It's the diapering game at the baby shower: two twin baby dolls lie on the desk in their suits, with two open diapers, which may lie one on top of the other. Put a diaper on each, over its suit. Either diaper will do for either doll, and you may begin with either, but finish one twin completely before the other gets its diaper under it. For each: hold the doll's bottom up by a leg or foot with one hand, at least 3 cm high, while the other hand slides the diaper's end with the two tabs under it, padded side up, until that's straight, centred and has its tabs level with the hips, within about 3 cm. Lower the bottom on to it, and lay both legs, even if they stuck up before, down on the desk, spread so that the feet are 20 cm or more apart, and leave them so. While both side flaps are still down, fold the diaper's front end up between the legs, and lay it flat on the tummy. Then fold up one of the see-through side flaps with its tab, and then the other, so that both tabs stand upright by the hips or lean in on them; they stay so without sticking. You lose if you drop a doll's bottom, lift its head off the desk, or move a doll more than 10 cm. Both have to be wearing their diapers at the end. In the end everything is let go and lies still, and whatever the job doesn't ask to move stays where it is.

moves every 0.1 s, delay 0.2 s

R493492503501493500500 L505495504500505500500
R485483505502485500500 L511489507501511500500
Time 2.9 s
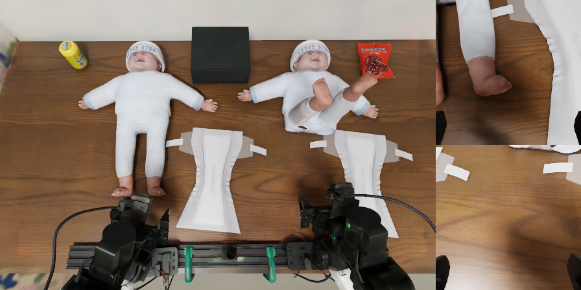C571 R568668273487568572599506513090 L460666266517569571598498479091

R489475515501486499484 L504490518498507501460
R494467523500488498484 L497492527496503502460
R500467528499491497492 L489493533495498502460
R500467530499490497500 L487491535495497503460
R500465532500490497500 L485488537496495503460
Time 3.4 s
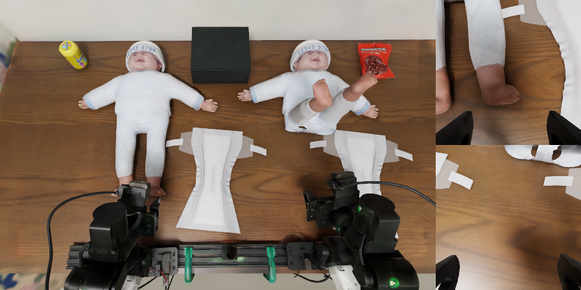C571 R569660281485572568598503519075 L455667276511576564599498486031

R500464533500490497500 L483487540496493503479
R500470527501492498500 L485487533498494503500
R500471526500492498500 L484488535498494503500
R500470527500492497500 L483489540497494503500
R501468531498492497500 L481488547497493503500
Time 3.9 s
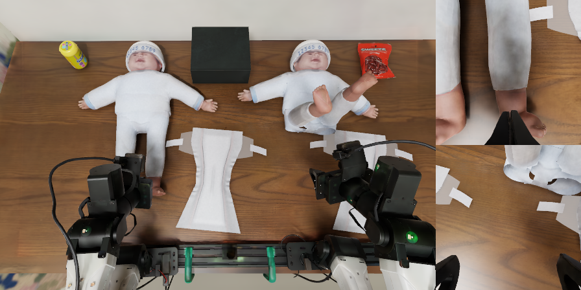C571 R570651291482575563597501526075 L451669286506583555600497493000

R501475523498493498500 L484490538498494503500
R501475526500493498500 L485491538498494503500
R503473531500493497500 L484493542498494502500
R504469534501493496500 L483496545497494502500
R503475528501493497500 L485495537498495502500
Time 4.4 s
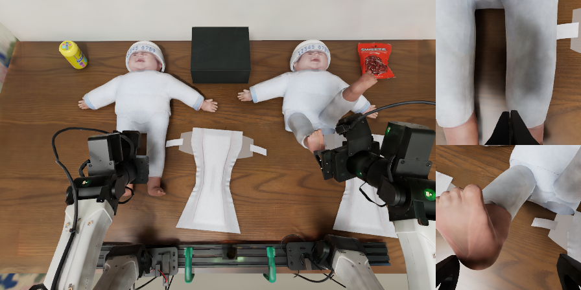C571 R570640303480580557594499535075 L446672302502590543600498499000

R504482523500495497500 L489491527501496502500
R504484520500496497500 L492489520503497502500
R504485520500497498500 L494489515503498501500
R503486517500498498500 L494490514503498501500
R503488514 L494490513503498501500
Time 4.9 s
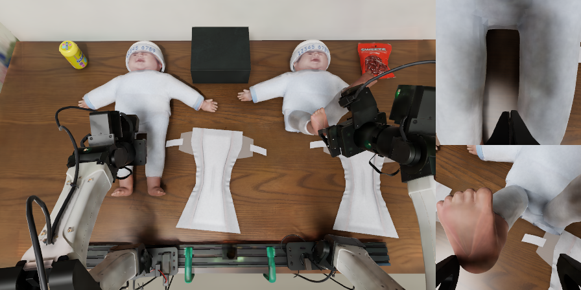C571 R571635312479582553592498540075 L444673308501592539600498502000

R503489512501498498500 L495490512503498501500
R502489511 L495490512503498501500
R502490511 L495490512503499501500
R502490511501499499500 L495490512503499501500
R502491510 L495490512503499501500
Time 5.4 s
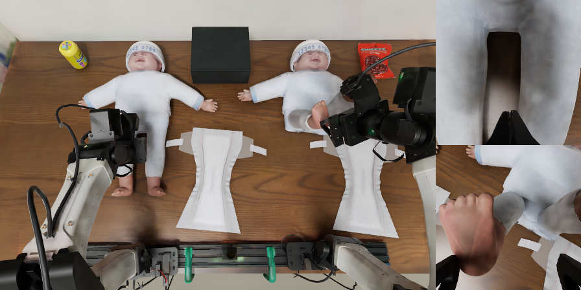C571 R571632315479583552591498541075 L444674308501593538600498502000

R502492508 L496489511504499501500
R502494505 L496489511504499501500
R501495504 L496489510504499501500
R501495504 L496489510504499501500
R501495504 L496491508503499501500
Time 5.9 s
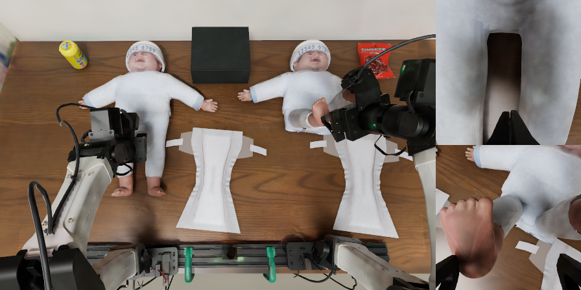C571 R572632317478583551591498542075 L444673309501592538600498502000

R501495504 L497494506
R501496503 L498497503
R501497502 L499499501
hold
hold
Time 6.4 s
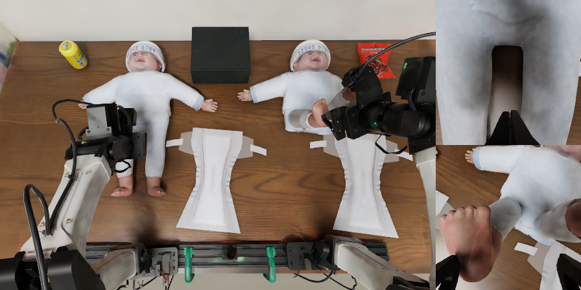C571 R572630318479583552591497542075 L443671311500591540600499503000

hold
hold
hold
hold
hold
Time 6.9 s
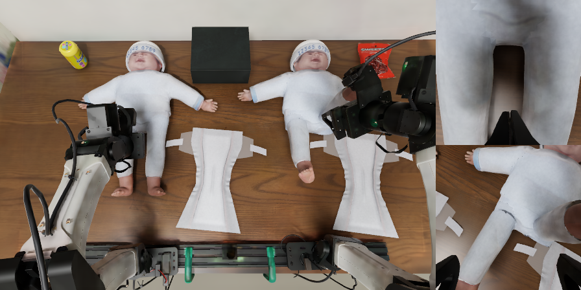C571 R572630318479583552591497542075 L443671311499591540600499503000

hold
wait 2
R494511498498496499500 L500511494497500500500
R488521496497492499500 L501522487495500500500
R480533495495486498471 L501531490496500500500
R472542493494481498471 L500539491496500500500
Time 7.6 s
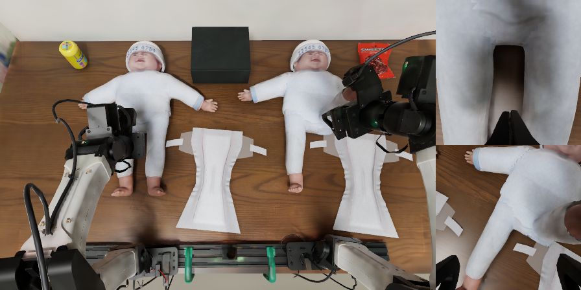C571 R571632318478583551589496545067 L443673312499591541600499503000

R469545493493478498486 L501541490495500500500
R468545491493478498500 L501540487495500499500
R470540492494480499500 L501534486495500499500
R470539491495480499500 L502531486495501499500
R469540490495479499500 L502529487496501499500
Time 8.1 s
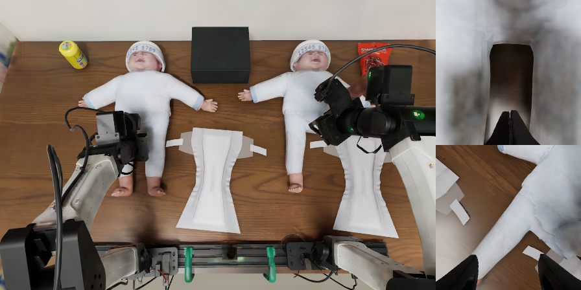C571 R563646317472588540578496563046 L442684312499591541600500503000

R471539489494481499500 L502527486496500499500
R473541489494481497500 L502522485495501499500
R474543490495480496500 L503516486496501499500
R477540489495482495500 L503512488497501500500
R477541487494482495500 L505510489497501500525
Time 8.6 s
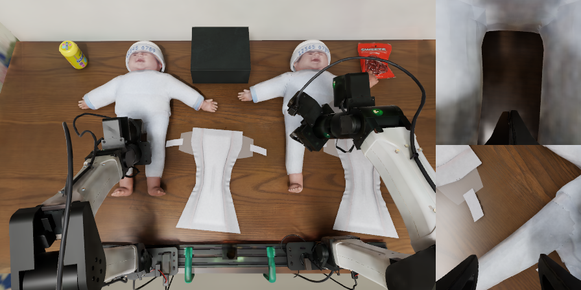C571 R553659316468590529561496579046 L442690312499592540600500503000

R476541488495481495500 L507509490497502500525
R477539488495482496500 L507509491497502500516
R477541486494483496500 L506507492498502499526
R477542486494484496500 L506506494498501499526
R482536486495487497500 L506506495498501499512
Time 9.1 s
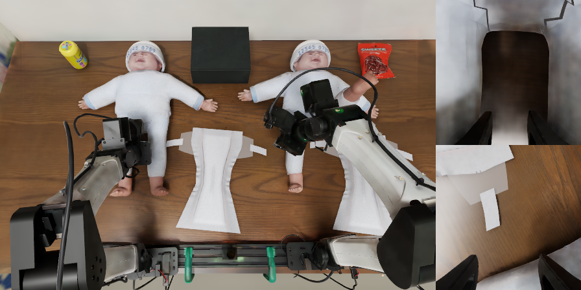C571 R543674315468593516540498592046 L442690312499592540600500503043

R489534486495491497500 L507505496499501499521
R493532488496494498500 L508503498499502499520
R494529490497496499500 L508502499499502500530
R496525490496498500500 L508502499499502500521
R497514493497499501500 L507495501501502500510
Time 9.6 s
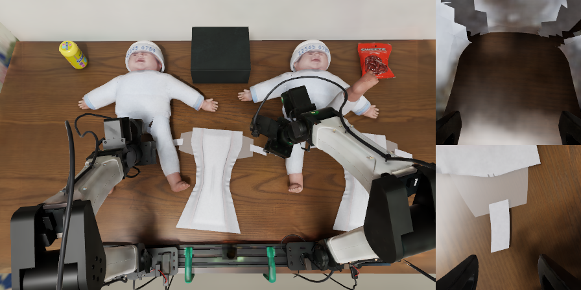C571 R540684315469594511532499595046 L443690312499592540600500504080

R496508495498499502500 L506487503503503500500
R497505494498499502500 L505476503503503499500
R496505494498499502500 L503466502503502497500
R496505493498499502500 L503455505505505498500
R495505493498498502500 L504450506506509498500
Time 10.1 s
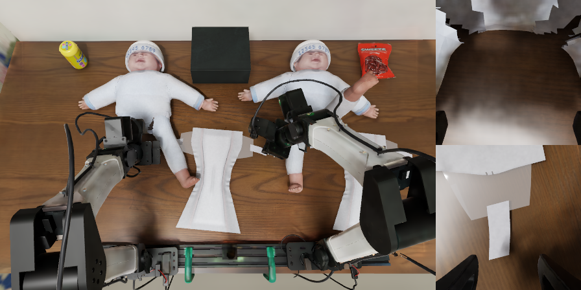C571 R540686315469594511531499595046 L444685311499592539600500503089

R496505493498498502500 L504448505506513499500
R496505493498499502500 L504462504506511499500
R496505494 L496467505507517498500
R498505493 L487470503506522497500
R499504494 L476475507511526497500
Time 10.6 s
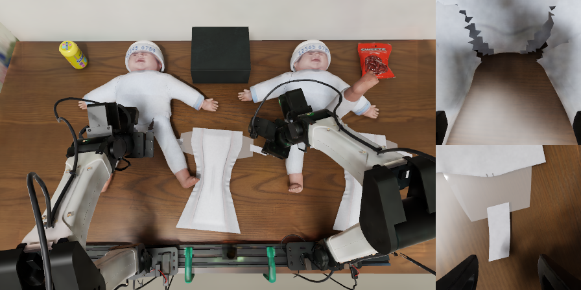C571 R539686315468594511531499595046 L442671313503591542600499495089

R499502497 L474482511516529497500
L487493507513525497500
L494506504509521497500
L497511504507516497500
L495516501504512497500
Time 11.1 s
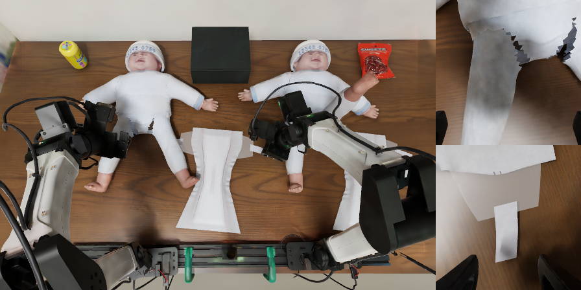C571 R539687314467594509531501595046 L429666316514585551597499474089

L498517498503510497500
L500516497502509497500
L502516495501508496500
L505514494500506496500
L506512495501505497500
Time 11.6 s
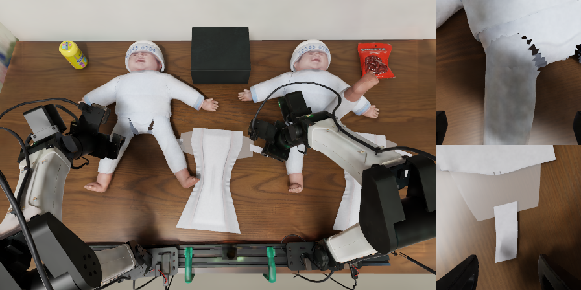C571 R539687313467594509531501595046 L423670317518583553595500468089

L505511496501504497500
L504513494500503497500
L503514494499502496500
L504513494499503496500
L506511494499503496500
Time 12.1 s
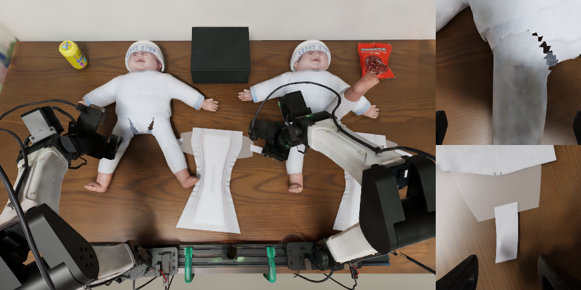C571 R539687313467594509531501595046 L421671318517582555595502468089

L508508495500503497500
L509506495500503497500
L509507494500503497500
L510507494499503497500
L510507493499504496500
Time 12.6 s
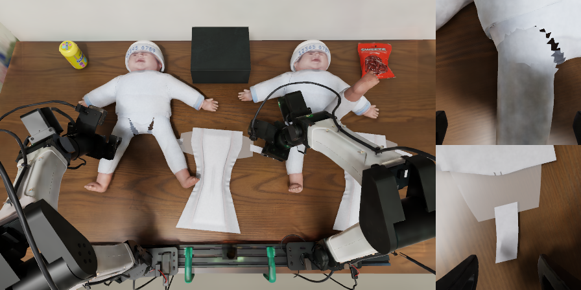C571 R539687313467594509531501595046 L420673318517582554595501469089

L509506495499503497500
L507504496500503498500
L504503497
L502501499
hold
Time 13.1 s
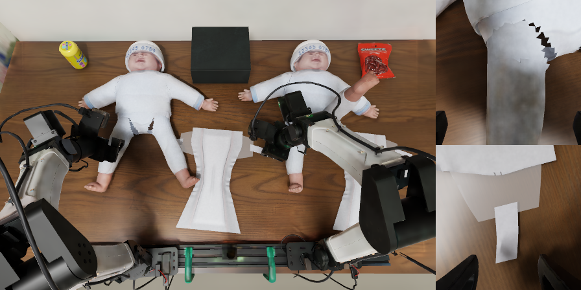C571 R539687313467594509531501595046 L423674317521582553594499466089

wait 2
R500500500
R500501500
R499504500
R499507499
R500508497
R500508497
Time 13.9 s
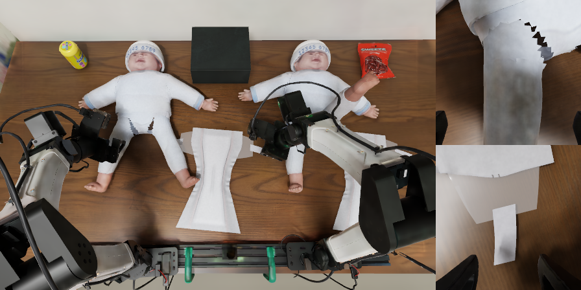C571 R538688314467594510531501595046 L423674317521582554594499465089

R500508498
R500508498
R500509497
R500510498500500500500
R500509498
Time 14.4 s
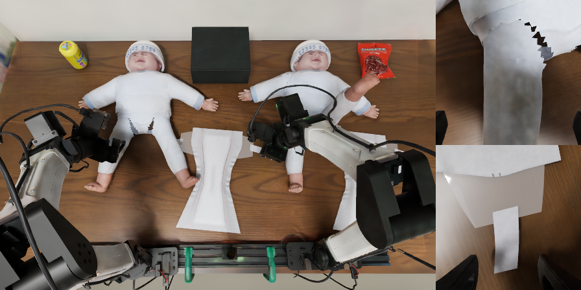C571 R538691314467594510531501595046 L423674317521582554594499465089

R502509497
R502509497
R502508497
R503508496498500499500
R504507495
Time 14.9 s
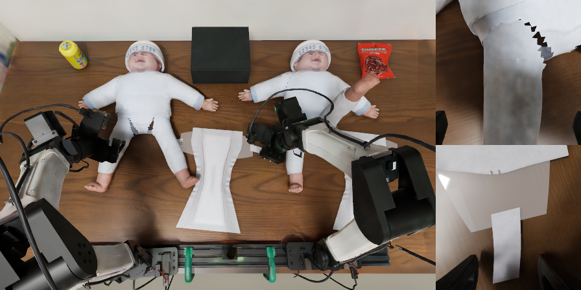C571 R538694313467594510531500595046 L423674317521582554594499465089

R504508495498500498500
R500500500500500500500
hold
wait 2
R500500500500500500469 L505504501499500499500
R500500500500500500469 L511508503499499498500
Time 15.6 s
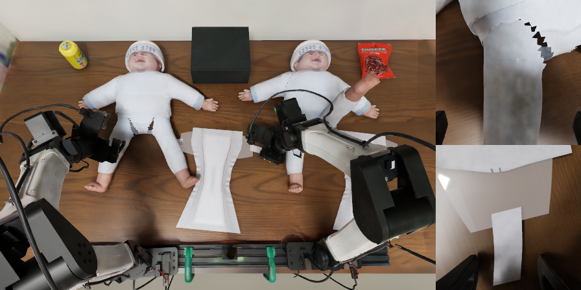C571 R538694313467594510531500595038 L423674317521582554594499465089

R500500500500500500485 L511520504
R500500500500500500495 L509528504
R500500500500500500495 L508528501497499498500
R500500500500500500495 L506524500497499499500
R500500500500500500505 L505519500
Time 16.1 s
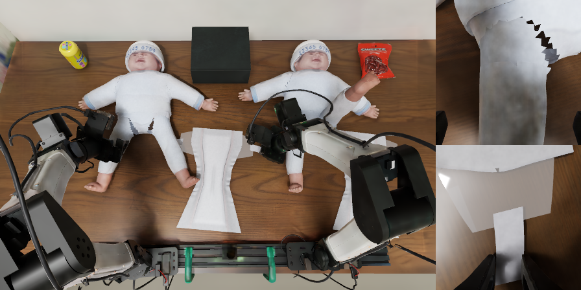C571 R538694314467594510531500595021 L424681318521581555594498466089

L504518500
L504516499
L504513500
L504511500
L504511500
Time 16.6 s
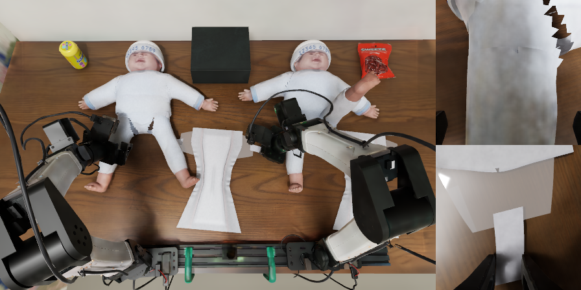C571 R538694314467594510531500595021 L424687318521581554594498467089

L501508500
L499505499499500501500
L498503500
L499502500
L500502500
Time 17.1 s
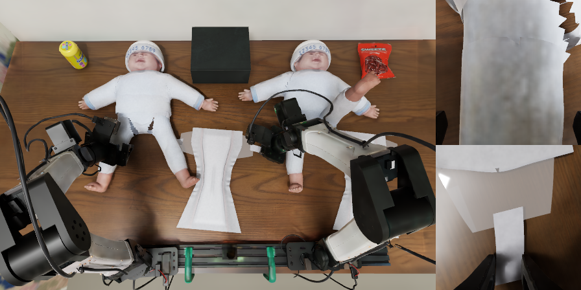C571 R538694314467594510531500595021 L424689318521581554594498467089

L500502500500500501460
L500502500500500501460
L501502500499500501460
L501502500499500501460
L500502500499500501460
L499502499499500501460
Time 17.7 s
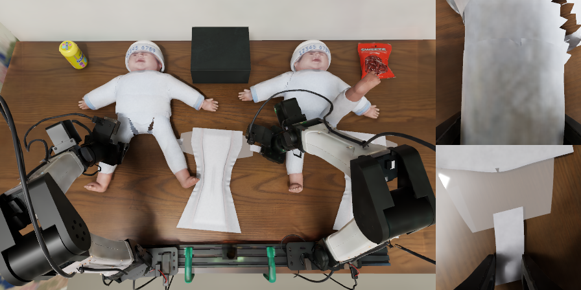C571 R538694314467594510531500595021 L424689318521581555594498467060

L498502499
L499502500
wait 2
L497488506503501502490
L494474512506502504490
L491461519510503505490
L492459514507503504490
L494458509504503502490
R498493506501501501500 L496453508502504501490
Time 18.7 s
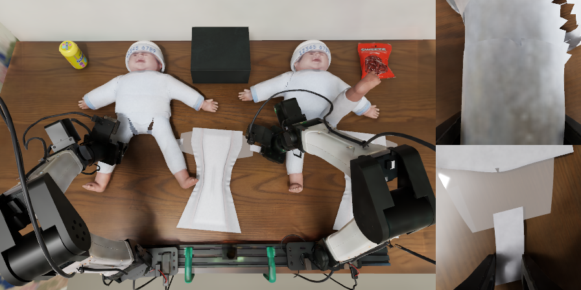C571 R538694313467594510531500595021 L423687318520584551594498466060

R497486511501502502500 L498446510503505500490
R492484510501502502500 L497447514503505498490
R488483510501502503500 L497451516502504496490
R475484511502501504500 L498453515502503496490
R463485514504500506500 L499457513502503495490
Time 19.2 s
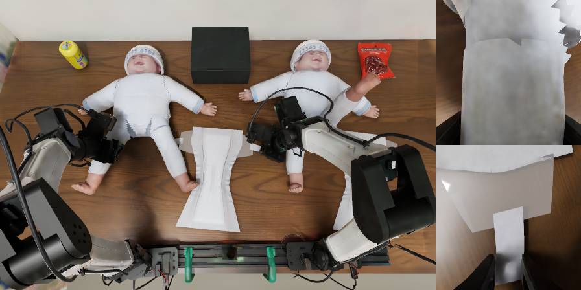C571 R537693314467594510532502595021 L424679314524590537593490463060

R465487515504500506500 L500464512504502496490
R463491512502500506500 L500471512505501496490
R460492511501500505500 L502474511504500495490
R463491511501500505500 L503476511504500494490
R462491513502500506500 L503477512506500495490
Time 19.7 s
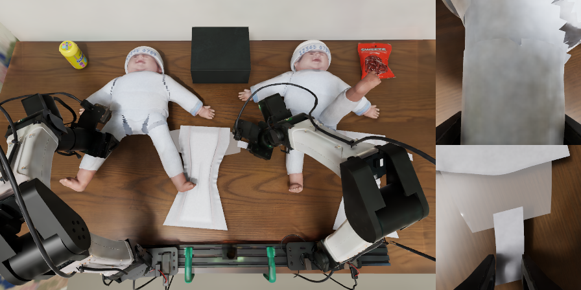C571 R522691316463592510529501596021 L423672314526592529592485463060

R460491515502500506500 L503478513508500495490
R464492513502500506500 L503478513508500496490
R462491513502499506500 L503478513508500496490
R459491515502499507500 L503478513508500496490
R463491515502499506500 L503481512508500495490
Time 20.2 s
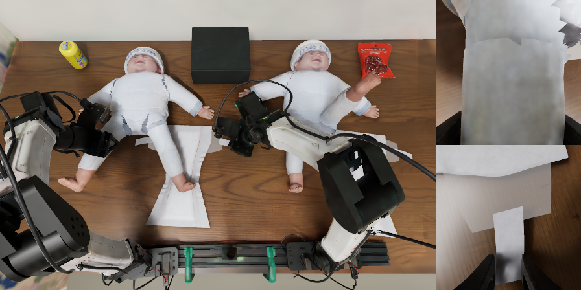C571 R510691318459591510527501596021 L423672314527592527592484463060

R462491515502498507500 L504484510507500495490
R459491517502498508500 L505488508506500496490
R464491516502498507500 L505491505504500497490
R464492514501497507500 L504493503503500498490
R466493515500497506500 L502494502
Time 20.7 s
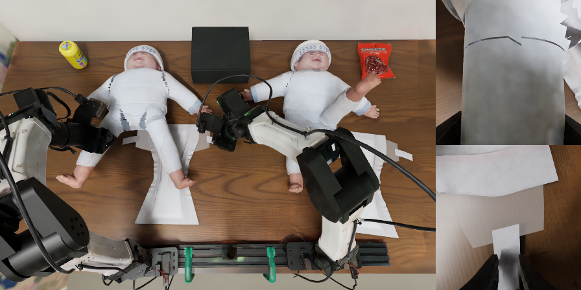C571 R495691323453588510523501597016 L423668316530590532591483462060

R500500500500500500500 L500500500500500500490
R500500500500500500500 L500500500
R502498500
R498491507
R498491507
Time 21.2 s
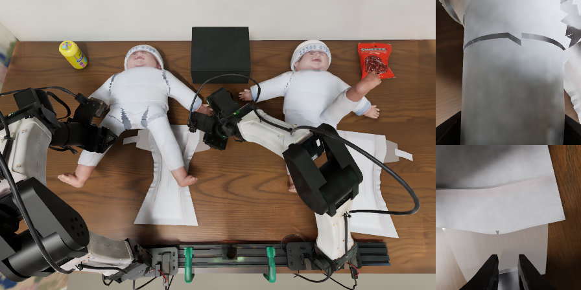C571 R492693323453588508522503598016 L424668316532589533591482462059

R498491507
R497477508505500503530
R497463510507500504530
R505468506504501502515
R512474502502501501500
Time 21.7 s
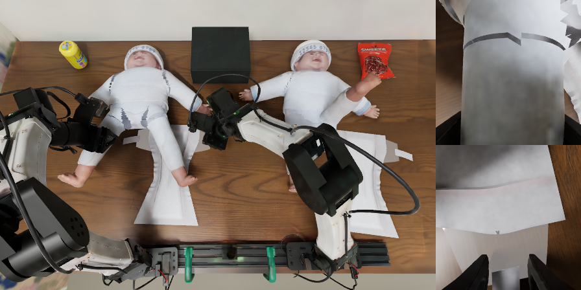C571 R492692323453588508522503598045 L424668316531589533591482462059

R517467502505501503500
R521459501507501506500
R527460499507502507500
R527466498507502506500
R523478496505501505500
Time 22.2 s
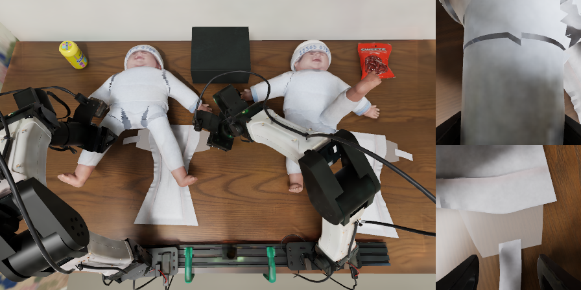C571 R499682321451586512525501597045 L424668316531589533591482462059

R513493496502500503500
R505500499
R501503500501498502500
R501505500
R502508500499498500500
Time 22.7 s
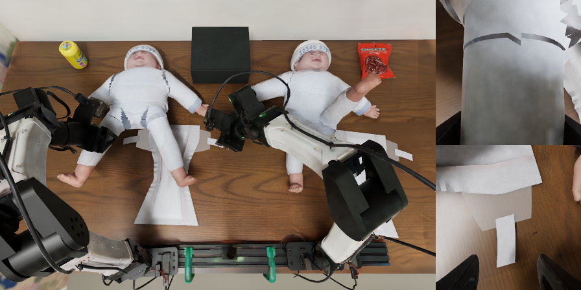C571 R503681320449585515527499596045 L423668316531589532591482462059

R502511499
R502510499
R499507501
R497506502501499502500
R497505502
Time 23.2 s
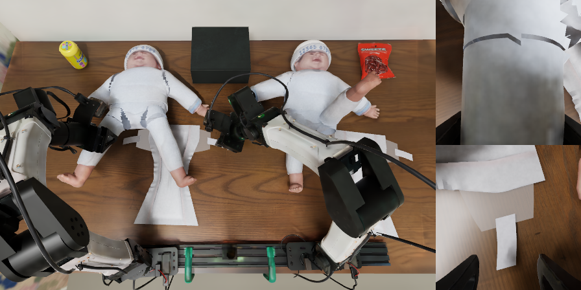C571 R502684321449585514526500596045 L423668316531589532591482462059

R500504501
R501505498
R501505498
R501504498
R501504498
R501503498
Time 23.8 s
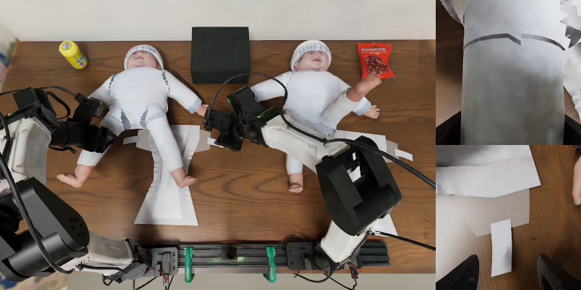C571 R502684322448584515526499596045 L423668316531589532591482462059

R501502499
hold
hold
hold
R501501500
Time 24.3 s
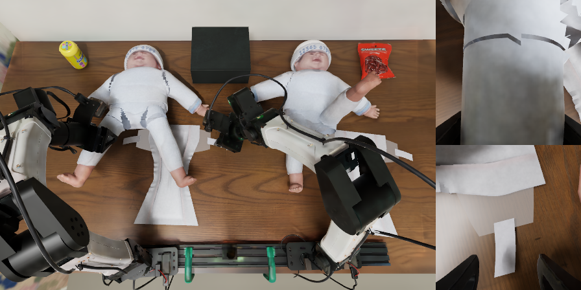C571 R502685321448584514526500597045 L423668316531589532591482462059

R501502500
R501505499
R501507499500499499500
R501507499
R501507499
R502507499
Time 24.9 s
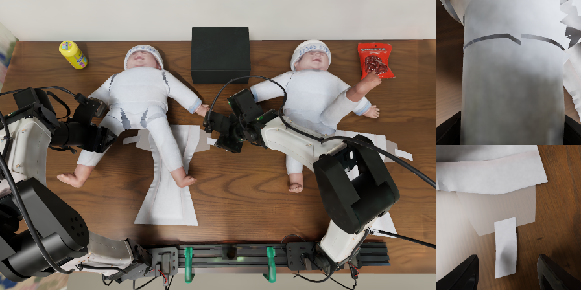C571 R502687320448585513525501597045 L423668316531589532591482462059

R502507499
R502508498
R502508499500499499500
R502507499
R501508500
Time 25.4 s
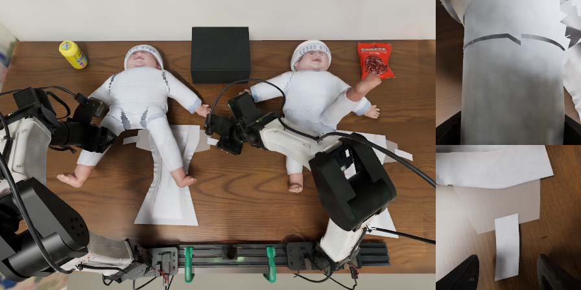C571 R502690320448585513525500597045 L423668316531589532591482462059

R501508500
R501508500
R502508499
R502508499
R502507499
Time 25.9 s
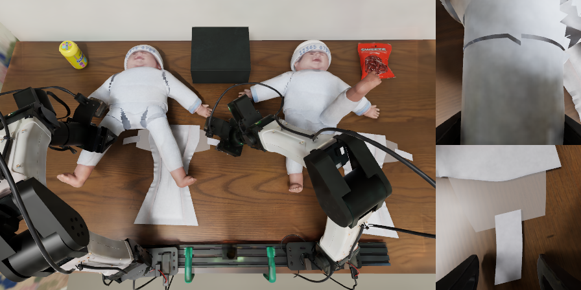C571 R502694320448585513524500597045 L423668316531589532591482462059

R503507499499500498500
R505509497498500497500
R505510497498501497500
R500500500500500500500
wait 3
R500501500500500500469
R500501500500500500469
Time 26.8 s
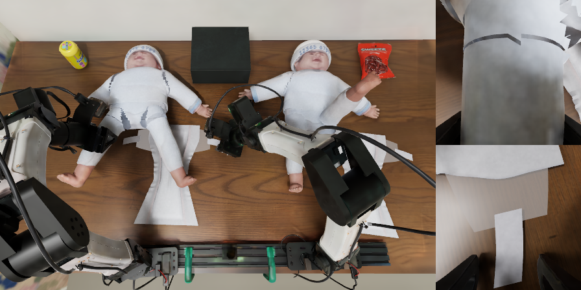C571 R502694320448584513524500597038 L423668316531589532591482462059

R501501500500500500485
R501501500500500500495
R501501500500500500495
R501501500500500499495
R501500500500500499505
R501500500
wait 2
R496493505502501499500
R491485511503502499500
R489483512502503499500
R485481512503503500500
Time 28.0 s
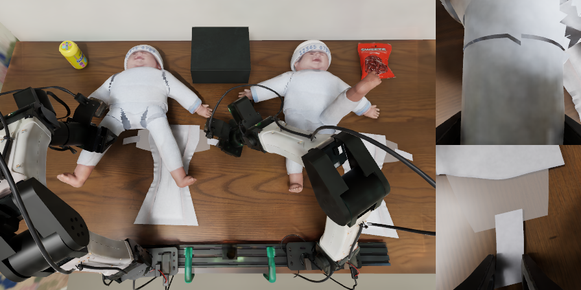C571 R502694319449585512524500597021 L423668316531589532591482462059

R472484513502501501500
R460487514502499501500
R465489514
R467490515502500501500
R470490518502500501500
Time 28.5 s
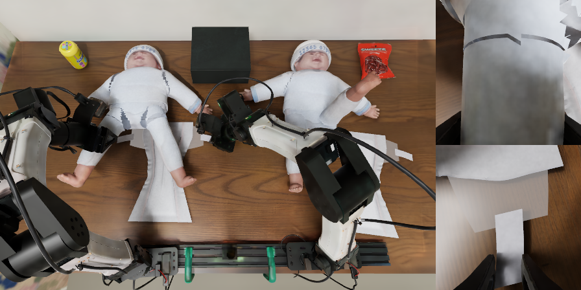C571 R493692323449586511521500598021 L423668316531589532591482462059

R468489521503499502500
R474489515503500502500
R479491515502500502500
R481492515
R482493515
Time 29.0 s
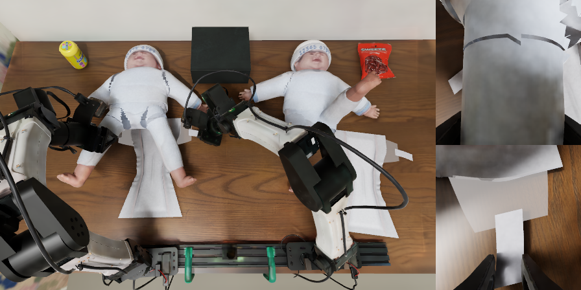C571 R485692328449586510519500598021 L423668316531589532591482462059

R484492513501500502500
R484491511
R485490510
R486492509
R487493509500500502500
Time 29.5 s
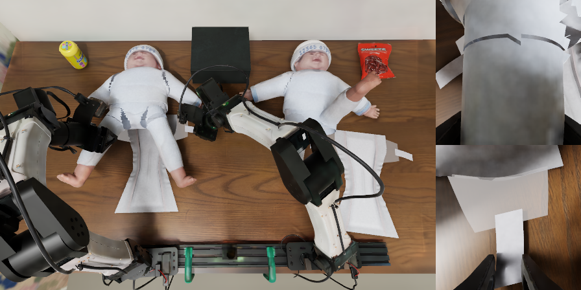C571 R483693331450586510519500598021 L423668316531589532591482462059

R488494510
R489493508
R490491506501499503500
R492491504501500503500
R492491504501500503500
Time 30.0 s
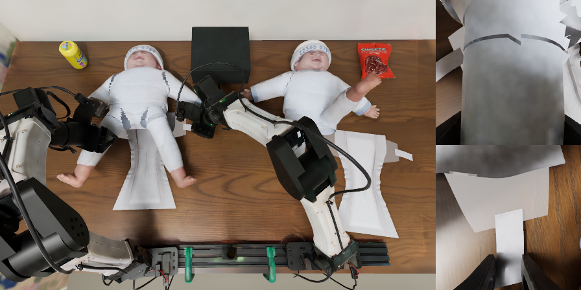C571 R482694333450586509519501598021 L423668316531589532591482462059

R492491504501500503500
R492491504501500503500
R492491504501500503500
R495494502
R497497501
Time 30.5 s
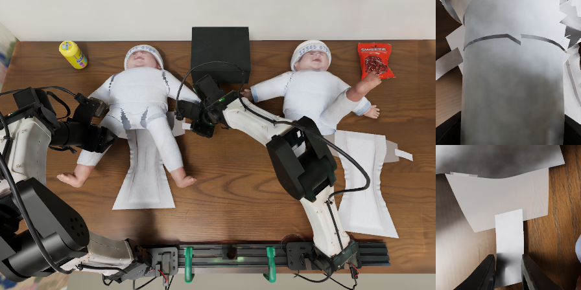C571 R480692334449586509519501598021 L423668316531589532591482462059

R498498500
R498498500
R498499500
hold
hold
hold
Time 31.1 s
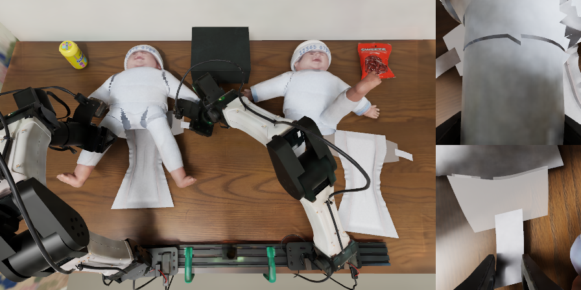C571 R480692334448585509519501598021 L423668316531589532591482462059

hold
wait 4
R500501500501498500500 L502512493499500499490
R500502499501497500500 L504523485497500499490
R500503499501496500500 L504529485501501500490
R499504499501496500500 L502528487505501502490
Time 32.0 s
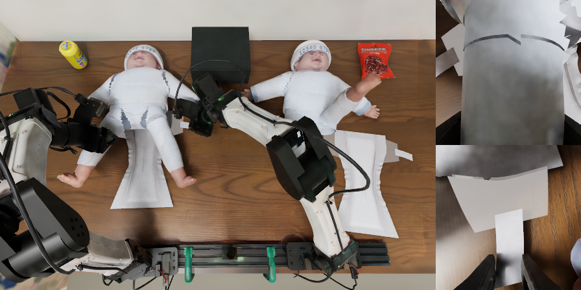C571 R479691334448585509519501598021 L424670315531589533591483462059

R499504499501496500500 L500527489508501503490
R500503499501497500500 L501527489508501502490
R500502499 L502530489506501500490
L503533488503501499490
R501502499 L504532488
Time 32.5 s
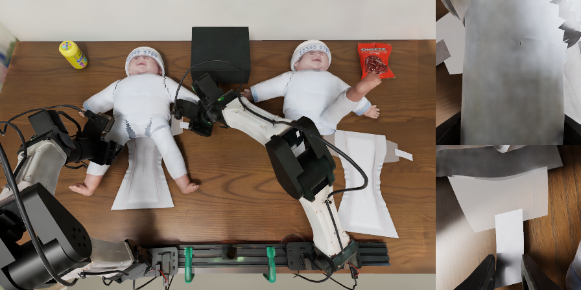C571 R479692334448585509517500599021 L424682312526586543592491461059

R501502499 L505532488499501498490
R501503499 L504529489499501498490
L504529489499501499490
R500500499 L503530488
R500501500 L503532486496501501490
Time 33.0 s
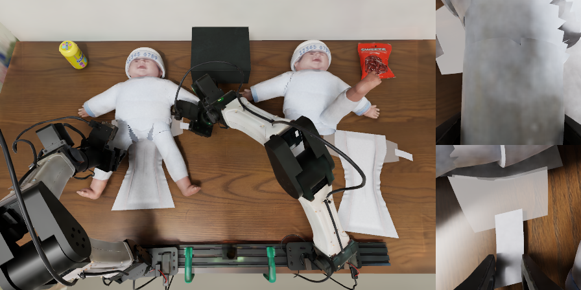C571 R479693334448585508517501599021 L424686312526582550592494461059

L502532485493500501490
L501533483491500502490
L499526486492500503490
L498522489493501503490
L497518491494501504490
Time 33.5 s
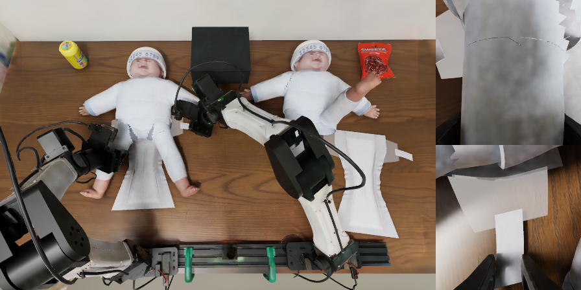C571 R479693334448585508517501599021 L424687313527580554592495461059

L497516493495501504490
L496514495496501504490
L495511496496501505490
L495509498497501505490
L494507500498501505490
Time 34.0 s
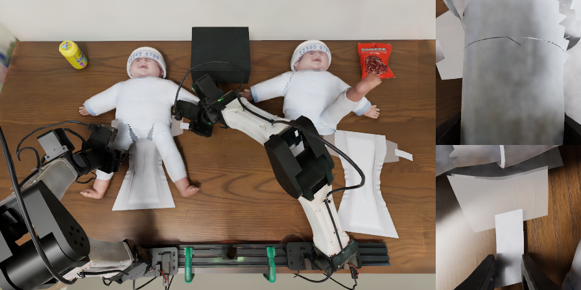C571 R479693334448585508516500599021 L424687313527579554592495461059

L493506501498501505490
L494506500498501505490
L494506500498501505490
L494506500498501505490
L494506500498501505490
L494506500498501505490
L494506500498501505490
L494506500498501505490
L495506500498501504490
L496506499498500503490
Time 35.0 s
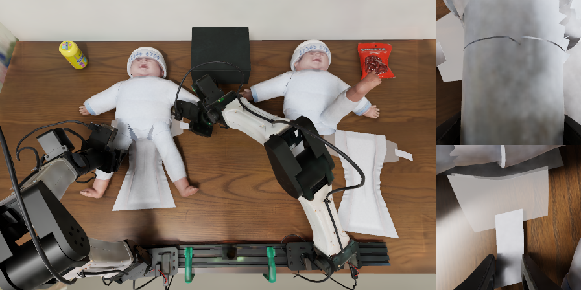C571 R479693334448585509515499599021 L424687313527579555592496460059

L496507498498500502490
L497507497497499502490
L497506497498499502490
L498506496498499502490
L498506496498499502490
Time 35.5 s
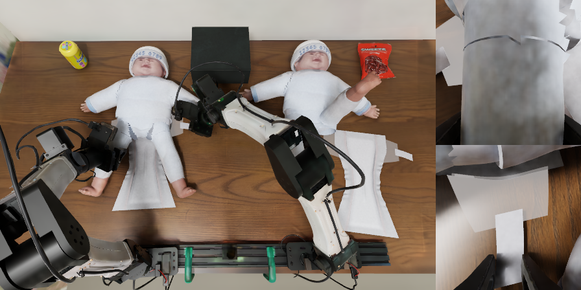C571 R479693334448585509515499599021 L424687314527579555591497459059

L498506496498499502490
L498506495
L499505495
L499505495
L499505495
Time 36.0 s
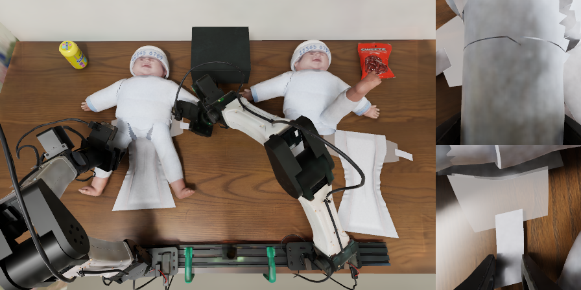C571 R479693334448585509515499599021 L424687314526580555591498459059

R500500499499500500520 L499505495498499501527
R500500499499500500520 L499505495497499501527
R501500500500501500511 L500504495498499500521
R502500503500503499500 L509496501502501494500
R503500504500503498500 L512493503504502491500
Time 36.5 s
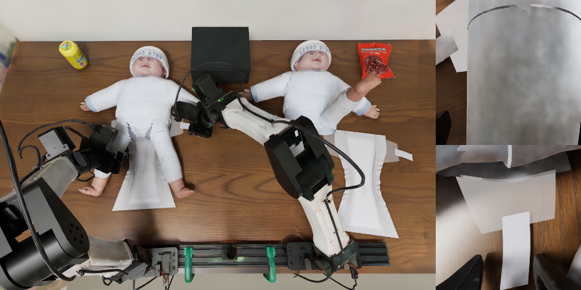C571 R479694332446584506513501599039 L420691312517585550592504461084

R501498505501503499500 L512492504504502491500
R498475516508504502500 L510470514510503493500
R496452526514505506500 L506449524515504496500
R497446523511506505500 L503442522513502497500
R499447515505505503500 L501441517510500497500
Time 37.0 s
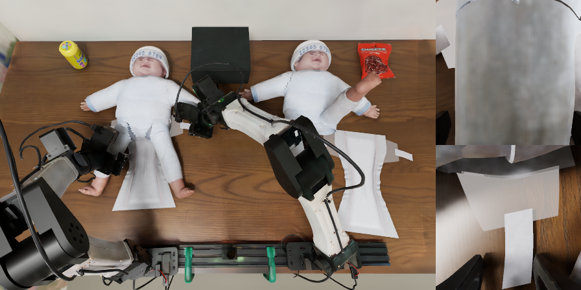C571 R478690334445583510514497599039 L422686312522583552591501459084

R505460508501507500500 L502444509507499497500
R509471505501508499500 L501443506506498499500
R509478505502508499500 L499450510507499500500
R507474498502510503460 L502459498505496500460
R507473489502513506460 L507471482501494499460
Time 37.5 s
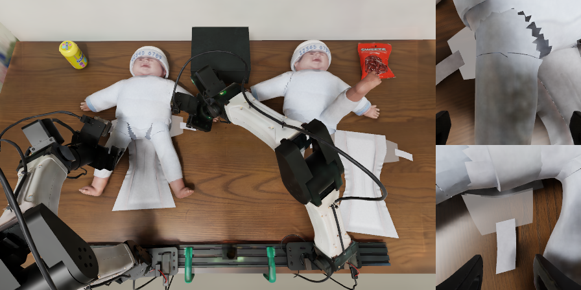C571 R479680335446583513519497598027 L423671312522582553592500461074

R506472483501514508485 L510475473498492499471
R504473477501515510500 L511480467498490501489
R504476474502516511500 L509485464497488502495
R506481471502517510500 L509487462498487503500
R508484472502517510500 L508496463498487502500
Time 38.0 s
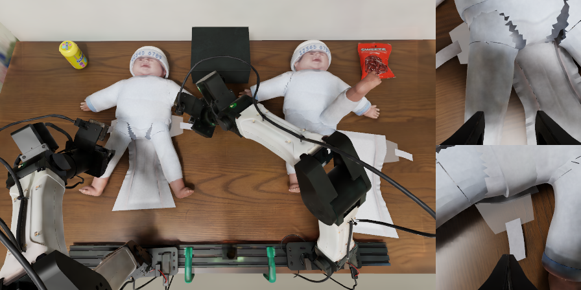C571 R480672327439575524531496595000 L428664301518584551595499468035

R509485474502518510500 L508506463497488502500
R510486476502518510500 L509513463496488501500
R508490485501515507500 L505509474498490500500
R509489483503516508500 L503514478500491501500
R510487478506519510500 L504522479500492501500
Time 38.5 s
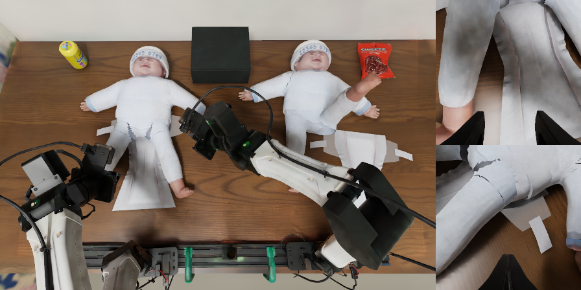C571 R482667314433564537547498588000 L432667285507588548598502481035

R511488479505517509500 L504521482500493501500
R511492477504518509500 L501521488499494499500
R512497476505519509500 L499522493497496498500
R512501476504518507500 L500521494496497497500
R510501481503515505500 L500516496497498498500
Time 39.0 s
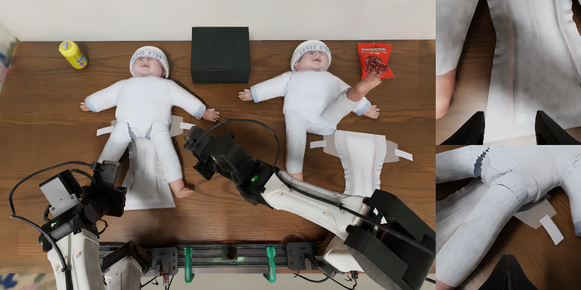C571 R483664302431552550558498582000 L434677278504589545599502486035

R509499488503512505500 L498509499
R506497488503509504500 L498506500
R505497490502507504500 L498505500500498499500
R504496492502506504500 L499504500
R504496495502506503500 L499503501
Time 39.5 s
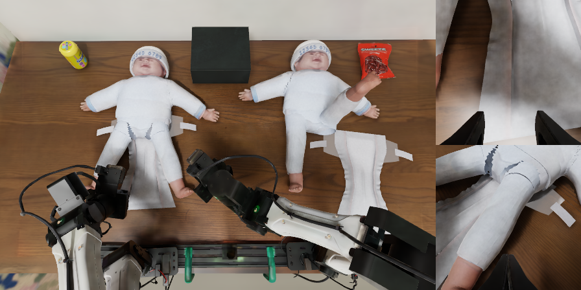C571 R483666292433548556564498577000 L434682277505591541599500487035

R504497496502505503500 L499503501
R504496496502505503500 L499502501
R504497496502505503500 L499502501500499499500
R504496496502505503500 L499502501
R504496498502505502500 L499501502
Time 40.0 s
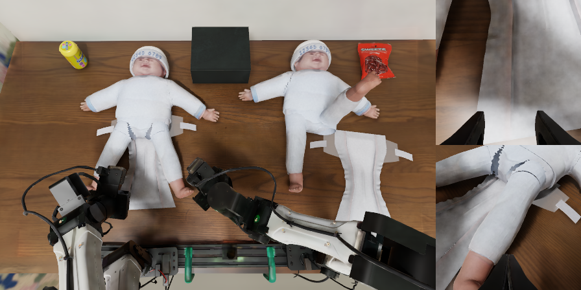C571 R483667287432546558564499577000 L434684276505591540599500487035

R504496501502505502500 L499500502
R504495503502504502500
R504495504501504502500
R505496504501504502500
R504496504501504502500 L499499502
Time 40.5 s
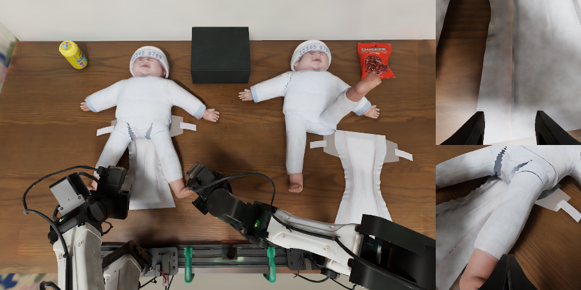C571 R483667286432545559565498576000 L434684276505591540599500488035

R504496504501504502500
R503496503501503501500
R502497502
R501498501
hold
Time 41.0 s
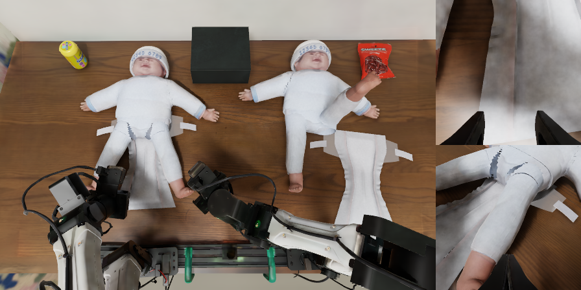C571 R484665287434543561567499574000 L433684277505591541599500488035

hold
hold
hold
hold
hold
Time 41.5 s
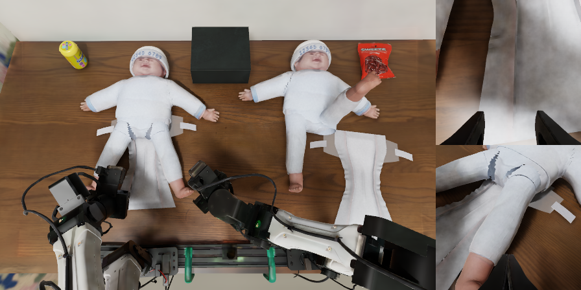C571 R484665287434543562568498574000 L433684277505591541599500488035

hold
L500501500
L500502500
L501504500
L501507500
L501506500
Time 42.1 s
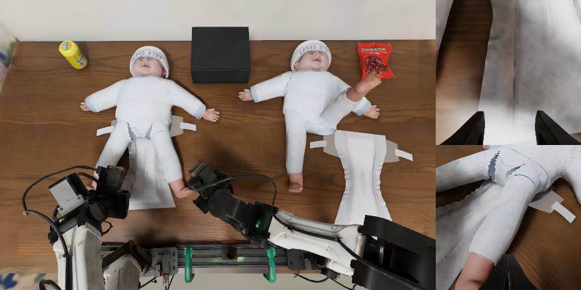C571 R484665287434543562568498574000 L433684277505591541599500488035

L501507499499500499500
L500507500
L501507500
L501508500499500499500
L501508500
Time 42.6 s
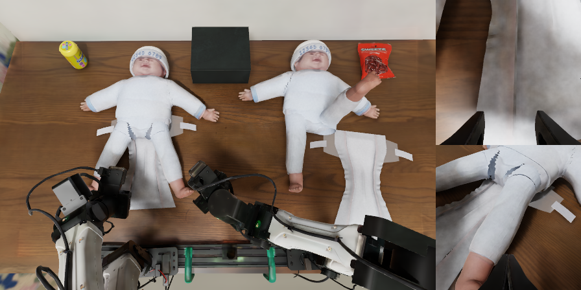C571 R484665287434543561568498574000 L433687277506591541599499488035

L501508500
L501507500
L501508500
L501507499
L502508498
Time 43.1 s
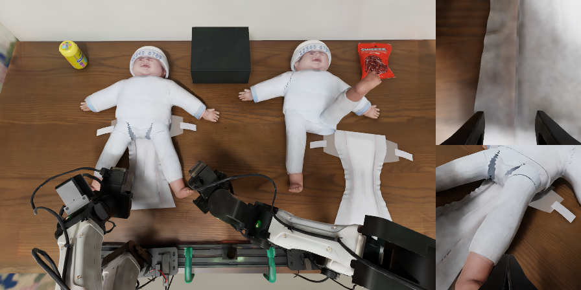C571 R484665287434543561568498574000 L433691277506591541599499488035

L501508498499499500500
L501506497
L502506495497499499500
L501505495497499500500
L501505494497499500500
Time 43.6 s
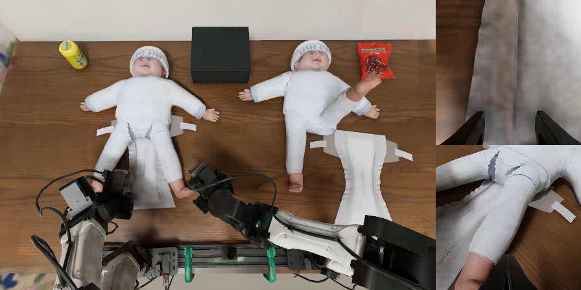C571 R484665287434543561568498574000 L434694276507591540599498489035

L500500500500500500500
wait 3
L500500500500500500495
L500500500500500500495
L500500500500500500494
L500500500500500500494
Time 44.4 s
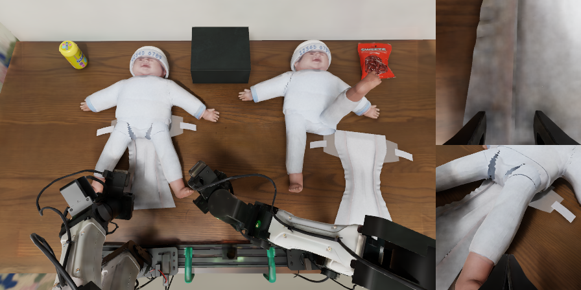C571 R484665287434543561568498574000 L434694276507592540599498489031

L500500500500500500494
L500500500500500500494
L500500500500500500494
L500500500500500500494
L500500500500500500494
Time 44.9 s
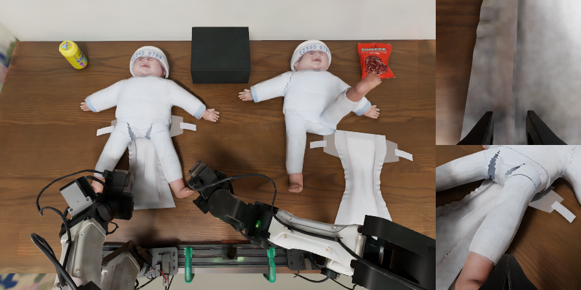C571 R484665287434543561568498574000 L434694276507592540599498489020

L500500500500500500494
L500500500500500500494
L500500500500500500495
L500500500500500500495
L500500500500500500495
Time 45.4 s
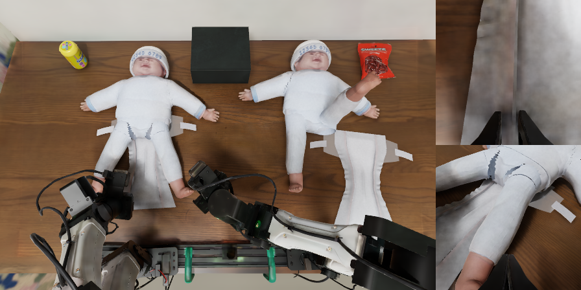C571 R484665287434543561568498574000 L434694276507592540599498489009

L500500500500500500495
L500500500500500500495
L500500500500500500495
L500500500500500500507
hold
hold
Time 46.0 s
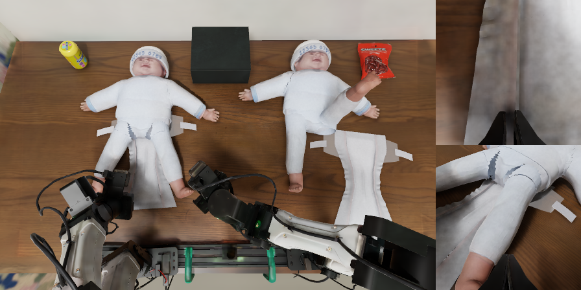C571 R484665287434543561568498574000 L434694276507591540599498489005

hold
L496495505501503501490
L492490510501505501495
L488490510501507501495
L485491510502507502495
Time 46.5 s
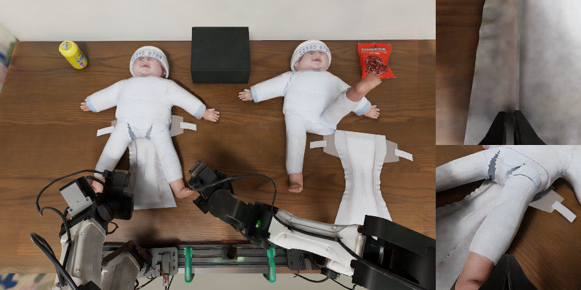C571 R484665287434543561568498574000 L433694276508592539599497487005

L484488511501505503496
L485484512499502504496
L486475518497500504496
L488468523495499504496
L489461530493498505496
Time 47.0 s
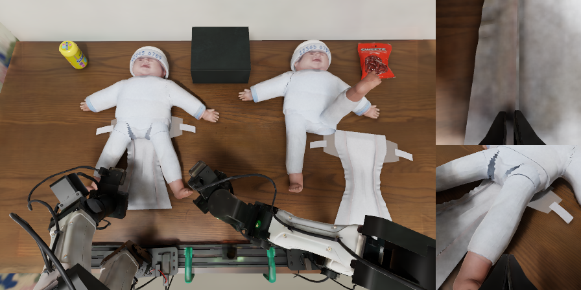C571 R484665287434543561568498574000 L431692277510594534599495484005

L491458536492498505496
L492458539490498505496
L493461539489498505496
L494465536487499505496
L495467536486499505496
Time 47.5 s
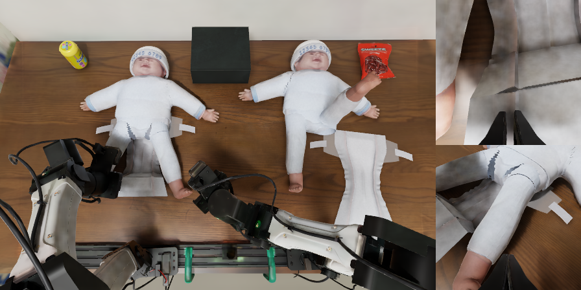C571 R484665287434543561568498574000 L430676288510598514598492484005

R494500503 L496469538488500505496
R487500505 L497471540490500505496
R477503508499502499500 L497473543493500504496
R472510510498503498500 L497474543493501504496
R466514512498504498500 L498480539494501504496
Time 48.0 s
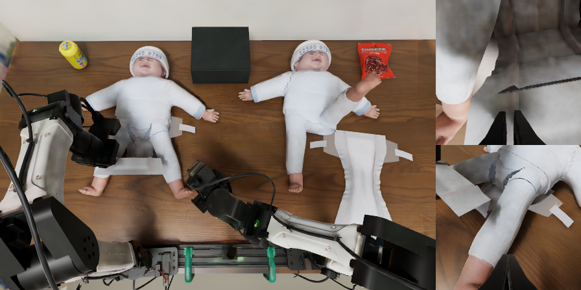C571 R480664288433542561567499574000 L430666300510599495598489486005

R464513515499506499500 L499485537495501503496
R470510513500506500500 L499490528496501503496
R470510514500506500500 L499492522497501503496
R467512515499506499500 L500493517498501502496
R470512514499505499500 L500493515499501502496
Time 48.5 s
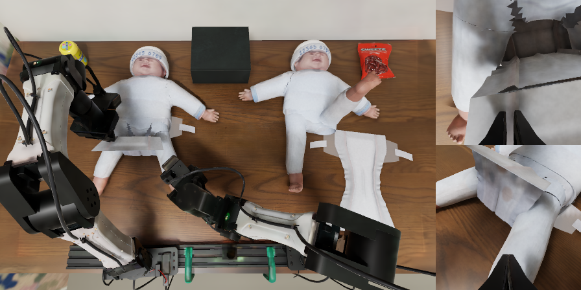C571 R464667292435544562568498573000 L430662313510598484598487487005

R472516517499504499500 L500495511
R472519522499503498500 L500496507
R476521523499502498500 L500496505
R476525524 L500496504
R474527526 L500496504
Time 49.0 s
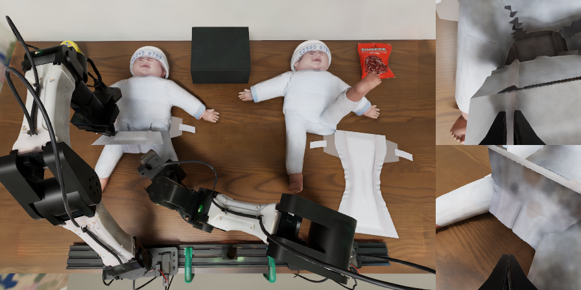C571 R451670296436544562569499572000 L430661315511598483598487487005

R480524522 L500496504
R487522522 L500497504
R491517525500502499500 L500498503
R494512523
R499511517501503499500
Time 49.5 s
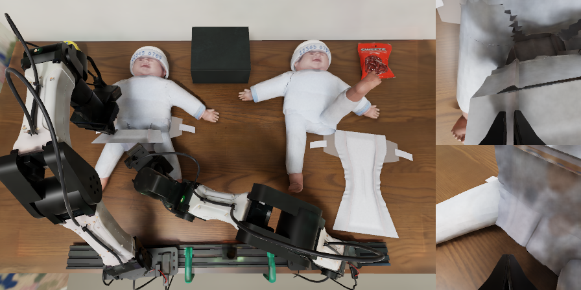C571 R442674303436544562570500572000 L430660316510598484598488487005

R501511511 L500491500503500501531
R501511509 L500482500506500502531
R501512508 L495477505509499502519
R502512508 L490472509512497503500
R502512508 L486477514511496503500
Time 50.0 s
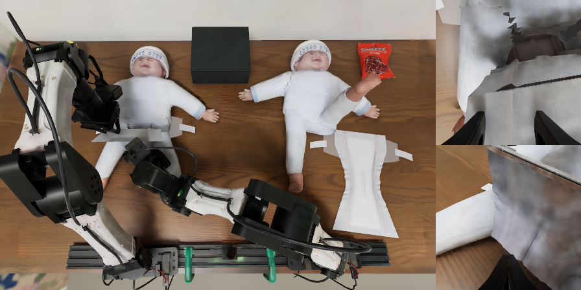C571 R442674305436543563570500571000 L430659317509599486598489486034

R502513508 L483486516509494502500
R502511508 L471489515509490502500
R502505506 L459492512509486502500
R501500504 L453494511509484502500
R498500503497501501500 L453498511508481503500
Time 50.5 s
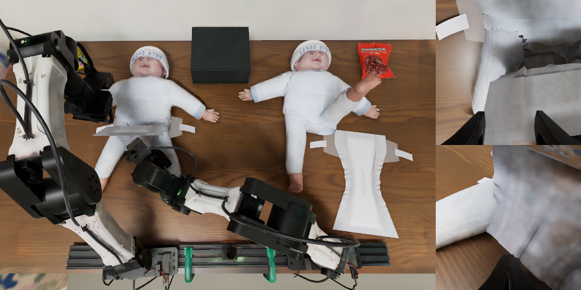C571 R442678307437545564571499571000 L421653323506600498600494494034

R497503503494501500500 L454501512506478503500
R498505502494500499500 L465502508504482502500
R498510506493499496500 L476506503500480500505
R497515509491498491500 L484507500497477499505
R498513513492499493500 L489509502496473497500
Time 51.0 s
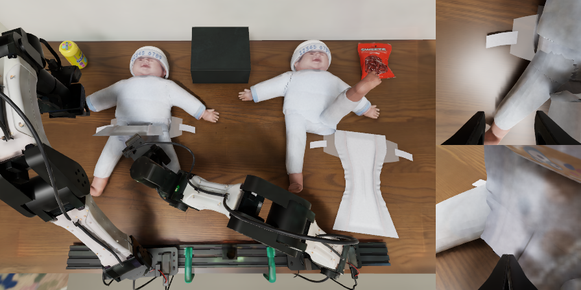C571 R442679310441550563572497570000 L409654327503600504599497516038

R498507515495499498500 L492512504496471495500
R502491509499498502500 L492512504496470495500
R505479505502498505500 L493511503496470495500
R505479501502498504500 L493507501498476496500
R502470504504498506500 L494506501498478496500
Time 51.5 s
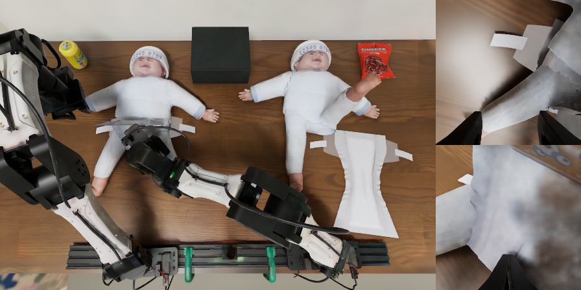C571 R441678316441552562572498569000 L408658328505600498590496543039

R497457509507498509500 L494506501498478496500
R495452512508498511500 L495507502498479496500
R499474513504497505500 L494509504499478495500
R503496514499497499500 L493509506500477495500
R503506512498497497500 L493508506501479495500
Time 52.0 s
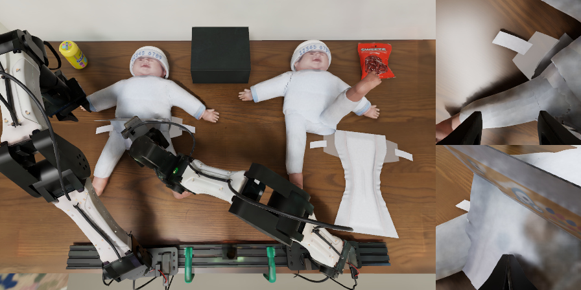C571 R441672322439544566572498569000 L407662330508600496576497565039

R500496516498497499500 L496513499499478494500
R498488519499497500500 L499518494496476492500
R496486516499497501500 L500518491496480492500
R496486520499497501500 L498510497497478492500
R497492524499497500500 L495502504500475493500
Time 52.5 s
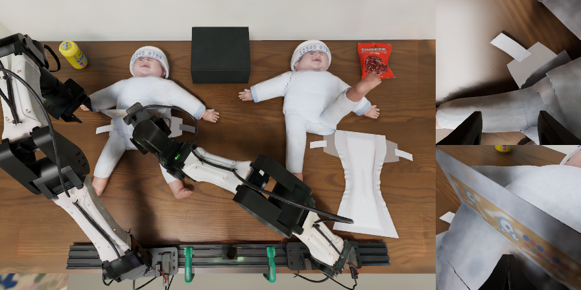C571 R442667330439543566573498568000 L407666330514599495560496580039

R498490526499497500500 L494504506499472492500
R500487525 L495509504497471490500
R500474512500496502500 L497512501496473490500
R498464501501495504500 L498513500497476491500
R499458493501494504500 L498510499498478492500
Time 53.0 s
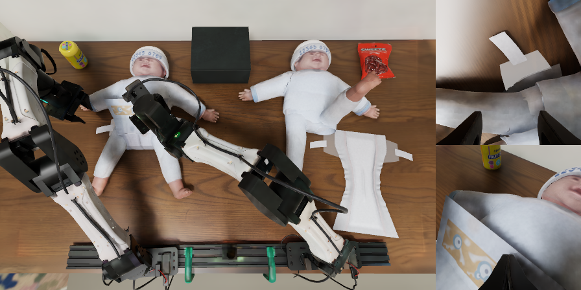C571 R443660342439542567573498568000 L406669332522598497534496594039

R498454491502495505500 L499509497499483493500
R509457486499491501500 L498500498501480493500
R520466481495486495500 L496488501504477494500
R529469481493481492540 L496491502504473493500
R533474482493478492540 L496495501503471492500
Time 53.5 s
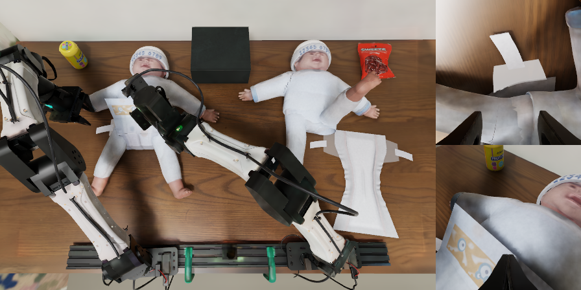C571 R445656340437549561569498573000 L407673333528596500512496599039

R534486481493477491523 L497498499503473491500
R534497477493475490500 L497500498502475492500
R527511476493477490500 L498507495500482493500
R521520477494480492500 L499513494499488493500
R518526479494482492500 L500520493498492494500
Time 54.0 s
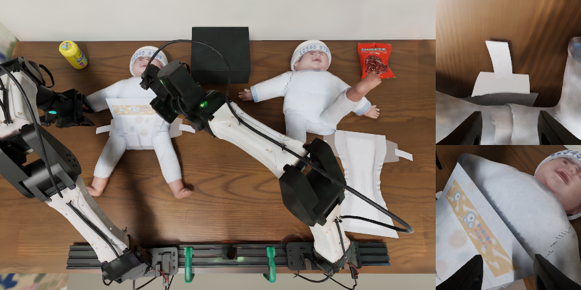C571 R462657338437567539550497587039 L406679334533594509482497598039

R514522480494486494500 L499519493498494495500
R518524482495486493500 L499515494498496496500
R524532481494485491500 L498511496499497497500
R529537481493484489500 L498510497499498498500
R526538483493486490500 L498508498
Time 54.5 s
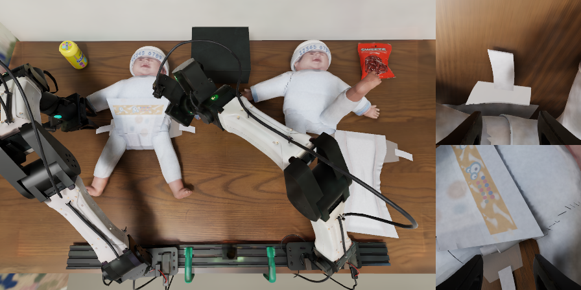C571 R469665335439575527537496593039 L406683334534594509479498598039

R520537483493488492500 L499507498
R516538482492490493500 L498505498500499499500
R513535481492491494500 L497502499
R511527484492493496500 L497501499
R507524486493495497500 L497501499
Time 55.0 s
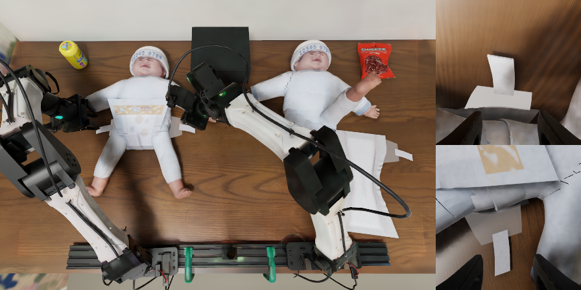C571 R478676334446582517525496597039 L406684334534594509478499598039

R504521488494497499500 L496501498
R502520489495497500500 L496501498
R501520490495498500500 L496502498
R501520490495498500500 L498502499
R501521490495498500500 L499501498
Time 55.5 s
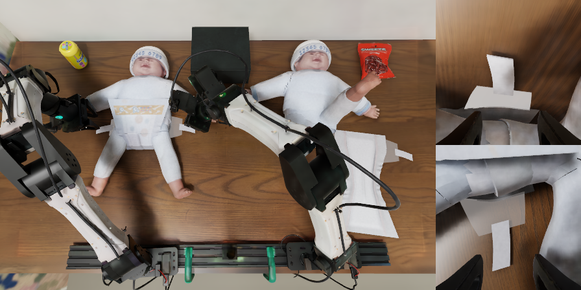C571 R478680334447583516523496597039 L406684334534594509478498598039

R501520490495498500500 L500501498
R502517488494498500500 L500501498
R503515488494499499500 L500501498
R503512488494499500500
R503512488494499500500
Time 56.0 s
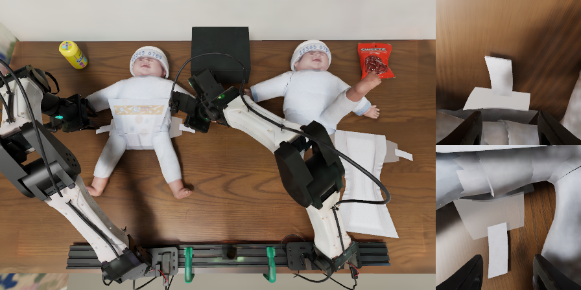C571 R478682335447583516523496597039 L405684334534594509478498598039

R503512488494499500500
R503512487494499500500
R502509490495499500500
R501505493497499500500
R500502496
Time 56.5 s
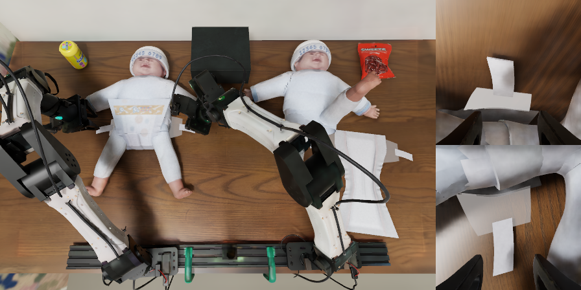C571 R478685333447584513522499597039 L405684334534593509478498598039

R500501497
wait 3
R500501499
R500501500
R500504500
R500507500
R500508500
R499509501
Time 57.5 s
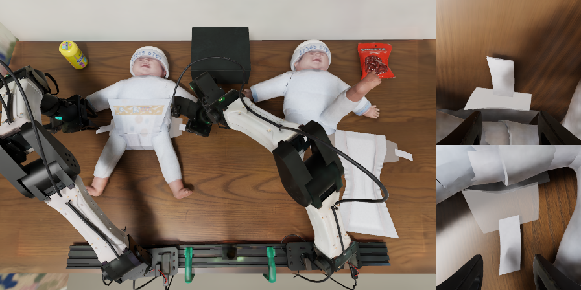C571 R479686332447584511522501598039 L405684334534593510478498598039

R498509502
R498508502501499500500
R499509502
R498508502
R498508503
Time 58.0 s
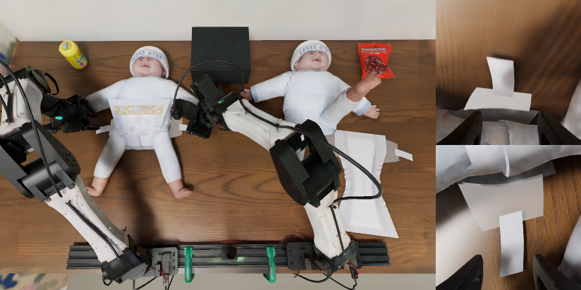C571 R479689331447584510522502598039 L405684334534593510478498598039

R499508502
R499509502
R499509502
R500509501
R501509501
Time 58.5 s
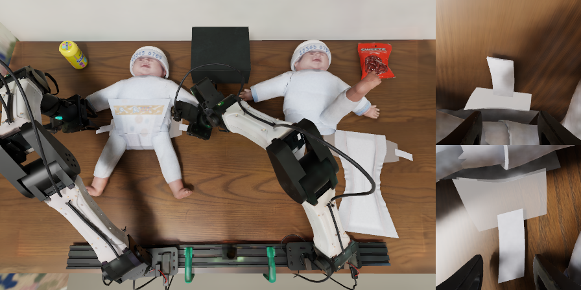C571 R479693332447584511522501598039 L405684334534593510478498598039

R501508501500499500500
R501508501500499499500
R500500500500500500500
hold
hold
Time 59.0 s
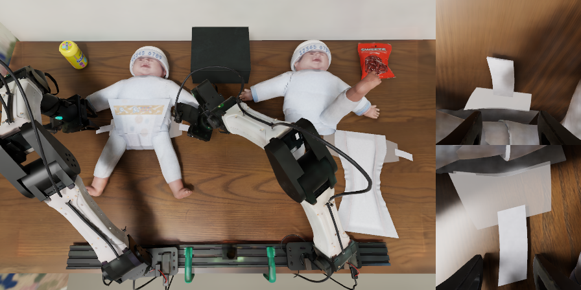C571 R479694331447584510522502598039 L405684334534593510478498598039

hold
R500500500500500500477
R500500500500500500477
R500500500500500500489
hold
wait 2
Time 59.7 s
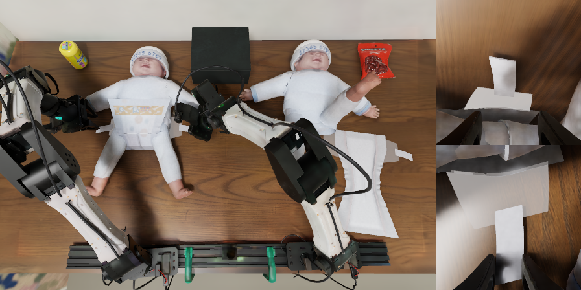C571 R479694331447584510522502598021 L405684334534593510478498598039

R500500500500500500506
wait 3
R495493503502500499500
R490486506504501497500
R492482508503502494500
R494481508501503491500
R492478509500502489500
R491476509500502488500
R490478508500502489500
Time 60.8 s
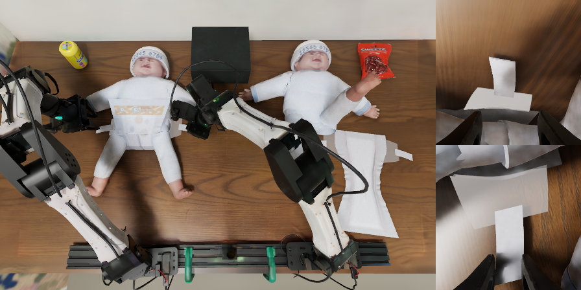C571 R479690331456590507523504597021 L405684334534593510478498598039

R489480507501502491500
R493472507503500499514
R497464507505499507508
R503472503507499514500
R506477498508498518500
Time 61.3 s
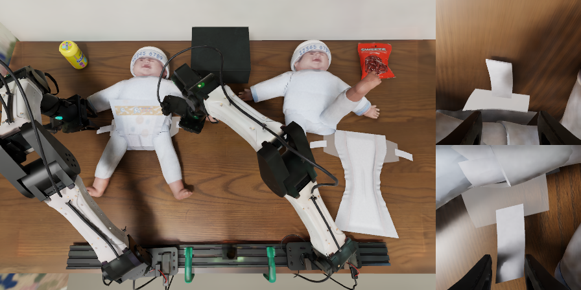C571 R477685331466594502524506597031 L405684334534593510478498598039

R515477495509498521500
R518477494509498524500
R520479494510498523500
R520480495510498522500
R512489496507498515471
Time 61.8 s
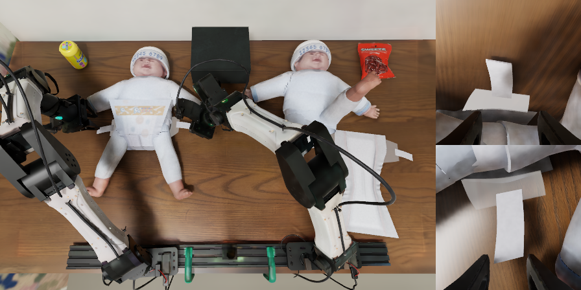C571 R484686330440579514524501597029 L405684334534593510478498598039

R505495497503498509471
R499498500502498505491
R498498503503499504500
R499501504502499503500
R500505504
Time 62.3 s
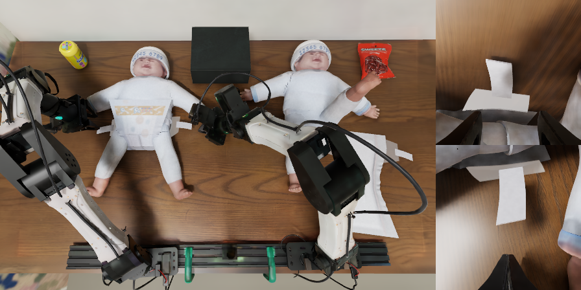C571 R487688328433573515523501597000 L405684334534593510478498598039

R498506504
R497507505
R496505505
R495504506
R495501506
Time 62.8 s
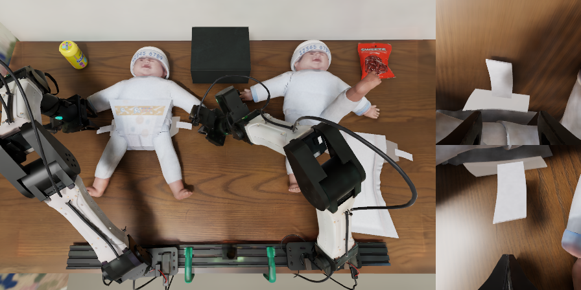C571 R487692329433573514523502597000 L405684334534593510478498598039

R495498506
R495494506503500502500
R495493506503500502500
R496494506503500502500
R496494506
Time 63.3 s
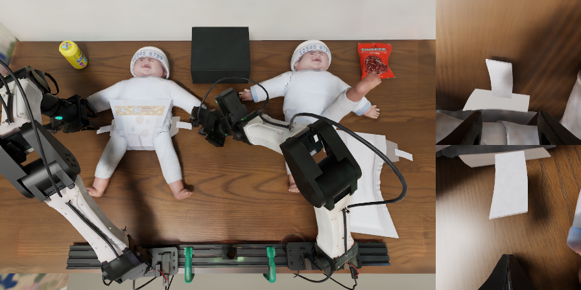C571 R486694329433573514523502597000 L405684334534593510478498598039

R497495505
R497496504
R498496504
R498496503
R498497503
R499498502
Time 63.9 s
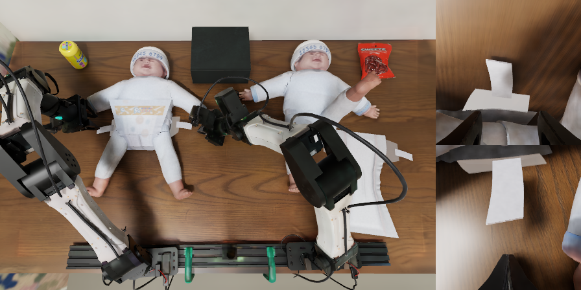C571 R486693330432572515522501597000 L405684334534593510478498598039

R499498501
hold
hold
R493495503501500499500
R486489506503500499500
R483492505
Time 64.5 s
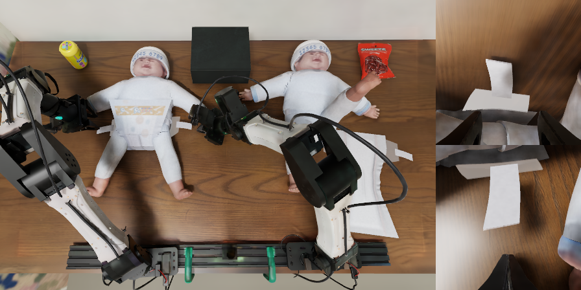C571 R485691331431571516522499597000 L405684334534593510478498598039

R483500501500501498500
R482505498497502497500
R481505498497502497500
R480496499498502498500
R480489500499502498500
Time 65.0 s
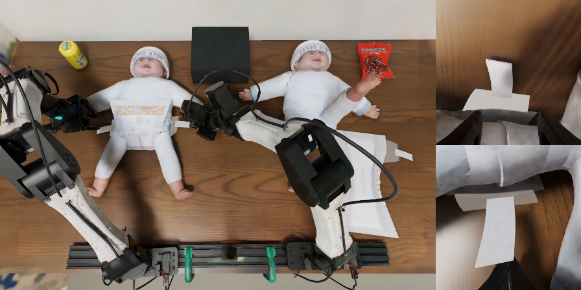C571 R477689333431571516521498598000 L405684334534593510478498598039

R482484501499503498500
R484482501500503498500
R485482500499503498500
R486482500
R484482502
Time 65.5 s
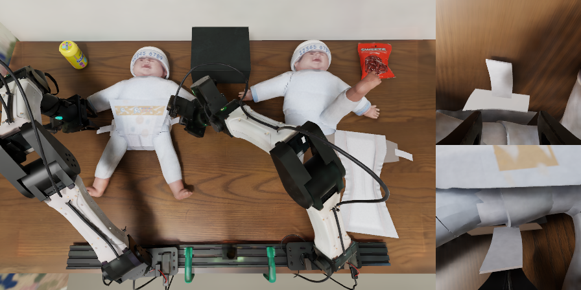C571 R469681333432571516521499598000 L405684334534593510478498598039

R482484502
R485492501
R488500499498502499500
R496507499497502498500
R501510498497502498500
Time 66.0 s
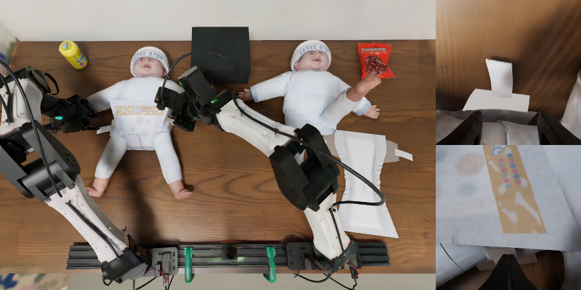C571 R463675334431570516521498598000 L405684334534593510478498598039

R502508498497501498500
R502507498498501498500
R505493498500501500500
R509479499503501501500
R516483493501501500500
R520485486500500499500
R517485489
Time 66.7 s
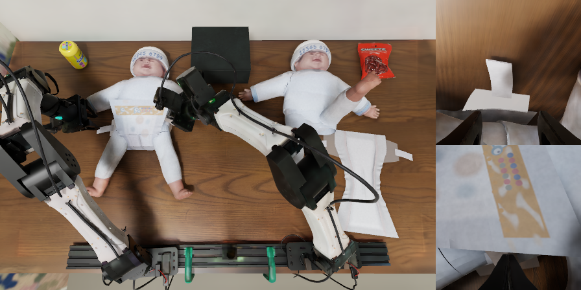C571 R465676333432572515521500598000 L405684334534593510478498598039

R516483490500500500500
R515483488
R515483487
R513482488
R512483490
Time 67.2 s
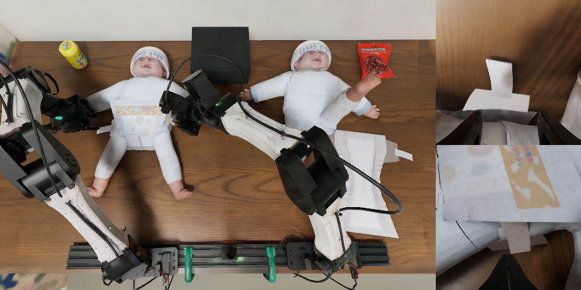C571 R469674329433573514522501598000 L405684334534593510478498598039

R512484491
R511484491501500501500
R511484491
R510484493
R508485495
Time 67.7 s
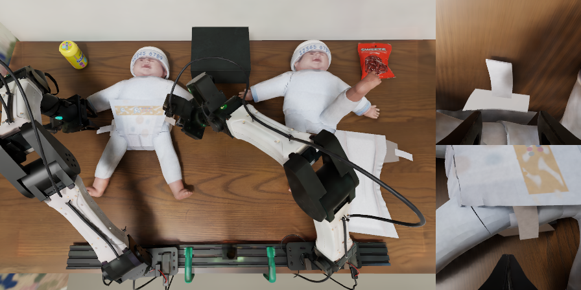C571 R472673327433573513522502598000 L405684334534593510478498598039

R506487496
R506488497
R506488496
R506487497
R504488498
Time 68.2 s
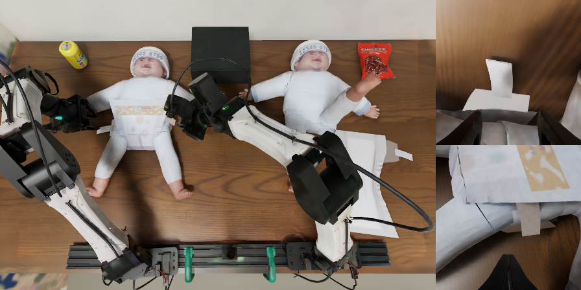C571 R473672326433573514522502598000 L405684334534593510478498598039

R502493499
R502500498
R501503499
R501502500
hold
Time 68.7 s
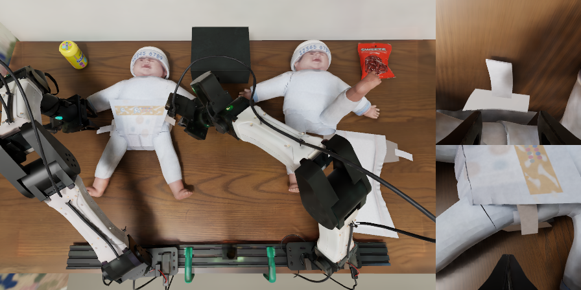C571 R474669325432572515522501598000 L405684334534593510478498598039

hold
L500501499
L500502499
L499504499
L499506499
L498506498
L499507497
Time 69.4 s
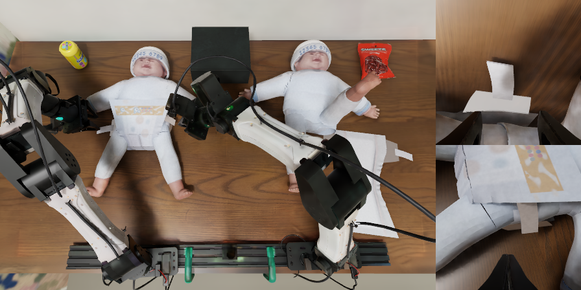C571 R474669325432572515522501598000 L406686334534593510478498598039

L498507497499500500500
L498507497
L498508498
L497511497
L498511496
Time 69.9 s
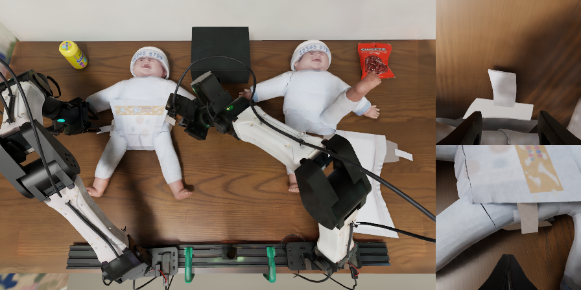C571 R474669325432572515522501598000 L405688333534593510478498597039

L498512496
L498513496
L498513497
L499514496498501499500
L499515496
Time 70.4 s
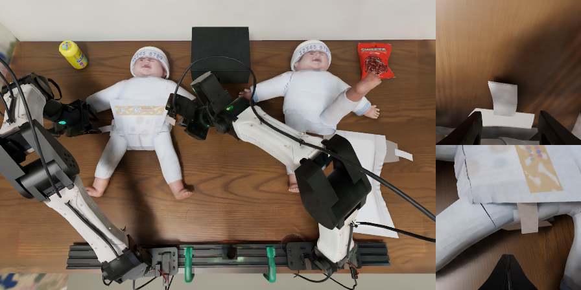C571 R474669325432572515522501598000 L405690333534593510477498597039

L499516496497501499500
L500519495496501499500
L500521494496501499500
L500520494496501499500
L500520492495501500500
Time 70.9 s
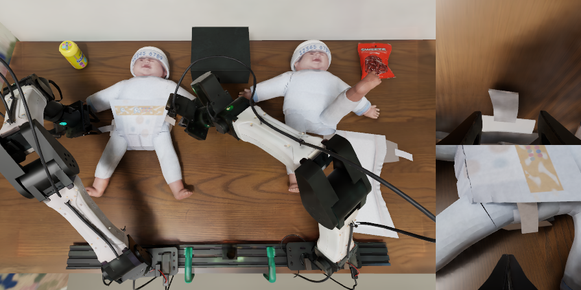C571 R474669325432572515522501598000 L405692333534593510477499597039

L500520491495501500500
L500520491495501499500
L501521491494501499500
L501521491494502499500
L500520491494502500500
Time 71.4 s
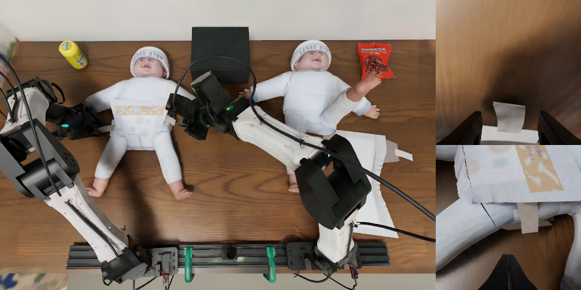C571 R474669325432572515522501598000 L405695332535593508477501597039

L500500500500500500500
hold
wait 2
L499502499499500501478
L499502499499500501478
L500501499499500500489
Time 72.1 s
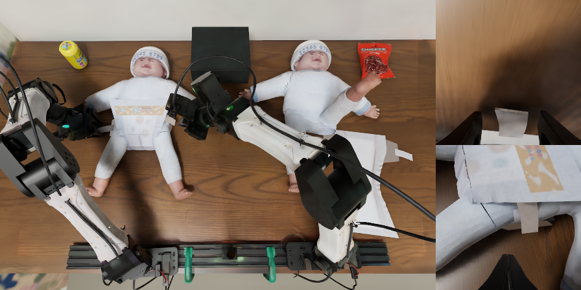C571 R474669325432572515522501598000 L405695331535593508477501597025

hold
hold
hold
L500501500500500500506
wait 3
L499482505502501505500
L498463510504502510500
L496462508501501513500
L493463507499499516500
L495464508499499518500
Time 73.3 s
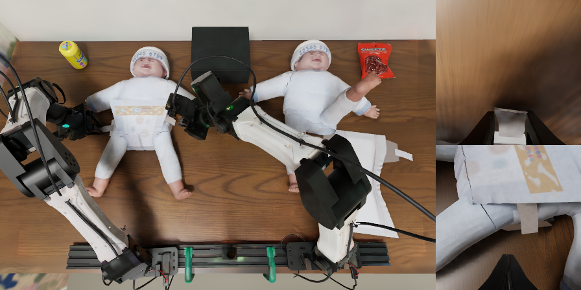C571 R474669325432572515522501598000 L406692331531595505476503597021

L497462508499499519500
L500461508500499518500
L502462509501500516500
L500480506502502506514
L498497503502504497508
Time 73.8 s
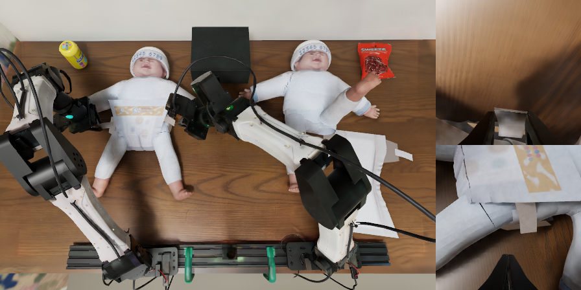C571 R474669325432572515522501598000 L408685332517599498474506596024

L491495503508506490500
L485491505513507485500
L476493502514506481500
L474497500514506479500
L484500503512505484500
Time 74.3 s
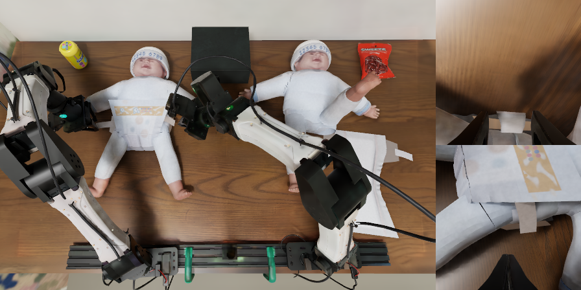C571 R474669325432572515522501598000 L403683330526597503476503597029

L490504505510504488500
L492504504507502489500
L496502506506502492500
L500508507505502494471
L503509507504501497471
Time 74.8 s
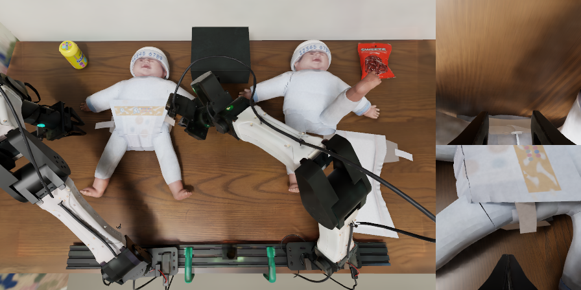C571 R474669325432572515522501598000 L396685328541591509477501597029

L506510508503501497491
L508512506502501497500
L510514503500501496500
L511515502500501496500
L509512503500500496500
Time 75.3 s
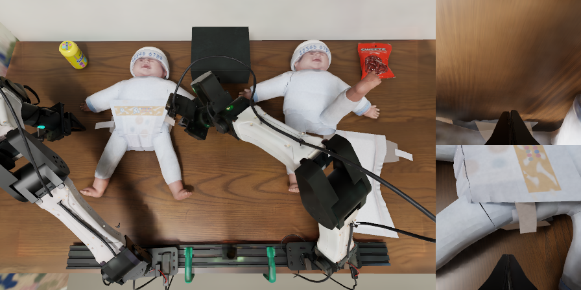C571 R474669325432572515522501598000 L395687329542590511477499597000

L508512503500500496500
L507512503501500497500
L507512503
L508509502500500497500
L507506503500500497500
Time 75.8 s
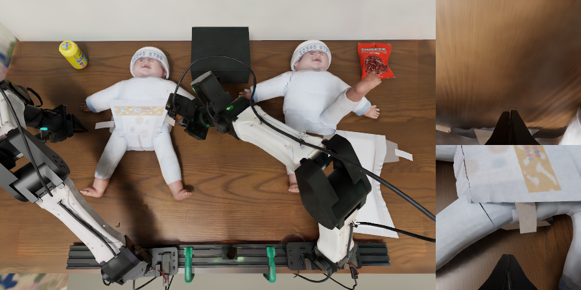C571 R474669325432572515522501598000 L396690329542590511477499597000

L507505503501500497500
L507505503501500497500
L507505503501500497500
L506504503
L505503502
L504503501
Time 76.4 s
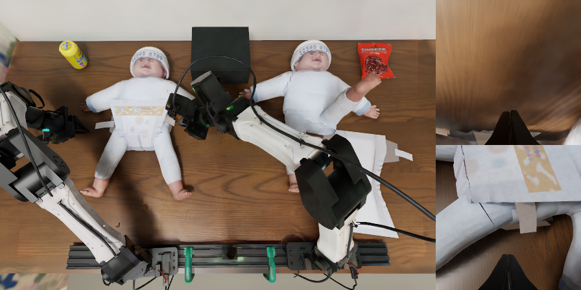C571 R474669325432572515522501598000 L396691329543589512476498597000

L502502500
hold
hold
hold
hold
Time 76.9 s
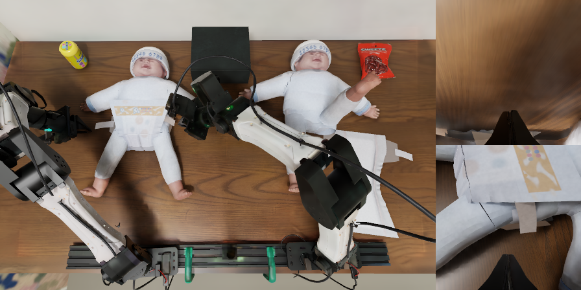C571 R474669326432572515522501597000 L398691330544589512476499597000

R504501502499505499500 L502486505502500502500
R509501504499509497500 L505472510505500504500
R510502505499510497500 L505469512505500505500
R523495505499516497540 L509474509504500504500
R535488503499521497540 L510479507504500503500
R545482501499525496540 L513481506503500503500
R548474502501526497536 L515479506503500502500
R540478501501522497526 L512476507504500503500
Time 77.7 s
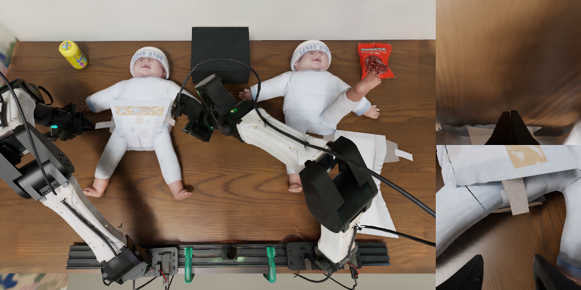C571 R482669326439576522537503593048 L403691331544589511477500597000

R541482501500523497509 L513469505504500503500
R544484501500525497500 L514465503503500502500
R538487500500521498500 L512466502503500502500
R540483501501523498500 L512465503504500502500
R544483500500524498500 L513464503504500502500
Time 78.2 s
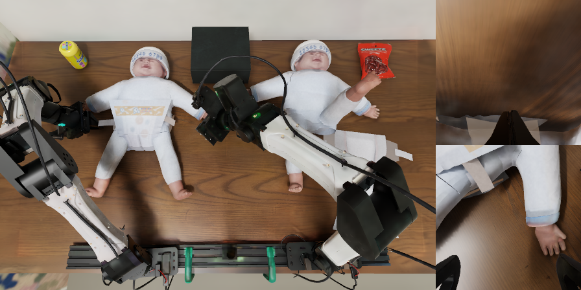C571 R495661327448577537559501581074 L408688332544589510478500597000

R539487499500521498500 L509466503504500502500
R541485501501523498500 L508463503504500502500
R544486499500524497500 L508460503504499502500
R539489498500521498500 L506463504505499502500
R538482502503522499500 L507462509507499503500
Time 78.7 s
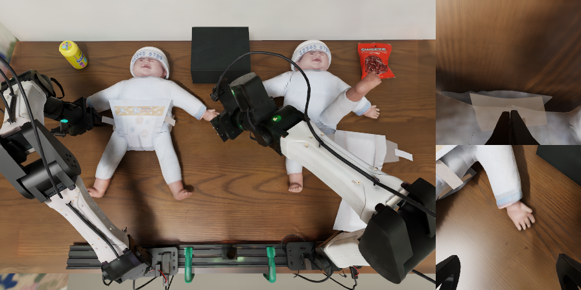C571 R508656327459579546576502565074 L413683332545589508478502598000

R540478502503523499500 L508462511508499504500
R537480501502521499500 L507465510507499504500
R539476503503523500500 L509472507505500503500
R541473504504524501500 L510481503504500502500
R535473505505521501500 L508484502503500501500
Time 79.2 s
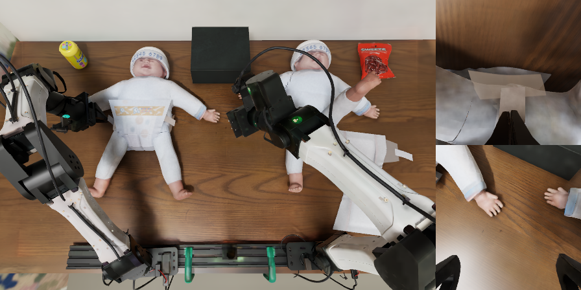C571 R521650327473580554590501544074 L417679334544589510478500598000

R538471505505523501500 L505487500
R542474502504524500500 L501490501502500501500
R537478502504521500500 L499490500
R538475503505522500500 L499488501503500501500
R541474501504524500500 L498488502503500502500
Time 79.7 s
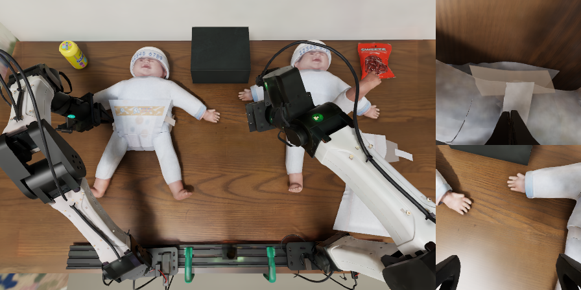C571 R534645327486581557597500523074 L419680333545589508478502598000

R536476502505521500500 L498488502503500502500
R538475503505522500500 L494482503504500502500
R542477501504524500500 L490476505506500503500
R536480501504520500500 L489476506506500503500
R538483502503522499500 L484467504508502505500
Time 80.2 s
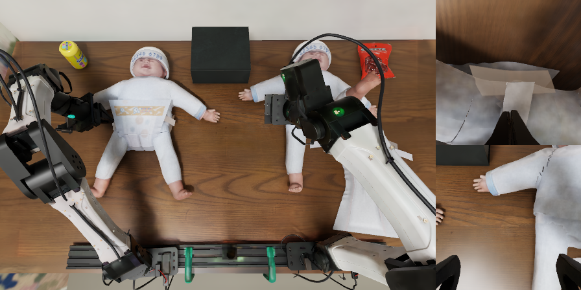C571 R546641328500583556600500499074 L420680333545589508478502598000

R542486502501524498500 L479460500510503506500
R548482502502527498500 L472463491508502505500
R548482502502527498500 L467466484506501504500
R537486501503522498500 L471471486505501504500
R533487501503520498500 L479478492505502504500
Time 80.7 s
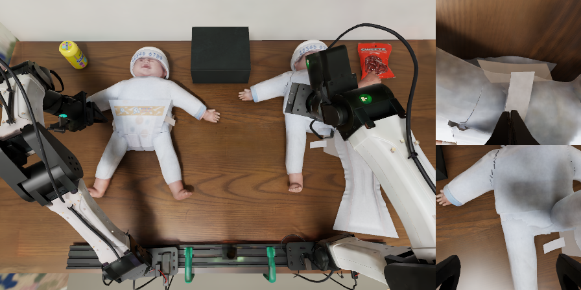C571 R562636328515584552596499473074 L415674330546588508478502598000

R531489499502518498500 L486482496505502504500
R531490499502517498500 L489485497504502504500
R527491499502515498500 L489486497503501504500
R519493499502511498500 L489486497503501504500
R517494499502509497500 L490486498503501504500
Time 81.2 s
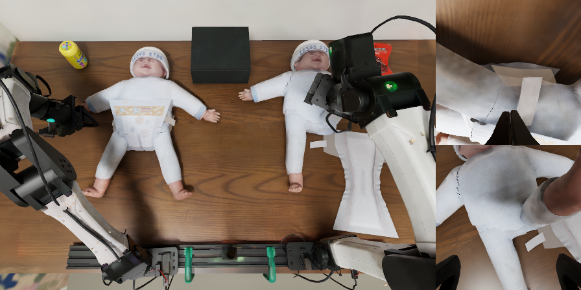C571 R572632328524584548589501454074 L412673327547588508478503598000

R516495499502508497500 L490486499503501504500
R517494498501508497500 L490486499503500504500
R517494498501508497500 L489486500504500504500
R516494498501508497500 L491488500504501504500
R516495498501507497500 L494489500503501504500
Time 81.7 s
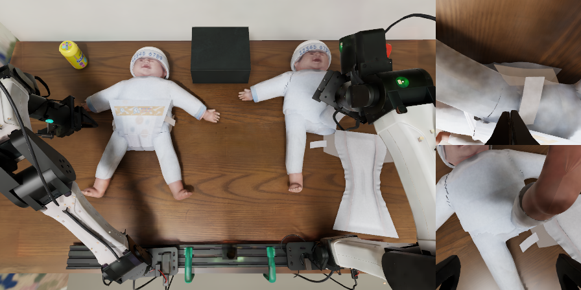C571 R576631327527585546586501448074 L410672326547588509478502598000

R514496499501507497500 L497490501502501503500
R511496499501506497500 L499494501
R508497499501504497500
R508497499501504497500
R508497499501504496500
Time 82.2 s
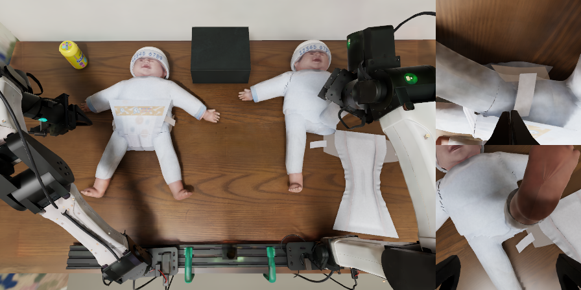C571 R578630327528585545584501446074 L409669326544589511479499598000

R508497499501504496500
R507498499501503497500
R504499500501502498500
R502499500
R501500500
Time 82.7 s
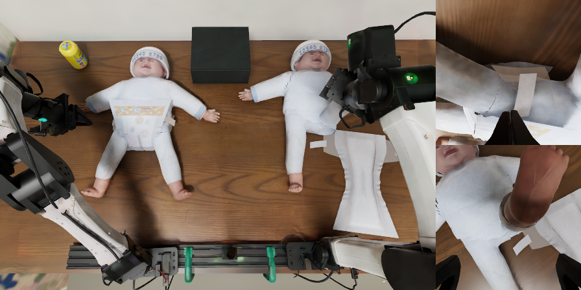C571 R580630327531584545582500443074 L409669326544589511479499598000

hold
hold
hold
R498510500498497501500
R498519501496494502500
R508522506496494503500
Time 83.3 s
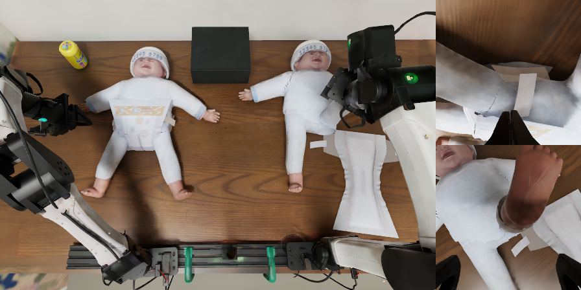C571 R580630328532583546582500443074 L409669326544589511479499598000

R516520511496495503500
R512515509496495502500
R507518510496494502500
R504518512497495502500
R506519511497496502500
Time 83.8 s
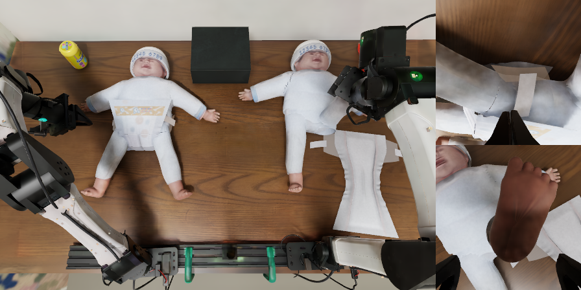C571 R586633331531583546582501443074 L409669326544589511479499598000

R504520508496496502500
R503518506496496502500
R501517505497496502500
R499515503497496502500
R499508501497497501500
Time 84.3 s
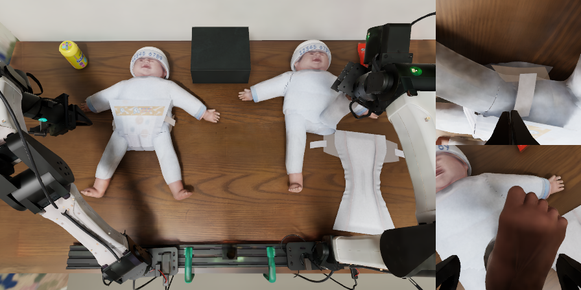C571 R590636336531583546582502442074 L409669326544589511479499598000

R499500500498499500500
R499500500499499500495
R499498501499499500495
R499499502500498500494
R499498502500498500494
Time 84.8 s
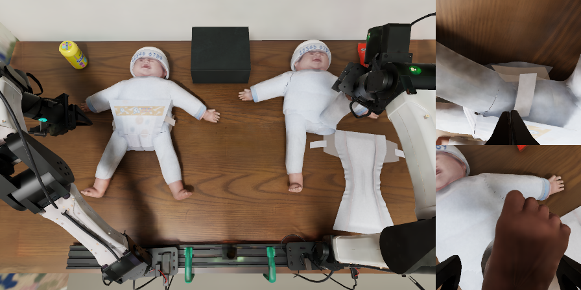C571 R590637336531584546582501442069 L409669326544589511479499598000

R499499501500498500494
R499499501500498500494
R499500501500499500494
R499499501500499500494
R499500501500499500494
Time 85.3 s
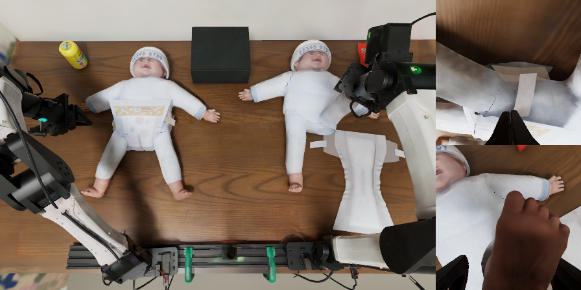C571 R590637336531584546582501442058 L409669326544589511479499598000

R499499501500499500494
R499500501500499500494
R499500501500499501494
R499500501500500501494
R499500501500500501494
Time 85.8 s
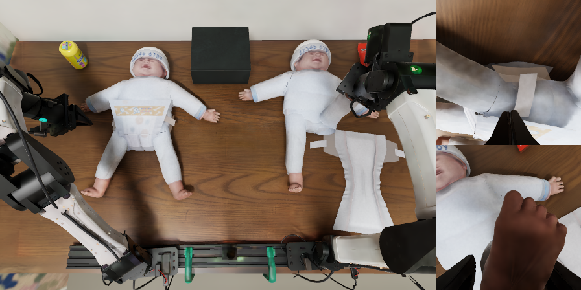C571 R590637336531583546582501443048 L409669326544589510479499598000

R499501500500500501494
R499502500499500501494
R499502500499500501494
R499502500500500501494
R499501499500500500495
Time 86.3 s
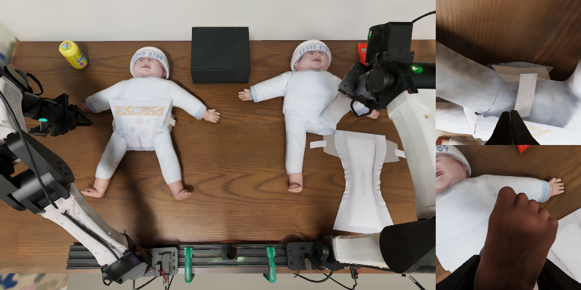C571 R590636337531583546582501443041 L409669326544589510479499598000

R499501499500500500507
R499501499
R499501499
hold
R499501499
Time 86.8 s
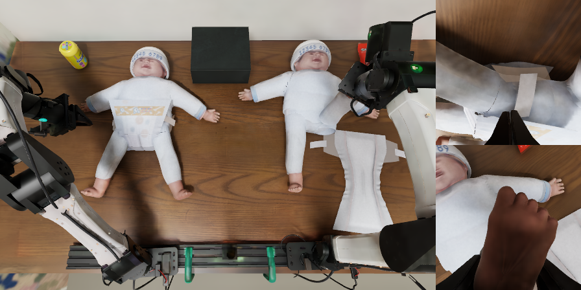C571 R590636337530583546582501443041 L409669326544589510479499598000

hold
R500502499
R500501499
R500501498
R500501498
R500502498
R500502498
R500501498
R500501498
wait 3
R499490498504499501500 L500500500500500500507
R498478498508498501500
R495483491507496503500
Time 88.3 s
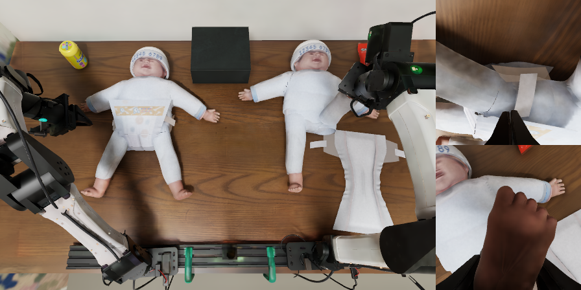C571 R590636336530583547582502443041 L409669326544589510479499598000

R494489486506494504500
R491493477507490506500
R489496471507486507500
R488499466507483508500
R488502466506481508500
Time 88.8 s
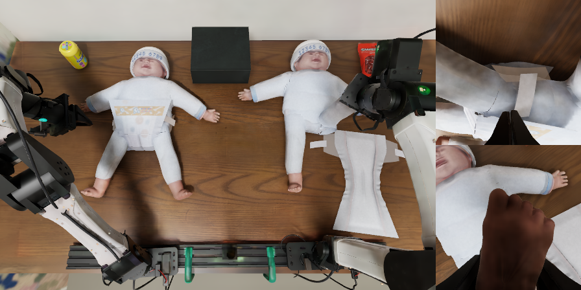C571 R589637325520582553586511450040 L409669326544589510479499598000

R488503472506481507500
R489507474506479506500
R491511473506477506500
R490512475505477506500
R491516476504476505500
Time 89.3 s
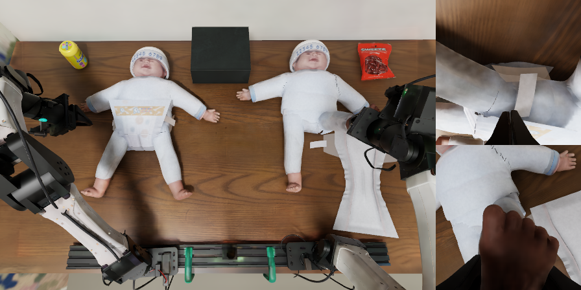C571 R589640311506580559591520463039 L409669326544589510479499598000

R493520476503474504500
R493522475503473503500
R497528477502472502500
R500533479502472501500
R504536481502472500500
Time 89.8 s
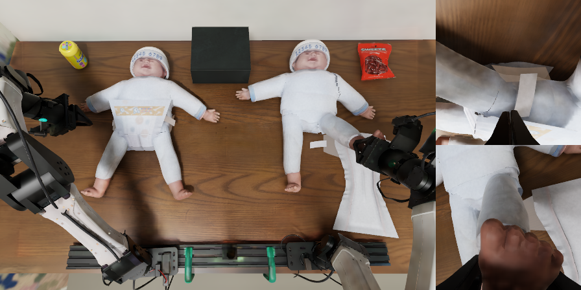C571 R593649299488577562594529481040 L409669326544589510479499598000

R500527488501476498500
R502531487500476497500
R506534485500477496500
R513537483501477496500
R521534489502477493500
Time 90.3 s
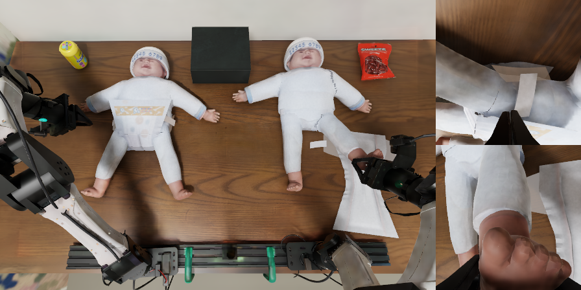C571 R596660292473577558593536496040 L409669326544589510479499598000

R528531494504476490500
R534529498505477488500
R529515503506481487500
R526517502504482488500
R524524500501483491500
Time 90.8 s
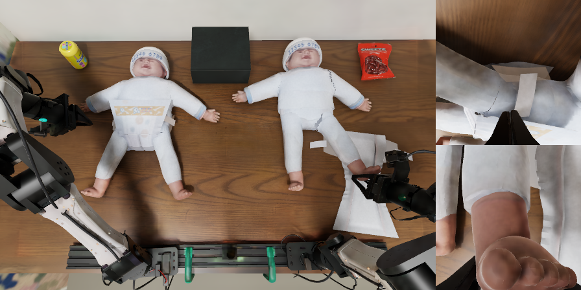C571 R602674287460576550591539513039 L409669326544589510479499598000

R522527498500484493500
R521526500501485494500
R521521505503486494507
R520514508504490495500
R517509509504493496500
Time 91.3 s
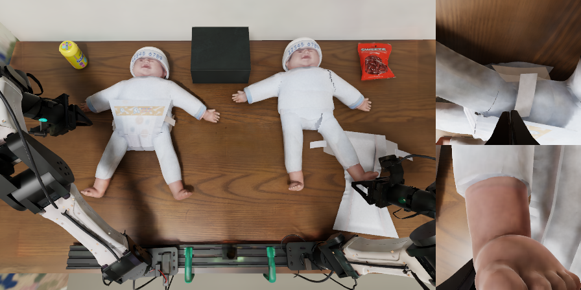C571 R606685285453578541588539527038 L409669326544589510479499598000

R506503506504495499507
R496501504504497503500
R497499504504498503500
R498499504504499503507
R499499505504499502525
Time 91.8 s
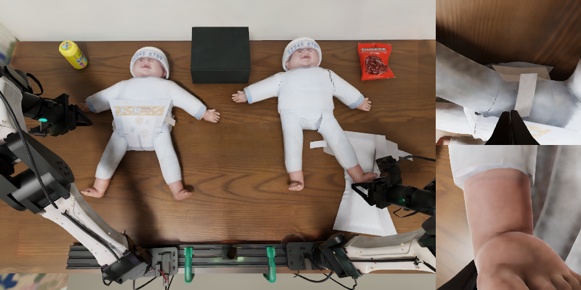C571 R607688285450578539586540531035 L409669326544589510479499598000

R500499506504499502526
R500499506503500502513
R501499506503500501500
R502498506503500501500
R502497505503500501500
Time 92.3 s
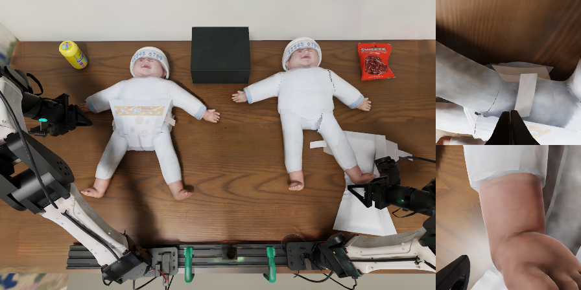C571 R606688285449577538586541532059 L409669326544589510479499598000

R512488507504499495500 L504497501500501500500
R523479508504498489500 L507494502500503501500
R524466505503499490500 L517490495496505503500
R521457501501500494500 L526487490494507505500
R520457498499504495500 L535482494497511509540
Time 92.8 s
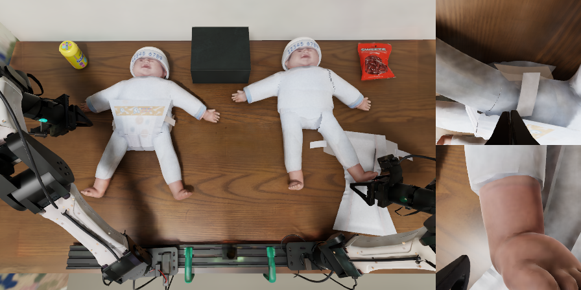C571 R609682286449576540585540534059 L412669325545589506481503598000

R522462499498506495500 L537476498501514512540
R519467498497507495500 L532474502504513513540
R515482500494510496495 L532479500504513513540
R510494501492513496495 L533484497502513513540
R506501501490516497494 L534486495501513512521
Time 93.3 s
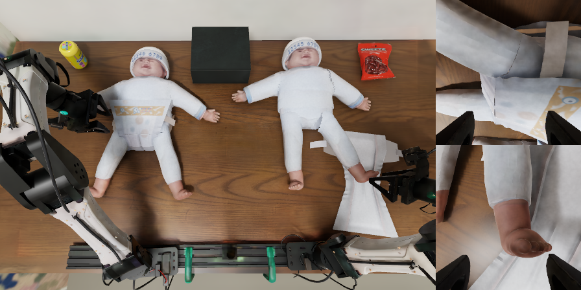C571 R614670287451576542587539529057 L427663324537593498498503600069

R509501500490518496494 L535486497503514513506
R510502499489520497494 L535486497504514513500
R513502499488520496495 L533487497504513512500
R513503498487520497500 L533488498505513512500
R513504498487521497500 L533489499506513512500
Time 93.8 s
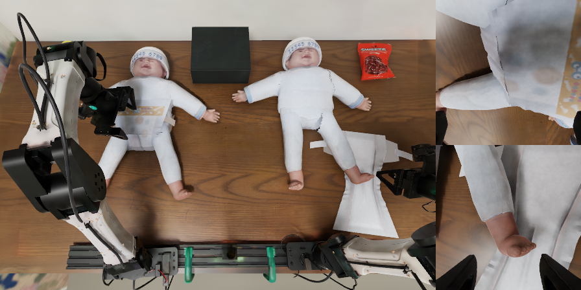C571 R619669290465580548593536507046 L446660322523597490521505598089

R513505497487521496500 L532489498506513512500
R514502499488522496500 L534489499506513512500
R517499500489522495500 L534489500507513512500
R519498501489522495500 L533490501508512511500
R519501500488522496500 L533492504508512510500
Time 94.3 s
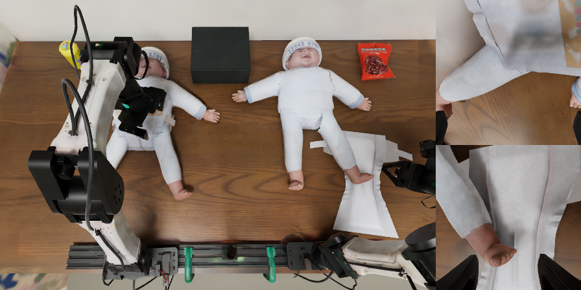C571 R624670293477585548593533487046 L461659321511599490539505592089

R520504501488522497500 L532495507508512510500
R523505503488522497500 L534498511508513510500
R520503501490518497500 L523498512508508508500
R519502501490518497500 L525498511508509508500
R520501501491519496500 L529499507508511509500
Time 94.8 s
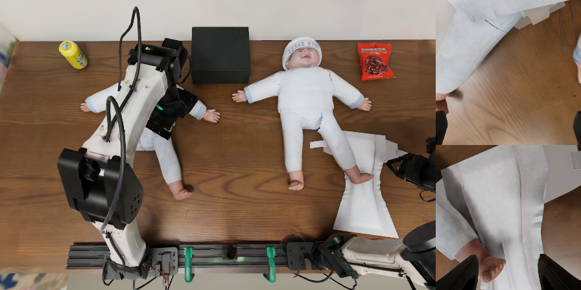C571 R628672296486589544588531465046 L477659321500600495556504583089

R521499503491520495500 L535498506509513509500
R522500502490522496500 L540499506509514508500
R522501502490523497500 L539500508510514508500
R523501503490523497500 L538501510510513508500
R522502502489523498500 L539503509510514508500
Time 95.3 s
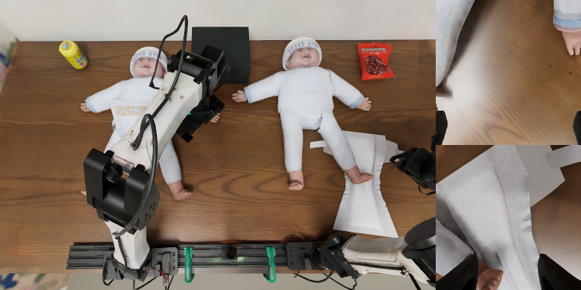C571 R632672298493592539578529445046 L493660320491600503572504570089

R521501501489523498500 L540503509511514508500
R519501499489522498500 L539503508511514507500
R519501500489522498500 L540503508511515507500
R521501502490523498500 L540503508512516507500
R522500502490522498500 L540504509512516506500
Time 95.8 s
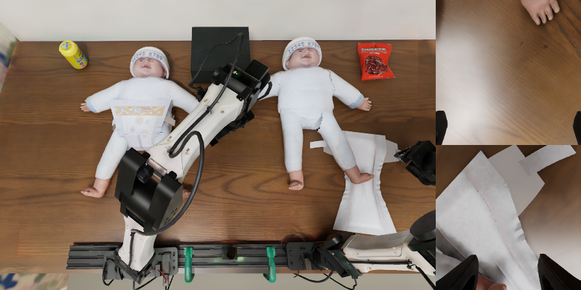C571 R636673300497595532565526429046 L509662319486598513583505556089

R522500501490523498500 L541505508512516506500
R522500502491522498500 L542505508512517506500
R521500502491522498500 L541505507512517506500
R521501502491522498500 L542506506512517506500
R521500502491522499500 L542507506512517505500
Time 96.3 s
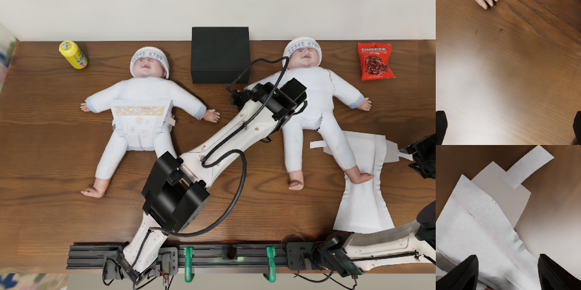C571 R640674303498597526547523415046 L526666318485595527593504538089

R520500502491522499500 L542508506512517505500
R522500500492522499500 L542509505512517505500
R523501499492522498500 L543509506512517504500
R525501497492523499500 L543509505512517504500
R523501499492524501500 L543508505513517503500
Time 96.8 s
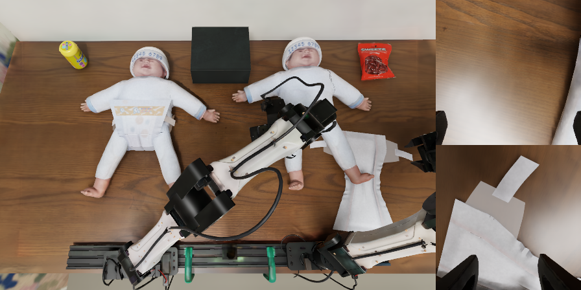C571 R645675306496598519524520405046 L545672318490591541599504515089

R522501503493524502500 L544506505514517502500
R520500503495522501500 L538503505512515502500
R522501502494524502500 L532500506511511500500
R524501501493527503500 L528497508510508498500
R526503503493529504500 L518496508508505499500
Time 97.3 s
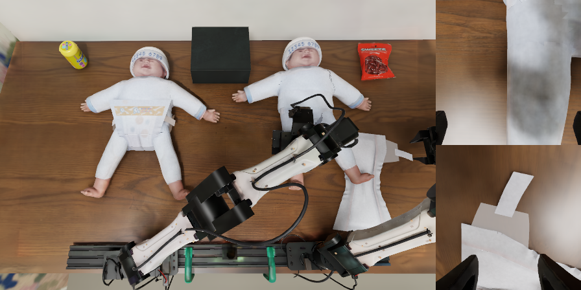C571 R649676309492598515503516401046 L559676317499586551600502498089

R526504503494530505500 L511496506506503500500
R523506502494526504500 L508496505505502501500
R522509500494522503500 L507496505505502501500
R516513497494515501500 L507497505505502501500
R511515495495510499500 L506497504504501501500
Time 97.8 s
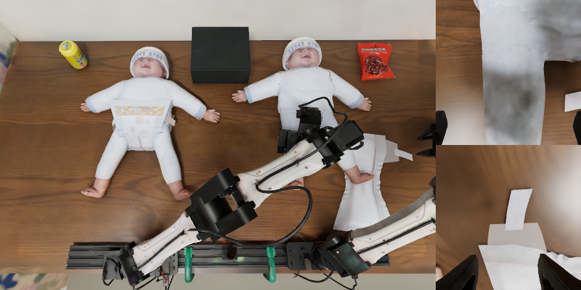C571 R655679312485598514472509404046 L562676318502584554600501495089

R508514493495507498500 L505498503503501500500
R507512491495505498500 L503498502
R504515489494504499500 L501499502
R504516489493504499500
R505517489493504499500
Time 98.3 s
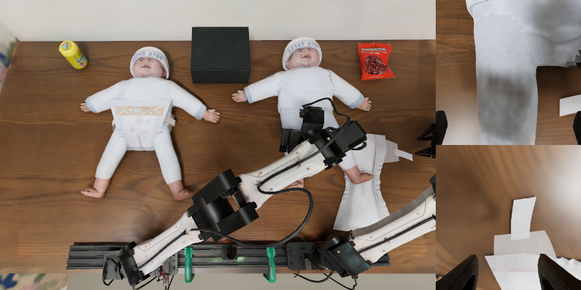C571 R656682313484598514469508405046 L563675319502582557600502493089

R505517489494503499500
R505515490494503498500
R505513490494503498500
R506510490494503498500
R506509490494503498500
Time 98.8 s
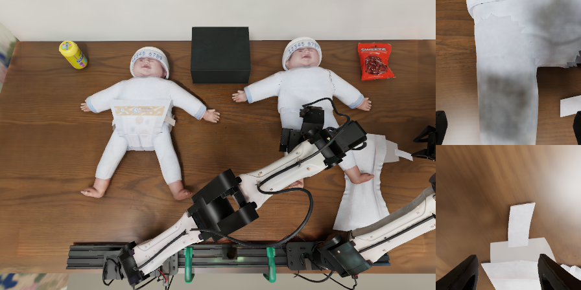C571 R656685313483598513469507405046 L563675319502582557600502493089

R506508490494503498500
R506507490494503498500
R506506490495503497500
R506505491495503497500
R505504492496503498500
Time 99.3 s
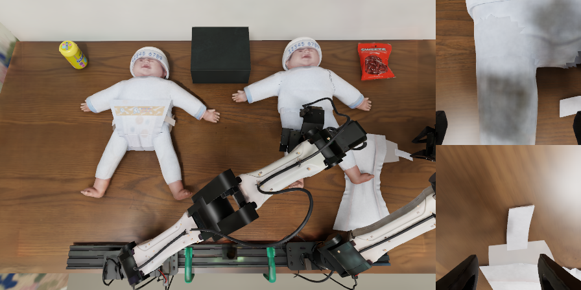C571 R656686312482598512468506405046 L564675319503582557600502493089

R503502495497502498500
R502502497
R500501498
R500500500
hold
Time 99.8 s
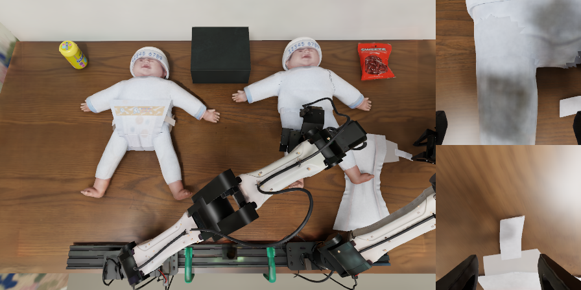C571 R657687310484598509466503406046 L564675319503582557600502493089

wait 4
R500500501
hold
R500503501
R500506501499499501500
R499507500
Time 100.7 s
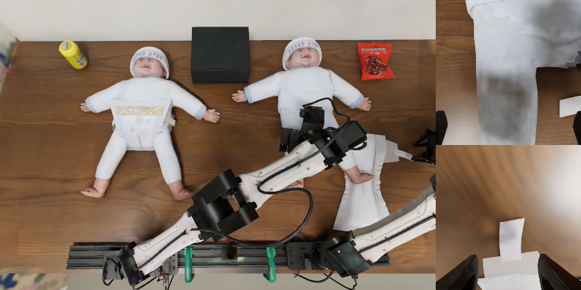C571 R657687310485598509466504406046 L564675319503582557600502493089

R499509500
R500510501
R500510501
R499512501
R498514500
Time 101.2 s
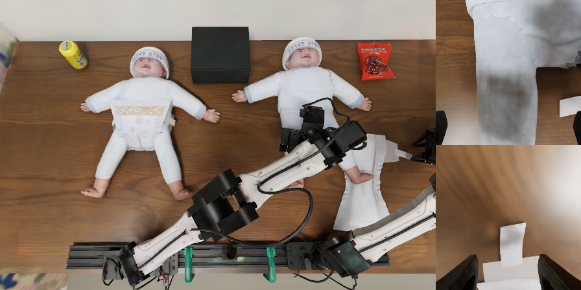C571 R658689311485598509466504406046 L564675319503582557600501493089

R498514499
R497514498
R496514498498499502500
R497513498498499502500
R496513497497499503500
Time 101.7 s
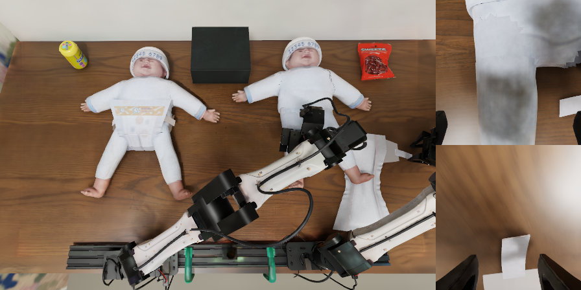C571 R658692311485598509466503406046 L564675319503582557600501493089

R496513497497499503500
R496512497497499502500
R496512496497499502500
R500500500500500500500
hold
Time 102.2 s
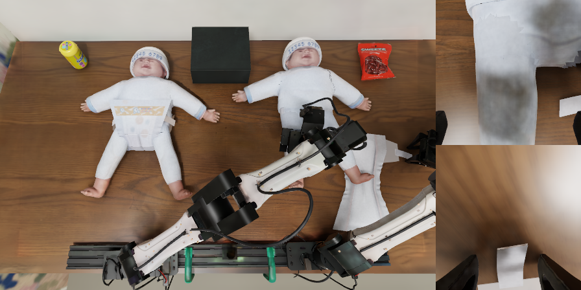C571 R657694310483598508466502406046 L564675319503582557600501493089

R500499500
hold
R500500500500500500469 L500501503501497499500
R500499500500500500469 L499501505501495498500
R500500500500500500485 L495516504500495501500
R500500500500500500495 L492527503499495503500
R500500500500500500495 L490533501499496505500
R500500500500500500495 L488532500498497506500
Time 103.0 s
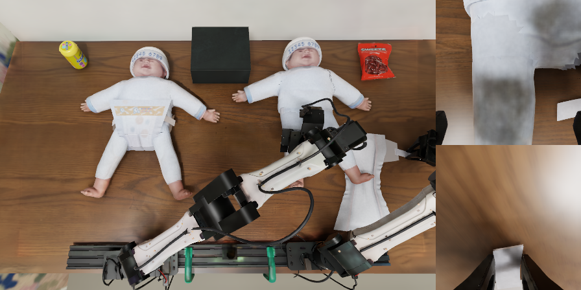C571 R657694310483598508466502406021 L565679320502582557600500496089

R500499500500500500505 L488529500499497506500
L490525501500498504500
L491523501501498503500
L489519500500498504500
L488517500500498505500
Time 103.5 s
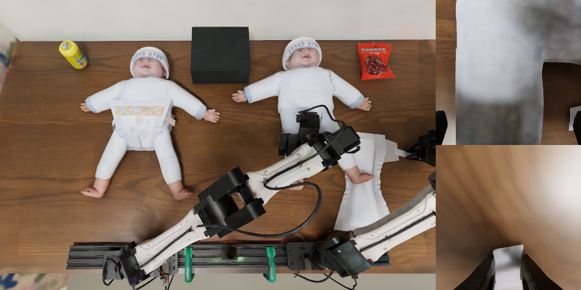C571 R657694310483598508466502406021 L565687320502583556600500497089

L489516500500498504500
L491512501501499504500
L492508502501499503500
L494504503501499503500
L494503503501500503500
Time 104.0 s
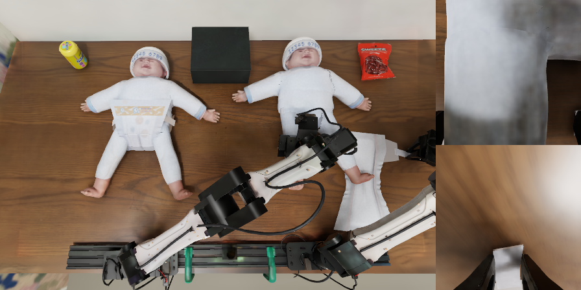C571 R657694310483598508466502406021 L565689320502582557600499497089

L494503503501499503500
L494502502501499503500
L494501503501499503460
L494500503501500503460
L496499503501500502460
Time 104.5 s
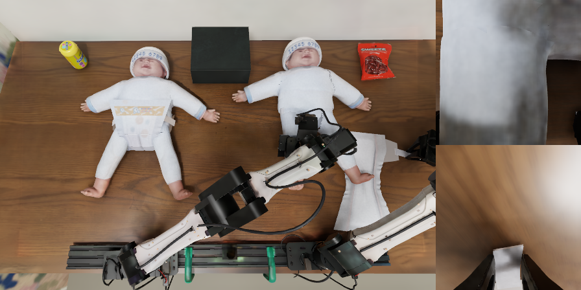C571 R657694310483598508466502406021 L565690320501583556600501497069

L496499503501500501460
L496499503502499501460
L496499503501500501460
L496499503
L496499503
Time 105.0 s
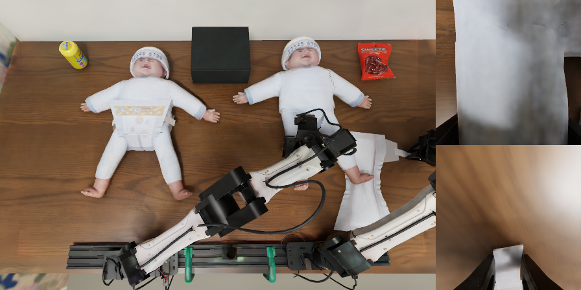C571 R657694310483598508466502406021 L565690320501583557600501497058

L496499502
L497499502
L496499502
L496499502
L496500502
L497499502
L502486498500503498490
L507472495500506495490
L512459491500509492490
L513456490500509491490
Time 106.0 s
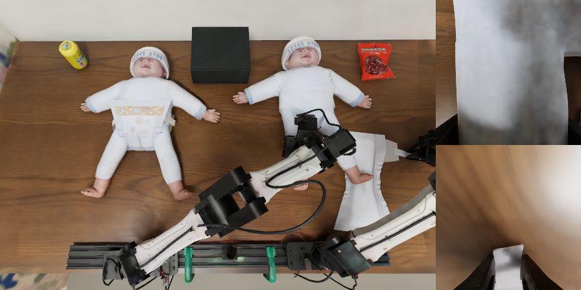C571 R657694310483598508466502406021 L565689320502582557600501495058

L511453488496513492490
L510451487494516493490
R496487504501498499500 L508444488493519491490
R491473507502497497500 L506438488493521489490
R490476506502497497500 L503436487492523488490
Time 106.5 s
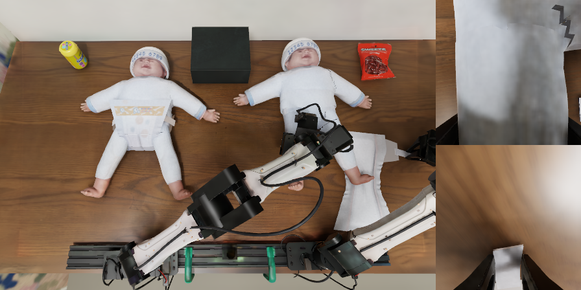C571 R657694310483598508466501406021 L562685319509586550598501481058

R490481506502497497500 L502435487492524488490
R477488506 L504441493492523487490
R464494505 L506447498493521486490
R455495510499497501500 L504461501493516487490
R453493514500497500500 L502469502494511489490
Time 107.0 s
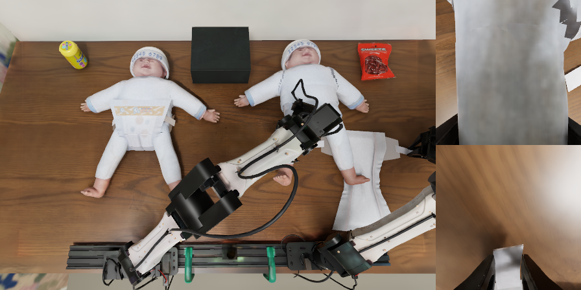C571 R652690311484598508468502405021 L557676320521591537592495462058

R464493511 L503469501496507490490
R464495511501499500500 L508468498498505490490
R462496513501499500500 L512467495500504490490
R465496511 L514466494500503490490
R463495516501499500500 L513466494500503490490
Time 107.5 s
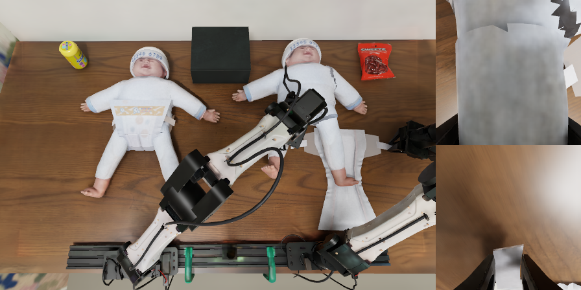C571 R636689317485599507473502404021 L553677323524592530590491457058

R463495519501499500500 L513466495500503490490
R468495516 L513466494500503490490
R468501519499498502500 L513467495501502491490
R470506520498498503500 L512470495501502492490
R472508521498498503500 L510477497501501494490
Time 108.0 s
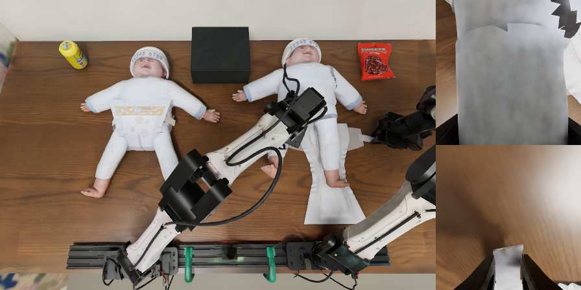C571 R626689323485599506476502403021 L554674322526592529589488456058

R474507522498498502500 L508485499501501496490
R477507518498499503500 L505493501
R481505517 L502498501
R484504514499499502500
R487506512
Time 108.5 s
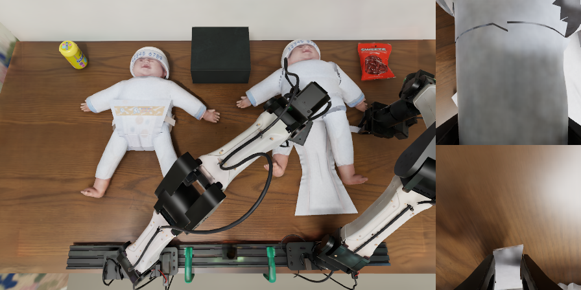C571 R618689332485599505480502402021 L556669322532590530588484455058

R489507510
R490508510499500502500
R490508509
R490507508
R492508508
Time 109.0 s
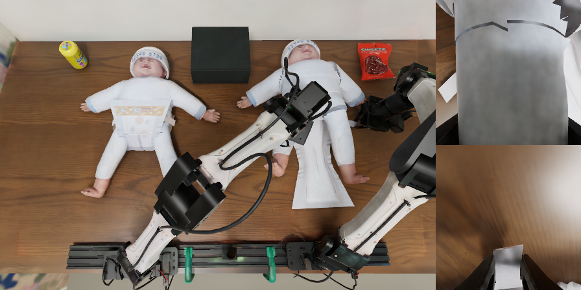C571 R616689336486599506480503402021 L556668322532590530588484455058

R494509507499501502500
R494509505
R493508503
R493507502
R493508502
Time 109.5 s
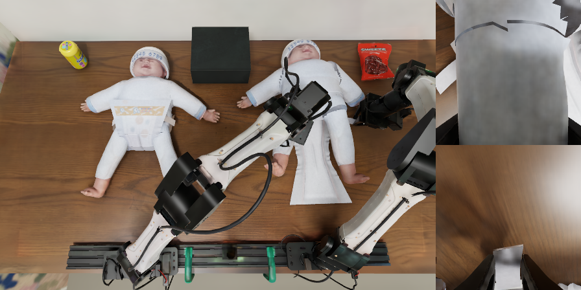C571 R616689338486599506479503402021 L556668322532590530588484455058

R493508502
R493508501498499502500
R493506501
R495503501
R497501501
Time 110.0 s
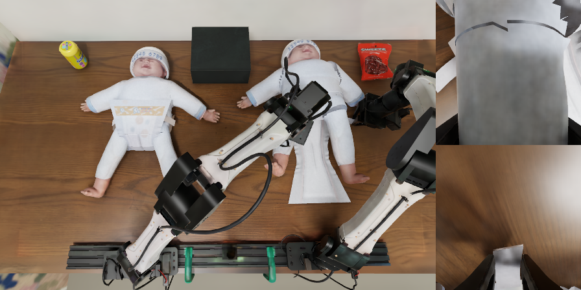C571 R615691338485599505479502402021 L556668322532590530588484455058

hold
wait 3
R499502499500501501500 L493514497499499504490
R497505498499502501500 L486528494499498508490
R497506497499503501500 L482534492498498510490
R496506498499503501500 L483538492502498510490
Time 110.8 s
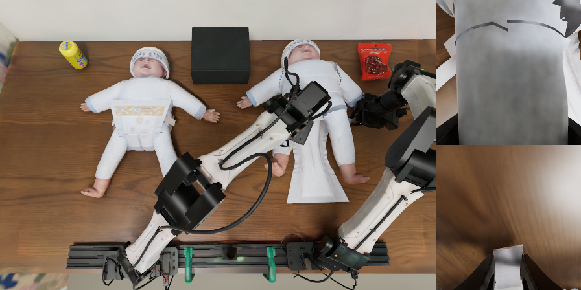C571 R614691339484599505478502402021 L556670321531590530588485454058

R496506499500503501500 L486534494506499507490
R496506499 L487535494508499507490
R497506497 L485533492509499507490
R497505495 L483538493507499509490
R497505495 L480547491505500511490
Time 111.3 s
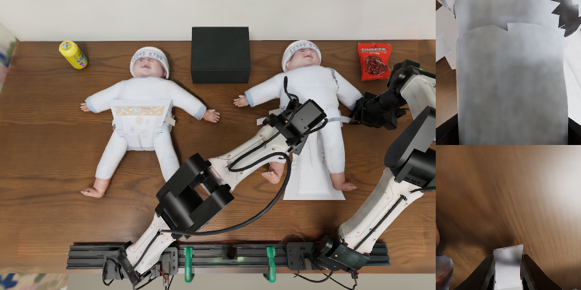C571 R614691339484598507476503403021 L556681319529588538588491453058

R497505496 L478553490503500512490
R497505496 L476558490501500513490
R497504497 L476552491501500513490
R498503498 L476550491500500513490
R498502499 L475553490499500513490
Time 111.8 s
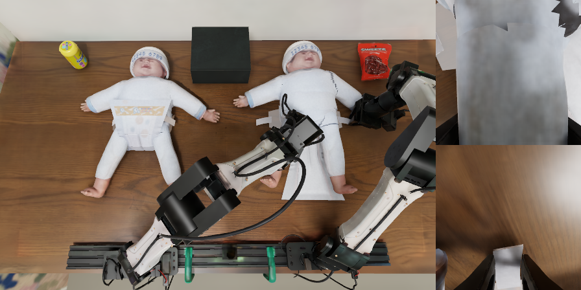C571 R614693339484599506475502403021 L557687319528584546588496453058

R498502500 L474556488498500514490
R498501500 L472557487496500514490
R498501500 L471559486494500515490
L475549488494501512490
L479541490495501510490
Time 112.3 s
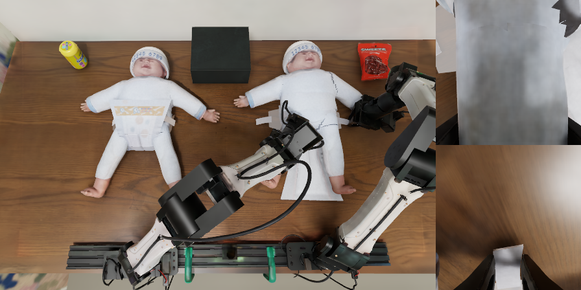C571 R614693338484599506474501403021 L557688319528582550588498453058

L481536491496501509490
L483532493496501508490
L485528493497501507490
L486526494497501506490
L487523495497501505490
L488521495497501505490
L489519495498501504490
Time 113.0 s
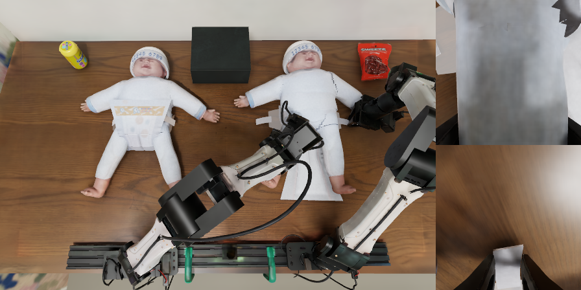C571 R613693338483598506474501403021 L557688319529582550588498452058

L490516496498501503490
L490516496498501503490
R503500499 L489516496498501504490
R504500498 L489516496498501504490
R504500498 L489516496498501504490
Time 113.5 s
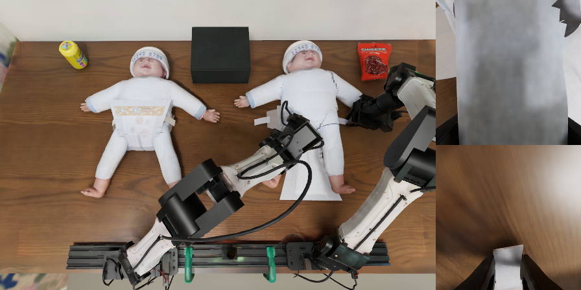C571 R612693339482598506475502403021 L558688319530581550588498452058

R504500498 L489517496498501504490
R504500498 L489516496498501504490
R503500499 L489515495498501504490
R503500499 L490514495497501504490
R503500499 L491513495497500504490
R503499500 L493511495497500504490
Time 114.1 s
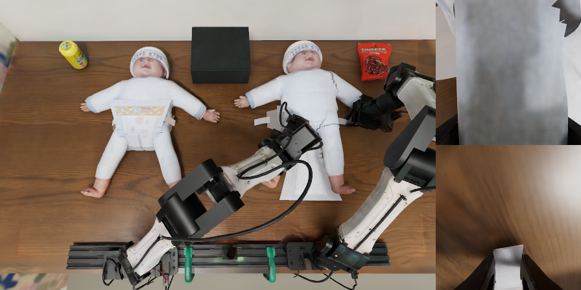C571 R612693339482598506475501403021 L557688319530581551587498451058

L493511496498500504490
L494510496498500503490
L495509496498500503490
L496509496498500502490
R501499501 L496508497
L496508498
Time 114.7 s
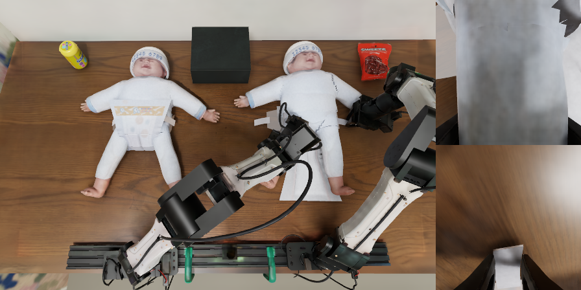C571 R612693338482598506475501403021 L557689319530581550587499451058

R501499501 L497507498
R502499501 L498506498
R502499501 L498506499
L498506499
L498505499
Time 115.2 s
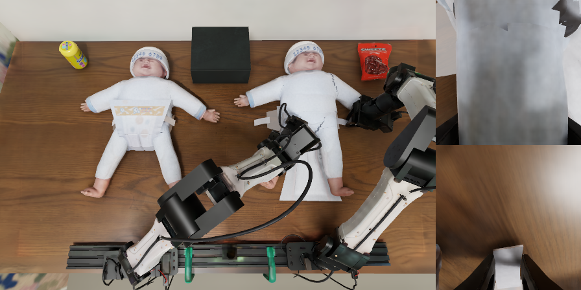C571 R612693338482598506475501403021 L556689318529581550587499451058

L498505499
L498505499
L498505499
L498505499
L498505499
R501499501500500499520 L498505499499500501528
R501499501500500499520 L498505499499500501528
R500499501500500500511 L500503500500499501522
R498500501 L511490508504499496500
R497500501 L511487510504499495500
R497501500 L511487509504499496500
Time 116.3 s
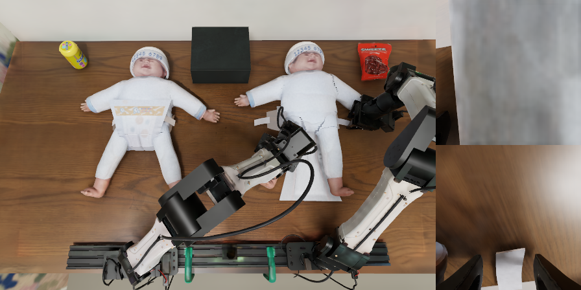C571 R613693339484599506475502403039 L553694315525585546587501450084

R496481507505500501500 L515465514508499490500
R494461514509499501500 L520442519513498484500
R494459512508498500500 L514434516511498488500
R495460509507498500500 L506428512508498493500
R494468505504497500500 L504427512506498496500
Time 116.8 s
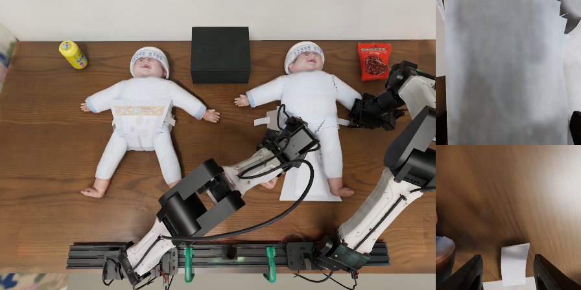C571 R614688340485598508476504403039 L558686319533579551587496451084

R490467503503495500500 L497433508506498497500
R487462503503494499500 L489442503507498499500
R485464496502489498460 L483444494510501497460
R484468490500486496460 L482441489514504495460
R487475488500486496485 L482450485513505496460
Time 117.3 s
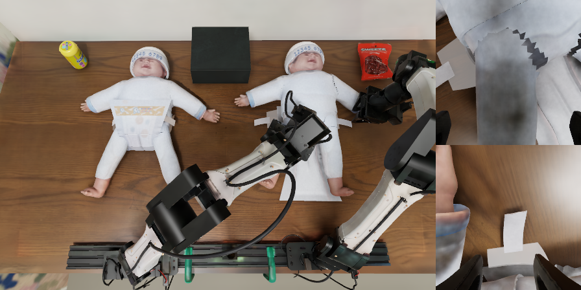C571 R610680339483598505482502402008 L556669319534576555587497451055

R488476490501484494500 L478462478513507495460
R487476490501482493500 L476474470514510494466
R487477489501483493500 L476482467512510496488
R486479490502481492500 L476484464513511495500
R486482489502480491500 L476485463515512493500
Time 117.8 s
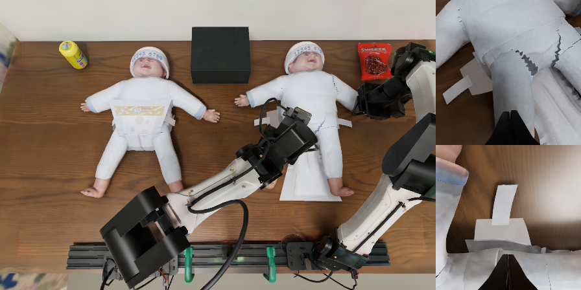C571 R607673337488599504500504400000 L549658313545563563584496445000

R488485490502483493500 L478490466512511496500
R488486488502483493500 L479502467509510498500
R488487487502483493500 L479511468509510498500
R487487485501483493500 L477518466508510499500
R484486486502480492500 L479523469505509501500
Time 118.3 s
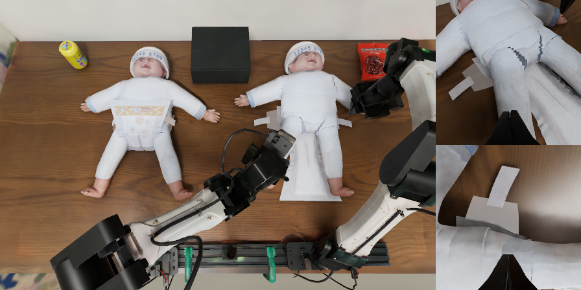C571 R602670334495600503522504403000 L541657302557546568578497437000

R483486485502477491500 L483524473503508502500
R481487483503475490500 L490515481501506502500
R481488483504474490500 L495506487501505502500
R482489482504473491500 L499498491502504500500
R482491482504473491500 L499497491502504500500
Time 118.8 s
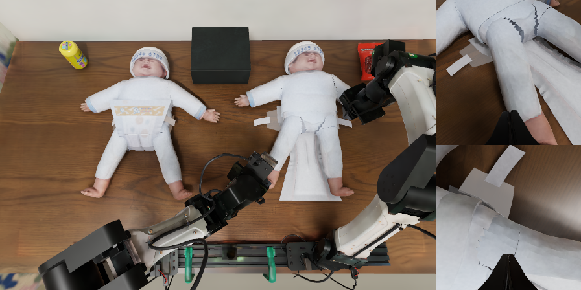C571 R595666330503600507549505413000 L535666295560545566574499433000

R482493482504473491500 L498498491501504501500
R482495482504473491500 L498498492501504501500
R482496482505473492500 L499497494501503500500
R482498482505473492500 L500498496
R478499482506473495500 L500499497
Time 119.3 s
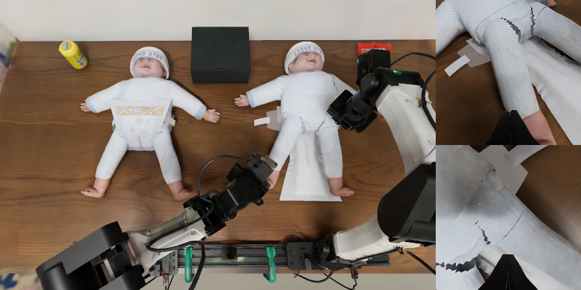C571 R587664325508598516575505434000 L535665294562544565572500431000

R474501483506473497500
R476503482506473497500
R476505482506472496500
R477506481507472497500
R476507481507472497500
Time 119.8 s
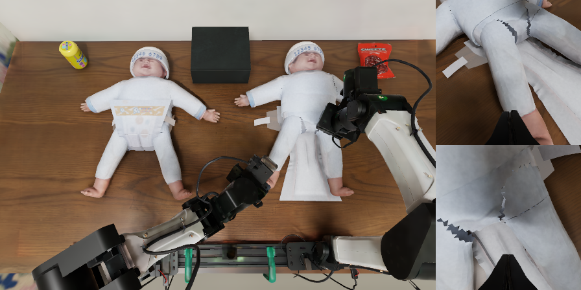C571 R579665320507595531594504466000 L535664293563544564572500430000

R476510481507473498500
R474513482507473499500
R479525482503478500500
R482536483499483501500
R487533485497489501500
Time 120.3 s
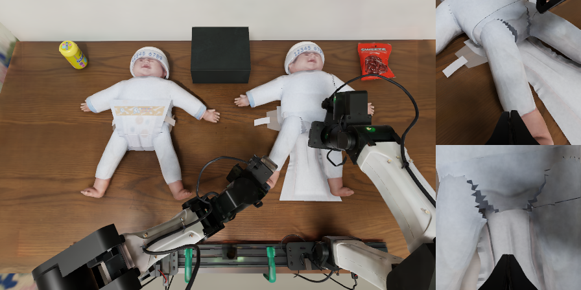C571 R572669316501591542600502494000 L535665293563544564572500430000

R490533487497493502500
R492535490498495502500
R493540489497497502500
R493542487496497502500
R493534488496498502500
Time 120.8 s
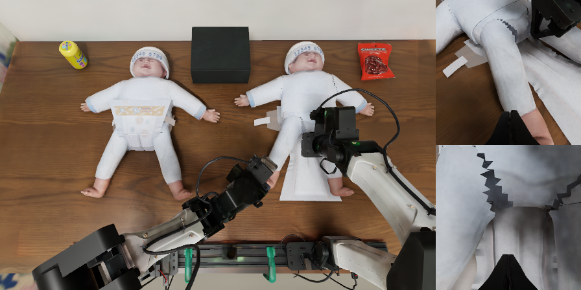C571 R571681316498590544600501502000 L535665293563544564571500430000

R494525488496498502500
R496515490497499502500
R498510491498499502500
R499506492498499502525
R500504492499500502525
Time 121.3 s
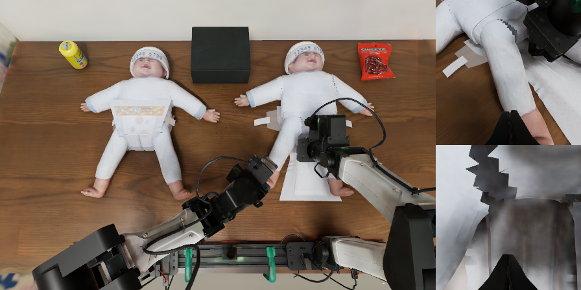C571 R571688315498590543600501502004 L535665293563544564571500430000

R501501493500499503540
R502499493501499503526
R504500492500499502532
R504501491500498502521
R505502491499499502530
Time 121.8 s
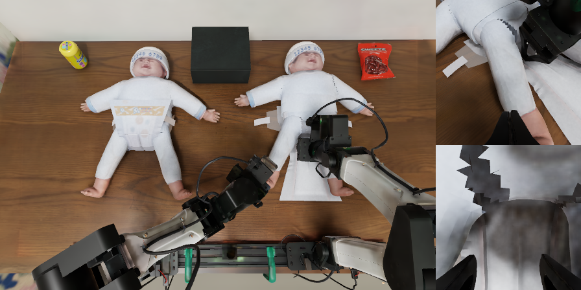C571 R572687315498590544600501503064 L535665293563544564571500430000

R506502490499500502521
R504495497501500502510
R501489504503500502500
R500477502
R500466501503500501500
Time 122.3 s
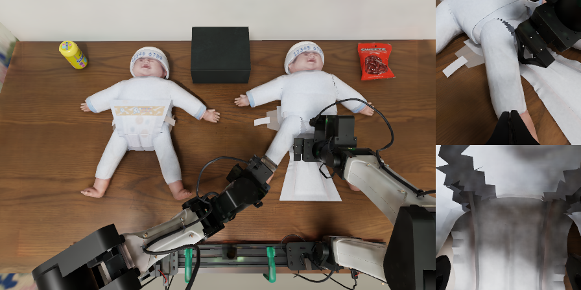C571 R574687315497590543600502503089 L535665293563544564571500430000

R500455498504497501500
R501451495505495501500
R501453492505493501500
R502468482504491501460
R503483471503489502460
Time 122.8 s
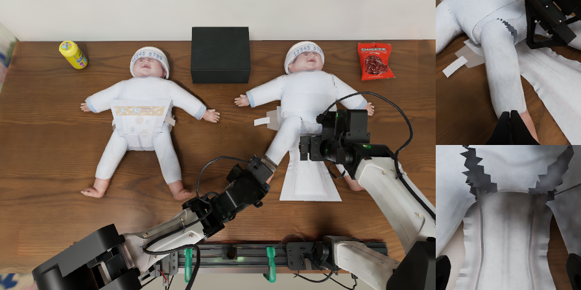C571 R575673311497591542600501505089 L535665293563544564571500430000

R504494461500488502466
R500503464498489502485
R501508465500489502493
R504511462502489502500
R507512457503489501500
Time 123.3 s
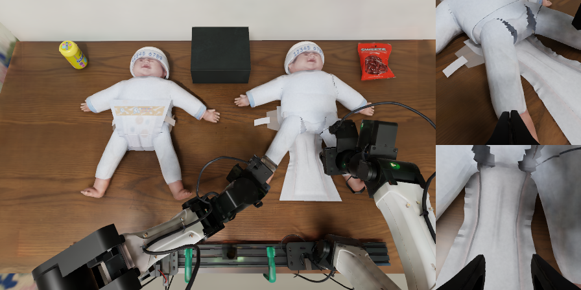C571 R579668300494590543599500514036 L535665293563544564571500430000

R507518464503491501500
R505524473503493502500
R502527478501496503500
R499525486500497503500
R496522491499497503500
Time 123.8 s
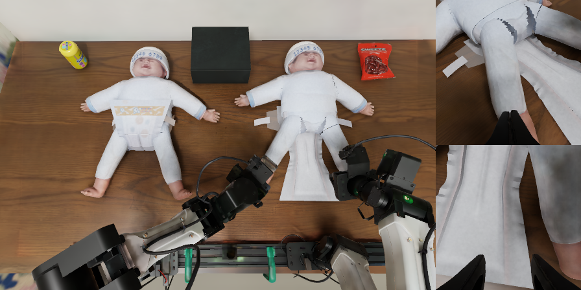C571 R587675286494589545598498517035 L535665293563544564571500430000

R494520493498498504500
R494519493497499504500
R494517493497500504500
R494513493498500504500
R495513494498501503500
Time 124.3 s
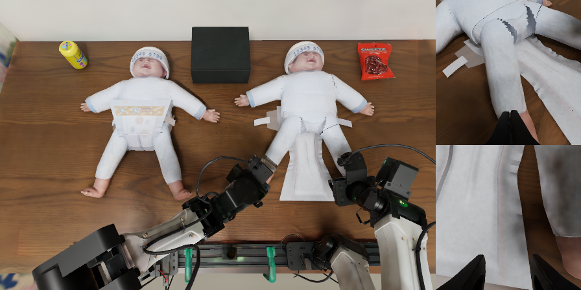C571 R587680285493590543598498518035 L535665293563544564571500430000

R497513495498501503500
R497515494497502503500
R498515493497502502500
R497513493498502502500
R497510493498502502500
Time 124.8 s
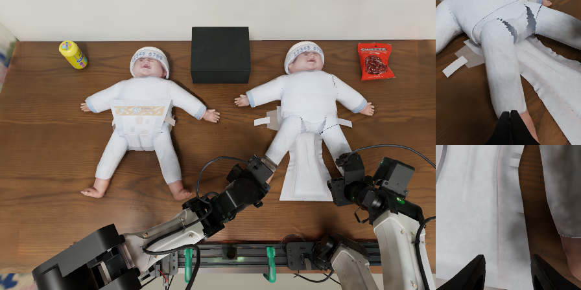C571 R588683286494591542598499518035 L535665293563544564571500430000

R496509493498501502500
R496508493498501502500
R496508493498501502500
R496508494499501502500
R497505495
R498502498
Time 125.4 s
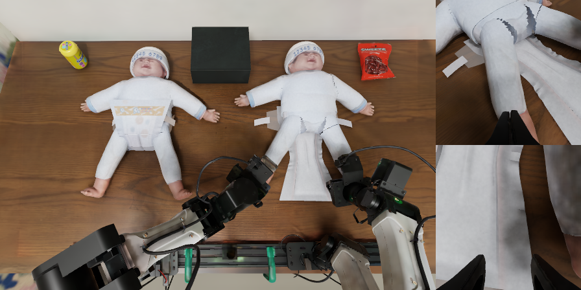C571 R587685284493591540598500518035 L535665293563544564571500430000

hold
hold
hold
R499500500
R499501500500501501500
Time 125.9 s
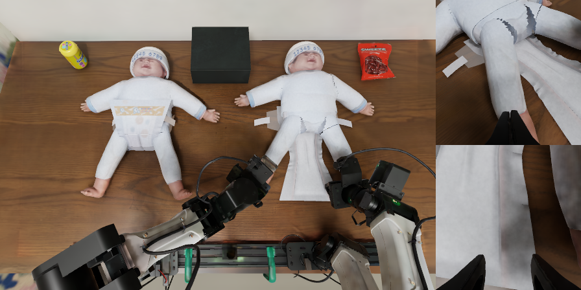C571 R587685284493591540598500517035 L535665293563544564571500430000

R498504501
R498507501
R497507499
R496508498498500502500
R497509499
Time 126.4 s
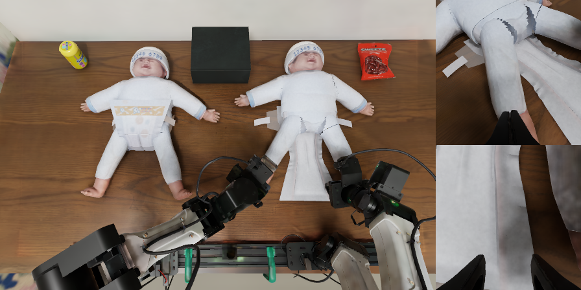C571 R587686284494591541599500515035 L535665293563544564571500430000

R496509500
R495510499
R495509499
R495509499
R496510499
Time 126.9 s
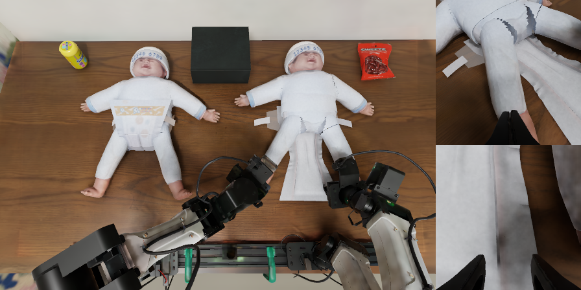C571 R587690284494591541599501514035 L535665293563544564571500430000

R497510499
R496509498
R496509496
R496509496
R496508495498499500500
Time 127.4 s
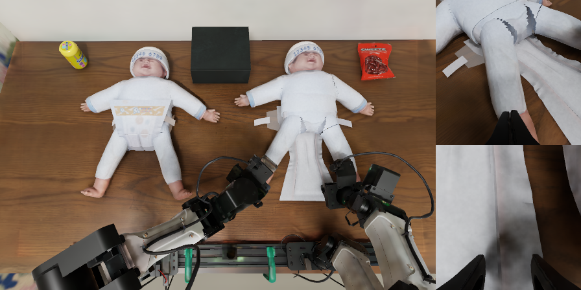C571 R587692284493591541599501514035 L535665293563544564571500430000

R496507494496499501500
R500500500500500500500
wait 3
R499501500500499500495
R499501500500500500495
R499501499500500500494
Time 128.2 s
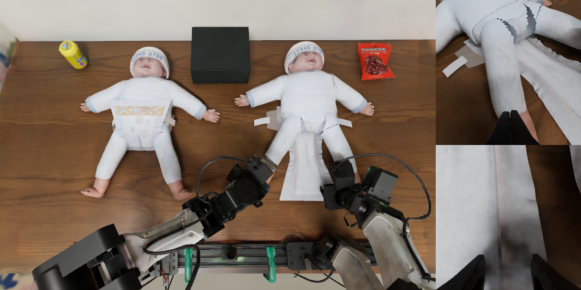C571 R587693283493591542599501514033 L535665293563544564571500430000

R499500499499500500494
R499500499499500500494
R500500499499500500494
R500500499499500500494
R500500499499499500494
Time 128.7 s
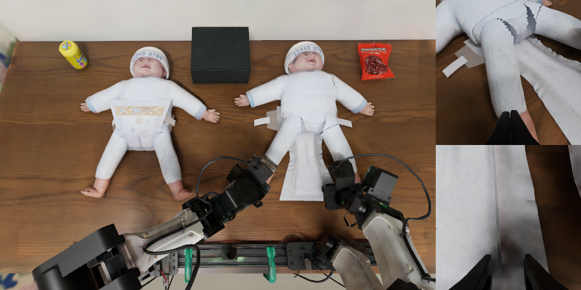C571 R587693283494591542599501513022 L535665293563544564571500430000

R500500500499499500494
R500500500500499500494
R500500500500499500494
R499500500500499500495
R499500500500500500495
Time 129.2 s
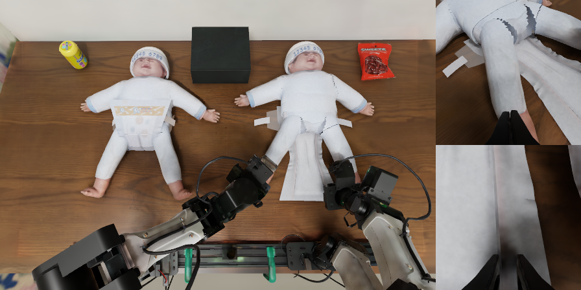C571 R587693283494591542599501513012 L535665293563544564571500430000

R500500500500500500495
R501500500500500500495
R501500501500500500495
R501500500500500500495
R501500501500501500507
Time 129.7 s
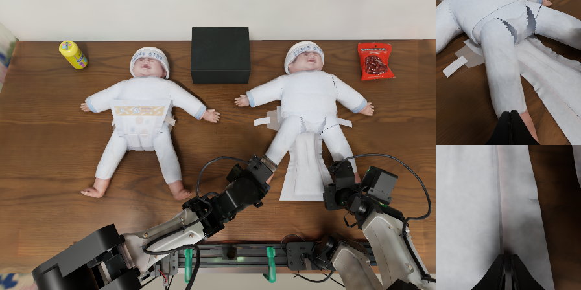C571 R586693283493591541599501514005 L535665293563544564571500430000

hold
hold
hold
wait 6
R507491507501502498490
R513483512501504495495
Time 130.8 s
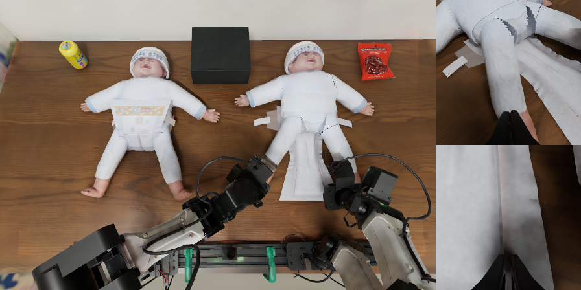C571 R586693283493591541599501515006 L535665293563544564571500430000

R512480513500504496495
R510478514500505497495
R509471520498505497495
R509465525495505496495
R509460531493504496496
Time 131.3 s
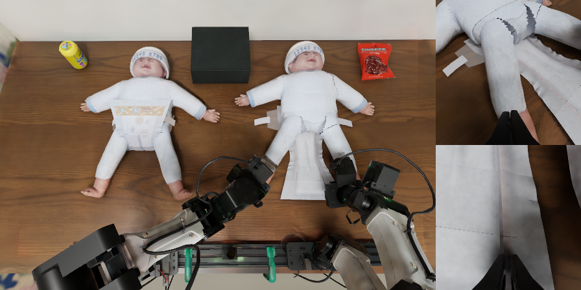C571 R586688285493594534599503514005 L535665293563544564571500430000

R509459534491504496496
R508462534489503497496
R508467530486503496496
R507470530486503496496
R506471532486503496496
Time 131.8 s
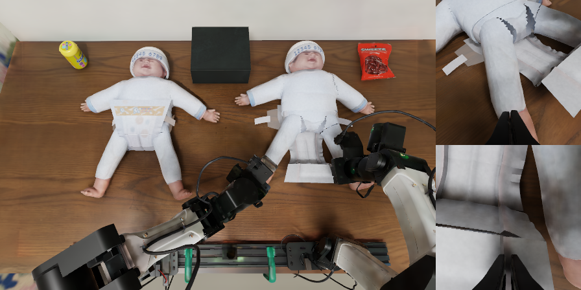C571 R587675296492598518599505514005 L535665293563544564571500430000

R506472535489502497496 L510499501
R506473537491502496496 L521498501501502500500
R506476536492501496496 L531503506500501501500
R506478535492501496496 L535507513499500502500
R505485533492500497496 L538507517
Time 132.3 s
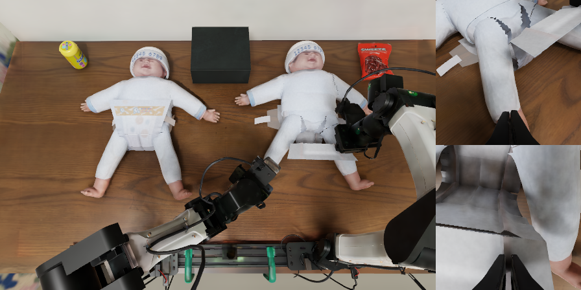C571 R586663311492600497599509511005 L541666293564545562569501428000

R504490530493500498496 L540505519
R503494523495500498496 L536501516
R502496515496499499496 L536503516
R501496510497499499496 L537506518
R500497507 L533507517
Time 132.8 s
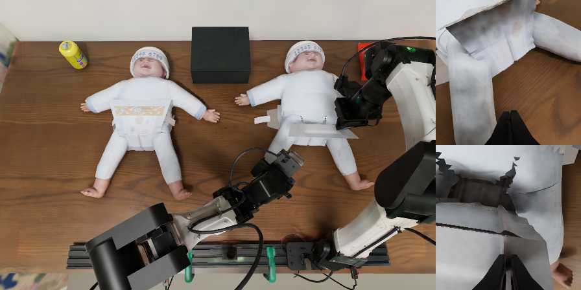C571 R587660321491599487599510510005 L556668298564547561569501427000

R500498504 L530512520
R500498501 L531514524500499499500
R501498500 L528515523
R501498500 L527517524
L529517526
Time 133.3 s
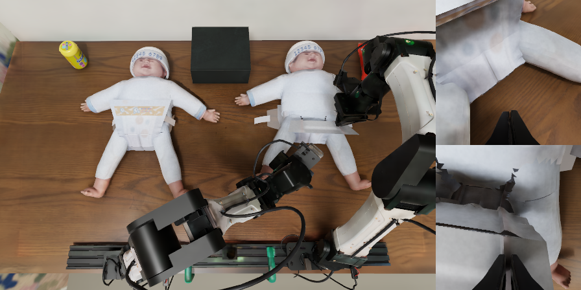C571 R586660322491599487599510510005 L567673303564547561569501427000

L522513530
L512510530501498500500
R501500499499499499531 L503503523502497500500
R501500499499499500531 L500498517502497499500
R500497502500499500519 L500500511
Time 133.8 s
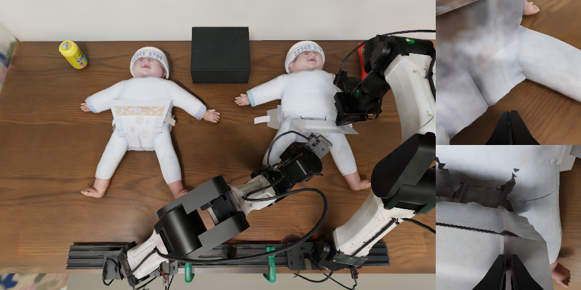C571 R587660322493599486599509510024 L574676311564546562570500429000

R499494504502499501500 L500500510
R503487507504501501500 L501500510
R507481509505502501500 L501500510
R519481515508506500500 L501500509
R529486520510509500500 L501500510
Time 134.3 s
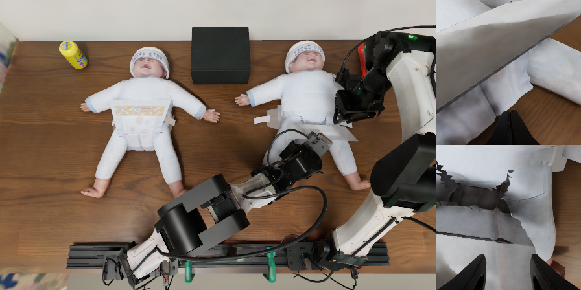C571 R588656324494599489599507510034 L574676311564546562570500429000

R526494513507508500500 L500501509
R529499508505510501500 L501503506
R534501508505512501500 L501504502500501501500
R541500510506515501500 L502504500
R540503510505520501500 L504505502497501503500
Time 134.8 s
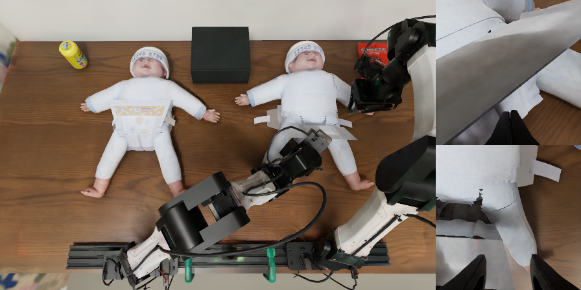C571 R600652330496600499600504497034 L574676314563545563571500429000

R533505510504523501500 L505509506493501506500
R519508509502526503505 L504510512492501508500
R509510508500527505505 L504509517493501507500
R504511508499528506500 L505502517497501502500
R502512507499529506500 L505497515500501498500
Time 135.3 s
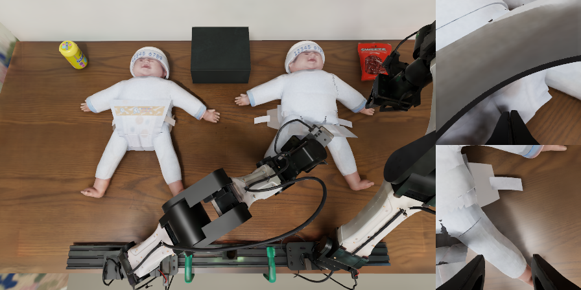C571 R610655333496600501596504471038 L575679318558555560571502430000

R502512505498529506500 L498486509503501496500
R502510505498529507500 L493474507505502494500
R501507504499523506500 L492475504505502496500
R501508503499523507500 L496476509505502496500
R500509503499524507500 L504472519506502493500
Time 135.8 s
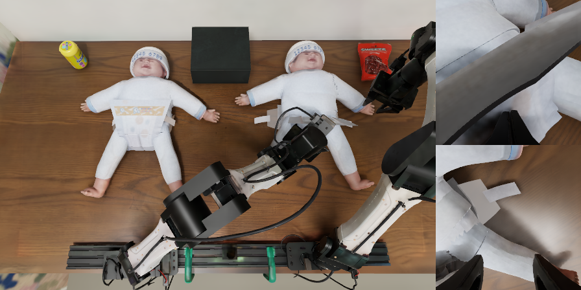C571 R611660335494600499580504440038 L575675324561549562571501429000

R500512503498527508500 L502477525504501496500
R500514502497528509500 L500485528501501500500
R498518499496529510500 L500491529499502502500
R497520497495529510500 L502493529499503501500
R497518498496530510500 L503489530
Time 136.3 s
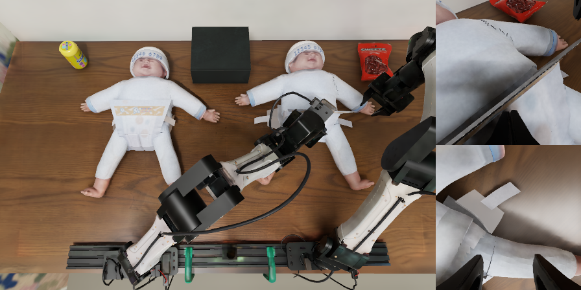C571 R611665336489599496560504420038 L575667334562545564572501430000

R498518501497530510500 L504487531
R498514501499527509500 L503478521501502498500
R498510500499523508500 L502470511502502497500
R497506499499521508500 L502462504503502496500
R498503500501516507500 L503464501503502496500
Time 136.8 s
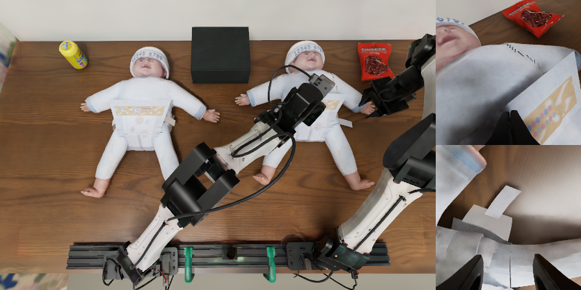C571 R612669337482598499528504404038 L575660347563543565572500431000

R499499500503519507500 L495471494500506500500
R500493501505522507500 L488477488496509504500
R500495501504526508500 L478468485497515505540
R499497501503528509500 L473453485499520503540
R499498501503527509500 L467458484499523504523
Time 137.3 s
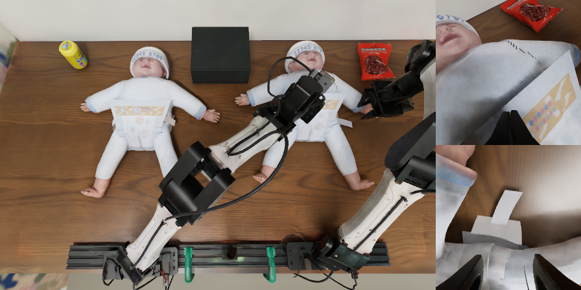C571 R612673338479598503506505400038 L571660346563552558568500427017

R499499500504525508500 L464474482499525506500
R499494499504518506500 L477487481499520505500
R497501497501512506500 L481504480498519505500
R498512497500508506500 L480515479497519507500
R498522495499506506500 L477519478497520508500
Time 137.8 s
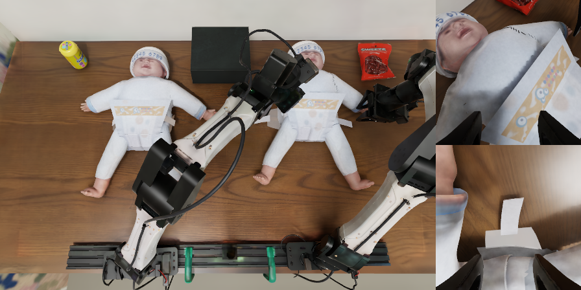C571 R613678339476597509479504402038 L557655344569561540549501413039

R497520495499503506500 L474522484497518507500
R497516496499502505500 L476526485497517507500
R498512498500501504500 L478532484496517508500
R498509498500501504500 L485531484496515507500
R497508497500500503500 L484536485495512506500
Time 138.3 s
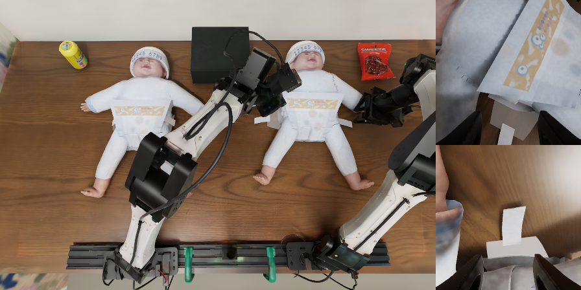C571 R613682339475596510476504403038 L547662342567569526535501406039

R497507498 L483536487495510505500
R497506498 L482535487495508504500
R497506498 L483535486494507504500
R498506498 L486531485494506503500
R498506498 L492527488495505502500
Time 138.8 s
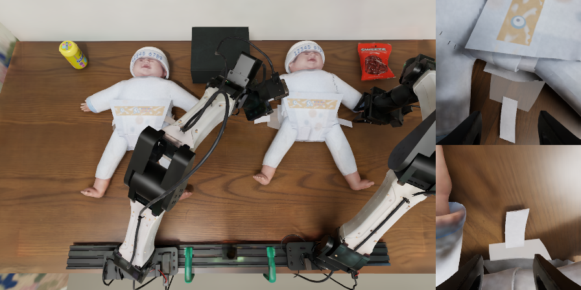C571 R613683340475596510476504403039 L540673341564574518525501403039

R498505498 L495524490496504501500
R498504498 L497523491496503501500
R498504498 L497522491496502500500
R498504498 L498521492496502500500
R497504498 L498521492496502500500
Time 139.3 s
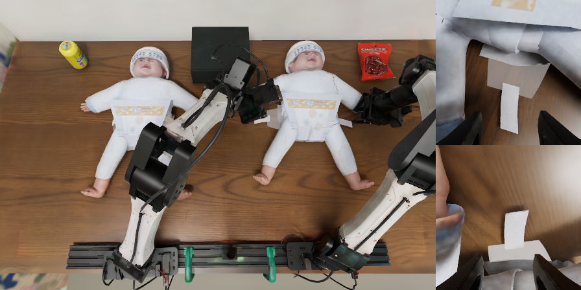C571 R613683340475596510476504403039 L539677341564575516523502403039

R497503498 L499521492496502500500
R499502499 L499518491495502500500
L498515490495502500500
L498512490495502500500
L498510490496501500500
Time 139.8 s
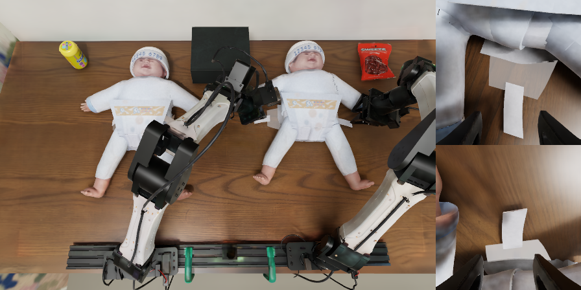C571 R612684340473596510475503403039 L539681342564575516523502403039

L499510490496501500500
L499510490496501500500
L499508491496501500500
L500505494497501500500
L500503496
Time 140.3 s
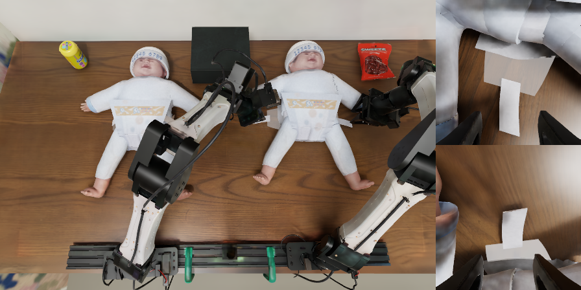C571 R612684339473596510475503403039 L538683340564575514522500402039

L500503497
L499503497
L499502498
L500502499
hold
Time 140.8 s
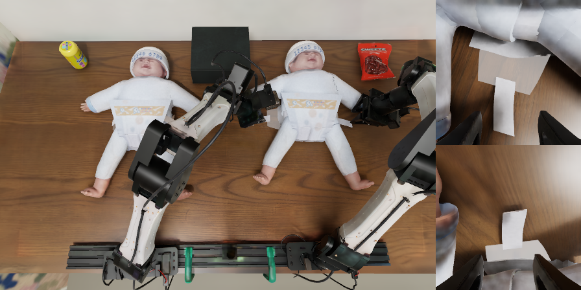C571 R612684339473596510476503403039 L538683339564576513521498402039

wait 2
L501498501
L501498501
L501499501
hold
L501502502
L501505503501501499500
L501505503
L501506504
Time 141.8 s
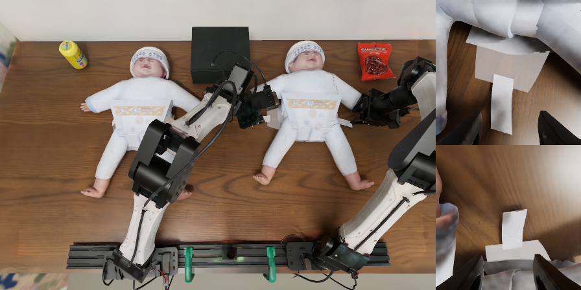C571 R612684339473596510476503403039 L538685339564576512521497402039

L501505505502502499500
L501505505
L501504506
L501502508502502499500
L501500509503502498500
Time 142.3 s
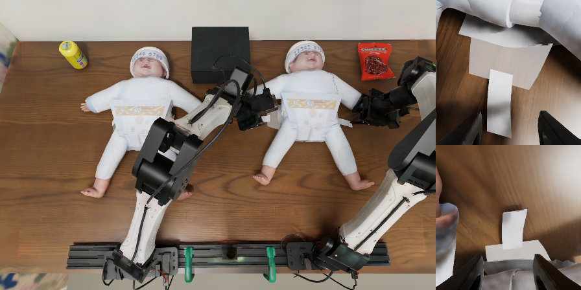C571 R612684339473596510476503403039 L538689338563577510520496402039

L502500510503501498500
L501500510503501498500
L502499510503501498500
L502499510504501498500
L502498511504500498500
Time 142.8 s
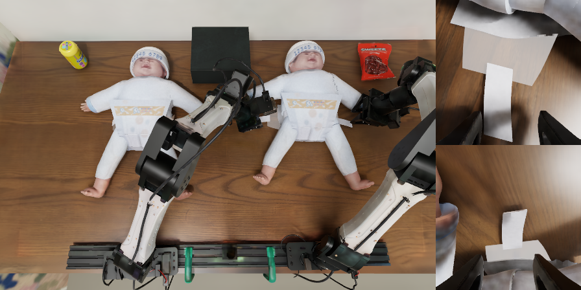C571 R612684339473596510476503403039 L538693338563577508519495402039

L501498510504500498500
L500500508503500499500
L499503506
L498504506
L496507504501500501500
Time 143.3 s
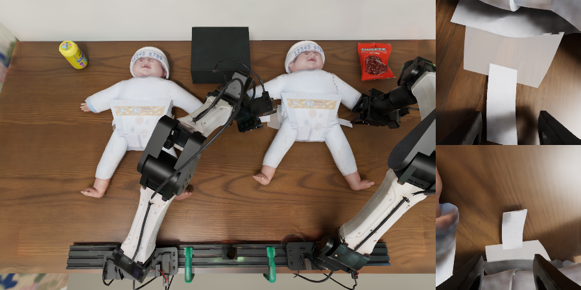C571 R612684339473596510476503403039 L539694339564577509519496402039

L495509502
L494511502499499502500
L493514501499499502500
L492516500498499503500
L500500500500500500500
hold
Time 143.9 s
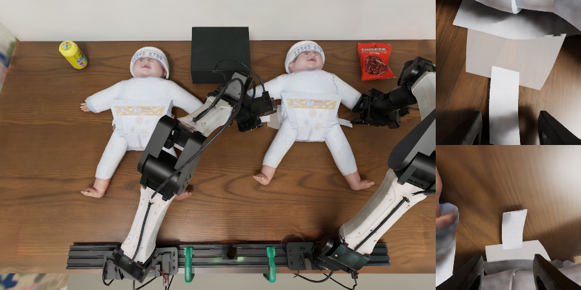C571 R612684339473596510476503403039 L539694340564576510519497402039

hold
hold
L499501500500500500477
L499501500500500500477
L499501500500500500489
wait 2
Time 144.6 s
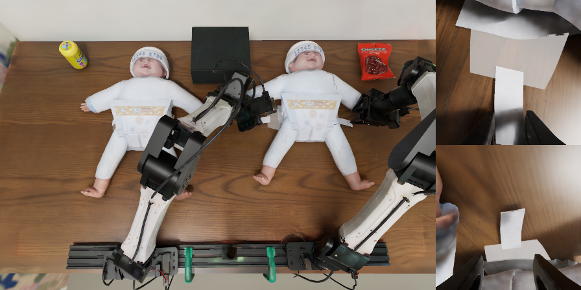C571 R612684339473596510476503403039 L539694340564576510519497402021

hold
L499501500500500500506
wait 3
L506494502502500502500
L512487505504500504500
L509483506502499507500
L504482508501497510500
L506479508500497512500
L507477508500497513500
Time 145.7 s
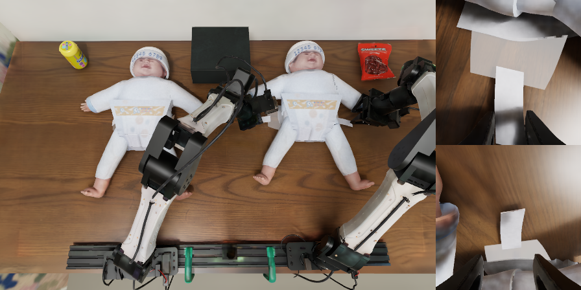C571 R612684339473596510476503403039 L539691340559580508519495402021

L509477507500498512500
L510479506500498510500
L505470506503500502514
L500460505506501494508
L492467500507501487500
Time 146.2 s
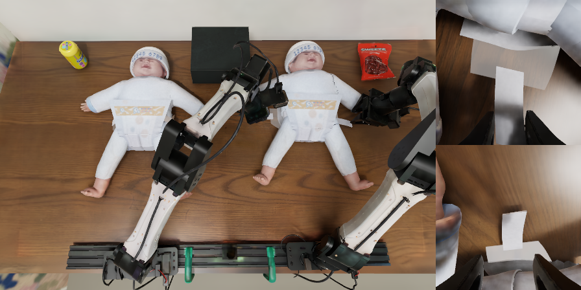C571 R612684339473596510476503403039 L540686340547588503521492403026

L486472494508502482500
L475473493509501480500
L470474493510501479500
L479484494507501485471
L490491495503501491471
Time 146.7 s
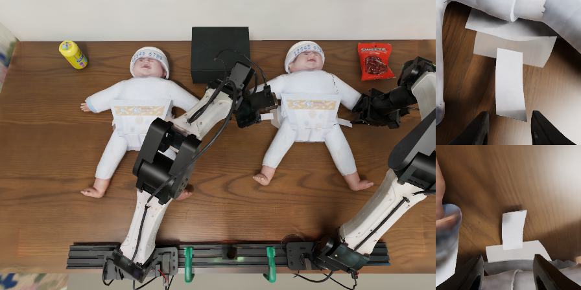C571 R612684339473596510476503403039 L533686339562578511521497402029

L500494497502501495491
L503494499502501496500
L503495500502501497500
L503494501502501498500
L503496501
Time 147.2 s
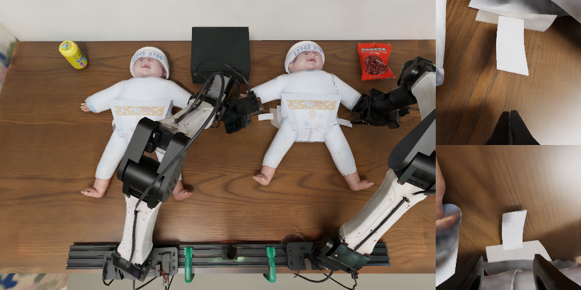C571 R612684339473596510476503403039 L529689337567573512522497402000

L504499502
L505502502
L505505502
L506506501
L506503502
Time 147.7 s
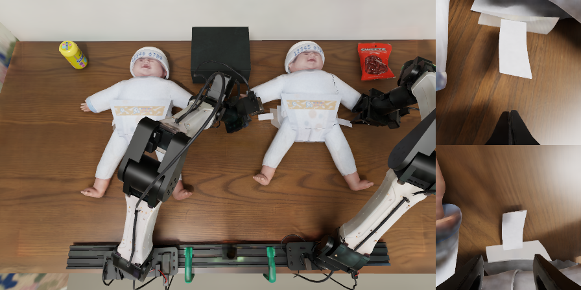C571 R612684339473596510476503403039 L529691338567573513521497402000

L506499502
L506495503
L506494503
L505494503
L505494503
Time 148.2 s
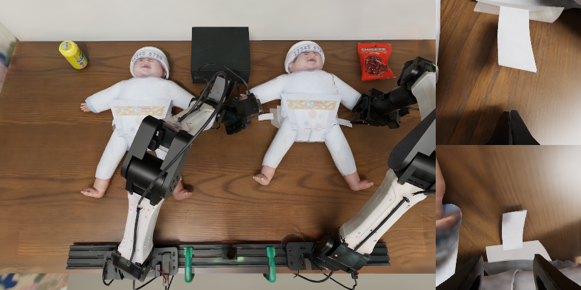C571 R612684339473596510476503403039 L530693338567573513521497402000

L505494503
L504494503
L503494503
L503495503
L502496502
L502497501
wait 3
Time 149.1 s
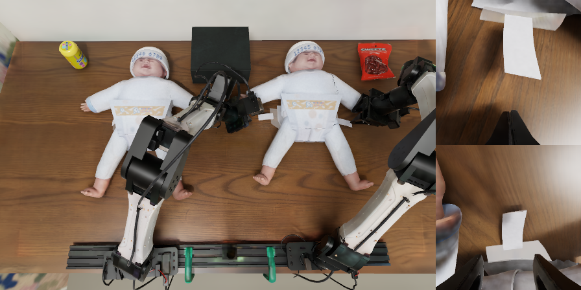C571 R612684339473596510476503403039 L530691339568572514522498402000

hold
L508495505502500500500
L515490510505500500500
L517494505502500501500
L514504498498499502500
L514509497497498503500
L515509499497498503500
L517501500499498503500
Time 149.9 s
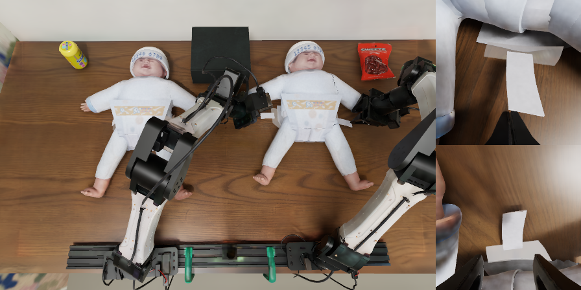C571 R612684339473596510476503403039 L538688341570570514520500402000

L517495501500498502500
L515489502500498502500
L513488502500498503500
L511487503500497503500
L510486503500497503500
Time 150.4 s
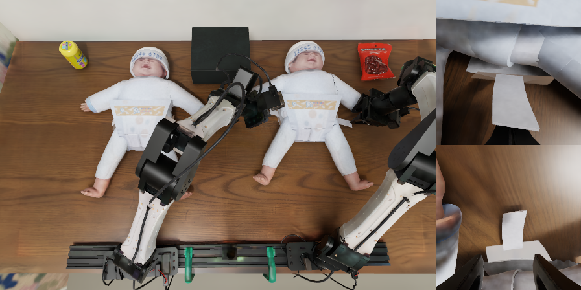C571 R612684339473596510476503403039 L547682341570570513519500402000

L511487503499497503500
L512487504500497503500
L514491503500498503500
L516495502500498503500
L512502502499498503500
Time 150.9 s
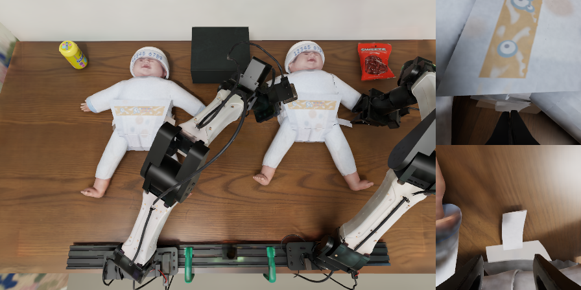C571 R612684339473596510476503403039 L553674341570570514520499402000

L510505501
L507506498
L503507496499500501500
L502506496
L502506496
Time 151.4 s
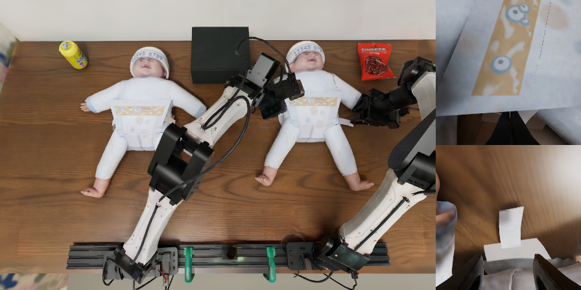C571 R612684339473596510476503403039 L555674343569571514522499402000

L498490497502502499500
L494474498505502497500
L487478492503502498500
L481481487501502499500
L480484485501501500500
L481485487
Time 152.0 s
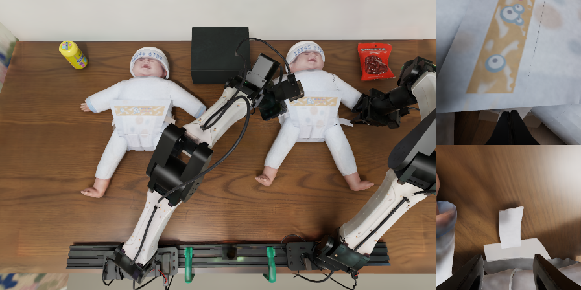C571 R612684339473596510476503403039 L554673339569571512520497402000

L481486490501500501500
L482485492
L483485493
L483486493
L484487493
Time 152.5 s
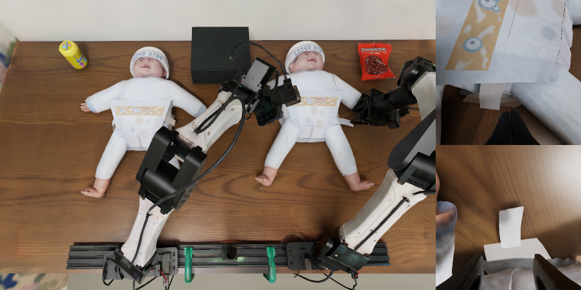C571 R612684339473596510476503403039 L551672336569571511520496402000

L484486494502500501500
L485486496
L487487498
L488489498
L488491498
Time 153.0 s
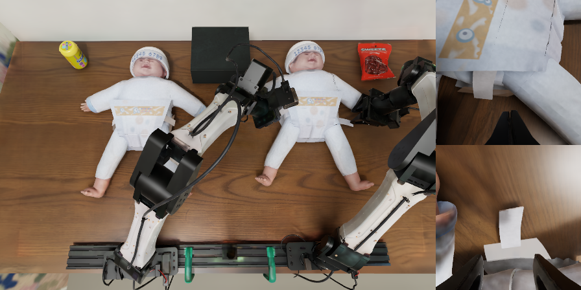C571 R612684339473596510476503403039 L549670334569572511520496402000

L488491498
L488491498
L492490500
L495493500
L498499499
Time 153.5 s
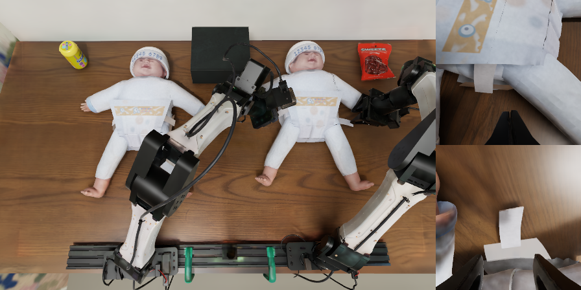C571 R612684339473596510476503403039 L546668333569572512520497402000

L498503499
L499504500
L499502501
L500502501
hold
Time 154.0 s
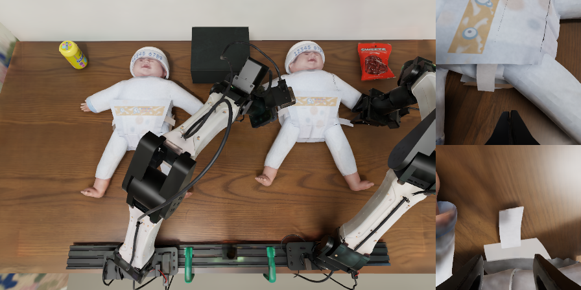C571 R612684340473596510476503403039 L546668333568572512520498402000

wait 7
R500501500500499499500
hold
R500504500
R500507500
R499508498
R499510496498498501500
R498513495497498501500
R498515495497498501500
R499514495497499501500
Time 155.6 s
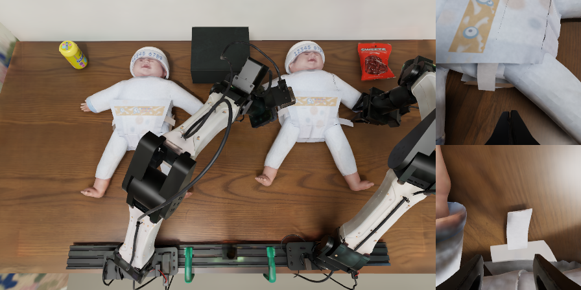C571 R613685341473596511476505403039 L546668333568572512520498402000

R499514496
R499514496
R499515495497498501500
R499515494497498501500
R499515494497499501500
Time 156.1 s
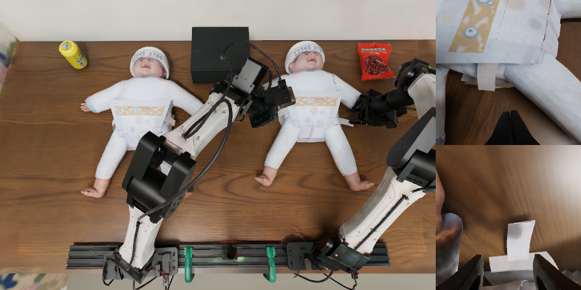C571 R613689341473596511477504403039 L546668333568572512520498402000

R499514495
R499514494
R499515492497499500500
R497517489495499501500
R497518487494499501500
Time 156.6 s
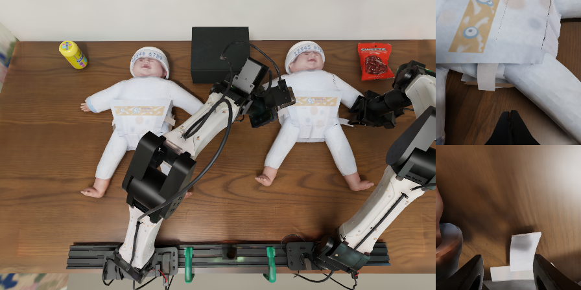C571 R613691342473596511477505403039 L546668333568572512520498402000

R497517487494499501500
R497517486494499501500
R497517486494499501500
R497517485494499501500
R500500500500500500500
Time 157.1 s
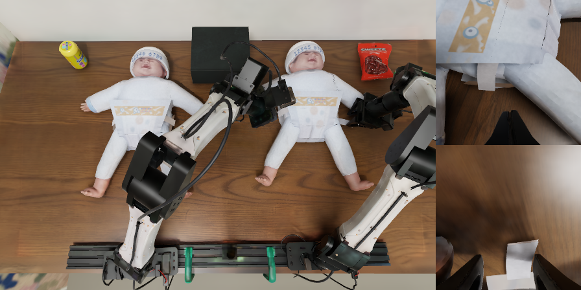C571 R613693341473596509477503403039 L546668333568572512520498402000

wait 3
R500501500500500500478
R500501500500500500478
R500501500500500500489
hold
hold
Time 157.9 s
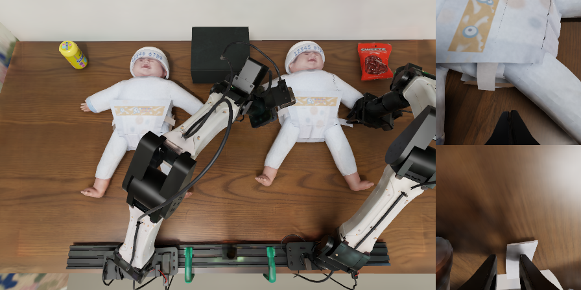C571 R613693341473596509477503403017 L546668333568572512520498402000

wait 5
R502483506503500498500
R505466513507500496500
R505460512507500496500
R503458507506500497500
R500467501503500498522
R499474499502500499522
R499480499501500499511
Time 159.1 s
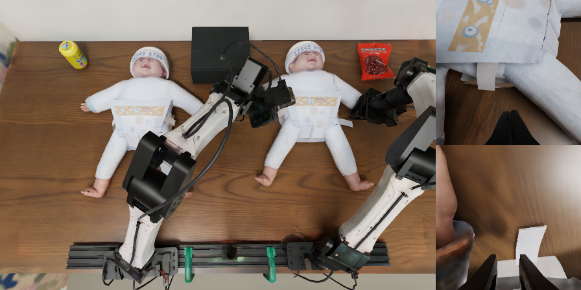C571 R614688343474596511477505403033 L546668333568572512520498402000

R500483499501500499500
R500486500501500499500
R500489499500500500500
R500491499
R500491500
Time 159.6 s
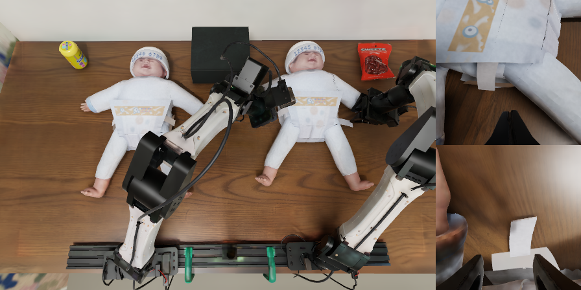C571 R613687341473596509477502403039 L546668333568572512520498402000

R500492500
R500492499
R500492499
R500492500
R500492499
R500492500
R500493500
R501493500
R501493501
R501493501
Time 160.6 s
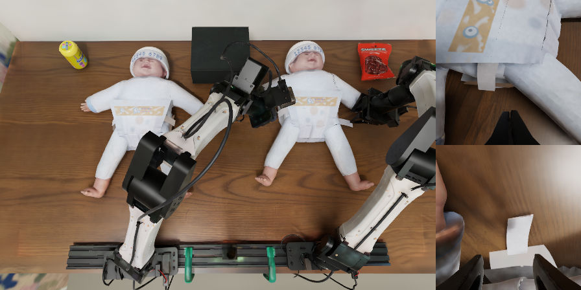C571 R613687341473596508477502403039 L546668333568572512520498402000

R501495501
R500497501
hold
hold
hold
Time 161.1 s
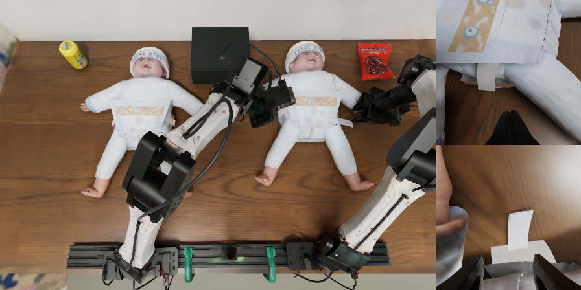C571 R613685341473596509477503403039 L546668333568572512520498402000

hold
R500501500
R500502500
R499504499
R499507497
R498508497
R498511495
R498512495498500502500
R497512495
R498513495
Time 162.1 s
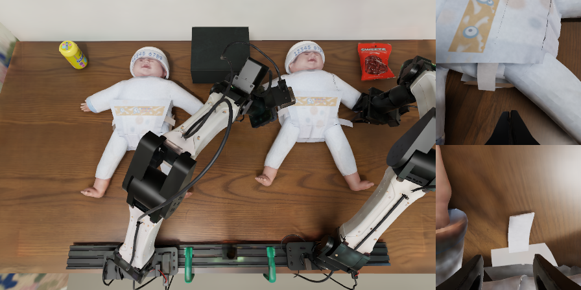C571 R613686341473596510477504403039 L546668333568572512520498402000

R498516494
R497517493
R498518493
R498518494
R498517494
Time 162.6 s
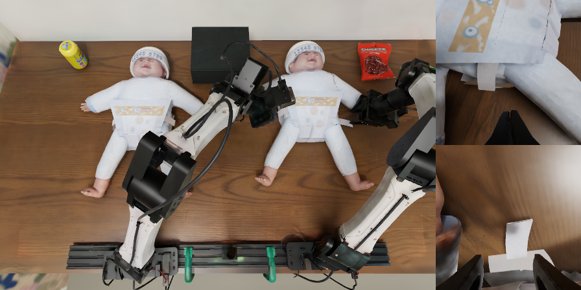C571 R613689341473596510477504403039 L546668333568572512520498402000

R498518494497500502500
R497520493497500502500
R498520494497500502500
R497522491495500502500
R497523491495500502500
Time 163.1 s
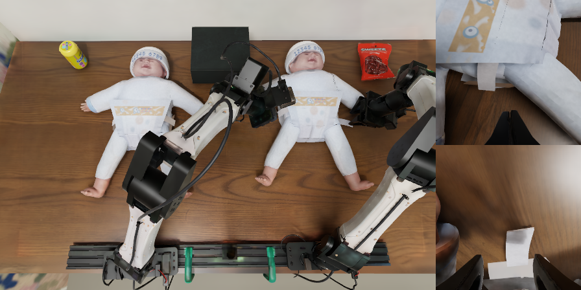C571 R614690341474596511477504403039 L546668333568572512520498402000

R497524490494500502500
R496526488494500502500
R496528488493500503500
R496528487492500503500
R496529487492499503500
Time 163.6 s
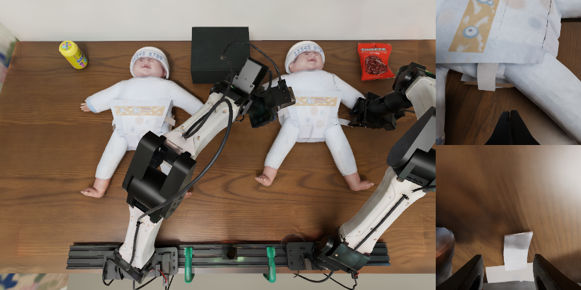C571 R613691340474596510477504403039 L546668333568572512520498402000

R496531486492499502500
R496531486492500502500
R496532484491500503500
R496533484491500503500
R496533484491500503500
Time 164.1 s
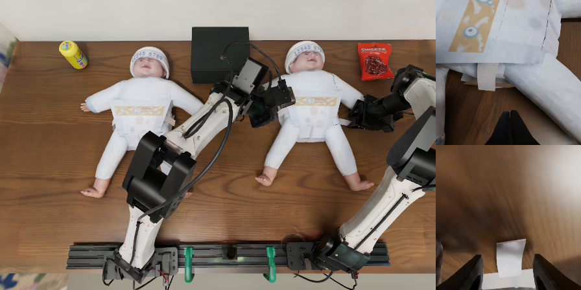C571 R613693339473596508477502403039 L546668333568572512520498402000

R495533484490500502500
R500500500500500500500
hold
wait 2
R500501500500500500478
R500501500500500500478
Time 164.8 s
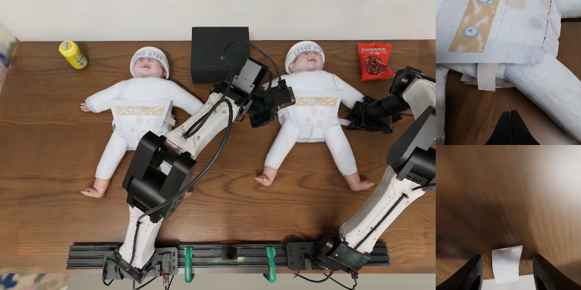C571 R613694338473596507477501403033 L546668333568572512520498402000

R500502500500500500489
R500501499
hold
hold
R500501499500500500506
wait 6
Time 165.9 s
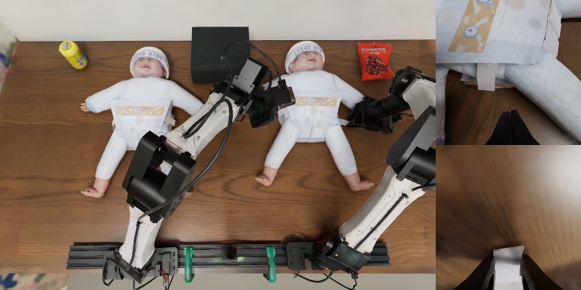C571 R613694338473596508477501403021 L546668333568572512520498402000

R502481511505500496500
R504460523510499492500
R504461519506500489500
R504466513501502487500
R500468512498503485500
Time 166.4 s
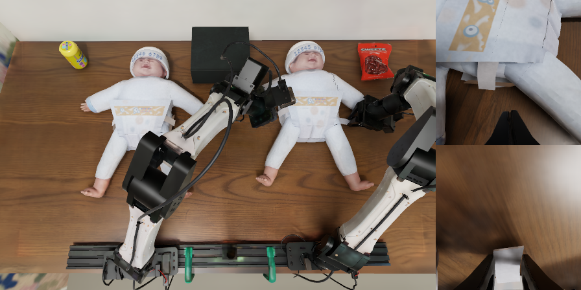C571 R614690339478597508477503403021 L546668333568572512520498402000

R498467512497504484500
R496467512498503485500
R494468513500502486500
R497480511502500495514
R500491509504499502508
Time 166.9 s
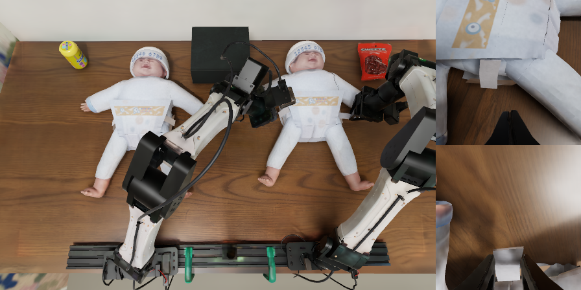C571 R610683341491600502476500403023 L546668333568572512520498402000

R505499506506497510500
R508506501506496517500
R514505499509495521500
R517505501511495524500
R516510500510495524500
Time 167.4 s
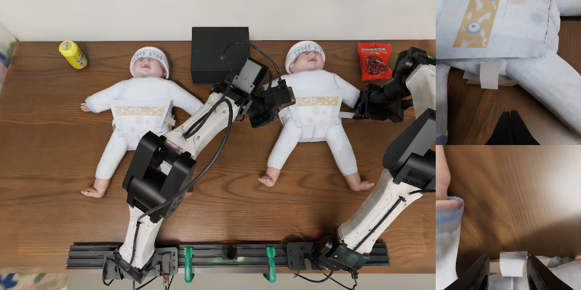C571 R615681340482598509476505403029 L546668333568572512520498402000

R514514500508496523500
R505514502506496517500
R497518504503498512471
R492520503500499508471
R490523501497500507491
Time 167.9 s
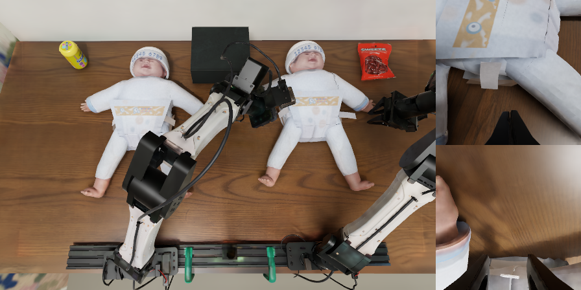C571 R624682337462591517476508403005 L546668333568572512520498402000

R490526498496500507500
R490525498496500507500
R489525499495500506500
R489524500496499505500
R488525500496499505500
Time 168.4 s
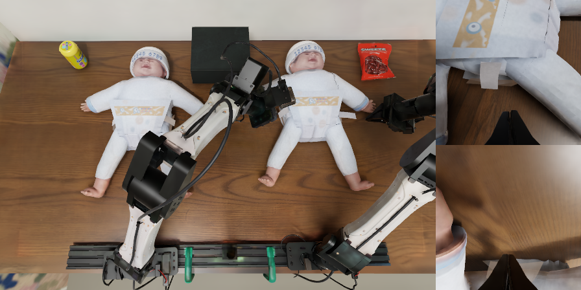C571 R623684337460590516476506403000 L546668333568572512520498402000

R487527500495499505500
R486527500495499505500
R486525500495499505500
R487522499495499504500
R488520500496499504500
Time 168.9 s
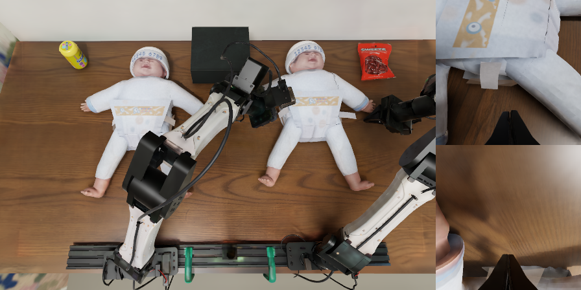C571 R623687337460590516476506403000 L546668333568572512520498402000

R489519500496499504500
R489518500496500504500
R489518500496500504500
R491515499496500504500
R494509499497500503500
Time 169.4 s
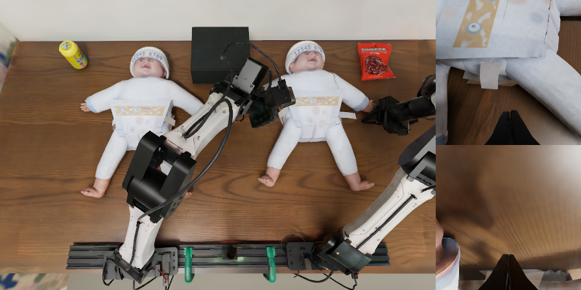C571 R621690337459590514477505403000 L546668333568572512520498402000

R498503500
R500498502
R500496503
R500497502
R501497503
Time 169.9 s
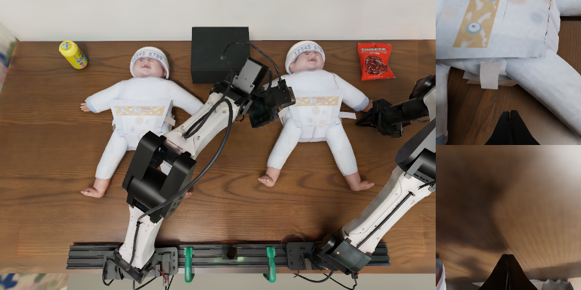C571 R620693337456589512477501403000 L546668333568572512520498402000

R501497502
R501498502
hold
hold
hold
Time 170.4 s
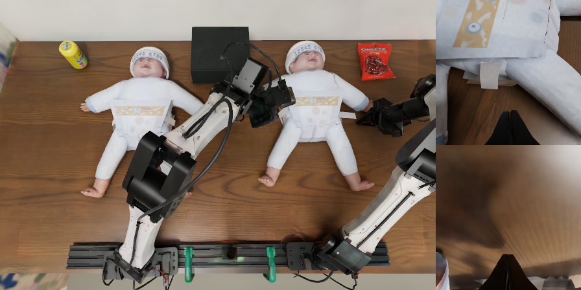C571 R620692337457589512477502403000 L546668333568572512520498402000

hold
R495488506503500498500
R491476512505499497500
R486476512505499497500
R486476512506499497500
R485476510505499497500
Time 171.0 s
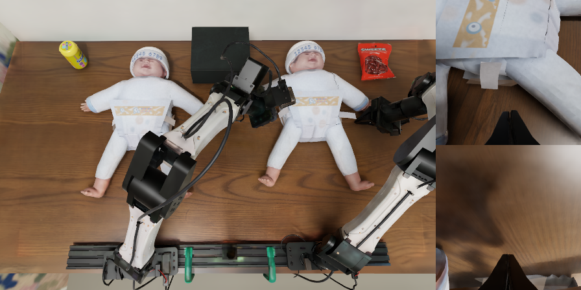C571 R616691340456589512478502402000 L546668333568572512520498402000

R483479508504499498500
R479478503502500499500
R476475499501500500500
R478463505504499499500
R483455513507499497500
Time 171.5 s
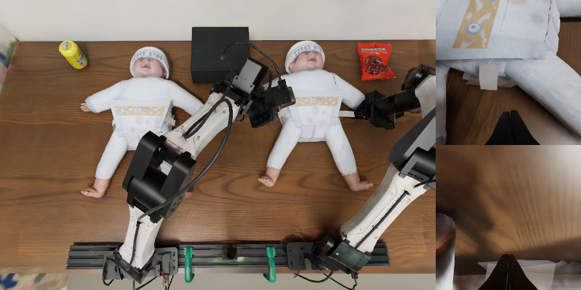C571 R610687342458590513479504402000 L546668333568572512520498402000

R486455509506500498500
R489456506506502498500
R489467501503502499500
R487478500501502499500
R489491497500501500500
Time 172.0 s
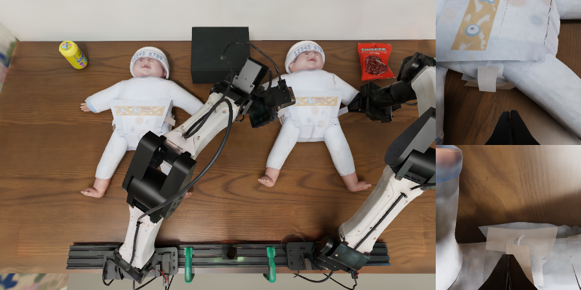C571 R604678344457589513480505402000 L546668333568572512520498402000

R493499495499501501500
R496498494
R499495496
R499495497
R499495497
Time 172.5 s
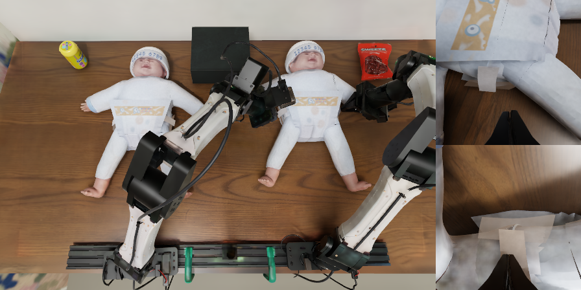C571 R601679343456589511480502402000 L546668333568572512520498402000

R510482499505499497500
R520470501509499496500
R524470496508498496500
R526471492507498496500
R522475488505498497500
R518479490504498497500
R514481494505498497500
R513481496505498496500
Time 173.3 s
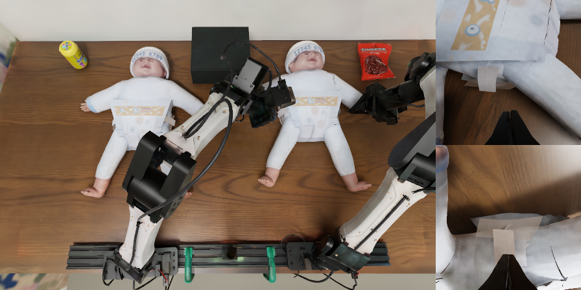C571 R606676339455589510480501402000 L546668333568572512520498402000

R512482494504499497500
R513481493504499497500
R514481493504500497500
R513481493504500497500
R512481495504500496500
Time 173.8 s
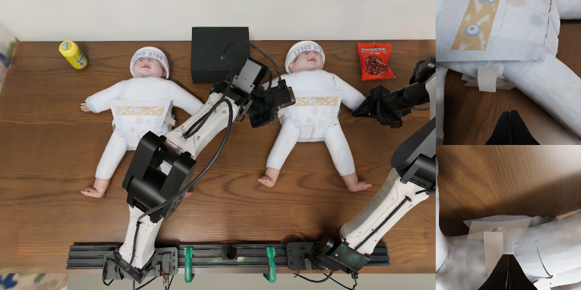C571 R608675336454588509480499402000 L546668333568572512520498402000

R510482497504499496500
R509483498505499496500
R509483499505499496500
R509484500505499496500
R509484499505499496500
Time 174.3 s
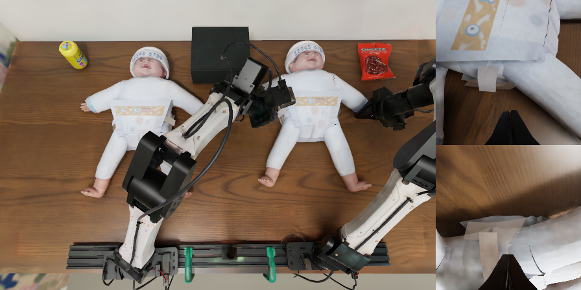C571 R609674335453588508479498402000 L546668333568572512520498402000

R508486500504499496500
R505491500503499497500
R503497500
R501502499
R501503499
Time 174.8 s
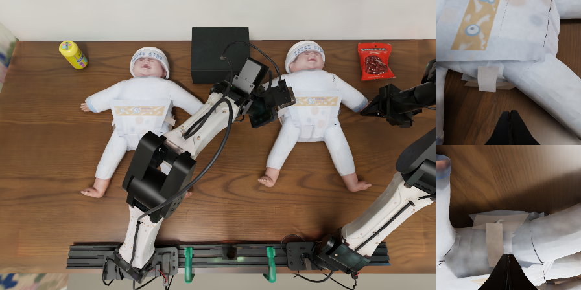C571 R611670335456589512480504402000 L546668333568572512520498402000

R501502499
R500502499
R500502499
hold
hold
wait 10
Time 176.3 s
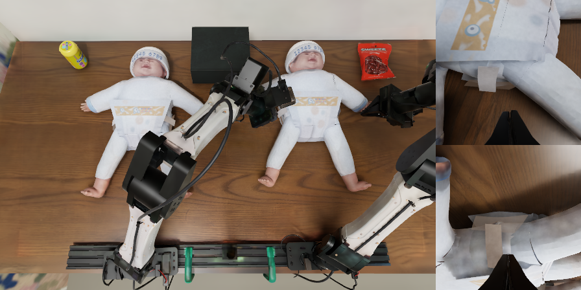C571 R611670335456589512480503402000 L546668333568572512520498402000

hold
R499503492498497499500 L499500495499496502500
R498506485496494498500 L499500489499493504500
R504499477496490494540 L487496481498487506540
R510488473498486491540 L477487472498484507540
R514481475500485489540 L475474473501484505540
R515480475502485488540 L475469474502484504540
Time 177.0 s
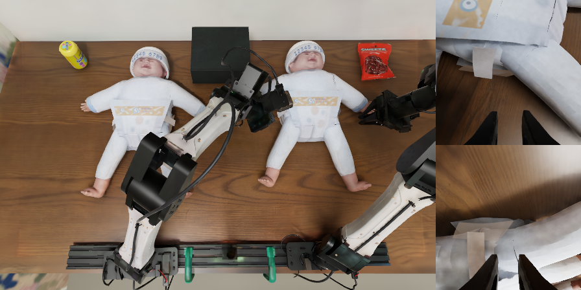C571 R611672329457590504487498401038 L542672328562577515529495405039

R513484473501485489540 L473475470501484506540
R511486470499484489522 L471484465498483507522
R510489476499487491507 L476489471498486506507
R511490477500487491500 L475488473499485505500
R512491477500486490500 L472488470499484506500
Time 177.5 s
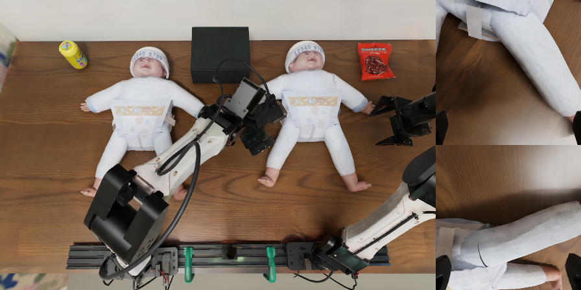C571 R615665319469595499504500400089 L533663317553581525546497411089

R514490475501485489500 L469486464499483506500
R512491481501488490500 L477485473501486504500
R512491479502487490500 L475487474501486504500
R511493476501486490500 L472492470499485505500
R511492473500486491500 L470494466498484505500
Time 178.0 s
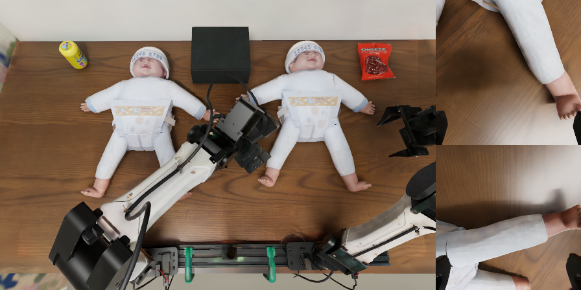C571 R619661308480598496519500402089 L524658304543585531561498421089

R510492479500487492500 L476492474500486503500
R510493481501488492500 L479493479500489503500
R510494483502489492500 L481496481500491503500
R509493483502490492500 L483498481500494503500
R509493486502492493500 L485498483500495502500
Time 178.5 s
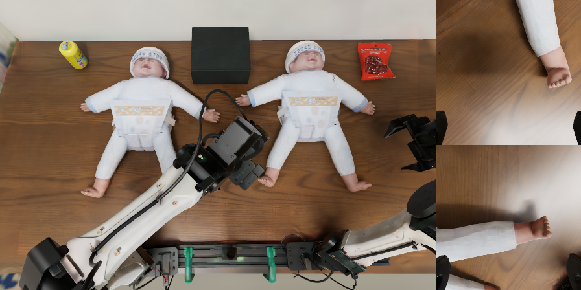C571 R622659300488599495531499405089 L518655295536587533570499428089

R507495488501493494500 L486498486500496502500
R506497491500494495500 L488499487500496502500
R506497492500495496500 L490500490501498502500
R506496493501497496500 L491500493
R507495493502498496500 L492500494502499501500
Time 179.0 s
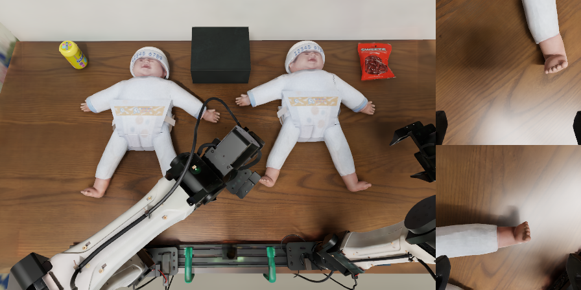C571 R623657295495600496538499408089 L515654291534588533572498431089

R505495495502498496500 L492500495
R504496497501498497500 L492500495
R503498499 L493500496
R503500500 L493500496
R503500500 L494501496
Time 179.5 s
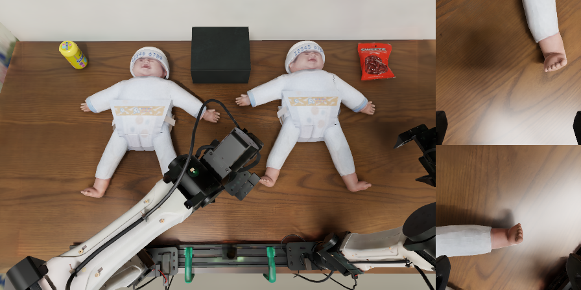C571 R625655293497600499539500408089 L515654290534588534573498431089

R502500500 L495500497
R502500500 L497500498
R502500500 L498501499
hold
hold
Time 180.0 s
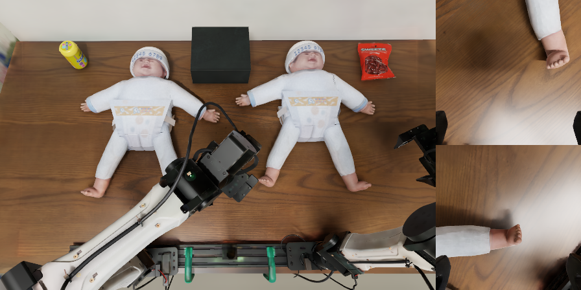C571 R625656293498600498540499408089 L513654289533588535573500432089

hold
hold
hold
hold
hold
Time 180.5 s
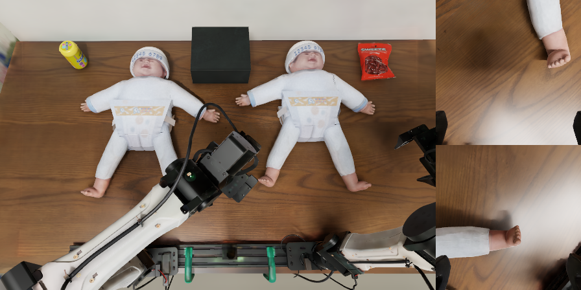C571 R625656293499600498540499408089 L513654289533588535573500432089

hold
hold
hold
hold
hold
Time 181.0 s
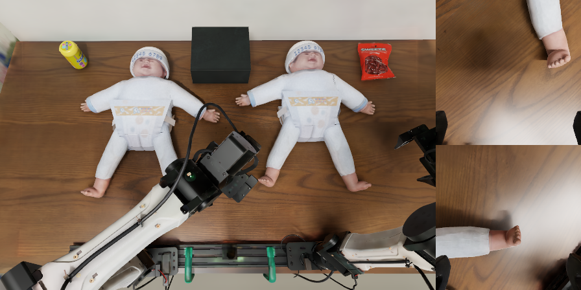C571 R625656293499600498540499408089 L513654289533588535573500432089

hold
hold
hold
hold
hold
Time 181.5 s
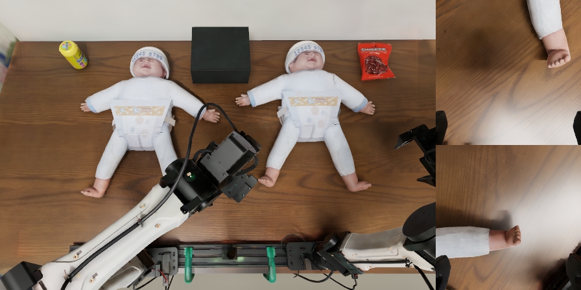C571 R625656293499600498540499408089 L513654289533588535573500432089

done
